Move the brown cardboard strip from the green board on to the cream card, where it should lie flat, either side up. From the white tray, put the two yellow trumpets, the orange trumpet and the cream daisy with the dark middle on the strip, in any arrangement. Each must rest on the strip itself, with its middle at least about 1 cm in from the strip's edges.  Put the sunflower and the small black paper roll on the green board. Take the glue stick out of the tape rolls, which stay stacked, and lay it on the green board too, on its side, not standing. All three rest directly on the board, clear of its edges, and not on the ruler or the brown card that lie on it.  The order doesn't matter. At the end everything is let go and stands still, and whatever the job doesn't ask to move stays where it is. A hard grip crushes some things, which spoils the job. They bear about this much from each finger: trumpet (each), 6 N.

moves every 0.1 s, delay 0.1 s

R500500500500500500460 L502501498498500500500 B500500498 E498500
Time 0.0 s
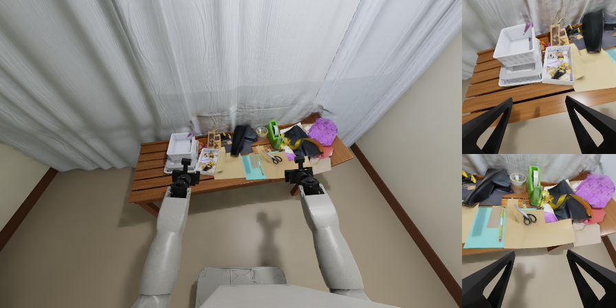C553 R587687359508562578599483503089e580656208 L441687355491562578599516499089e449656204 E500553

R499499500500500500460 L502500497497499500500
R499499500500500500460 L505501493493499499467
R499500501500500500476 L508501490490499498467
R499500500500500500491 L514502487486499497480
L517504484486499497500
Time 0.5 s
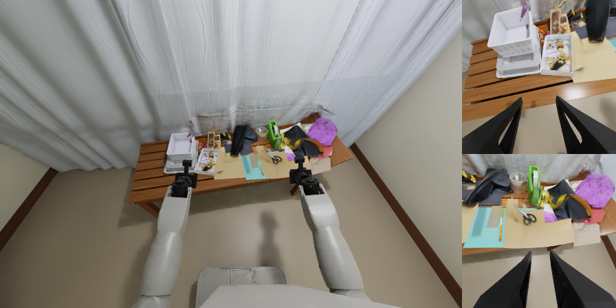C553 R587687359508562578599483503031e580656208 L442690350490573568599515499055e448655204 E500553

L513498494491499498500
R499498500 L510496490487498498500e380460532
R499498500 L502500483480498500500e365454546
L501503476473497500500e369448559
L509509465467497499500e376442567
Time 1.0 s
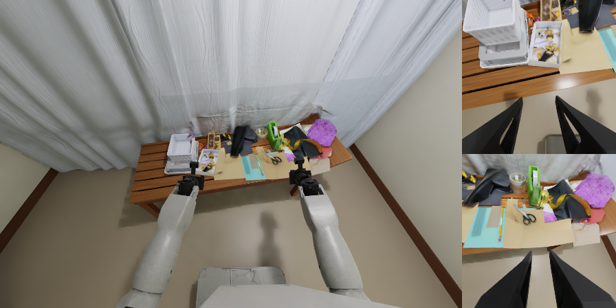C552 R588686362509562578599483502030e579653211 L452690352496580560600508497055e435650213 E500553

L513515453460497499500e393432569
L511518445456496499500e399416573
L506522439453495500500e366354630
R500495501 L495522446458495503500e381364624
R500497502 L487532438454492505500e396366628
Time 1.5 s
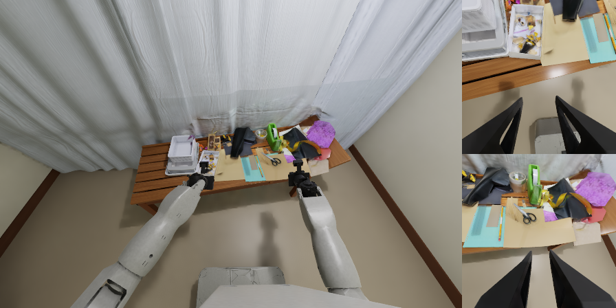C552 R588691364507562578599484504030e581653213 L467691349505589546600498493055e417641226 E500553

L473536436456490507500e407374615
R500502500 L458536438459488509500e415380602
L445534442462486511500e423385591
L435531447466485512500e430392580
L430526455470485513500e438399570
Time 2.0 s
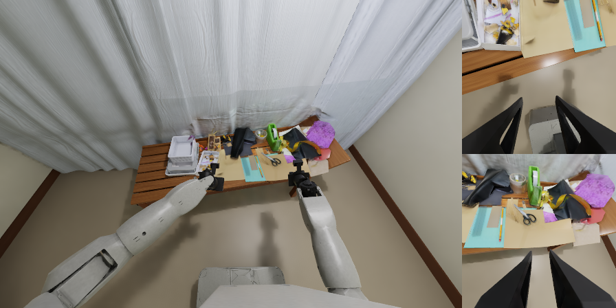C552 R589692365508562578599483502030e580654214 L481696346512594533599492486055e404630247 E500553

L428521461474485513500e446407561
L429517467477485512500e453416552
L433512475482486511500e460426543
L451511474482487509500e474441538
L471510473482488507500e487456534
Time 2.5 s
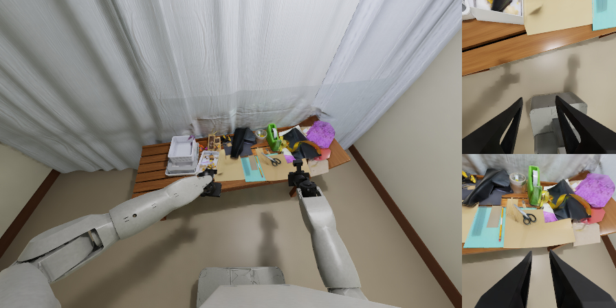C552 R589692365509562578599483502030e580654214 L475702337506599516600495491055e395616259 E500553

L485506480486490505500e495467530
L506503486491493503500e505477529
L524500493497496501500
L536498497500498499500
L541499494
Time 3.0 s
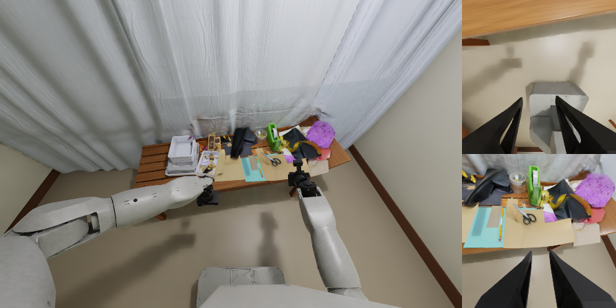C552 R589692365509562578599483502030e580654214 L473708325499600498600501504055e394606270 E500553

L539502490501499499500
L538502493
L529499498
L529499497502499499500
L532501494
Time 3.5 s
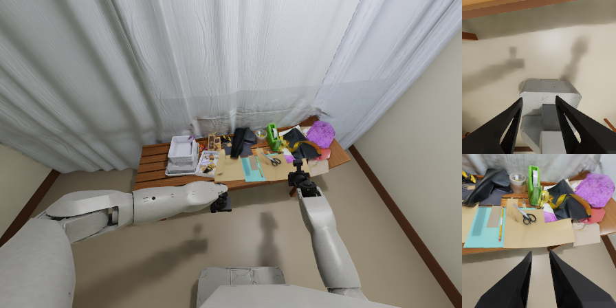C552 R589692365509562578599483502030e580654214 L489712318500600498600500506055e403607277 E500553

L536504491501499500500
L532500496
L531500496502500499500
L531501496502498499500
L534505491
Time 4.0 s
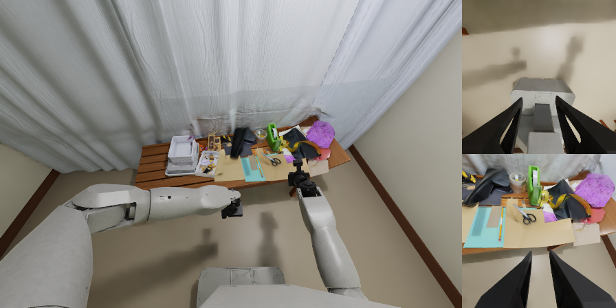C552 R589692365509562578599483502030e580654214 L502715313500600499600500508055e412609283 E500553

L529503491
L530503489500499500500
L531503490
R499497500 L531503490501498501500
R500496501 L528499492
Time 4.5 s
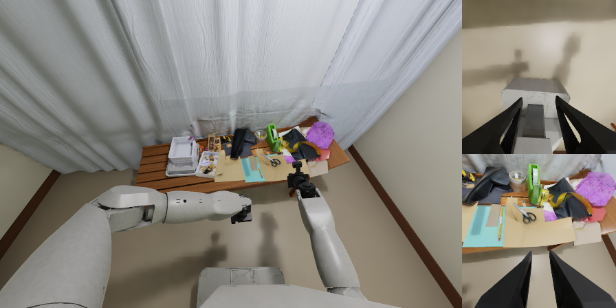C552 R589695365509562578599483502030e580654214 L514721308499600499599501511055e422614284 E500553

R500498501e497491501 L524498494e520500500
L518499496
R499503499 L514501499501498500500
R500503499 L513500499
L513499498
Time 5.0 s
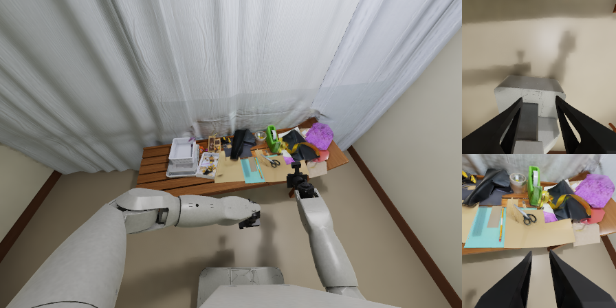C553 R591693362508562578599483503030e583650211 L526722300500600500599500512055e433614280 E500553

L511498500
L510498502
L509498502
L510498501
L510498500
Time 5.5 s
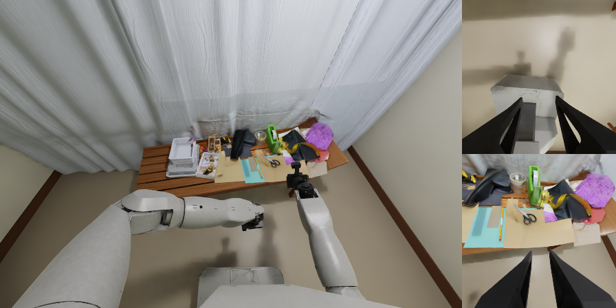C553 R591693362508562578599483503030e583650211 L529723299500600500599500512055e436616280 E500553

L508497501
L505496503
L502496504
R501498500 L502497505
L502497504
L502497503
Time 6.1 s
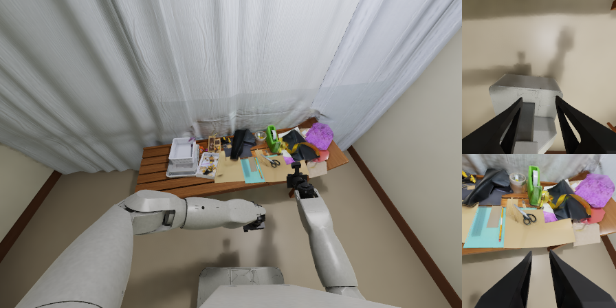C553 R591693362508562578599483503030e583650211 L531723298500600500599500512055e438616280 E500553

R500498500 L502497501
L501497500
L501498500
L500498501
L500498501
L500498500
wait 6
L500499500500500500500 B505499500
B510499500
B515499500
B518498500
B519498500
B519497500
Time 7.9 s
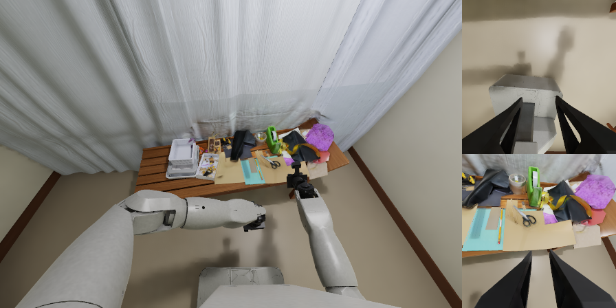C552 R590695366509562578599483502030e579652216 L529725303500600500599500511055e435619286 E500553

B519497500
B519497500
B520497500
B520497500
B520497500
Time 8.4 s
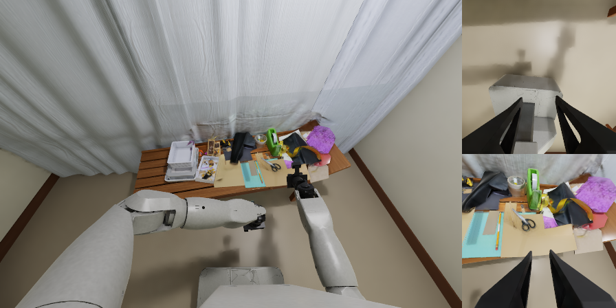C552 R581697367508562578599483503030e573654216 L522727303500600500599500513055e428620285 E500553

B520497500
B519497500
B519497500
B519497500
B519497500
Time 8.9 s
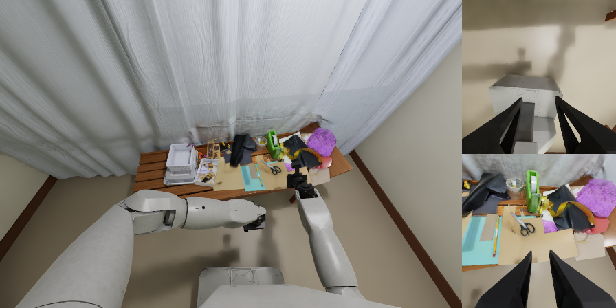C553 R585698362509562578599483502030e576654212 L525728299500600500599500512055e431621282 E500553

B519497500
B519497500
B520497500
B520497500
B520497500
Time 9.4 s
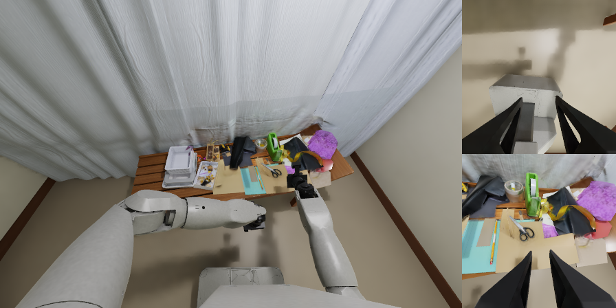C552 R589696366508562578599483503030e580653215 L529726302500600500599500512055e435619284 E500553

B520497500
B519496500
B519496500
B519497500
B519497500
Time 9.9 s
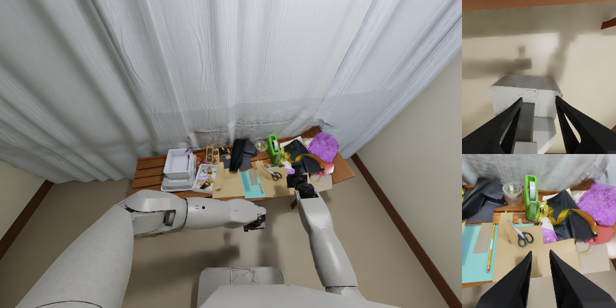C554 R587699360508562578599483503030e579656210 L528729297500600500599500513055e434622278 E500553

B519497500
B520497500
B520497500
B520497500
B519497500
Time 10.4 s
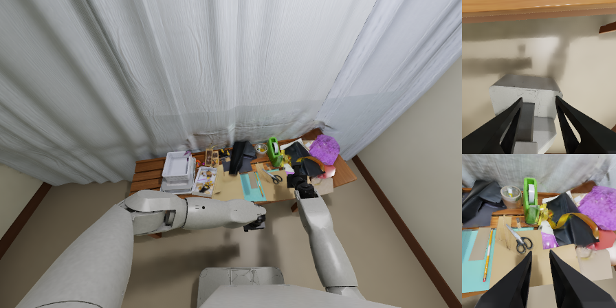C553 R588697363509562578599483502030e578653212 L527727300500600500599500512055e433620282 E500553

B519497500
B519497500
B519497500
B520497500
B520497500
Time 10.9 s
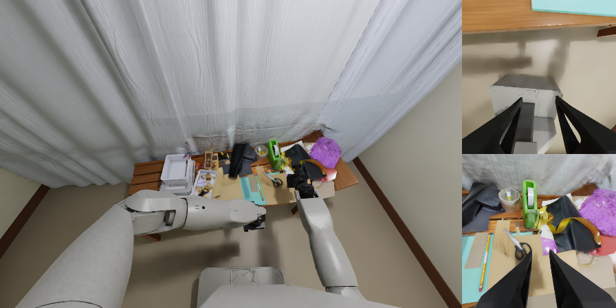C554 R588697362508562578599483503030e580653211 L528727298500600500599500512055e435620280 E500553

B520497500
B519497500
B519497500
B519497500
B519497500
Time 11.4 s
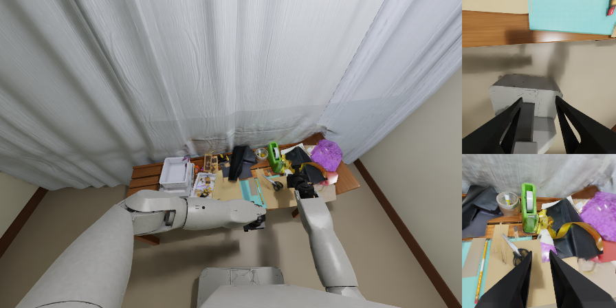C552 R590699361508562578599483503030e581656210 L530729297500600500599500513055e436622279 E500553

B520497500
B520497500
B520497500
B519497500
B519497500
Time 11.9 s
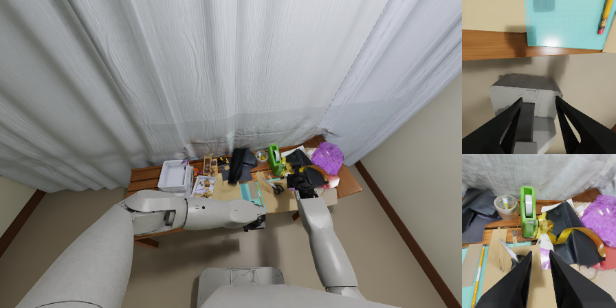C553 R590693365509562578599483502030e580650214 L529723302500600500599500511055e436616284 E500553

B519497500
B519496500
B519496500
B519497500
B520497500
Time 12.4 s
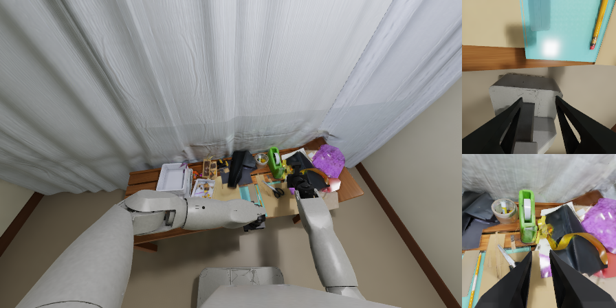C552 R587697366508562578599483503030e579654215 L527727301500600500599500513055e434620283 E500553

B520497500
B520497500
B520497500
B519497500
B519497500
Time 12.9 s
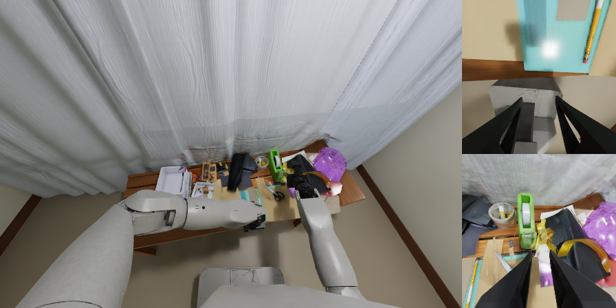C552 R583690365509562578599483502030e573647214 L523720301500600500599500512055e429613284 E500553

B519497500
B519497500
B519497500
B519497500
B519497500
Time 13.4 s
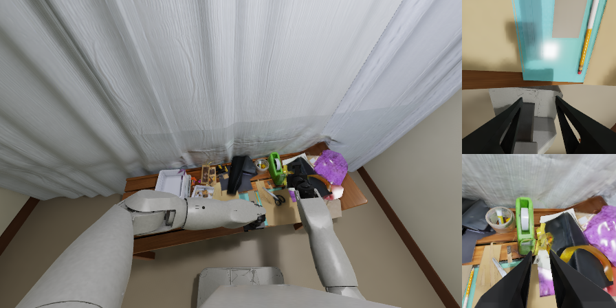C552 R587695363509562578599483502030e577651212 L526725300500600500599500512055e433618282 E500553

B520497500
B520497500
B520497500
B520497500
B519497500
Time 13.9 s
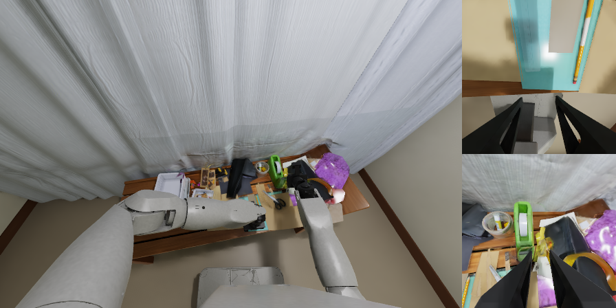C553 R589697365507562578598483504030e583654214 L530727300500600500599500514055e437621280 E500553

B519497500
B519497500
B519496500
B519496500
B519497500
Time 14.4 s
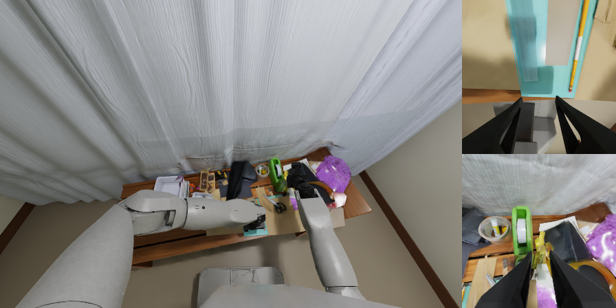C552 R592697363509562578599483502030e581653212 L531727300500600500599500511055e437620283 E500553

B520497500
B520497500
B520497500
B520497500
B519497500
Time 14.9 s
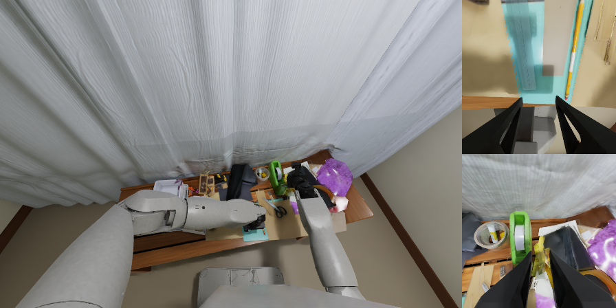C553 R585693365508562578599483503030e576650214 L525723301500600500599500513055e431616282 E500553

B519497500
B519497500
B519497500
B519497500
B520497500
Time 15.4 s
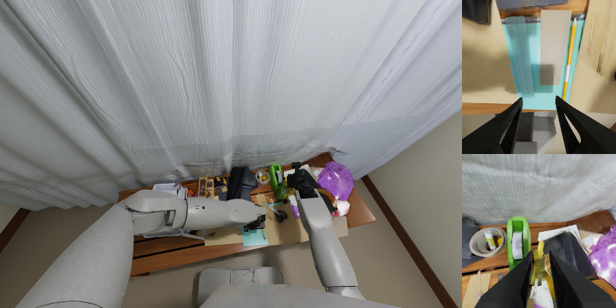C553 R589696364509562578599483502030e580653213 L529726300500600500599500512055e435620282 E500553

B520497500
B520497500
B519497499
B519497500
B519497500
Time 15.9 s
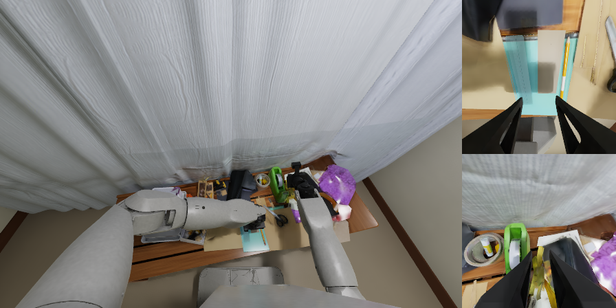C553 R590693362509562578599483502030e580650211 L529723298500600500599500512055e435617281 E500553

B519497500
B515497500
B510497500
B505498500
hold
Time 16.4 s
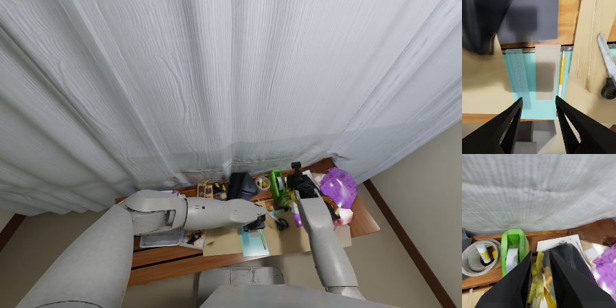C552 R588696362509562578599483502030e579653211 L528726298500600500599500512055e435619280 E500553

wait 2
L501502499
L502505498
L506512496
L509518493499500501500
L510521491e514522479
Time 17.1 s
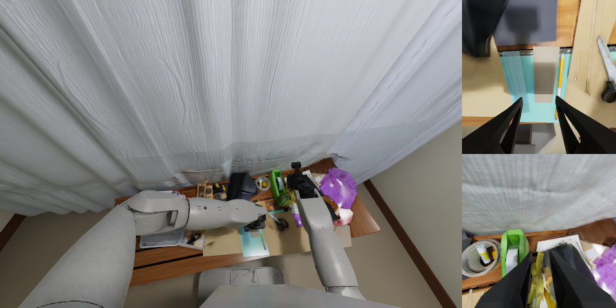C552 R588696362509562578599483502030e579653211 L529729299500600500599500513055e436621279 E500553

L509519491e511524475
L504517489
L498516489
L499508497
L501503501e501507490
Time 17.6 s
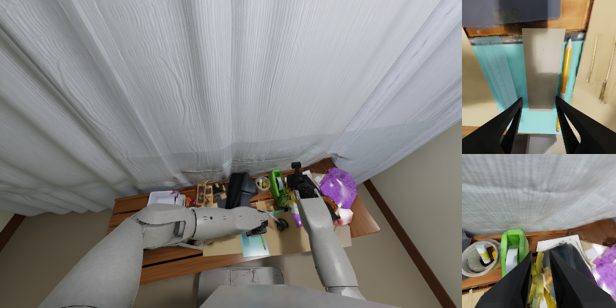C552 R588696362509562578599483502030e579653211 L531737295499600499599501513055e441628273 E500553

L502500503e500506491
L498502497
L496503493498501501495
L496503494499501501495
L496503494499501501495
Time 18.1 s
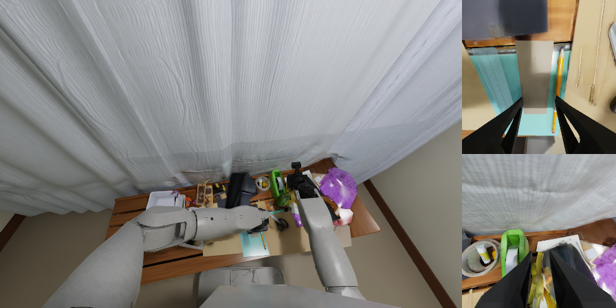C552 R588696362509562578599483502030e579653211 L534736298501600501599499512052e442630271 E500553

L496503495499500501495
L496502496499500501495
L496502496499500501495
L495502497499500501495
L496502497499500501495
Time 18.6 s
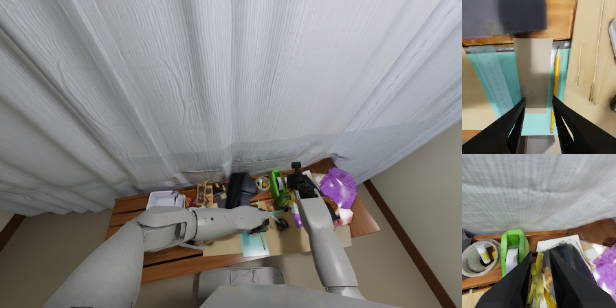C552 R588696362509562578599483502030e579653211 L534736297501600500599499512044e442630271 E500553

L496502497500500501495
L496501498500500501495
L496501498500500501495
L496502499500500501495
L495501499500500501495
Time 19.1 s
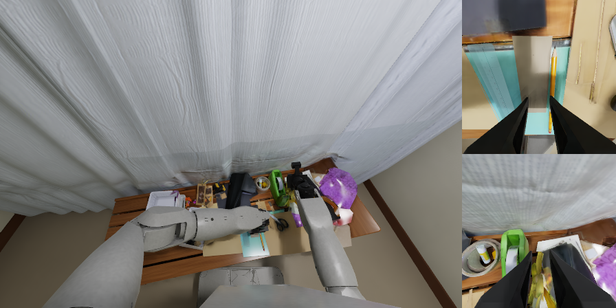C552 R588696362509562578599483502030e579653211 L534736297501600500599499511035e442630271 E500553

L495501499500500501495
L495501500500500501495
L495501500500500501495
L495501500500500501495
L495501500500499501495
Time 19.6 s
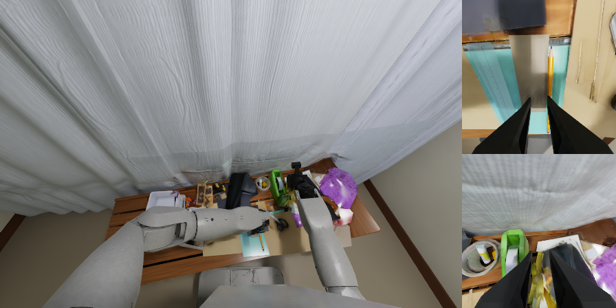C552 R588696362509562578599483502030e579653211 L534737296500600500599500511026e442630271 E500553

L499499503500499500495
L501498504500499500495
L501498503500500500495
L501498503501500500495
L501498503501500500495
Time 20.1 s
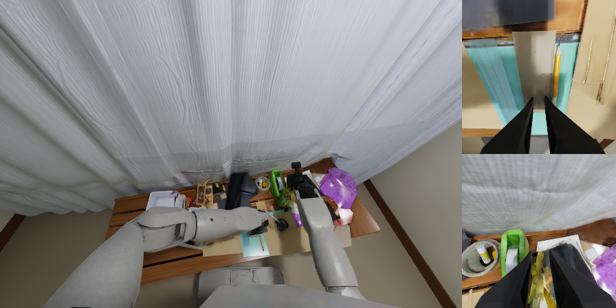C552 R588696362509562578599483502030e579653211 L533737295500600499599501512018e442630271 E500553

L501498502500500500495
L501498502500500499495
L501498501500500499495
L500498501501500500495
L500499501500500500495
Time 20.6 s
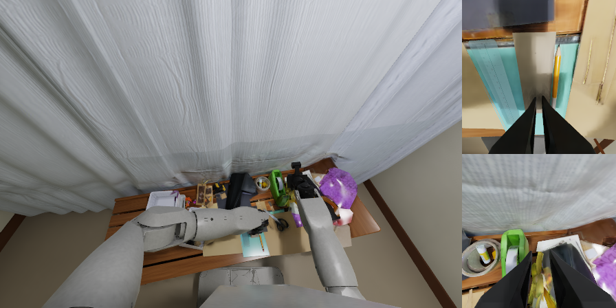C552 R588696362509562578599483502030e579653211 L533737296500600499599501512008e442630271 E500553

L501498500500500500495
L500498500
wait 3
L501496500500500500508
L501494501
L501487501
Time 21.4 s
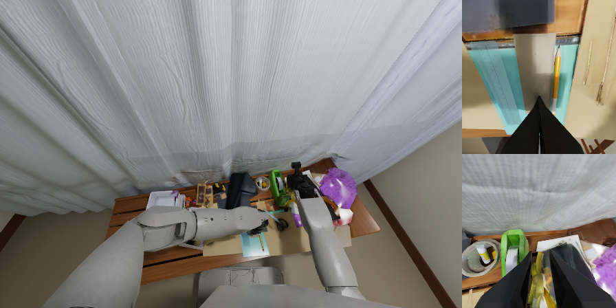C552 R588696362509562578599483502030e579653211 L532737296499600499599501511000e442629272 E500553

L501480503
L503477507
L504479510
L503487506
L502494501
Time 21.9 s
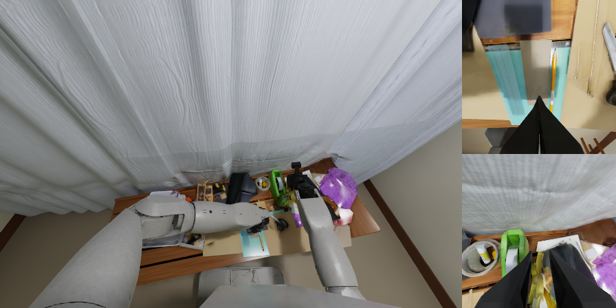C552 R588696362509562578599483502030e579653211 L532731297499600500599501512000e440623278 E500553

L501498498
L501498498
L502498498
L501498499
L501498500
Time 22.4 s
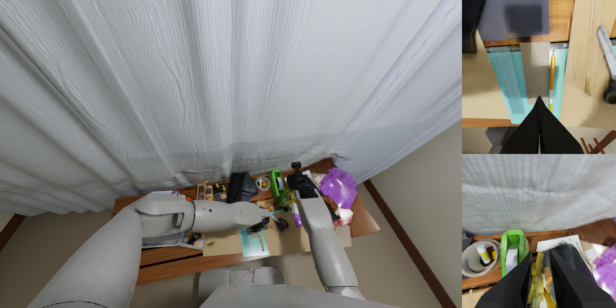C552 R588696362509562578599483502030e579653211 L532730297499600500599501511000e440622279 E500553

L501498500
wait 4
L500499500500500500540
L499500499500500500540
L499503498500500500540
L498504497500499500525
L498506495500499500513e497508489
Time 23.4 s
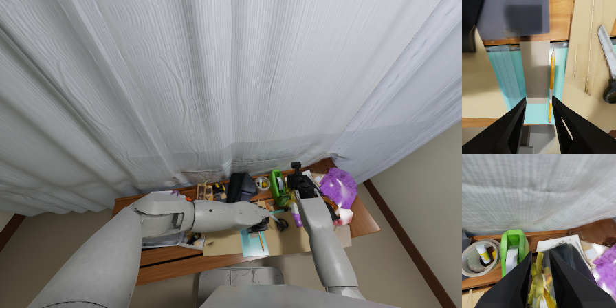C552 R588696362509562578599483502030e579653211 L532730297499600500599501512047e440623279 E500553

L497507495e496510487
L496506496
L495506497
L496505498
L497504499e497505491
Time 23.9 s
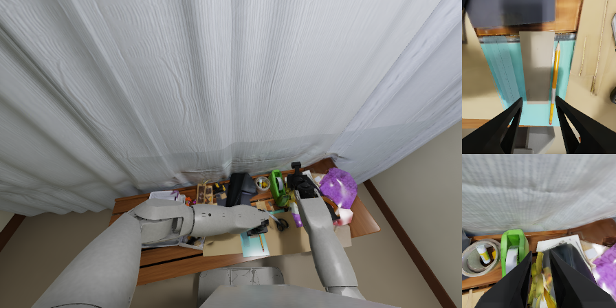C552 R588696362509562578599483502030e579653211 L532733295500600499599500513055e440625275 E500553

L498503498500500500500e497506491
L497503497
L496502499
L497500501
L498500501
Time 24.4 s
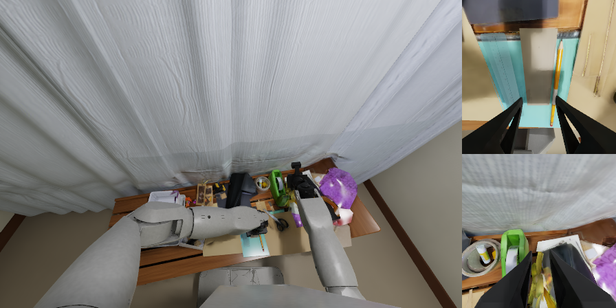C552 R588696362509562578599483502030e579653211 L532734294500600499599500514055e439627274 E500553

hold
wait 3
L500500500500500500495
L500501500500500500495
L500503500500500500495
L501504500500500499495
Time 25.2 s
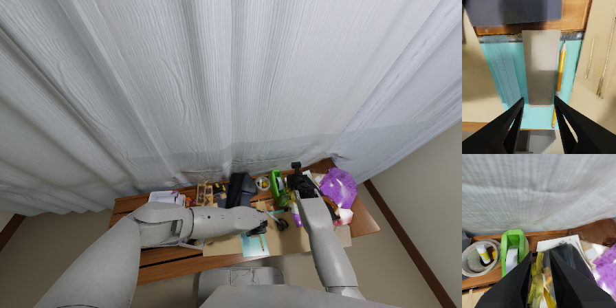C552 R588696362509562578599483502030e579653211 L531735294499600499599501514050e439627273 E500553

L502504499500500499495e501508489
L503503499500500499495e501509488
L502503495
L499503495
L500500499500500500505
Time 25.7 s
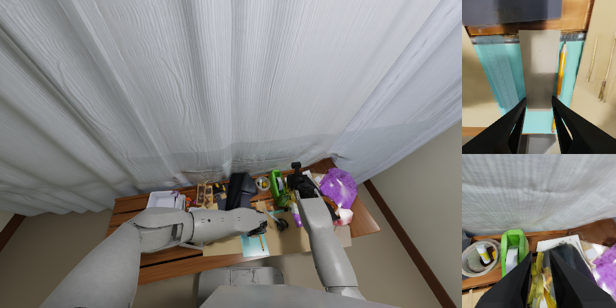C552 R588696362509562578599483502030e579653211 L531737294500600500599500513043e439630270 E500553

L501499500500500500505
hold
hold
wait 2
L500499500500500500508
L500499500500500500508
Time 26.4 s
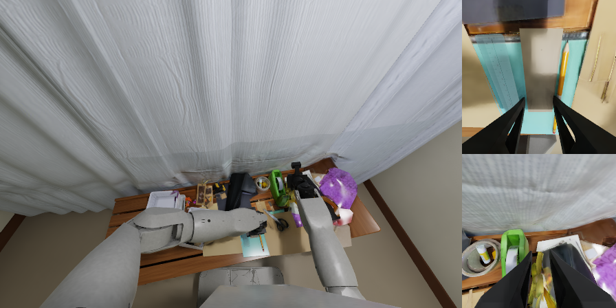C552 R588696362509562578599483502030e579653211 L531737294500600500599500513048e439630270 E500553

L500499500500500500505
hold
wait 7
L500497500
L501497500500500500507
L502498500500500500507
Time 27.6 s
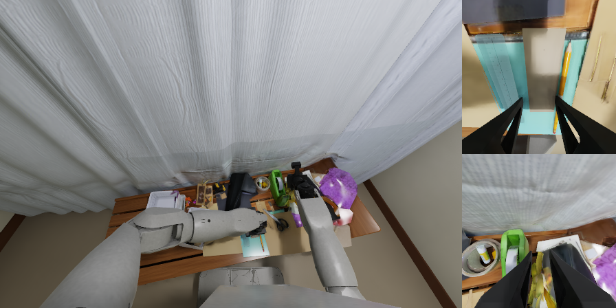C552 R588696362509562578599483502030e579653211 L531737294500600500599500513055e439630270 E500553

L503498500500500500505
L504498499
L504499500
L503500500
L502500499
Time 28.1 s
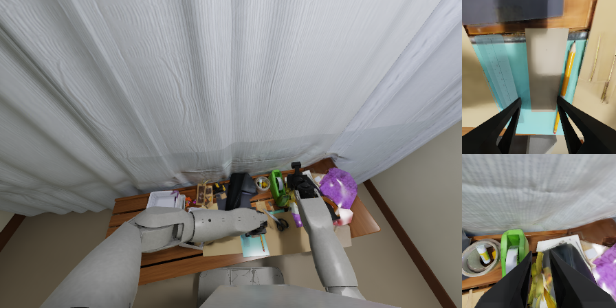C552 R588696362509562578599483502030e579653211 L531737294499600500599501513060e440630270 E500553

L501501499
hold
Le500502496
Le500502495
L500501498
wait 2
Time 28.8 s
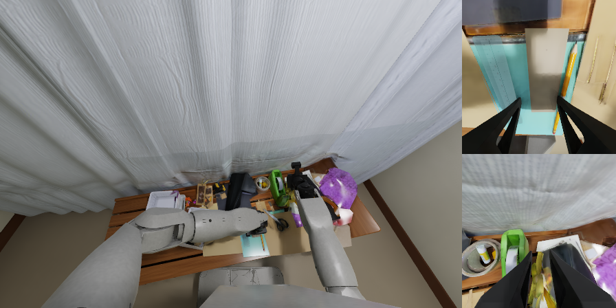C552 R588696362509562578599483502030e579653211 L532737295500600499599500514060e440630270 E500553

L500500499500500500495
L500500499500500500495
L499500499500500500495
L498499499500500500495
L499499499500500500495
L499499499500500501495
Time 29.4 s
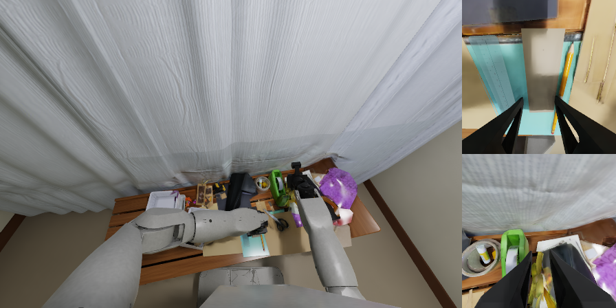C552 R588696362509562578599483502030e579653211 L532737295501600500599499514052e441630270 E500553

L498499499
hold
L498499500
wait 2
L499497500
L499495501
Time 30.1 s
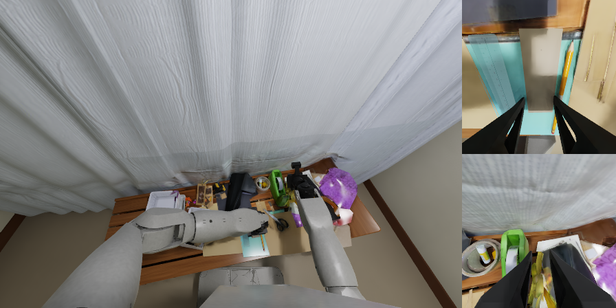C552 R588696362509562578599483502030e579653211 L532737294500600500599500513048e441630270 E500553

L499494501
L501493503
L502493504
L503493504
L503494504500499499508
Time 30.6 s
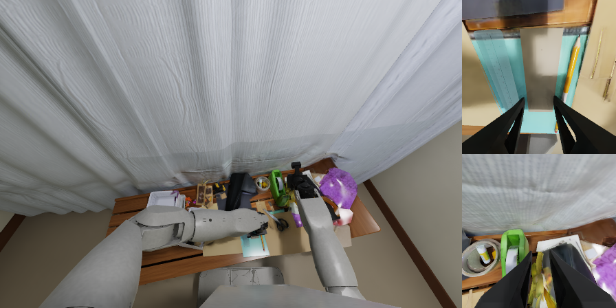C552 R588696362509562578599483502030e579653211 L531737293499600500599502513048e440629271 E500553

L504495504500499498508
L505495505500500498505
L505495505
L505495504
L504496502
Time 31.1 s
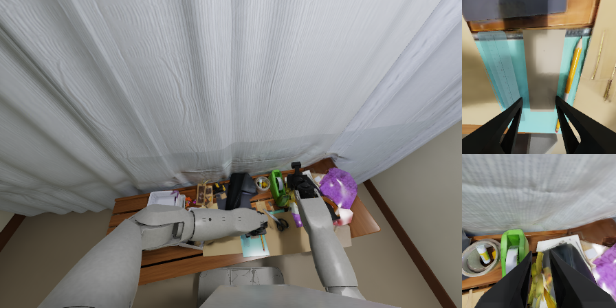C552 R588696362509562578599483502030e579653211 L530737294498600499599502513055e440628272 E500553

L503497500
L502498500
L501498501
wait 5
L501501500
L501503500
L501504499e502507490
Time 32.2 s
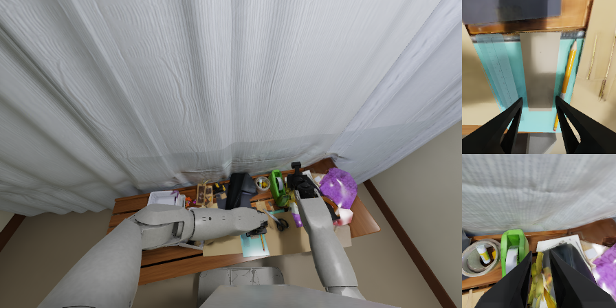C552 R588696362509562578599483502030e579653211 L531736294500600499599501513055e440628272 E500553

L501505499e502509488
L500505495
L496505493
L498501497500500501495
L499500498500500501495
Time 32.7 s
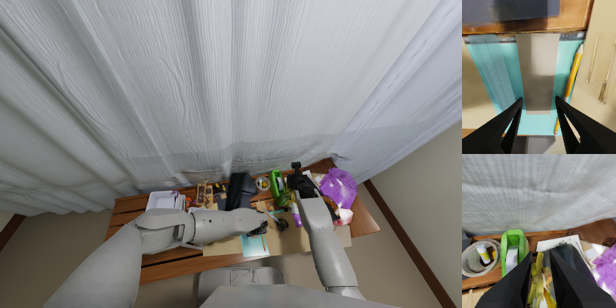C552 R588696362509562578599483502030e579653211 L532738295500600499599500513054e441630269 E500553

L499499499500500501495
L499500499500500500495
L499500499500499500495
L500499500500499500495
L501499500500500500495
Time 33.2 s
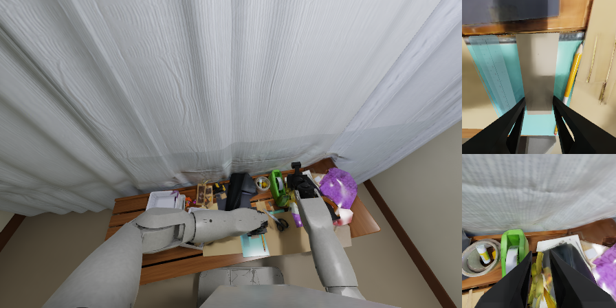C552 R588696362509562578599483502030e579653211 L532738295500600500599500513045e441630270 E500553

L500499500500500500495
L499499500500500500495
L499497501500500500508
L500494501
L501487501
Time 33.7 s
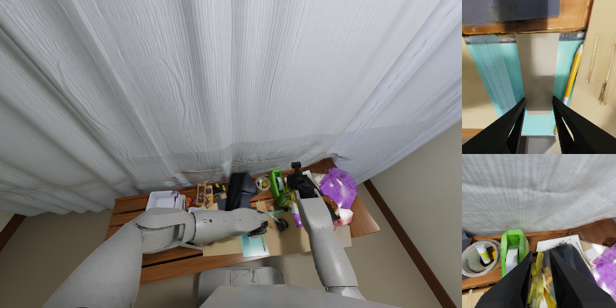C552 R588696362509562578599483502030e579653211 L532738295500600499599500513045e441630271 E500553

L500480503
L501478508
L501480511
L500488507
L499494502
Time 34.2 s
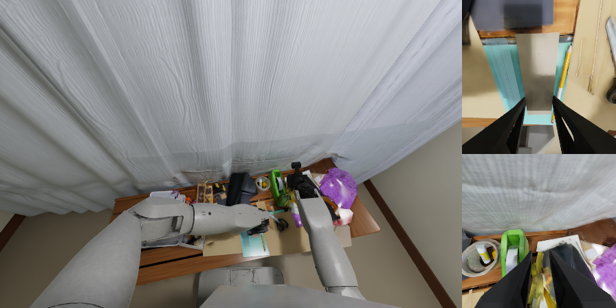C552 R588696362509562578599483502030e579653211 L532731295500600499599500513045e439624277 E500553

L499498500
L499498499
L500498500
L500498500
L500498501
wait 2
R494500499499499501500 L492499498
R487501497498498502500 L485499495
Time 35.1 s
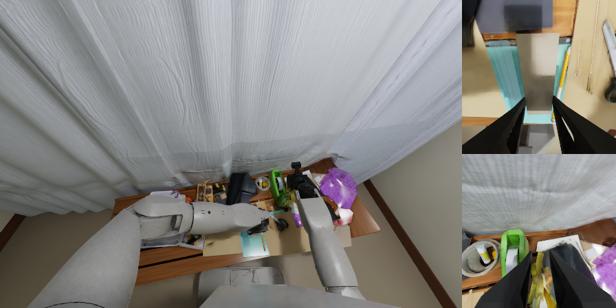C552 R588696362509562578599483502030e579653211 L532730295500600499599500513045e438623277 E500553

R477503494497497504500 L473499492
R468504492497496506500 L464500490
R468505491497496507500 L466500492e468501484
R468506490496496507500 L466501492e468503479
R466506489495495507500 L467501487
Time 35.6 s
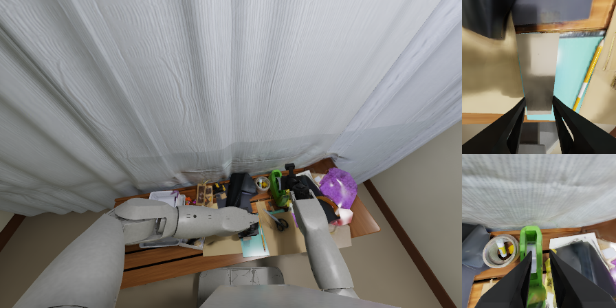C552 R577698359500566575599491509030e576653210 L519730292500600500599500514045e427622274 E500553

R463505489495495507500 L463502481
R473504493497496505500 L474501489
R477506494498497504500 L474500493e476503477
R475509495497497504500 L473499492e473505470
R471512494496497505500 L466501482
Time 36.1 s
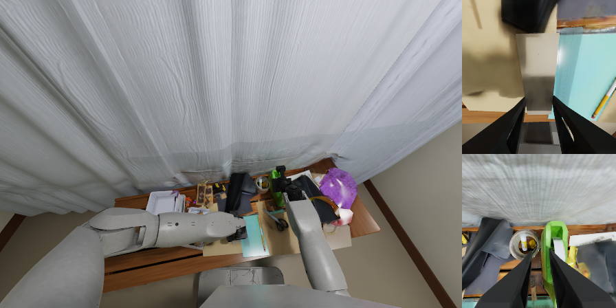C552 R563700355489569571599500516030e573653209 L506729289500600501599499514045e414622266 E500553

R470519498497497505500 L455510475498500502500
R471524502498497504500 L459510483e472502464
R485514504 L478504494e484508468
R491512509 L487507494e492509473
R491516514 L490514485
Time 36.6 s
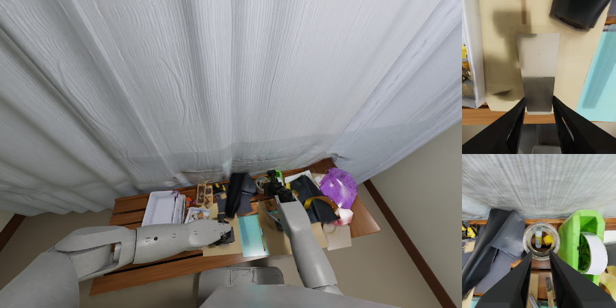C552 R552711354482572567598506520030e569653211 L490731284499600502599500514045e403622253 E500553

R493519516 L494515487
R493515514e501498518 L498511497
R495508510e504498513 L501506503e504506492
R497503509 L503503503e504506492
R503500505 L504502497499500499514
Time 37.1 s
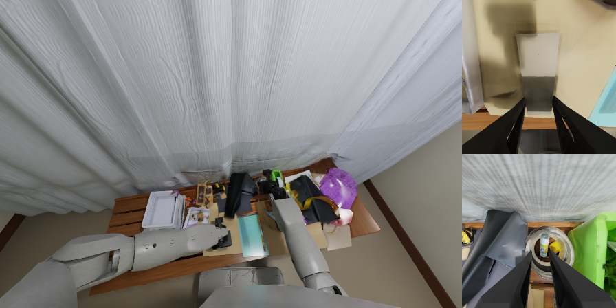C552 R547718359481572567598507521030e568653218 L488736282499600501599501514045e402625248 E500553

R503499503 L503503492498501500511
R502498501 L503501496499500500507
R502498501 L503499499
R502498501 L503494499
R501498501 L502489499
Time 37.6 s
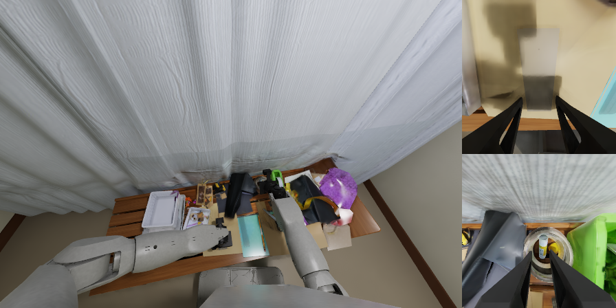C552 R548718360481572567598507520030e568653219 L488737280499600500599501514056e402626247 E500553

R501498501 L501483499
R501498501e507499501 L500482501
Re508499501 L496485503
R502498501 L497487505
L498488504
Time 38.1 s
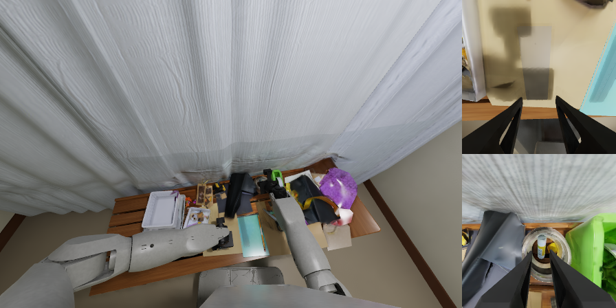C552 R549718360482572567598507520030e570653219 L489731279500600499599501514056e401623249 E500553

R498499500 L499491505
R498499500 L499492506
L497492503
L498490502
L498491503
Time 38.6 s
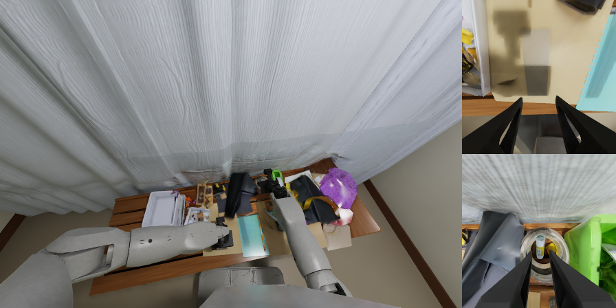C552 R549718360482572567598506520030e570653219 L489728279500600499599501514056e399620253 E500553

L498493505
L498496503
L498498501
hold
L499499501
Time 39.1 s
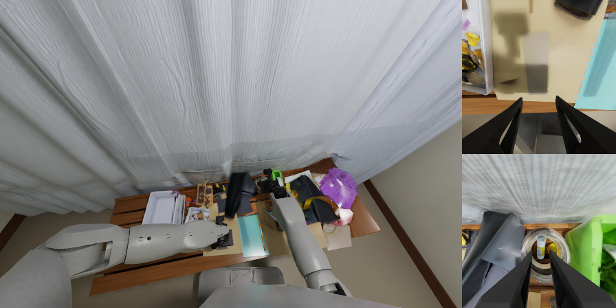C552 R549718360482572567598507520030e570652219 L489727280500600499599501514056e399618255 E500553

L499498502
hold
hold
hold
hold
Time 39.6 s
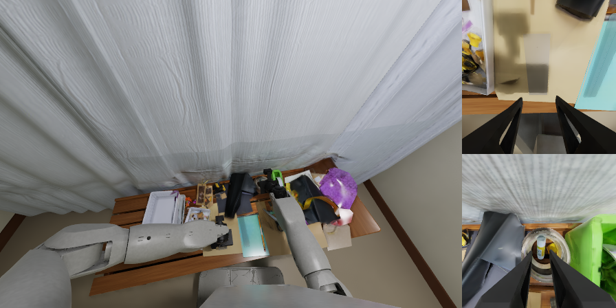C552 R549718360482572567598507520030e570652219 L489726280499600500599501514056e398618255 E500553

hold
R500500502500501501500 L493497502500503500476
R500501504 L485495505500505500476
R500502505 L473493511500507500486e481492484
R499502505 L465491515501509500500e477490480
R499501504 L464494509500508500500
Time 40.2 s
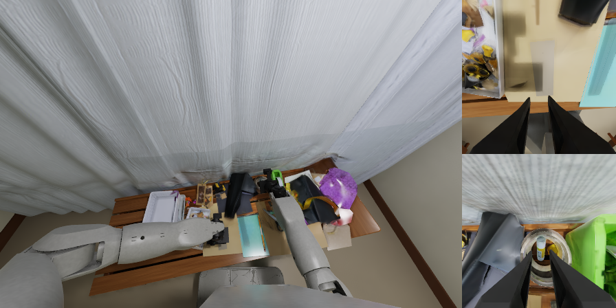C552 R549719362482572567598507519030e570652220 L483724284500600500600500506030e394615253 E500553

R499502504 L464497500498509501500
R499502503 L466493508499510500500
R500502504 L465489516501511500500e481484488
R499501502 L475490515501506501500e487492488
R499501502 L474496507500505501500
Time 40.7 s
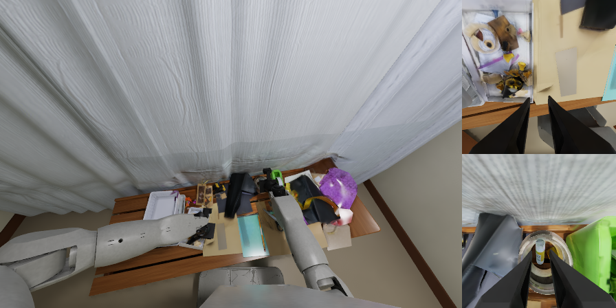C552 R549721363482572567598507519030e570652223 L466720290500600501600501490030e385608248 E500553

R499502502 L478500496497508500500
R499502503 L476497503499508500500
R499500503 L476494510501505501500e490491491
R500499502e505498503 L485495510501503500500e494496492
Re505499502 L490502502500503500500
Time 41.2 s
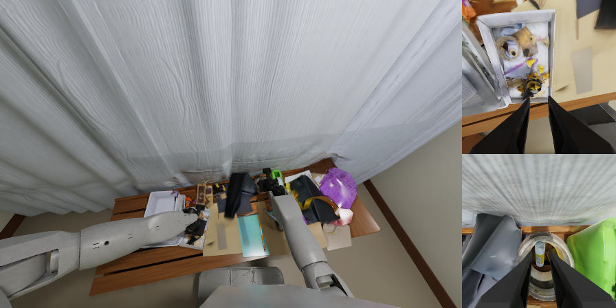C552 R548722364482571568598507519030e569652224 L456718293499600500598501480030e380604245 E500553

L491508494498503500500
R504500500 L491507497499503500500
R503500500 L492504501
L491503502500502500500
L495505500
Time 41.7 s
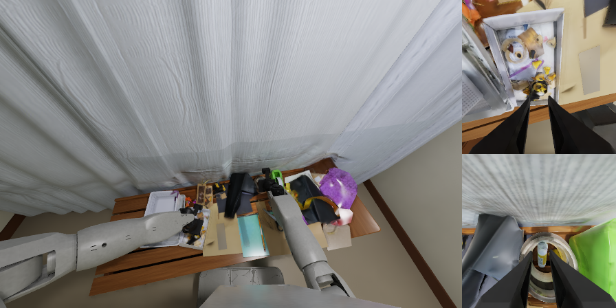C552 R548722364481571567598508519030e570652224 L453720293500600500597500477030e379604243 E500553

L496506501
L499506499
L501504499
L503502499
L503501499
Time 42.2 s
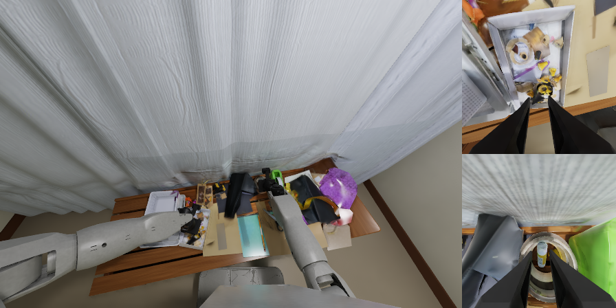C552 R548722364481571567598508519030e570652224 L451722294500600500597500477030e379603243 E500553

L502500499
L502500499
L502500499
L502500499
hold
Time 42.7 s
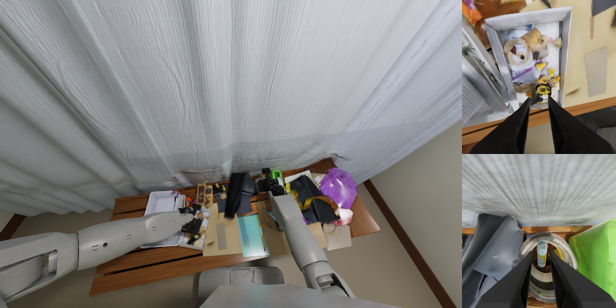C552 R548722364481571567598508519030e570652224 L451722294500600500597500476030e379604243 E500553

hold
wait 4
R500500502499501500500 L501499502500497500500
R500501504 L502498505500494500500
R500502506 L504499510499488500500
R499501507 L506498517500483500500
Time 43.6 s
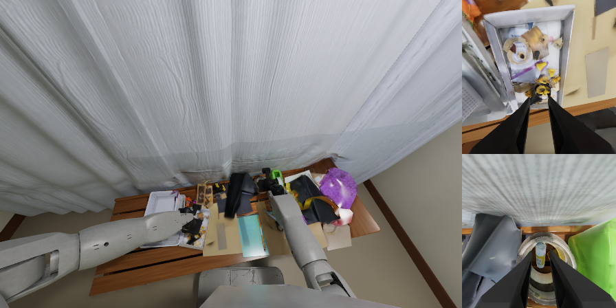C552 R548723365482572567598507519030e570652225 L451723294500600499598500481030e380605244 E500553

R499502506 L507498520501481501500
R498502505500500499500 L508498517500480501500
R498500503 L507503513499483500500
R499499501 L506507511500486500500
R499498500500500500483 L503512507500492500500
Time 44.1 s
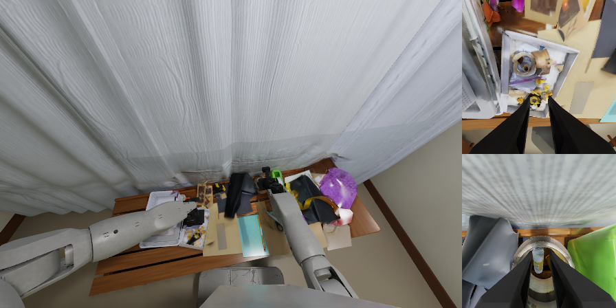C552 R549724367483572567598507518030e570651228 L454723303500600499599501513030e384609246 E500553

R499499500500500500483 L502517501499496500500
R498499500500500500492 L501514500
R499499500500500500495 L501510499
R499496499500500500495 L501504500
R500495498500500500495
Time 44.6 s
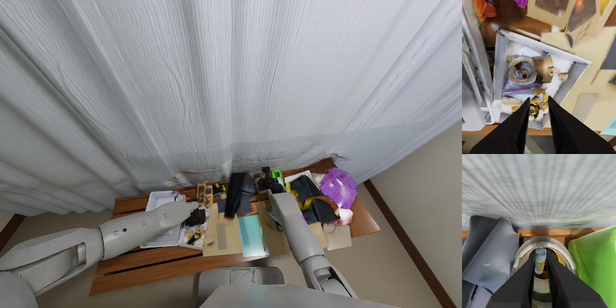C552 R548724367483572567598507518018e569651228 L455729304499600498598501518030e388612247 E500553

R501489496500500500505e507500493
R501482495e508501490
R501474493
R503472494 Le499495505
R502479496 Le499494505
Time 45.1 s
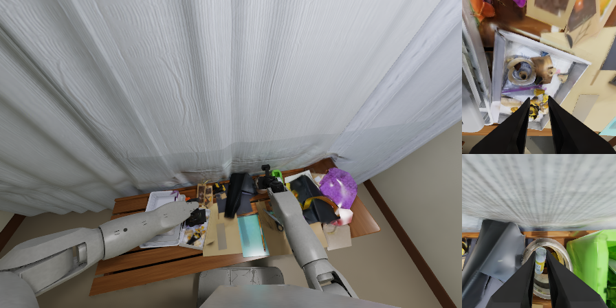C552 R547716366482572567598506519018e571652225 L455730304499600498598501518030e388613247 E500553

R501483496 L500497502
R501484496 L501496505
R502485495 L500498501
R502488497 L500500498
R502490497 L500500497
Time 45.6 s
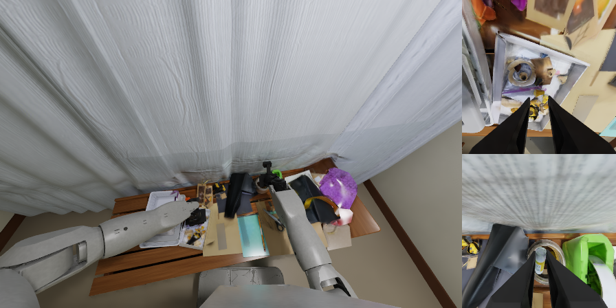C552 R547707366482572567598506519018e572652223 L455729304499600499598501518030e388612248 E500553

R501494497
R501495497
R501495497
R501493497
R502492497
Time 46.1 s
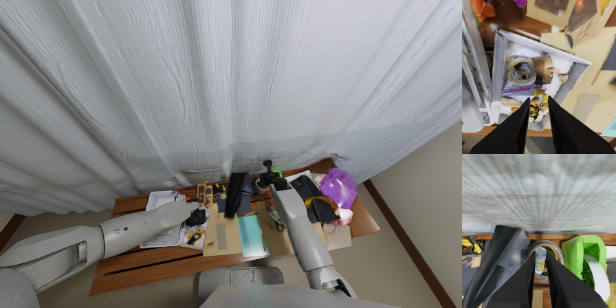C552 R547704365482572567598506519018e572652222 L455729304499600498598501518030e388612248 E500553

R502494497
R502498498
R502500498e506499499
R501501498e506499499
R502501498
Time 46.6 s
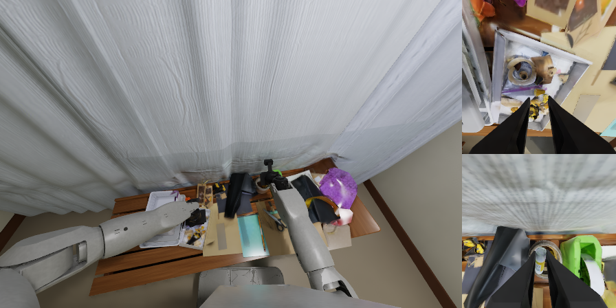C552 R548702365483572567598507518018e572652221 L455730304499600498598501518030e388612248 E500553

hold
hold
hold
R498500494497500500500
R496500488494500499500
R492501478489501498500
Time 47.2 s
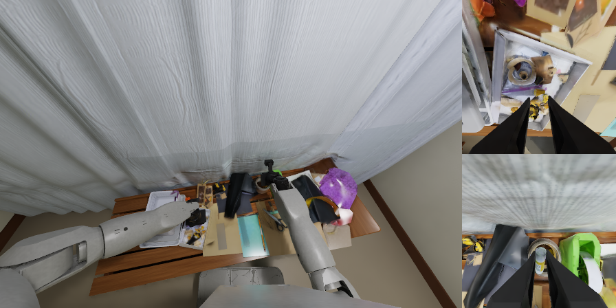C552 R549702363483574565598506518018e574652221 L455730304499600498598501518030e388612248 E500553

R488502470485501497500
R483501465483500498500
R483501464483500498500
R496502471485499496500e601480533
R509504465480501492500e600474541
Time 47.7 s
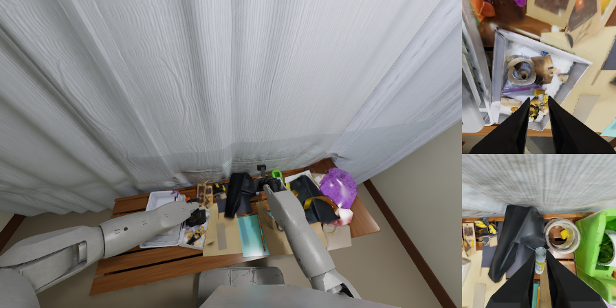C552 R538704351484585550598509516018e578652221 L455730304499600498598501518030e388612248 E500553

R504509455476500491500e591470546
R501511455477500493500e573472540
R499519449474500492500e557475536
R501523448473500491500e543478534
R504521457477500492500e529475529
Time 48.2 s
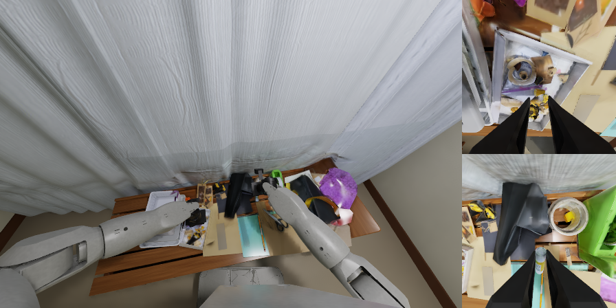C552 R536706340488594531599507514018e598646232 L455730304499600498598501518030e388612248 E500553

R501521461479500493500e516470525
R510522465481502493500 L500498500
R503505488491501496500 L502496498
R506500496493502496500e543438581 L501499498
R509508491488503494500e532438586 L499502499
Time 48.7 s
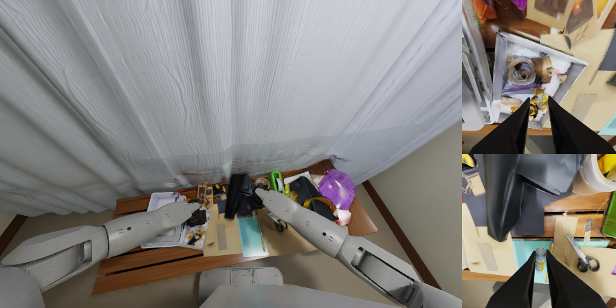C553 R531721323493600506599506516018e609640246 L456734305500600498598501519030e390614249 E500553

R508519477483503493500e518441583 L498503500
R509524472481503492500e509449573 L499502500
R511531470480504492500e497461561
R510535472481504491500e486473549
R510534485486503493500e481483536
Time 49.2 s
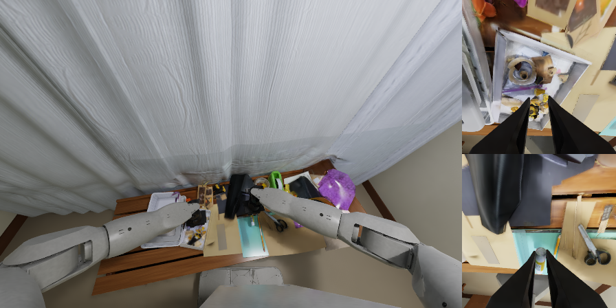C553 R531730312499599485599503514018e612629264 L456735304499600498598501519030e391615249 E500553

R506528500494502496500e480493521
R500515509
R496507506
R499506502
R500504502
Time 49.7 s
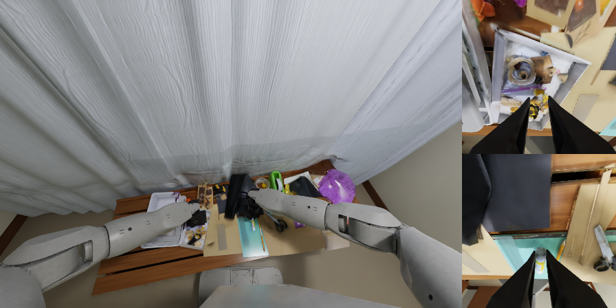C553 R532739312502598480599501512018e606627271 L456735304499600498598501519030e391615249 E500553

R500502500500500499514
R500501499500500499514
R500500499500500500510
R500499499
R502494499
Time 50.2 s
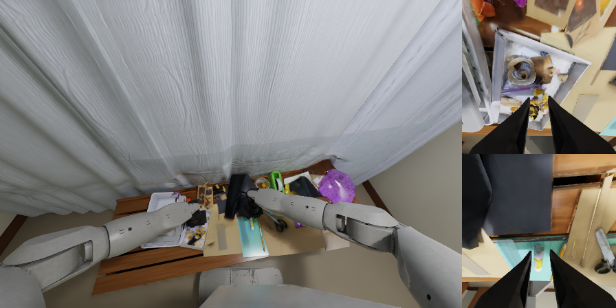C553 R531740313502598480599501511031e605627271 L456735304499600498598501519030e391615249 E500553

R501488499
R501476500
R501469501
R501470506
R502475509
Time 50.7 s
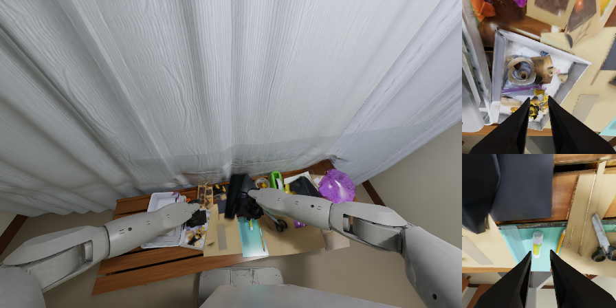C553 R531732310502598479599501512031e609625272 L456735304499600498598501519030e391615249 E500553

R502485508
R502492506
R501498502
hold
hold
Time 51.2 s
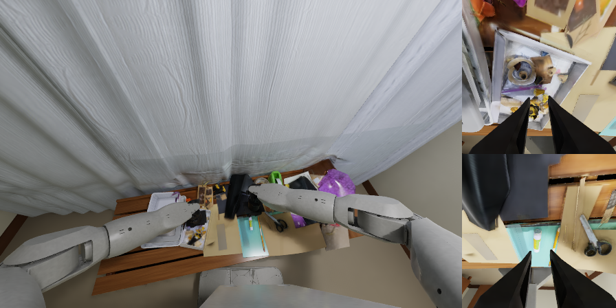C553 R531727313502598480599501512031e611621276 L456735304499600498598501519030e391615249 E500553

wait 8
L500500501501504500500
L500503502501508499500
L500505501500506500500
L499504503
L501502504
L501502502
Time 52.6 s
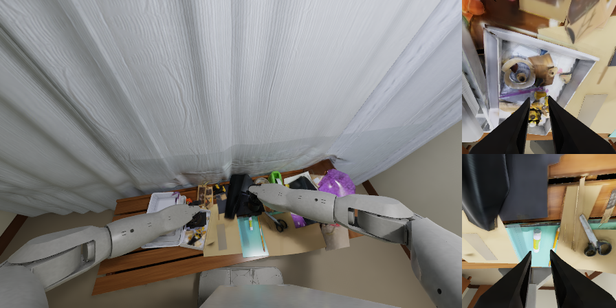C553 R531727312502598480599501512031e612620276 L455738304499600499599501512030e392615249 E500553

L501504502
L500504501
L500504501
L501501500500500499495
L500500499500500500495
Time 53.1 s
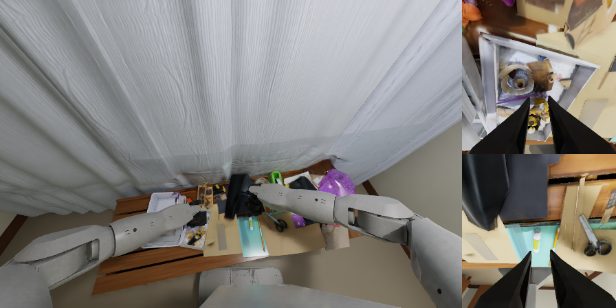C553 R531727312502598480599501512031e612620276 L456740305500600500599500512030e393616250 E500553

L500499499500500500495
L500499499500501500495
L500499499500501500495
L500499499500500500495
hold
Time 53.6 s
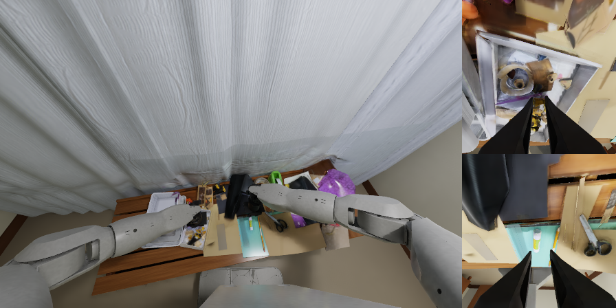C553 R531727312502598480599501512031e612620276 L456740305500600500599500512020e393617250 E500553

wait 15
L499496500
L499495501
L499487502
L497480502
L496478502
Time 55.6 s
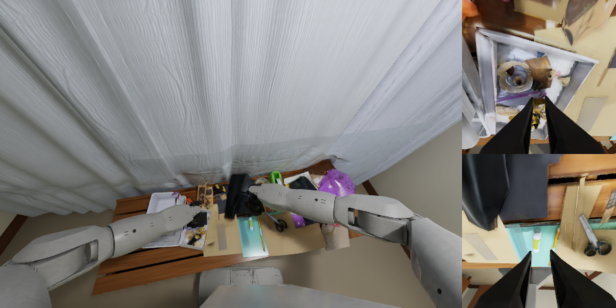C553 R531727312502598480599501512031e612620276 L456738304500600500599500511020e392616249 E500553

L495480505
L497488503
L499494501
L499498500
L500498500
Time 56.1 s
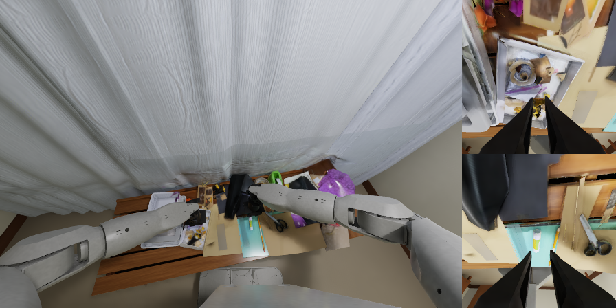C553 R531727312502598480599501512031e612620276 L455733305500600500599500512020e389613249 E500553

L499498501
L499498501
L500498501
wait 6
R507496500 L503497499500501500500
R514493500 L507495498500502500500
R527489500 L515494497500506500500
R536486502 L520494496500509500500
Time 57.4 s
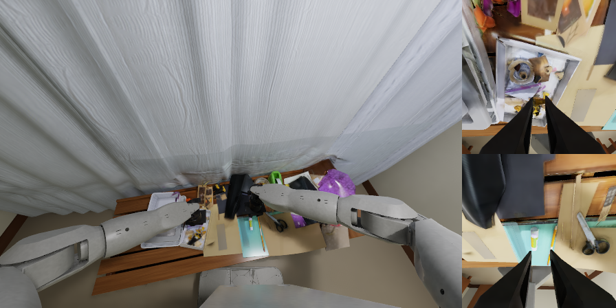C553 R534726312502598480599501512031e615619275 L456732305500600500599500510020e390613249 E500553

R533486504 L520495497500508500500
R534486504 L525496497500509499500
R534485502 L525497497500512499500
R534483501 L526498496500513499500
R538483503 L528498496500512499500
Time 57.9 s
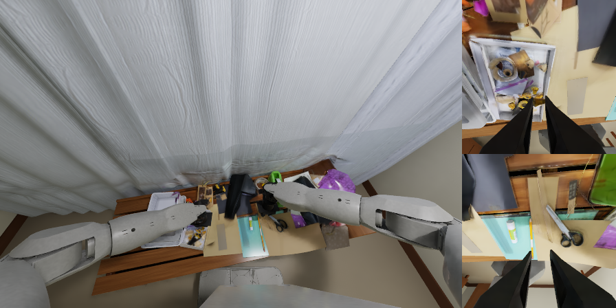C553 R550721311502598480599500512031e627613272 L464731302499600499600501493020e392614252 E500553

R539483504 L529498497501512499500
R537483504 L529499496501513499500e514510504
R537483504 L532503495500511499500e517513503
R537483504 L533508492499508499500
R531485504 L529509490499507499500
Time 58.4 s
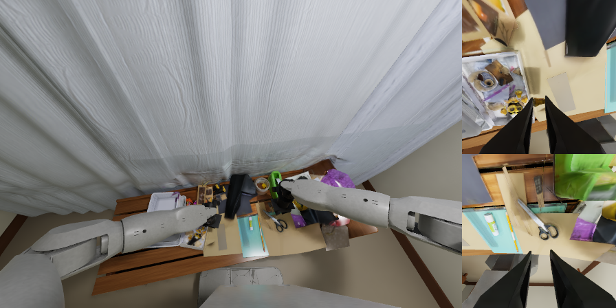C553 R567714312502598479599500511031e639605267 L476731302499600500597501474020e398618255 E500553

R525488503 L525515492500505499500
R519490502 L522520495
R509493501 L513521497
R503495502 L511517495e514513494
R500497503 L505511498e509509493
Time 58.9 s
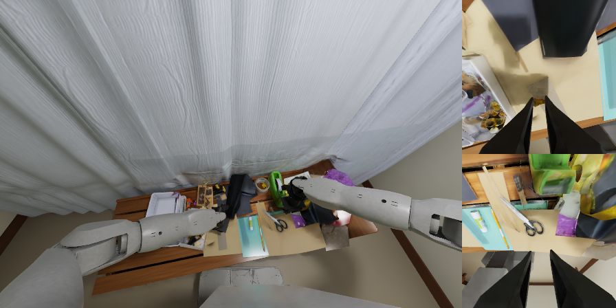C553 R578711312503598480599500511031e646601264 L485739300499600499595501469020e406623257 E500553

R499497503e499494505 L502509496
R499497503e499494505 L502506496
R499496505 L503503499
R499497503 L505501499500501500508
L504500499500501500508
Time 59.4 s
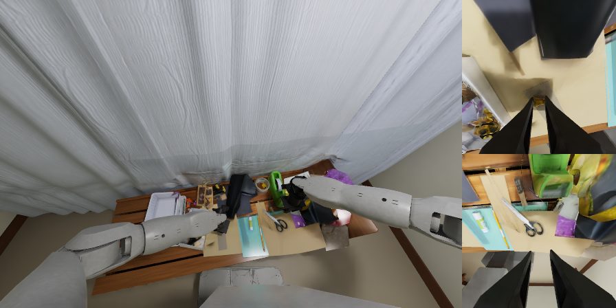C553 R577710314502598480599500511031e646600264 L485742299499600499595501469020e408626255 E500553

R501500498 L504499499500500499506
L503499499
L502495499
R500498501 L501491499
L500485499
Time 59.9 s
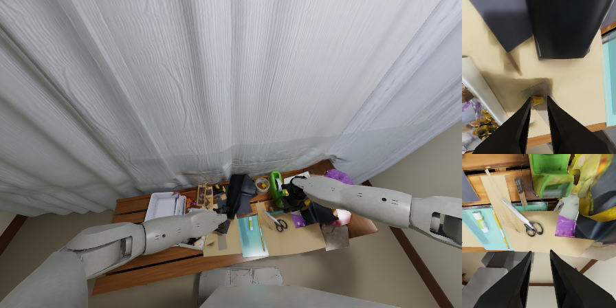C553 R577710313502598480599500511031e646599265 L486741299499600499595500468027e408626255 E500553

L497483501
L495485501
L495487503
L497490503
L498491502
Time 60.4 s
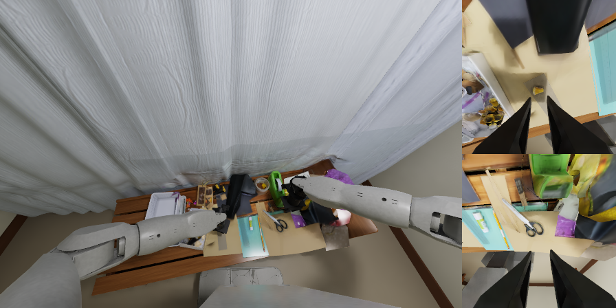C553 R577710314502598480599500511031e646599265 L486736298500600499595500468027e405624255 E500553

L497491501
L496490501
L496490503
L496493503
L498496502
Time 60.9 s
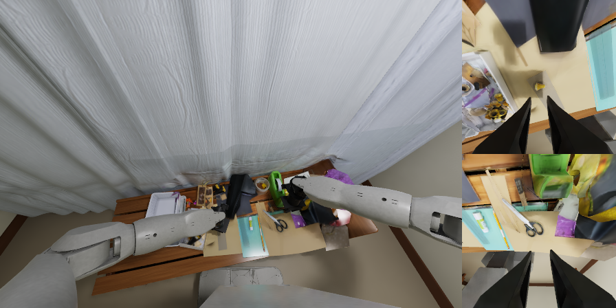C553 R577710314502598480599500511031e646599265 L485733299500600499595500468027e403622255 E500553

L499497501
L500498500
L500498500
L500498500
L499498501
L500498501
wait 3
L496498502500498500500
L492498503500495500500
L482498506500489501500
L474499507500484501500
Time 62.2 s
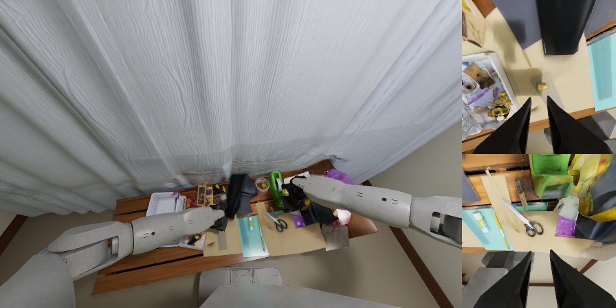C553 R577710314502598480599500511031e646599265 L483731301500600499596500473027e402622254 E500553

L469500506500481501500
L466500505500480501500
L466500506499480500500e484488494
L465500507499480500500e485487495
L465498511500481501500
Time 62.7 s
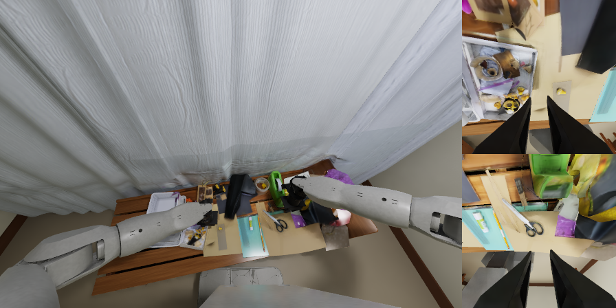C553 R577710314502598480599500511031e646599265 L469731304500600498600500506027e395619250 E500553

L466497514501480501500
L466499510501483501500
L467502505500488501500
L475503500499493501500
L481505502499496501500
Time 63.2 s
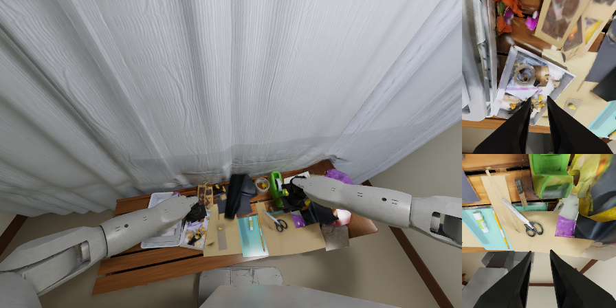C553 R577710314502598480599500511031e646599265 L454729310499600499595501533027e390615247 E500553

L485506504
L488507505501498499500
L493508502
L497509500
L499509498
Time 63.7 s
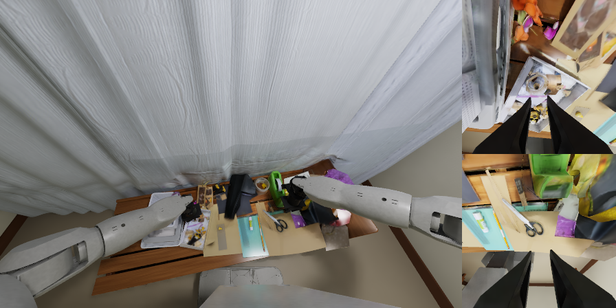C553 R577710314502598480599500511031e646599265 L448732311500600499593501537027e389615246 E500553

L501509498e506508496
L503507498e506508495
L503508496
L502509496
L502506498
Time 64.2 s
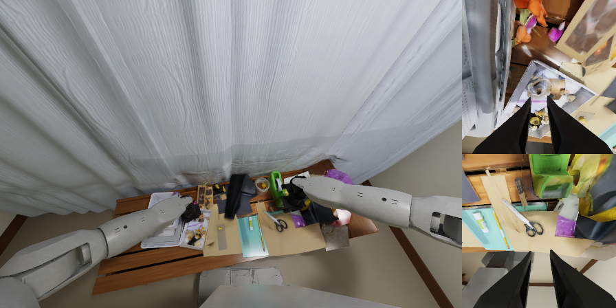C553 R577710314502598480599500511031e646599265 L447735312500600499593501537027e391617245 E500553

L503503498
L503501498
L503501498
L502501498
hold
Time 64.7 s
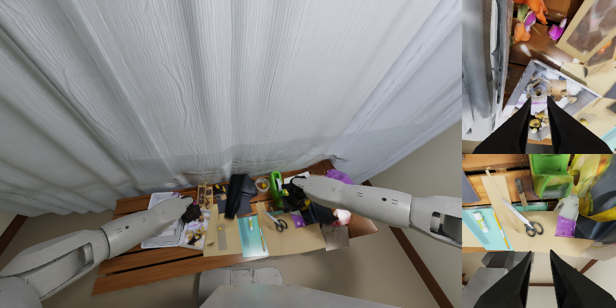C553 R577710314502598480599500511031e646599265 L447737311500600499593500537027e391617245 E500553

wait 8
L499500501
L498502501499501501500
L498505501
L501507500
L502506501
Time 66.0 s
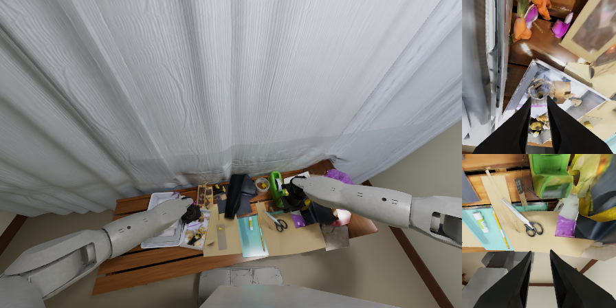C553 R577710314502598480599500511031e646599265 L446739311499600498593502536027e392618245 E500553

L502506500
L500505500
L500504499
L500502499500500500482e502503495
L501500499500500500482e501503495
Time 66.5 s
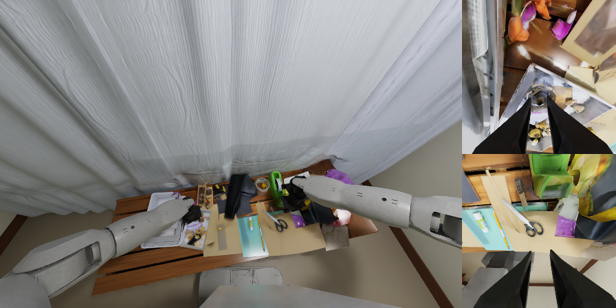C553 R577710314502598480599500511031e646599265 L447742312499600499593502536022e394620246 E500553

L501500497500500500491
L501500497
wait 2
L500496500
L499494500
L498484501
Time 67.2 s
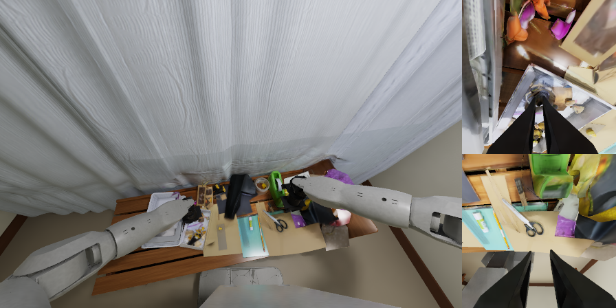C553 R577710314502598480599500511031e646599265 L447742312499600499593501536012e394620245 E500553

L496475502
L494473503
L492476505
L495485505
L497493503
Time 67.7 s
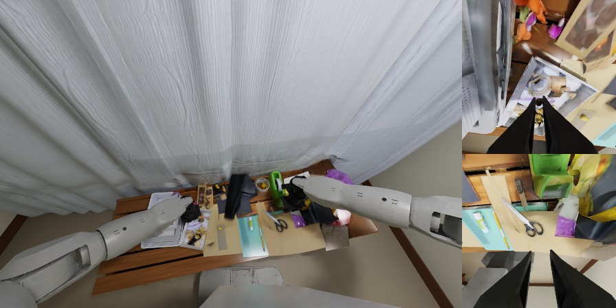C553 R577710314502598480599500511031e646599265 L447733311499600499594501535012e390617244 E500553

L498497502
L498497502
L499497502
L499498501
L499498501
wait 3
L503497498500501500500
L507495496500502500500
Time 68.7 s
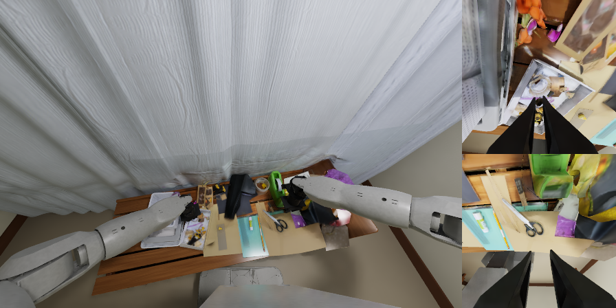C553 R577710314502598480599500511031e646599265 L447732312499600499593501535012e390616244 E500553

L518494492500507499500
L527494487500511499500
L534496484500516499500
L538497484500518499500
L530497491500512499500
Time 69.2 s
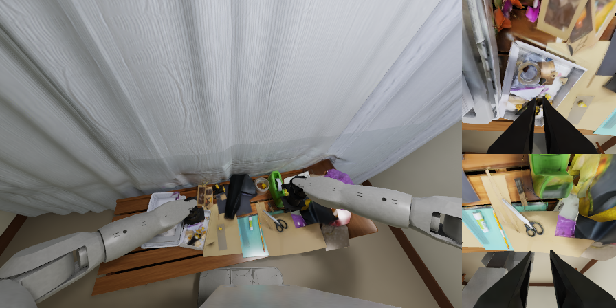C553 R577710314502598480599500511031e646599265 L455731306498600499598502520012e390617244 E500553

L531497491500512499500
L532497489500516499500
L524498492500512500500
L530498489500512499500e509500514
L534498487501515499500e511500516
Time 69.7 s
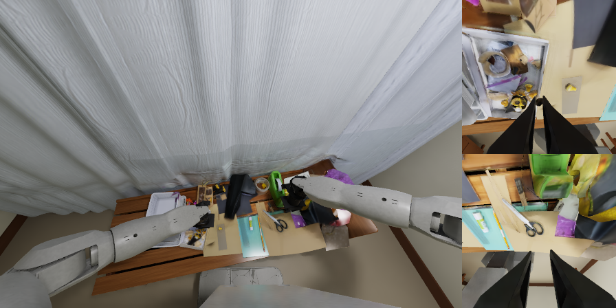C553 R577710314502598480599500511031e646599265 L467731300498600498600502498012e394619247 E500553

L528495494501512498500
L532498496501509498500
L532506490500510499500
L527507488500508499500
L527512488499505499500
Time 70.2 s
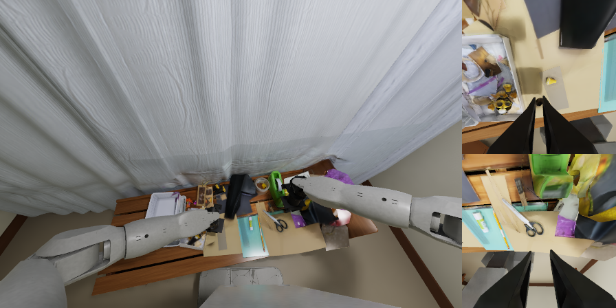C553 R577710314502598480599500511031e646599265 L480732296499600499598501480012e399621252 E500553

L523519489
L514521494
L512518493
L506512496
L503508500e505506493
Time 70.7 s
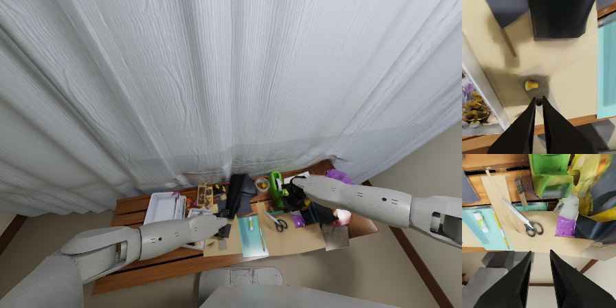C553 R577710314502598480599500511031e646599265 L487740293499600498597500476012e406626253 E500553

L503505500e504505493
L503504496
L505502494500501499510
L504501496500501499510
L504500498500501499508
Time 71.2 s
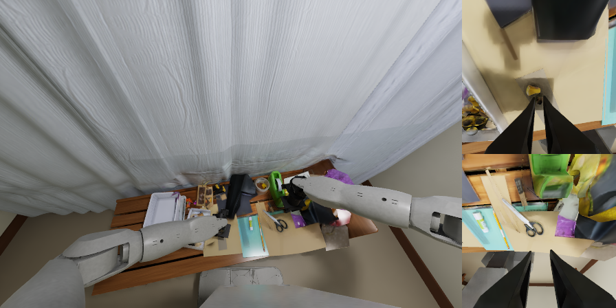C553 R577710314502598480599500511031e646599265 L486742293499600499597501477017e407628251 E500553

L504499498
L503495499
L503490498
L500481500
L496473502
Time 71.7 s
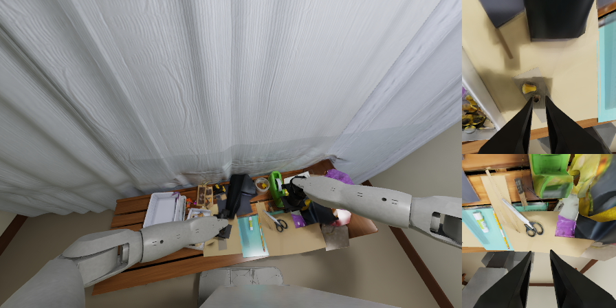C553 R577710314502598480599500511031e646599265 L488740292500600499597500476021e407627251 E500553

L491475504
L490480507
L494490503
L496496501
L499498500
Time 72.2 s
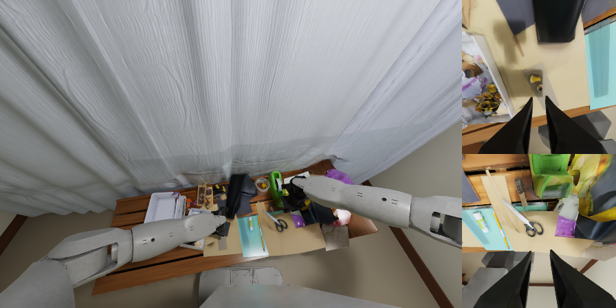C553 R577710314502598480599500511031e646599265 L486732294500600500597500476021e402624251 E500553

L500498499
L499498500
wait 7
L493498502500501498509
L486497504499502496509
L471497508499504493505
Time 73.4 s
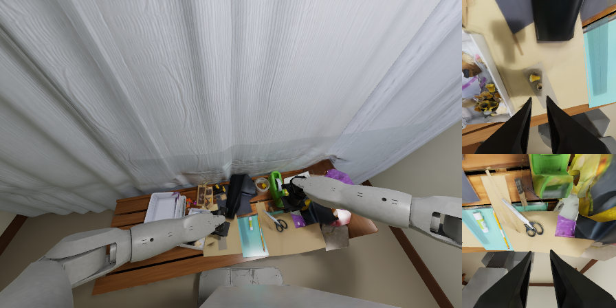C553 R577710314502598480599500511031e646599265 L486732293503600498597497475026e401623251 E500553

L461496512500505491500
L458497512500504493500
L457498511500504494500
L462499510500504494500
L467498509500503495500
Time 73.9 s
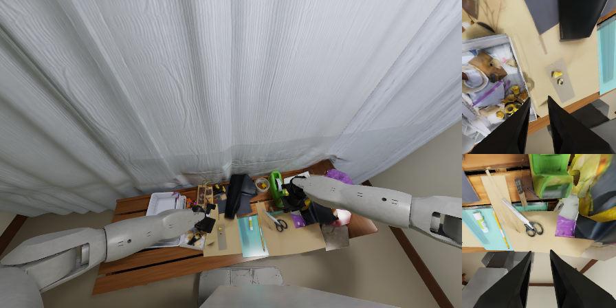C553 R577710314502598480599500511031e646599265 L470731297518598496593482467029e389614248 E500553

L477498507500501497500
L481502506500501499500
L486506504500501498500
L488507504
L492504503
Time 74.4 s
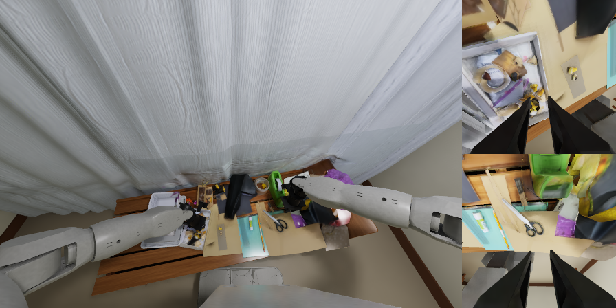C553 R577710314502598480599500511031e646599265 L460732300523597495591476465029e385609247 E500553

L497504502
L501506501
L501508500
L503508500
L506506500
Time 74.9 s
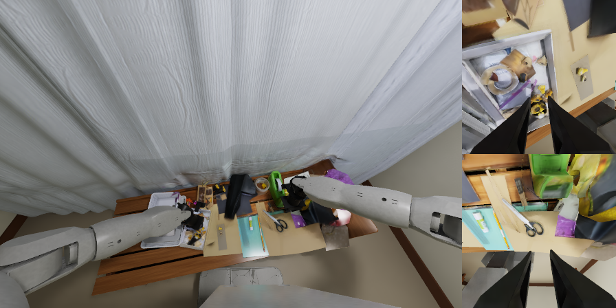C553 R577710314502598480599500511031e646599265 L457734301523597496591477466029e385610247 E500553

L506506499
L505507498
L504505498e504506496
L503503498e503505496
L503502496
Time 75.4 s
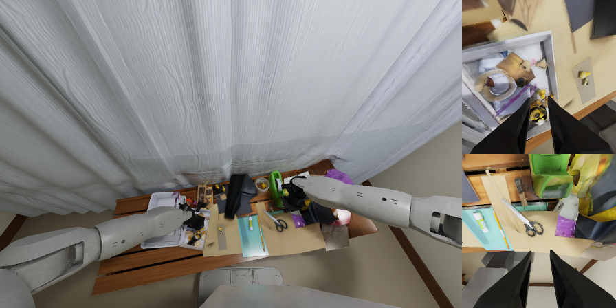C553 R577710314502598480599500511031e646599265 L458737301523597496591477465029e387611247 E500553

L502502496
L503500498
L503500498
L502500499
L502499499
hold
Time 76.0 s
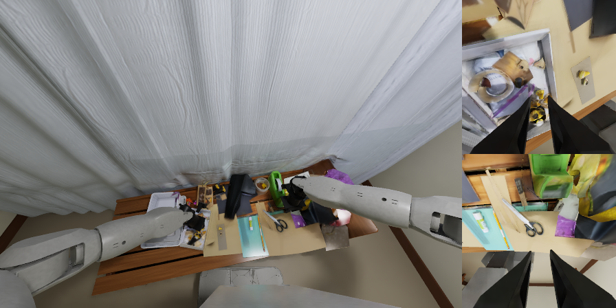C553 R577710314502598480599500511031e646599265 L459737301523597496591477465029e387612247 E500553

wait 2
L500501499
L501503498499498500500
L502505499
L503507498
L503504500
L503504501
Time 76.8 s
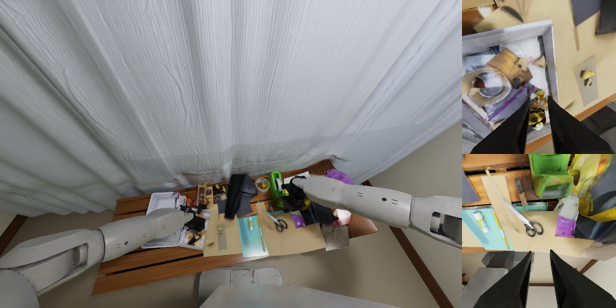C553 R577710314502598480599500511031e646599265 L459740300523597495591477466029e389614247 E500553

L502505501
L501503501
L502502500
L502503500
L501502501500500500495
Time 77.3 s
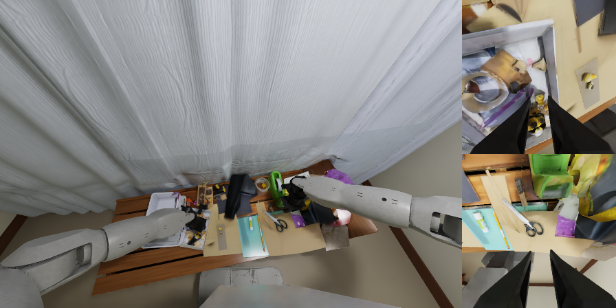C553 R577710314502598480599500511031e646599265 L460742300523597495591477467029e390615247 E500553

L502500500500500499495
L501499500500500499495
L500499501501500500495
L499499501501500500495
L500499500500500500495
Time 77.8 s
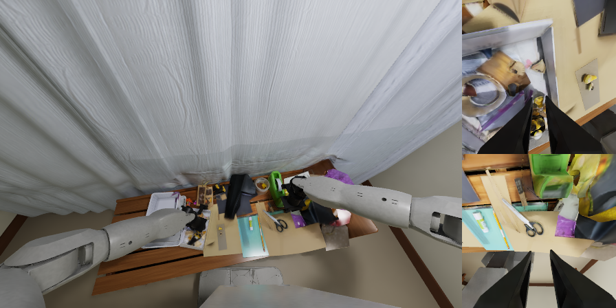C553 R577710314502598480599500511031e646599265 L461742300524597495591476467020e390615247 E500553

L499499500500500500495
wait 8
L499497501
L498494501
L495484502
L491474503
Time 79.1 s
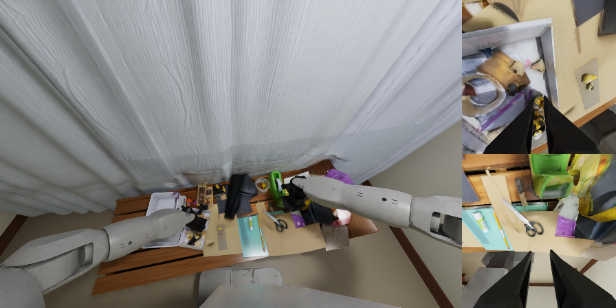C553 R577710314502598480599500511031e646599265 L461742299524597495591476466015e390615247 E500553

L488473504
L489476506
L494486503
L499493500
L499498499
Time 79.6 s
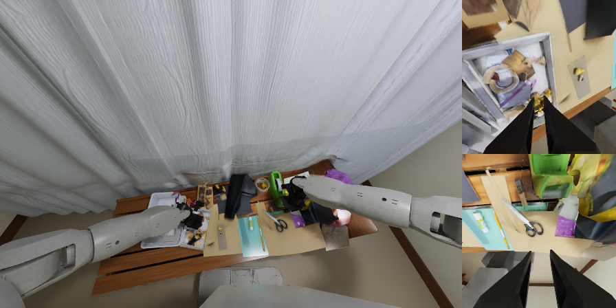C553 R577710314502598480599500511031e646599265 L457733301524597496591476466015e385609246 E500553

L500498499
L501498499
L501498499
L500498499
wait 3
L505497498
L509495496
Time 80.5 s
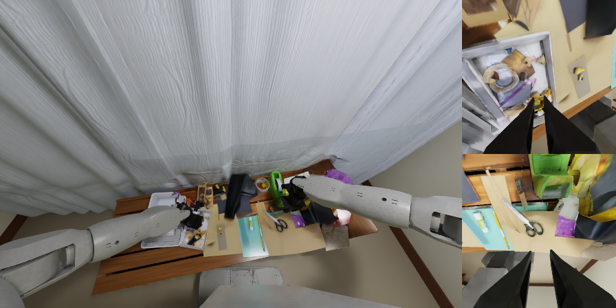C553 R577710314502598480599500511031e646599265 L457732301524597495591476466015e385610246 E500553

L521494490
L530494486500501500500
L527496487
L531497487500502498500
L531499486
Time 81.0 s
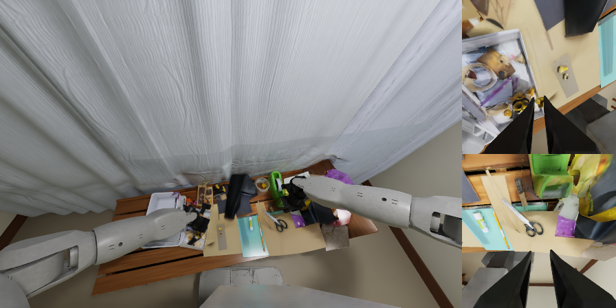C553 R577710314502598480599500511031e646599265 L467730296523597495591477465015e387612246 E500553

L534500485500502500500
L540503482
L541506484
L534507484
L527514485
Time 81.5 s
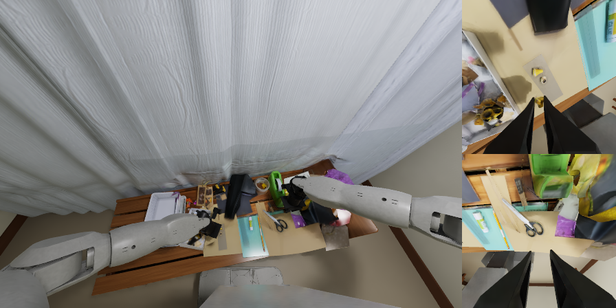C553 R577710314502598480599500511031e646599265 L482732290522597495590477463015e393618247 E500553

L522520489
L512520494
L508516497
L503511500
L499508502
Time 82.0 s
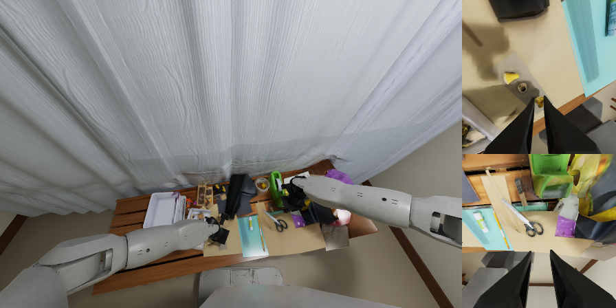C553 R577710314502598480599500511031e646599265 L490739286523597494590476463015e399624247 E500553

L500504501
L500503500
L502501500500501500510
L502501500500501500510
L502500501501501499507
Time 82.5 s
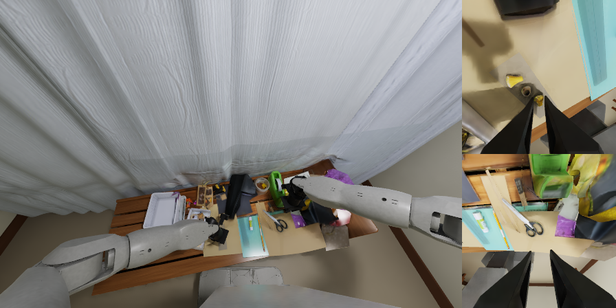C553 R577710314502598480599500511031e646599265 L489742286523597494590477464021e400625247 E500553

hold
L500495500
L499490500
L498481501
L494475503
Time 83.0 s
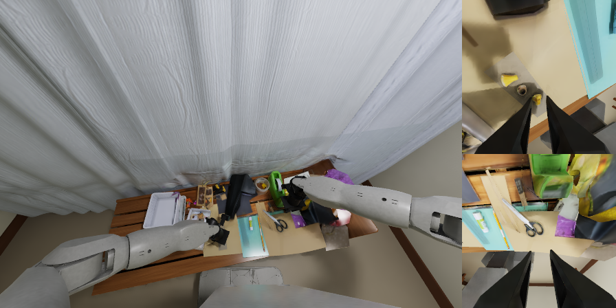C553 R577710314502598480599500511031e646599265 L491740285523597494589476462024e400624247 E500553

L492476506
L491481506
L494490503
L497496501
hold
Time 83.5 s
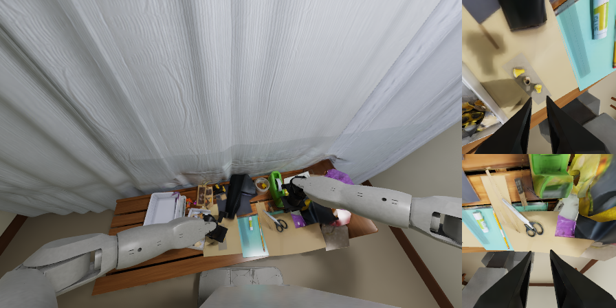C553 R577710314502598480599500511031e646599265 L488732287523597495590476462024e395620247 E500553

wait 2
L498499501500502500506
L497498501501505500506
L494498502503510499500
L489498505505514499500
L485497506505516499500
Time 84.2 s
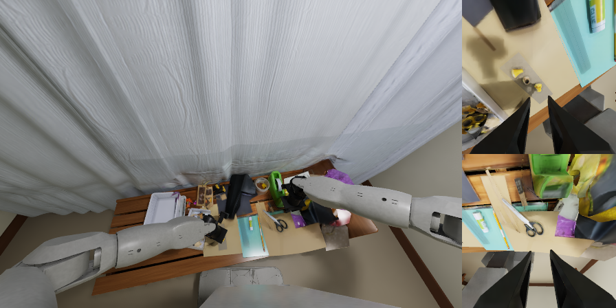C553 R577710313502598480599500511031e646599265 L488732286524597494585476453029e394619248 E500553

L485496508505517499500
L486495509506517499500
L486495509506518499500e492491499
L486496508506518499500e492493496
L486498503505517499500
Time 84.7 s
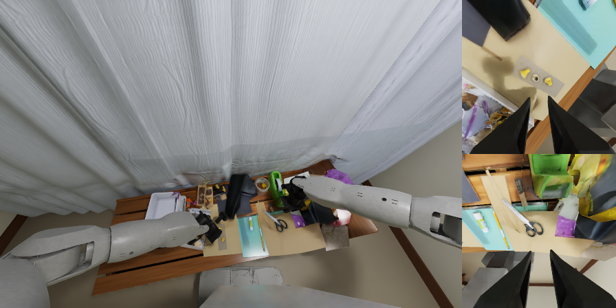C553 R577710313502598480599500511031e646599265 L481731290525597496565481426029e391613251 E500553

L486500497504517498500
L487497505505517498500e493493496
L486494513507517499500e493495493
L486497508506517499500
L486501496503518498500
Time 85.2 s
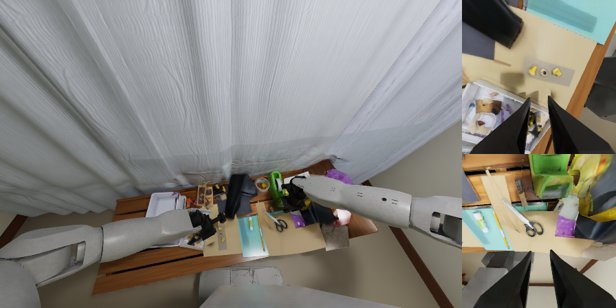C553 R577710313502598480599500511031e646599265 L476730292526597497537487408029e388610250 E500553

L486499500504518498500e493494494
L486495511507517499500e493497491
L486497508507516499500
L485501496503518499500
L485500499504518498500e494496492
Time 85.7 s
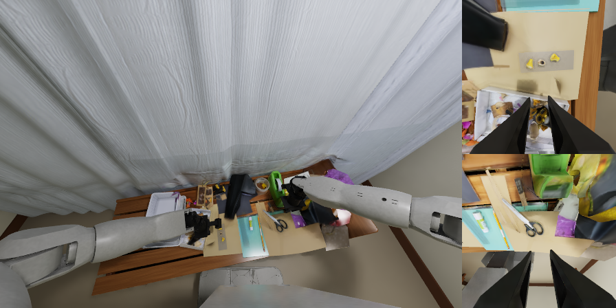C553 R577710313502598480599500511031e646599265 L470730291527596496506494400029e385607249 E500553

L482497510505515498500e493499487
L479500510505512499500
L477510495500508501500
L483512496499503500500e499507486
L490507502e501510485
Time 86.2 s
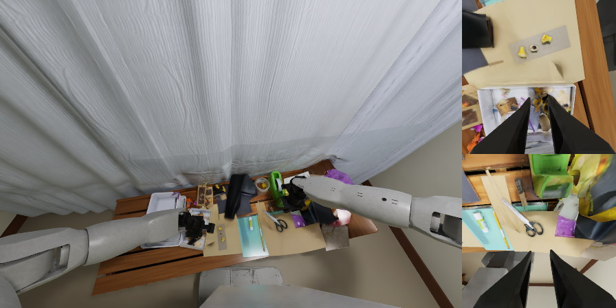C553 R577710313502598480599500511031e646599265 L462731293528596495484500401029e383606247 E500553

L495509498
L497513488
L500512490
L504507497
L506504499e505508494
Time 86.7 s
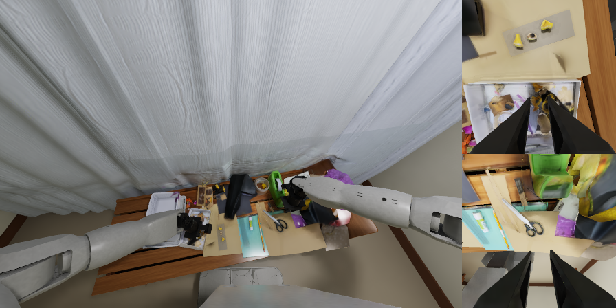C553 R577710313502598480599500511031e646599265 L460736293528596495485499401029e384610243 E500553

L504504500e505508493
L503507495
L502508490
L502503494
L502500499
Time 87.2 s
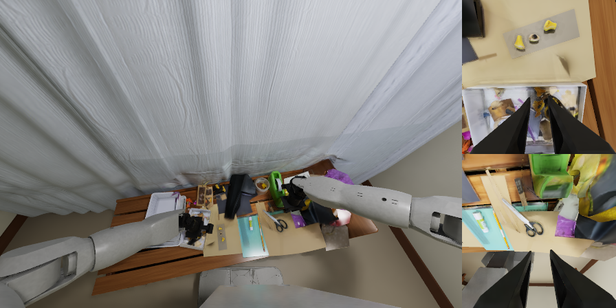C553 R577710313502598480599500511031e646599265 L461738294529596496485500401029e385613242 E500553

L501499500
hold
L502500499500502502500
L503500500500501503500
L505500501501500503500
L504500500501500504500
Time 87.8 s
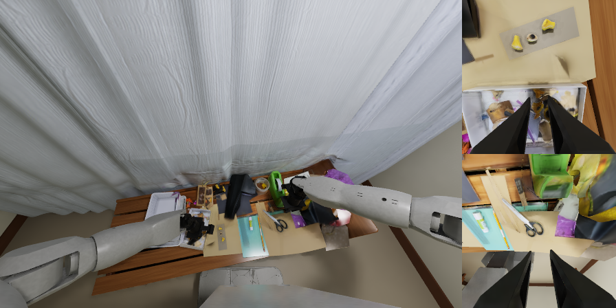C553 R577710313502598480599500511031e646599265 L461738293526596495484500401029e386613242 E500553

L502504499
L503505499
L503504500
L500505500
L500506499
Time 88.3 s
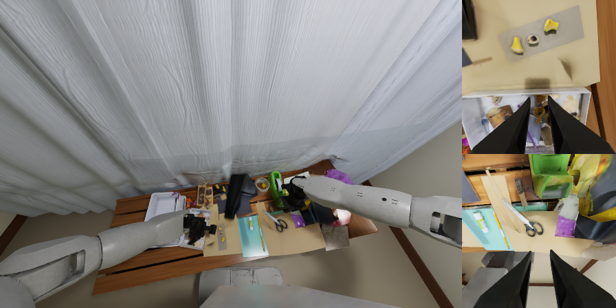C553 R577710313502598480599500511031e646599265 L463740294523597496484500401029e388615243 E500553

L501504499e503505496
L501504497e503505495
L501505495
L500504495
L500502497
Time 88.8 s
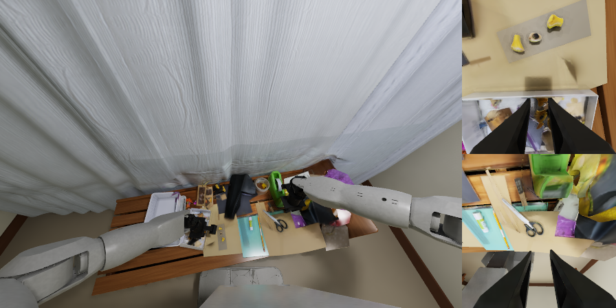C553 R577710313502598480599500511031e646599265 L463742294523597497484500401029e389617242 E500553

hold
hold
hold
hold
hold
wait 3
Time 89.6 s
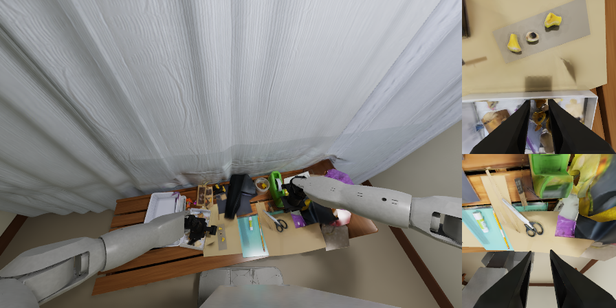C553 R577710313502598480599500511031e646599265 L463743294523597496484500401029e389617242 E500553

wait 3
L501498501500500500495
L501498500500500500495
L500498500500500500495
L500499500500500500495
L500499500500500500495
L500498500500500500495
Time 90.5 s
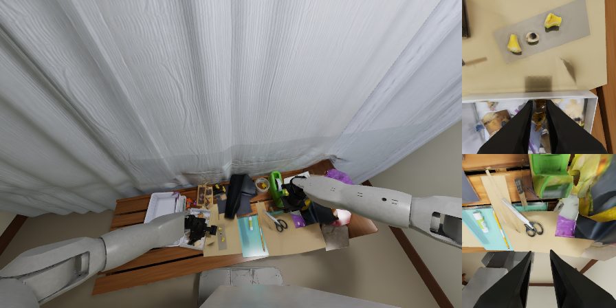C553 R577710313502598480599500511031e646599265 L463743294523597496484500401021e390617242 E500553

hold
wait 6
L499497501
L498494501
L496483502
L492473503
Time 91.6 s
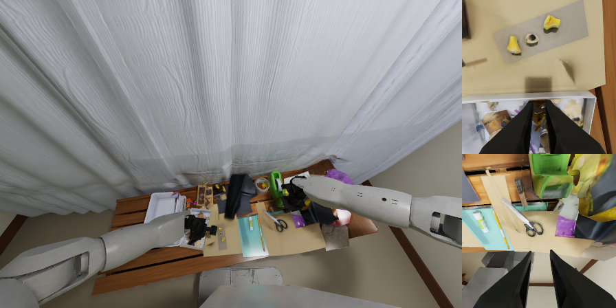C553 R577710313502598480599500511031e646599265 L464742293524597496483500401019e389616242 E500553

L490472504
L489476506
L494486503
L498494501
L499498501
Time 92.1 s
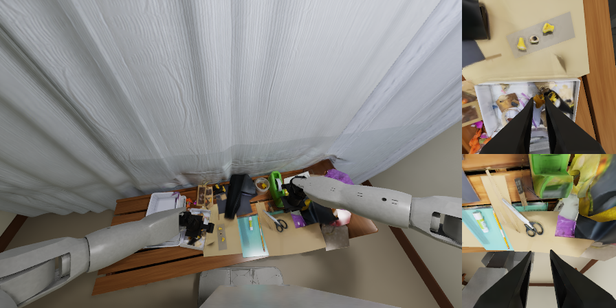C553 R577710313502598480599500511031e646599265 L460732294523597496483500401019e384611241 E500553

hold
L500498500
L500498500
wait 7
L503497499
L505495497500498499500
L509493496500493498500
L510493494500489498500
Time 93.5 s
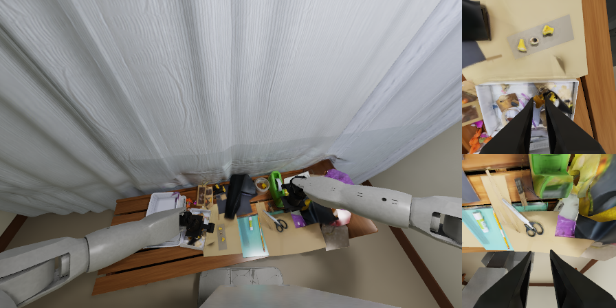C553 R577710313502598480599500511031e646599265 L462731294524597497486500401019e384611240 E500553

L508498491500485498500
L507501489500482498500
L507503486500481498500
L508502485500482498500
L511502485499482499500
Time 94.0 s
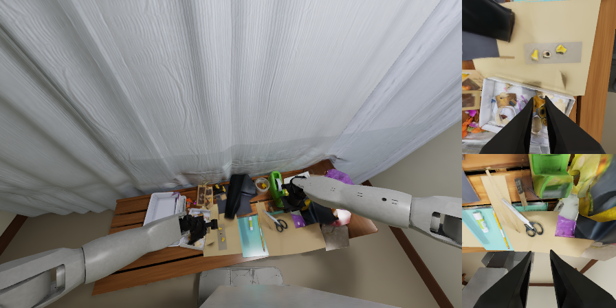C553 R577710313502598480599500511031e646599265 L466730294527596507516502401019e384614234 E500553

L512502485498482499500
L515502485498482499500
L519501484498482499500
L520502483498482498500
L520502482498482498500
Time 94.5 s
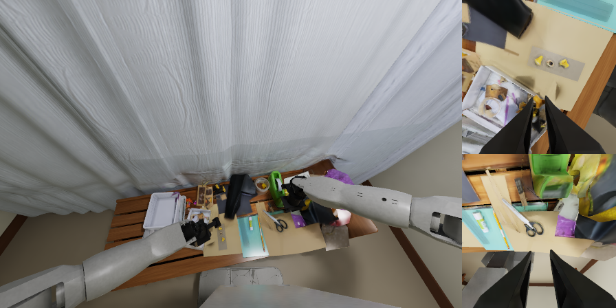C553 R577710313502598480599500511031e646599265 L471729291524596515548502412019e386620225 E500553

L517503482498482499500
L517503482497482500500
L516502484497482500500
L517502485497482500500
L516502485497482500500
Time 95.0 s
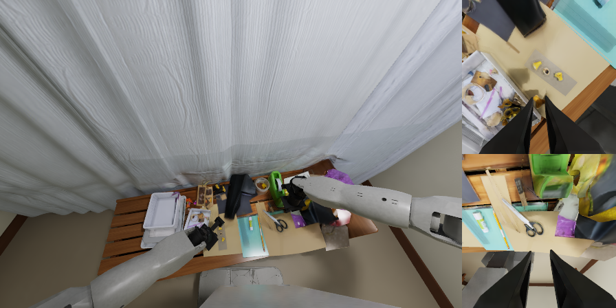C553 R577710314502598480599500511031e646599265 L477730287517596520574501433019e394629213 E500553

L517502484497481500500e519514481
L521506482498484500500e518512488
L524508485498488499500
L521513493501492500500
L523521488500495499500
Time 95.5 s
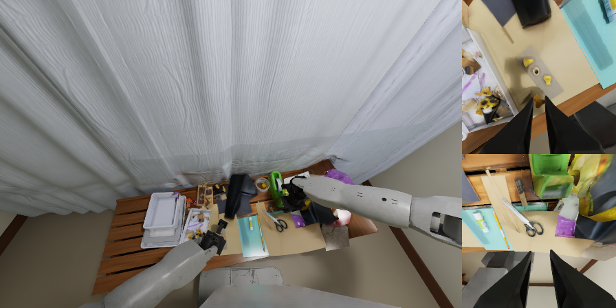C553 R577710314502598480599500511031e646599265 L484732282510597522589501455019e403636205 E500553

L515523488e511505507
L507519493e503501512
L498510504
L492504514502499501500
L496503507
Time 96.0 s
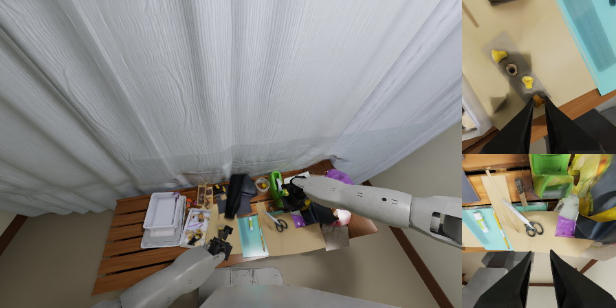C553 R577710314502598480599500511031e646599265 L490741278510597520591499458019e409639206 E500553

L499503501
L500501499501500501509e496496510
L500500499501500501509e494495511
L497499503500500500506
L493497509
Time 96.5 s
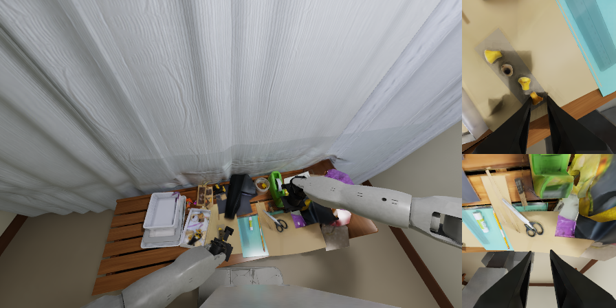C553 R577710314502598480599500511031e646599265 L491743277511598519590499457027e408639209 E500553

L495493505
L499491498
L499482498e488491506
L498475498e485489506
L494476503
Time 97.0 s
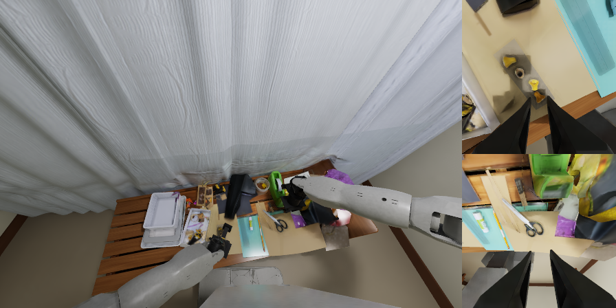C553 R577710314502598480599500511031e646599265 L490738278510597520591499458027e405637210 E500553

L492481507
L496490502
L498497498
L500499497
L501499497
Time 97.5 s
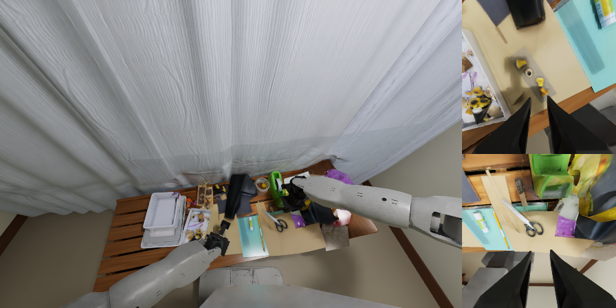C553 R577710314502598480599500511031e646599265 L487732281510597522591500458027e401635211 E500553

L501499497
L501499497
L500499498
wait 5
L494499505499501501496
L488498512498502502500
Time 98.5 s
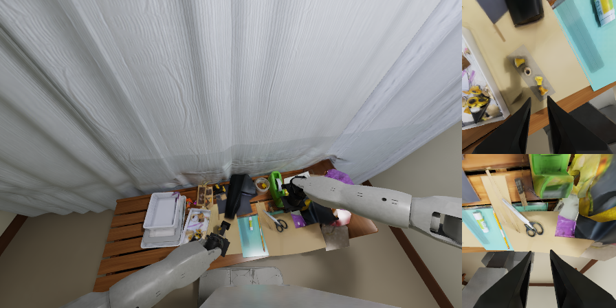C553 R577710314502598480599500511031e646599265 L487732280510597520590500457026e401634212 E500553

L479497522496503503500
L472497529495503504500e487485532
L470496532496503504500e486482538
L468494534495504504500e486480539
L466494536495504505500
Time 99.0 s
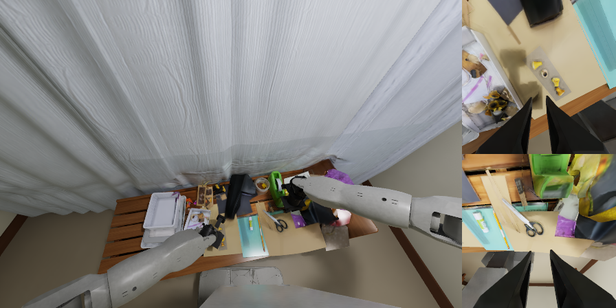C553 R577710314502598480599500511031e646599265 L478732287507599511588499452023e397630222 E500553

L467494538496504505500
L479496525498503503500e493483529
L481497521498502502500e492481530
L476496525497502502500
L471495534498502503500
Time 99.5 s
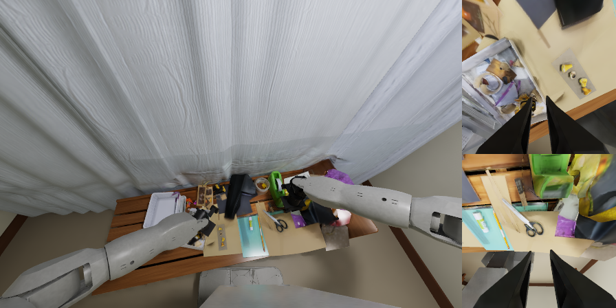C553 R577710313502598480599500511031e646599265 L467731297502600501584499446023e393623236 E500553

L478494528
L486499519e496484523
L490505509e497484522
L488505513499500500500e498484523
L488498521
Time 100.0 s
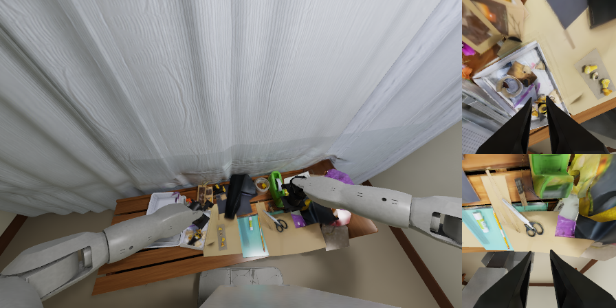C553 R577710313502598480599500511031e646599265 L458733304499600498583499444023e391617245 E500553

L495497520
L500505507
L502510497e503493513
L501510497e503492515
L503502506
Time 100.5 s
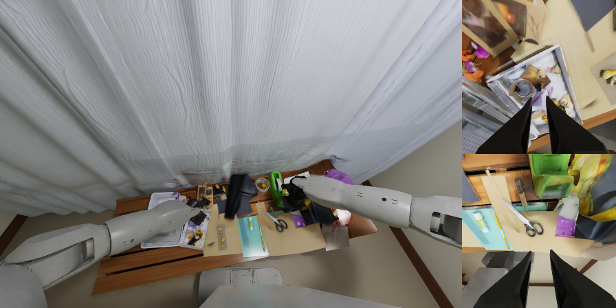C553 R577710313502598480599500511031e646599265 L454736307498600498583501445023e391614250 E500553

L504499516
L504503509
L504505501
L504503497
L503501499
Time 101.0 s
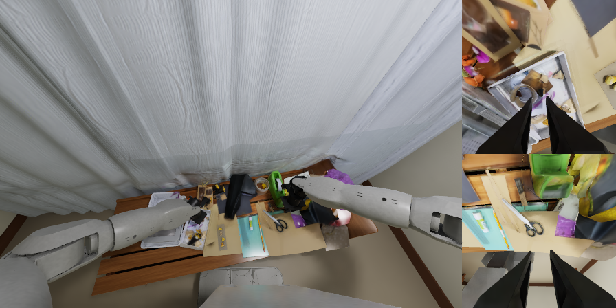C553 R577710313502598480599500511031e646599265 L454736310498600500584501445023e392614253 E500553

L503500500
L503500500
L503500500
L502500500
hold
hold
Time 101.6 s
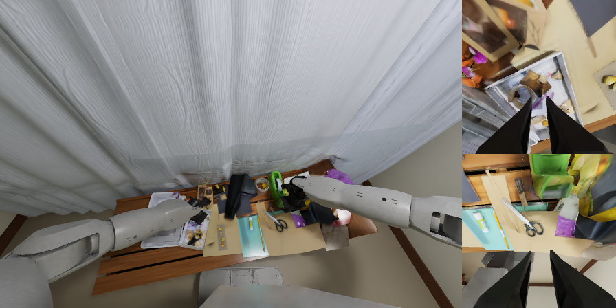C553 R577710313502598480599500511031e646599265 L455737310499600500584501445023e393614253 E500553

hold
L501501499499500499500
L501503499
L500506500
L501507500
L501507499
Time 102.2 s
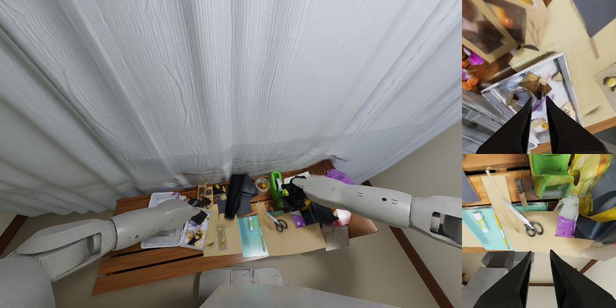C553 R577710313502598480599500511031e646599265 L455739310500600499584500445023e394615253 E500553

L501507499
L500506499
L500505500
L500502500500499500484
L500500500500499500484
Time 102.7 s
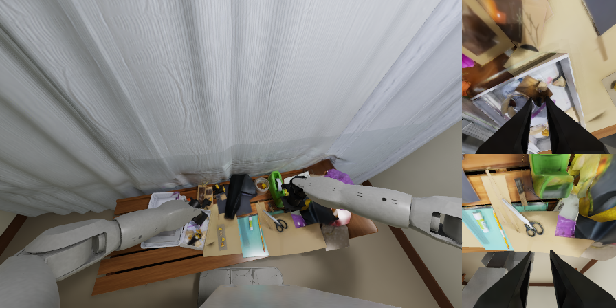C553 R577710313502598480599500511031e646599265 L455742310500600499584500445019e395616254 E500553

L500499499500500500494
hold
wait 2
L499496501
L498494502
L497484501
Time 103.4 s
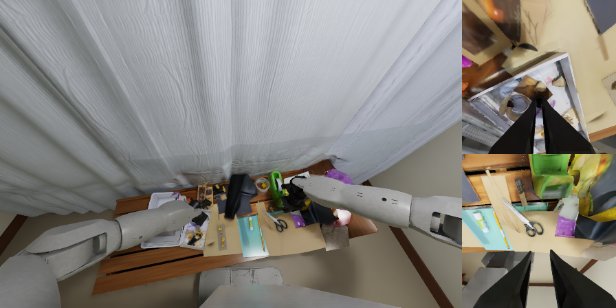C553 R577710313502598480599500511031e646599265 L455742310500600499584500445010e395616254 E500553

L496475502
L495473503
L493477505
L496487501
L498494500e497493504
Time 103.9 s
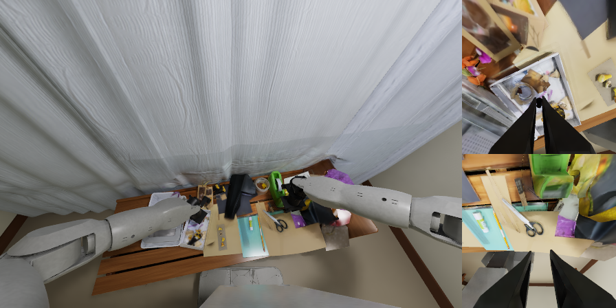C553 R577710313502598480599500511031e646599265 L455733311500600500584500445010e391613253 E500553

L498498499e499495504
L499497502
L499496504
L499497503
L499498501
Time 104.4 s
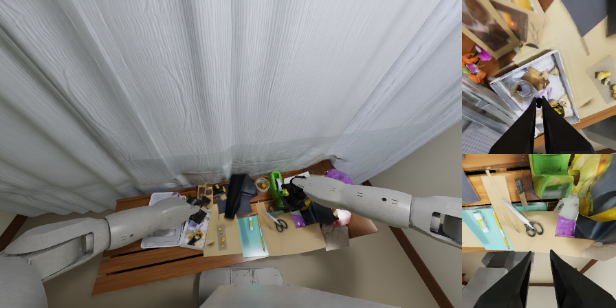C553 R577710313502598480599500511031e646599265 L455733310500600499584500445010e391611253 E500553

hold
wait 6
L505497498
L510495495
L523494488
L533494484499499499500
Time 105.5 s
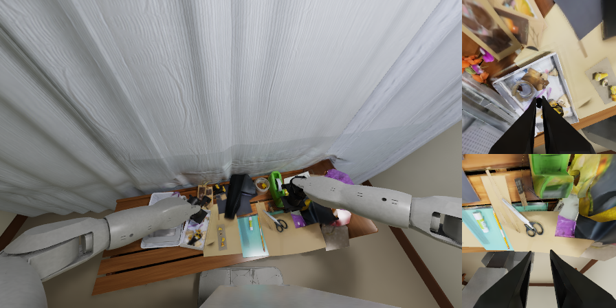C553 R577710313502598480599500511031e646599265 L456731310499600501584501446010e391612254 E500553

L532498482
L537500479e512508505
L536500481499500500500e514508506
L540499482
L532497491
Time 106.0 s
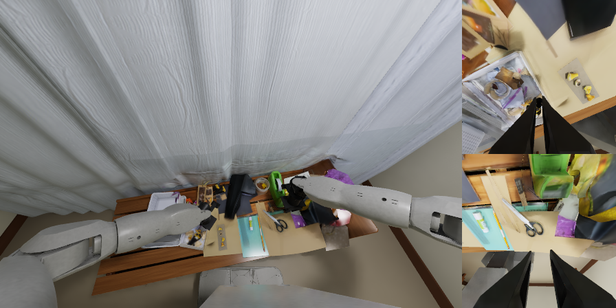C553 R577710313502598480599500511031e646599265 L469731302498600499585502447010e395616254 E500553

L531498488499499498500
L532500485
L537501480
L532501484e514507506
L534499483499500498500e515506507
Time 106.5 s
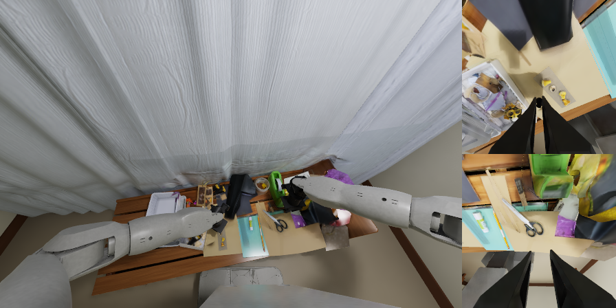C553 R577710313502598480599500511031e646599265 L483730298498600500586501448010e401621255 E500553

L533498487
L538497489501499499500
L531498488
L532500482
L532500481499499500500
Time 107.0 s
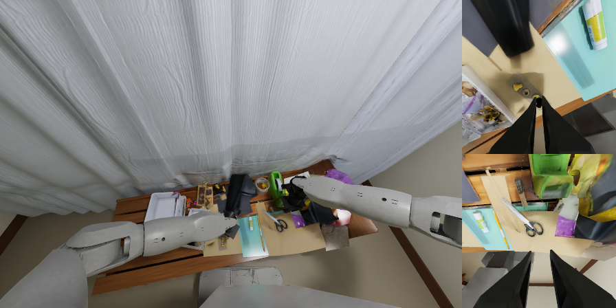C553 R577710313502598480599500511031e646599265 L498730293499600501586501449010e409626257 E500553

L536500481
L532500483e519507505
L531499485e519506506
L531498488499499499500
L536498488
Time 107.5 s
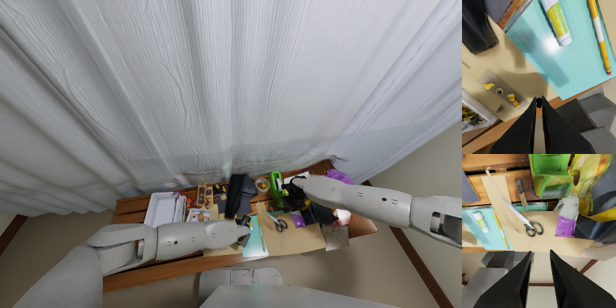C553 R577710313502598480599500511031e646599265 L510731285499600499587501450010e417630258 E500553

L532498488
L531501483
L532504482499499500500
L535504486e535488536
L531495502
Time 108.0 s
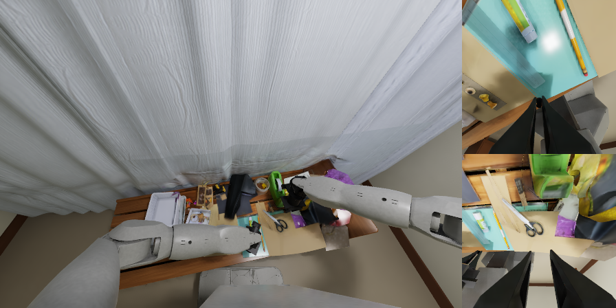C553 R577710313502598480599500511031e646599265 L523734275498600497588500452010e427632261 E500553

L531500505503500498500
L526514495
L516517487e518517482
L513514484e511518476
L509514488
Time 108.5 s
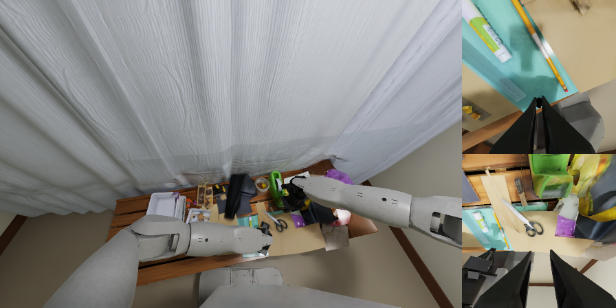C553 R577710313502598480599500511031e646599265 L535737277499600500588501453010e438634265 E500553

L502515494
L501509498e504510482
L504503499e502511480
L503504493
L500505486497501500508
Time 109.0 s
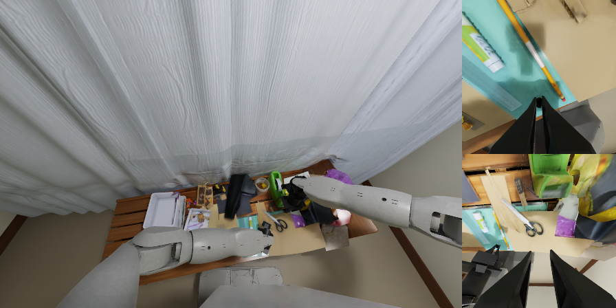C553 R577710313502598480599500511031e646599265 L536740278500600502588501453010e440639257 E500553

L500502494498501500508
L501500498499500500506e501504490
L502499500e501504490
L502496496
L499493493
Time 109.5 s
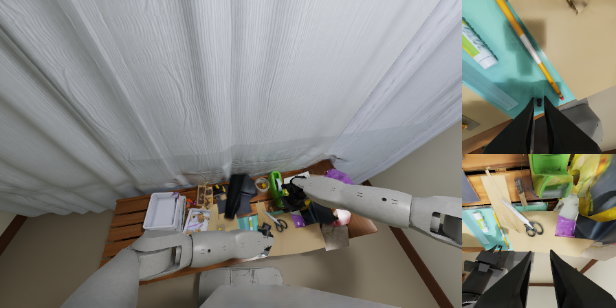C553 R577710313502598480599500511031e646599265 L536741276500600500588500453016e440640256 E500553

L499481500
L498472507
L495470517e494463553
L496469522503500499500e494466545
L497477518e496477528
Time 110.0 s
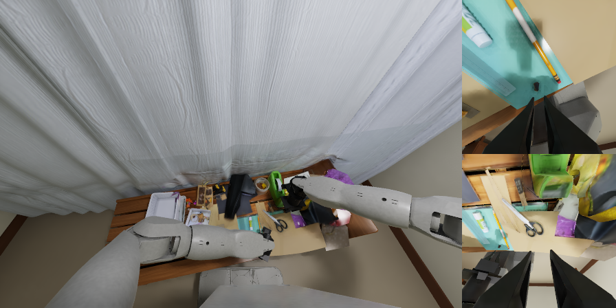C553 R577710313502598480599500511031e646599265 L535736272499600497588499452016e439634265 E500553

L500487513
L502496505
L502499499
L502498500
L503497501
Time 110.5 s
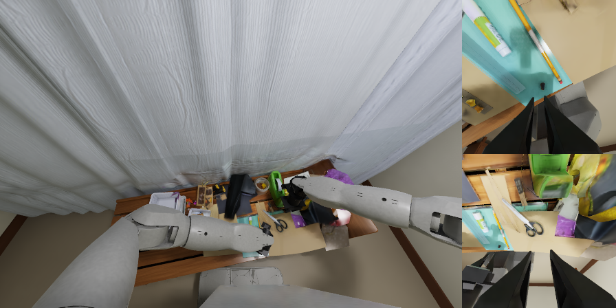C553 R577710313502598480599500511031e646599265 L534732275499600499588500452016e437629272 E500553

L503497502
L502498501
hold
hold
hold
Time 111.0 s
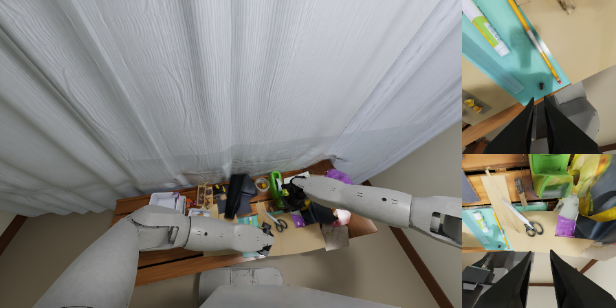C553 R577710313502598480599500511031e646599265 L534732275500600499588499452016e437629272 E500553

hold
L492499502500499500529
L485498504500498500529
L472499508500496501518
L464499511500495501500e466501480
L466498512501494500500e466504476
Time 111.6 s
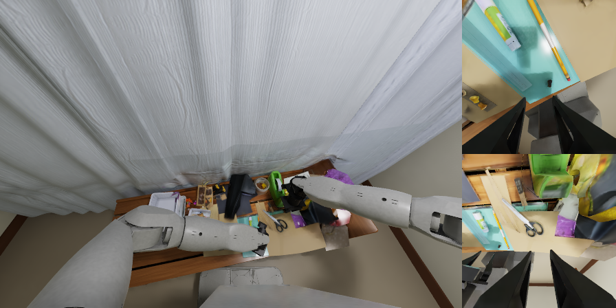C553 R577710313502598480599500511031e646599265 L528731277500600499589500455045e432628270 E500553

L462501507500494501500
L459504497498495501500
L462499505499495500500e468499476
L475497507500496500500e479503476
L472500505500496501500
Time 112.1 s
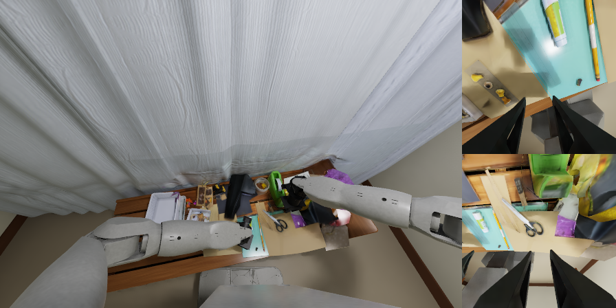C553 R577710313502598480599500511031e646599265 L512730284500600500593500463045e417628261 E500553

L468502496498497501500
L466499503499495500500
L472499507500496501500e481496486
L472498510500496500500e482496484
L471499506499496500500
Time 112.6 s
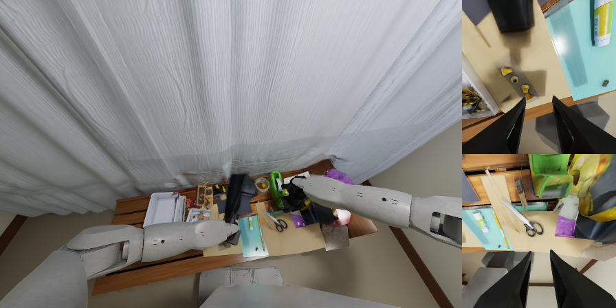C553 R577710313502598480599500511031e646599265 L498730287499600500595501470045e407625255 E500553

L464500501499495500500
L472499503500496501500
L472498507500496501500
L473497509500496499500
L467497511500495499500
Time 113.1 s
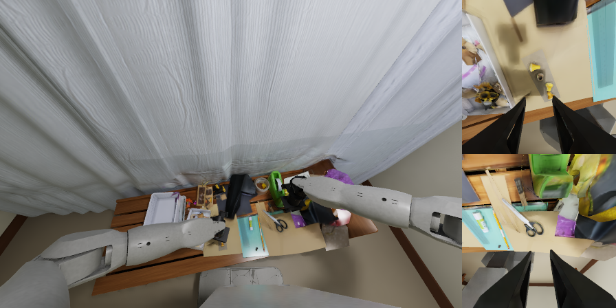C553 R577710313502598480599500511031e646599265 L484731288499600499597501475045e399622250 E500553

L472498508500496501500
L471498509500497501500
L472497509500497500500
L470497511500497500500e485489491
L464498512e484488490
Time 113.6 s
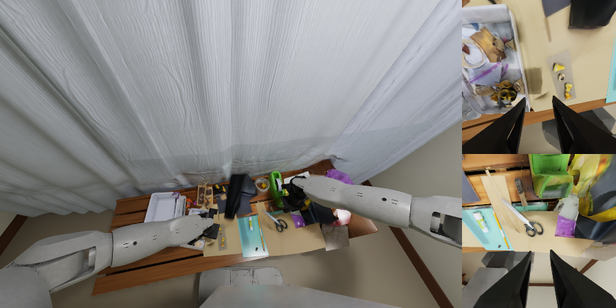C553 R577710313502598480599500511031e646599265 L471730291500600499598500481045e392617247 E500553

L466500510
L471502503
L477503504
L483505505
L486505505
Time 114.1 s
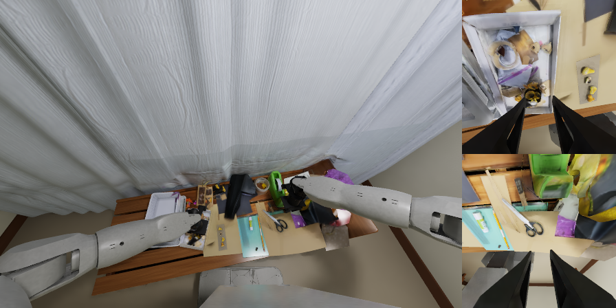C553 R577710313502598480599500511031e646599265 L458731295500600499598500482045e387613244 E500553

L492502504
L496503502
L499505502
L500507501
L502507501
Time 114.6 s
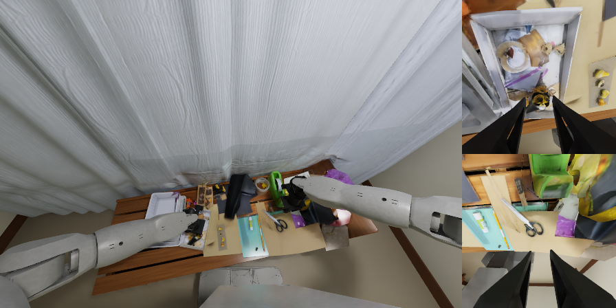C553 R577710313502598480599500511031e646599265 L454734296499600499598501483045e386613244 E500553

L504505501
L504505500
L503506499
L502504499
L503501500
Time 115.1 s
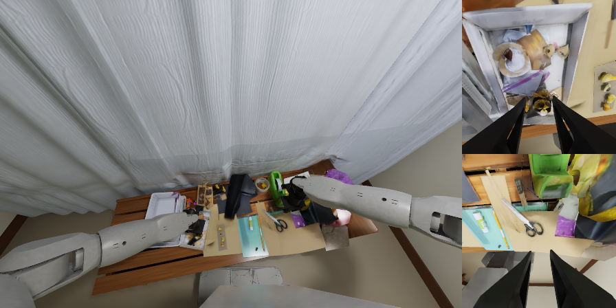C553 R577710313502598480599500511031e646599265 L454736296499600499598501482045e388614245 E500553

L503500501
L503500501
L503499501
L501499501
L500499500
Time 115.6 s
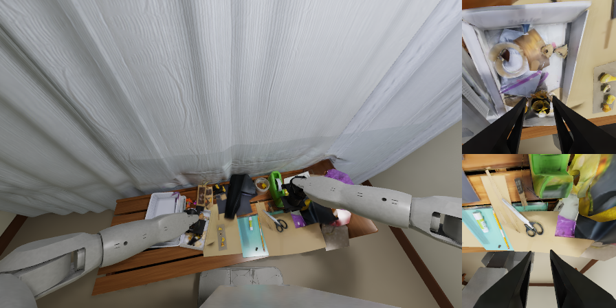C553 R577710313502598480599500511031e646599265 L454737296499600499598501482045e388614245 E500553

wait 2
L499500500500499500500
L499503498500498499500
L499506498
L500508498
L501508499
L502507499
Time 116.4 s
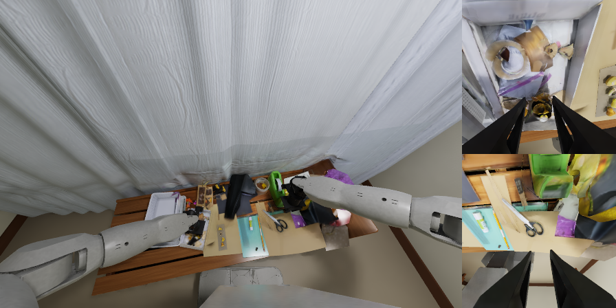C553 R577710313502598480599500511031e646599265 L454740296500600499599500484045e389615245 E500553

L501506498
L501505498
L500503499500500500483
L500500500500500500483e501503496
L500499500500500500490
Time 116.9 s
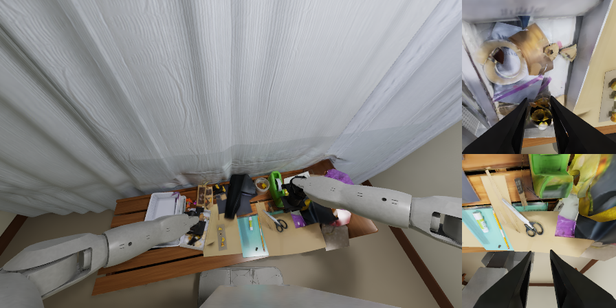C553 R577710313502598480599500511031e646599265 L454742296500600499599500484034e390616245 E500553

L500500497
L500500496
L500500497
L500497499500500500507
L499494501
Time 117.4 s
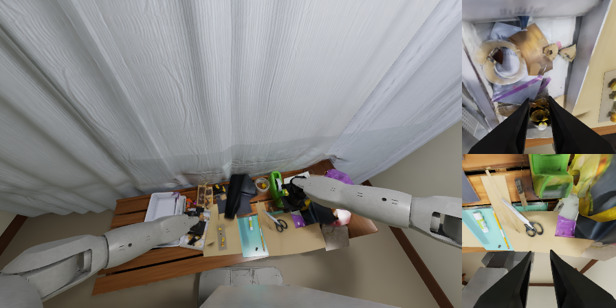C553 R577710313502598480599500511031e646599265 L454742296500600500599500484031e390617244 E500553

L497484501
L497474501
L495473502
L493477505
L496486503
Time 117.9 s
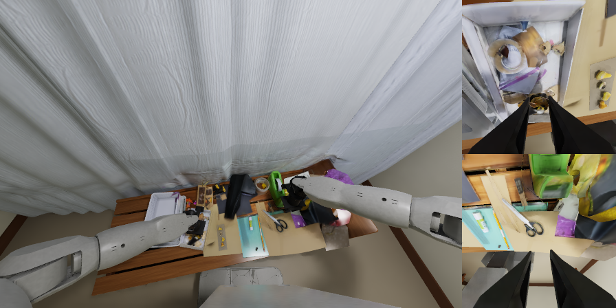C553 R577710313502598480599500511031e646599265 L454735295500600499599500484031e387614243 E500553

L498494501
L499497500
L499497501
L499498501
L499498500
L499498500
L499498500
L499498500
L499498501
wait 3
L504497499
L509495498500501501500
L524494496500503500500
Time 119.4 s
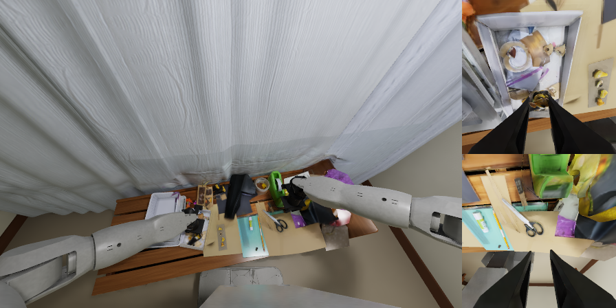C553 R577710313502598480599500511031e646599265 L454732296499600499599501484031e386613243 E500553

L536494495500504499500
L536495496500504498500
L538497495500504498500
L536499495500505500500
L539499494500505500500
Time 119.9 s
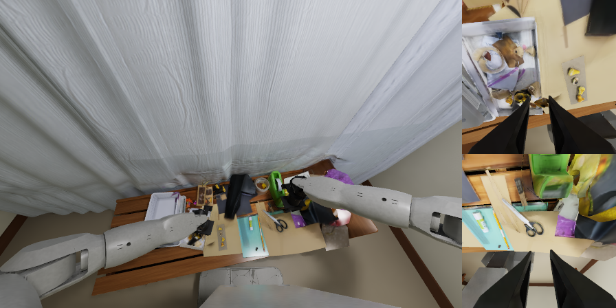C553 R577710313502598480599500511031e646599265 L466730294499600500598501478031e391617246 E500553

L545499493500505498500
L545499494500505498500e523511515
L543499493500506499500e524511515
L543497496500505499500
L543497499500505499500
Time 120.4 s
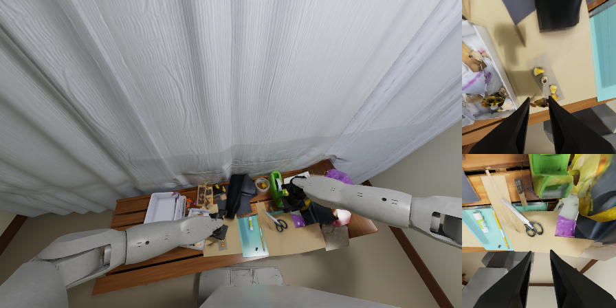C553 R577710313502598480599500511031e646599265 L485731290499600499595501470031e400622251 E500553

L543498496500505500500
L543498495500505500500
L544499493500506499500
L543499493500506499500
L542499494500505499500
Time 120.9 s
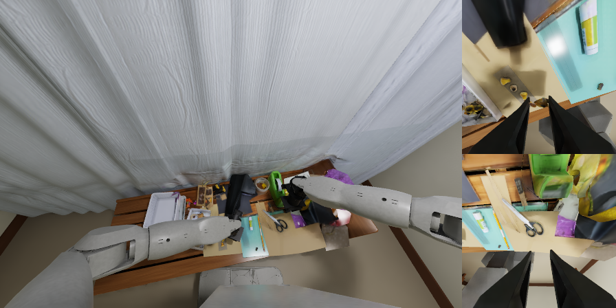C553 R577710313502598480599500511031e646599265 L504730289499600499592501462031e413629256 E500553

L542499495500505499500
L542499494500505499500
L542502494500505500500
L541504494500504500500e535503515
L539503500501503499500
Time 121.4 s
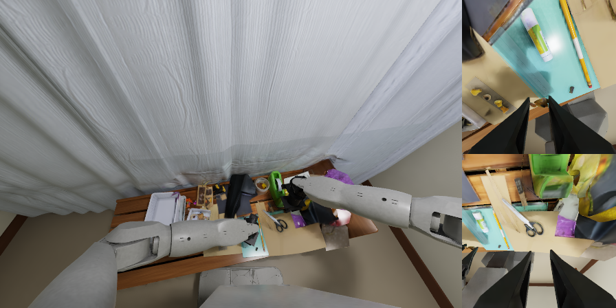C553 R577710313502598480599500511031e646599265 L521732285498600498589501454031e426633260 E500553

L526499503
L517505500
L512511498
L512513499
L515510495
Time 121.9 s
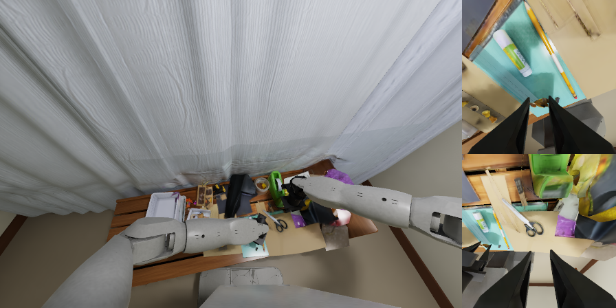C553 R577710313502598480599500511031e646599265 L530735287498600499588501453031e436635263 E500553

L512504495e510507492
L508504497e506506491
L503507497
L501509497
L502508498
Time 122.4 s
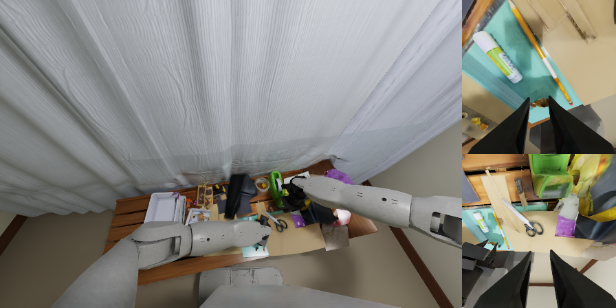C553 R577710313502598480599500511031e646599265 L533739286499600499588501453031e440637261 E500553

L505505497
L505504497
L504504497
L503503498e503503493
L503501498e502503493
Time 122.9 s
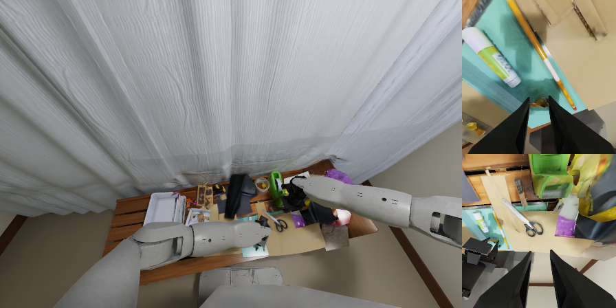C553 R577710313502598480599500511031e646599265 L533741286499600499588501453031e441638261 E500553

L503500496
L502500497
L502499499
L502499499
L502499499
L502499498
L502499499
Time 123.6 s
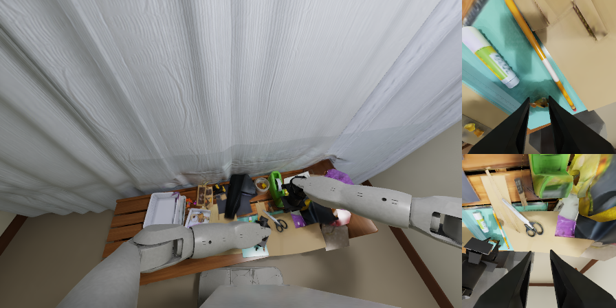C553 R577710313502598480599500511031e646599265 L534742285499600499588501453031e441639259 E500553

hold
hold
L500499500500501500514
L500499500500501500510
L500499501500500500505
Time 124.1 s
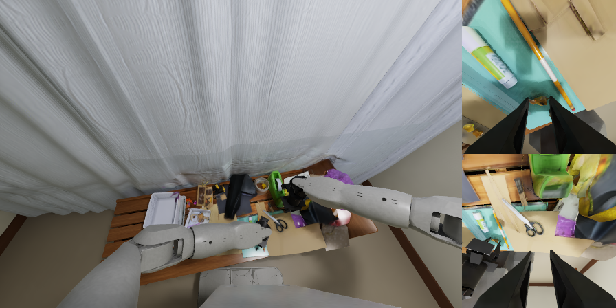C553 R577710313502598480599500511031e646599265 L534742285499600499588500452038e441639259 E500553

hold
L500493500
L500487500
L501476502
L500468505
L500461512
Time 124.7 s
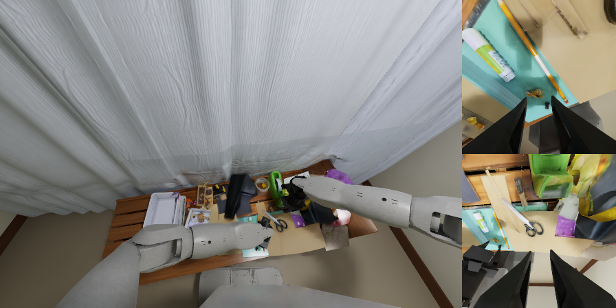C553 R577710313502598480599500511031e646599265 L536737283500600498588499452041e441637261 E500553

L502453521e500440575
L503452525503499501500e503442568
L503454524503500501500e505445561
L504464517e505458545
L502475512e504471529
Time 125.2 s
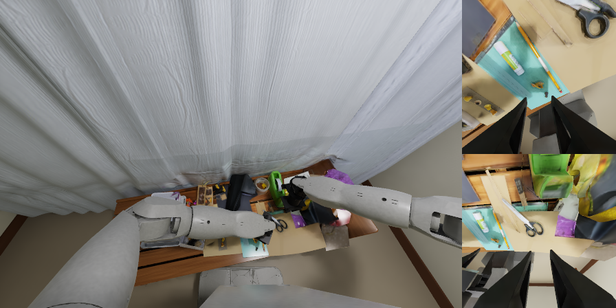C553 R577710313502598480599500511031e646599265 L536725287499600498588500452041e439624278 E500553

L501486510e502485513
L500495504
L499500498
L499500499
hold
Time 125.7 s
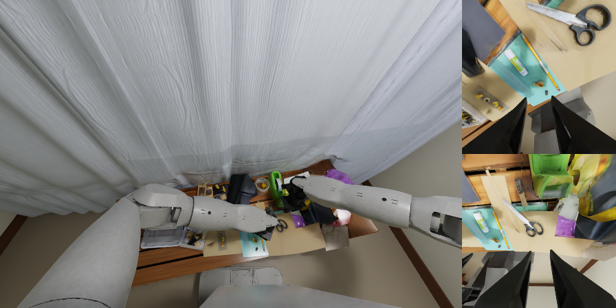C553 R577710313502598480599500511031e646599265 L537720290499600500588500452041e440618284 E500553

hold
hold
hold
hold
hold
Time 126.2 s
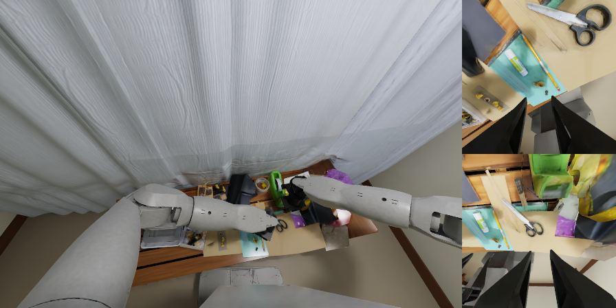C553 R577710313502598480599500511031e646599265 L537720290499600500588501452041e440618284 E500553

hold
hold
hold
hold
hold
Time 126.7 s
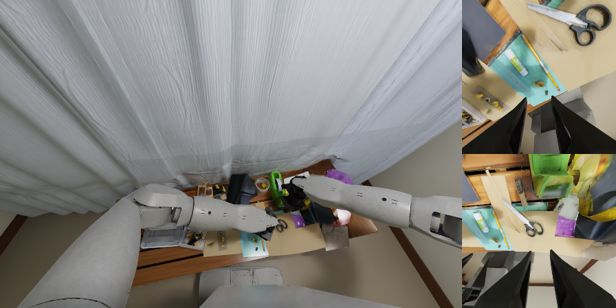C553 R577710313502598480599500511031e646599265 L537720290499600500588501452041e440618284 E500553

hold
hold
hold
hold
hold
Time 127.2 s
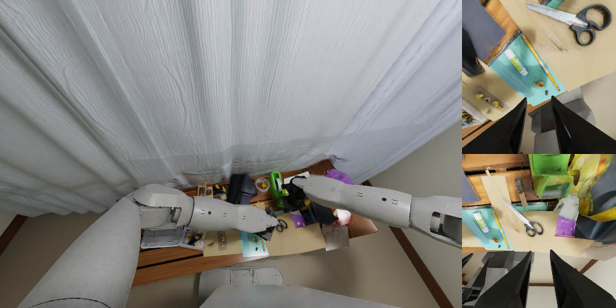C553 R577710313502598480599500511031e646599265 L537720290499600500588501452041e440618284 E500553

done
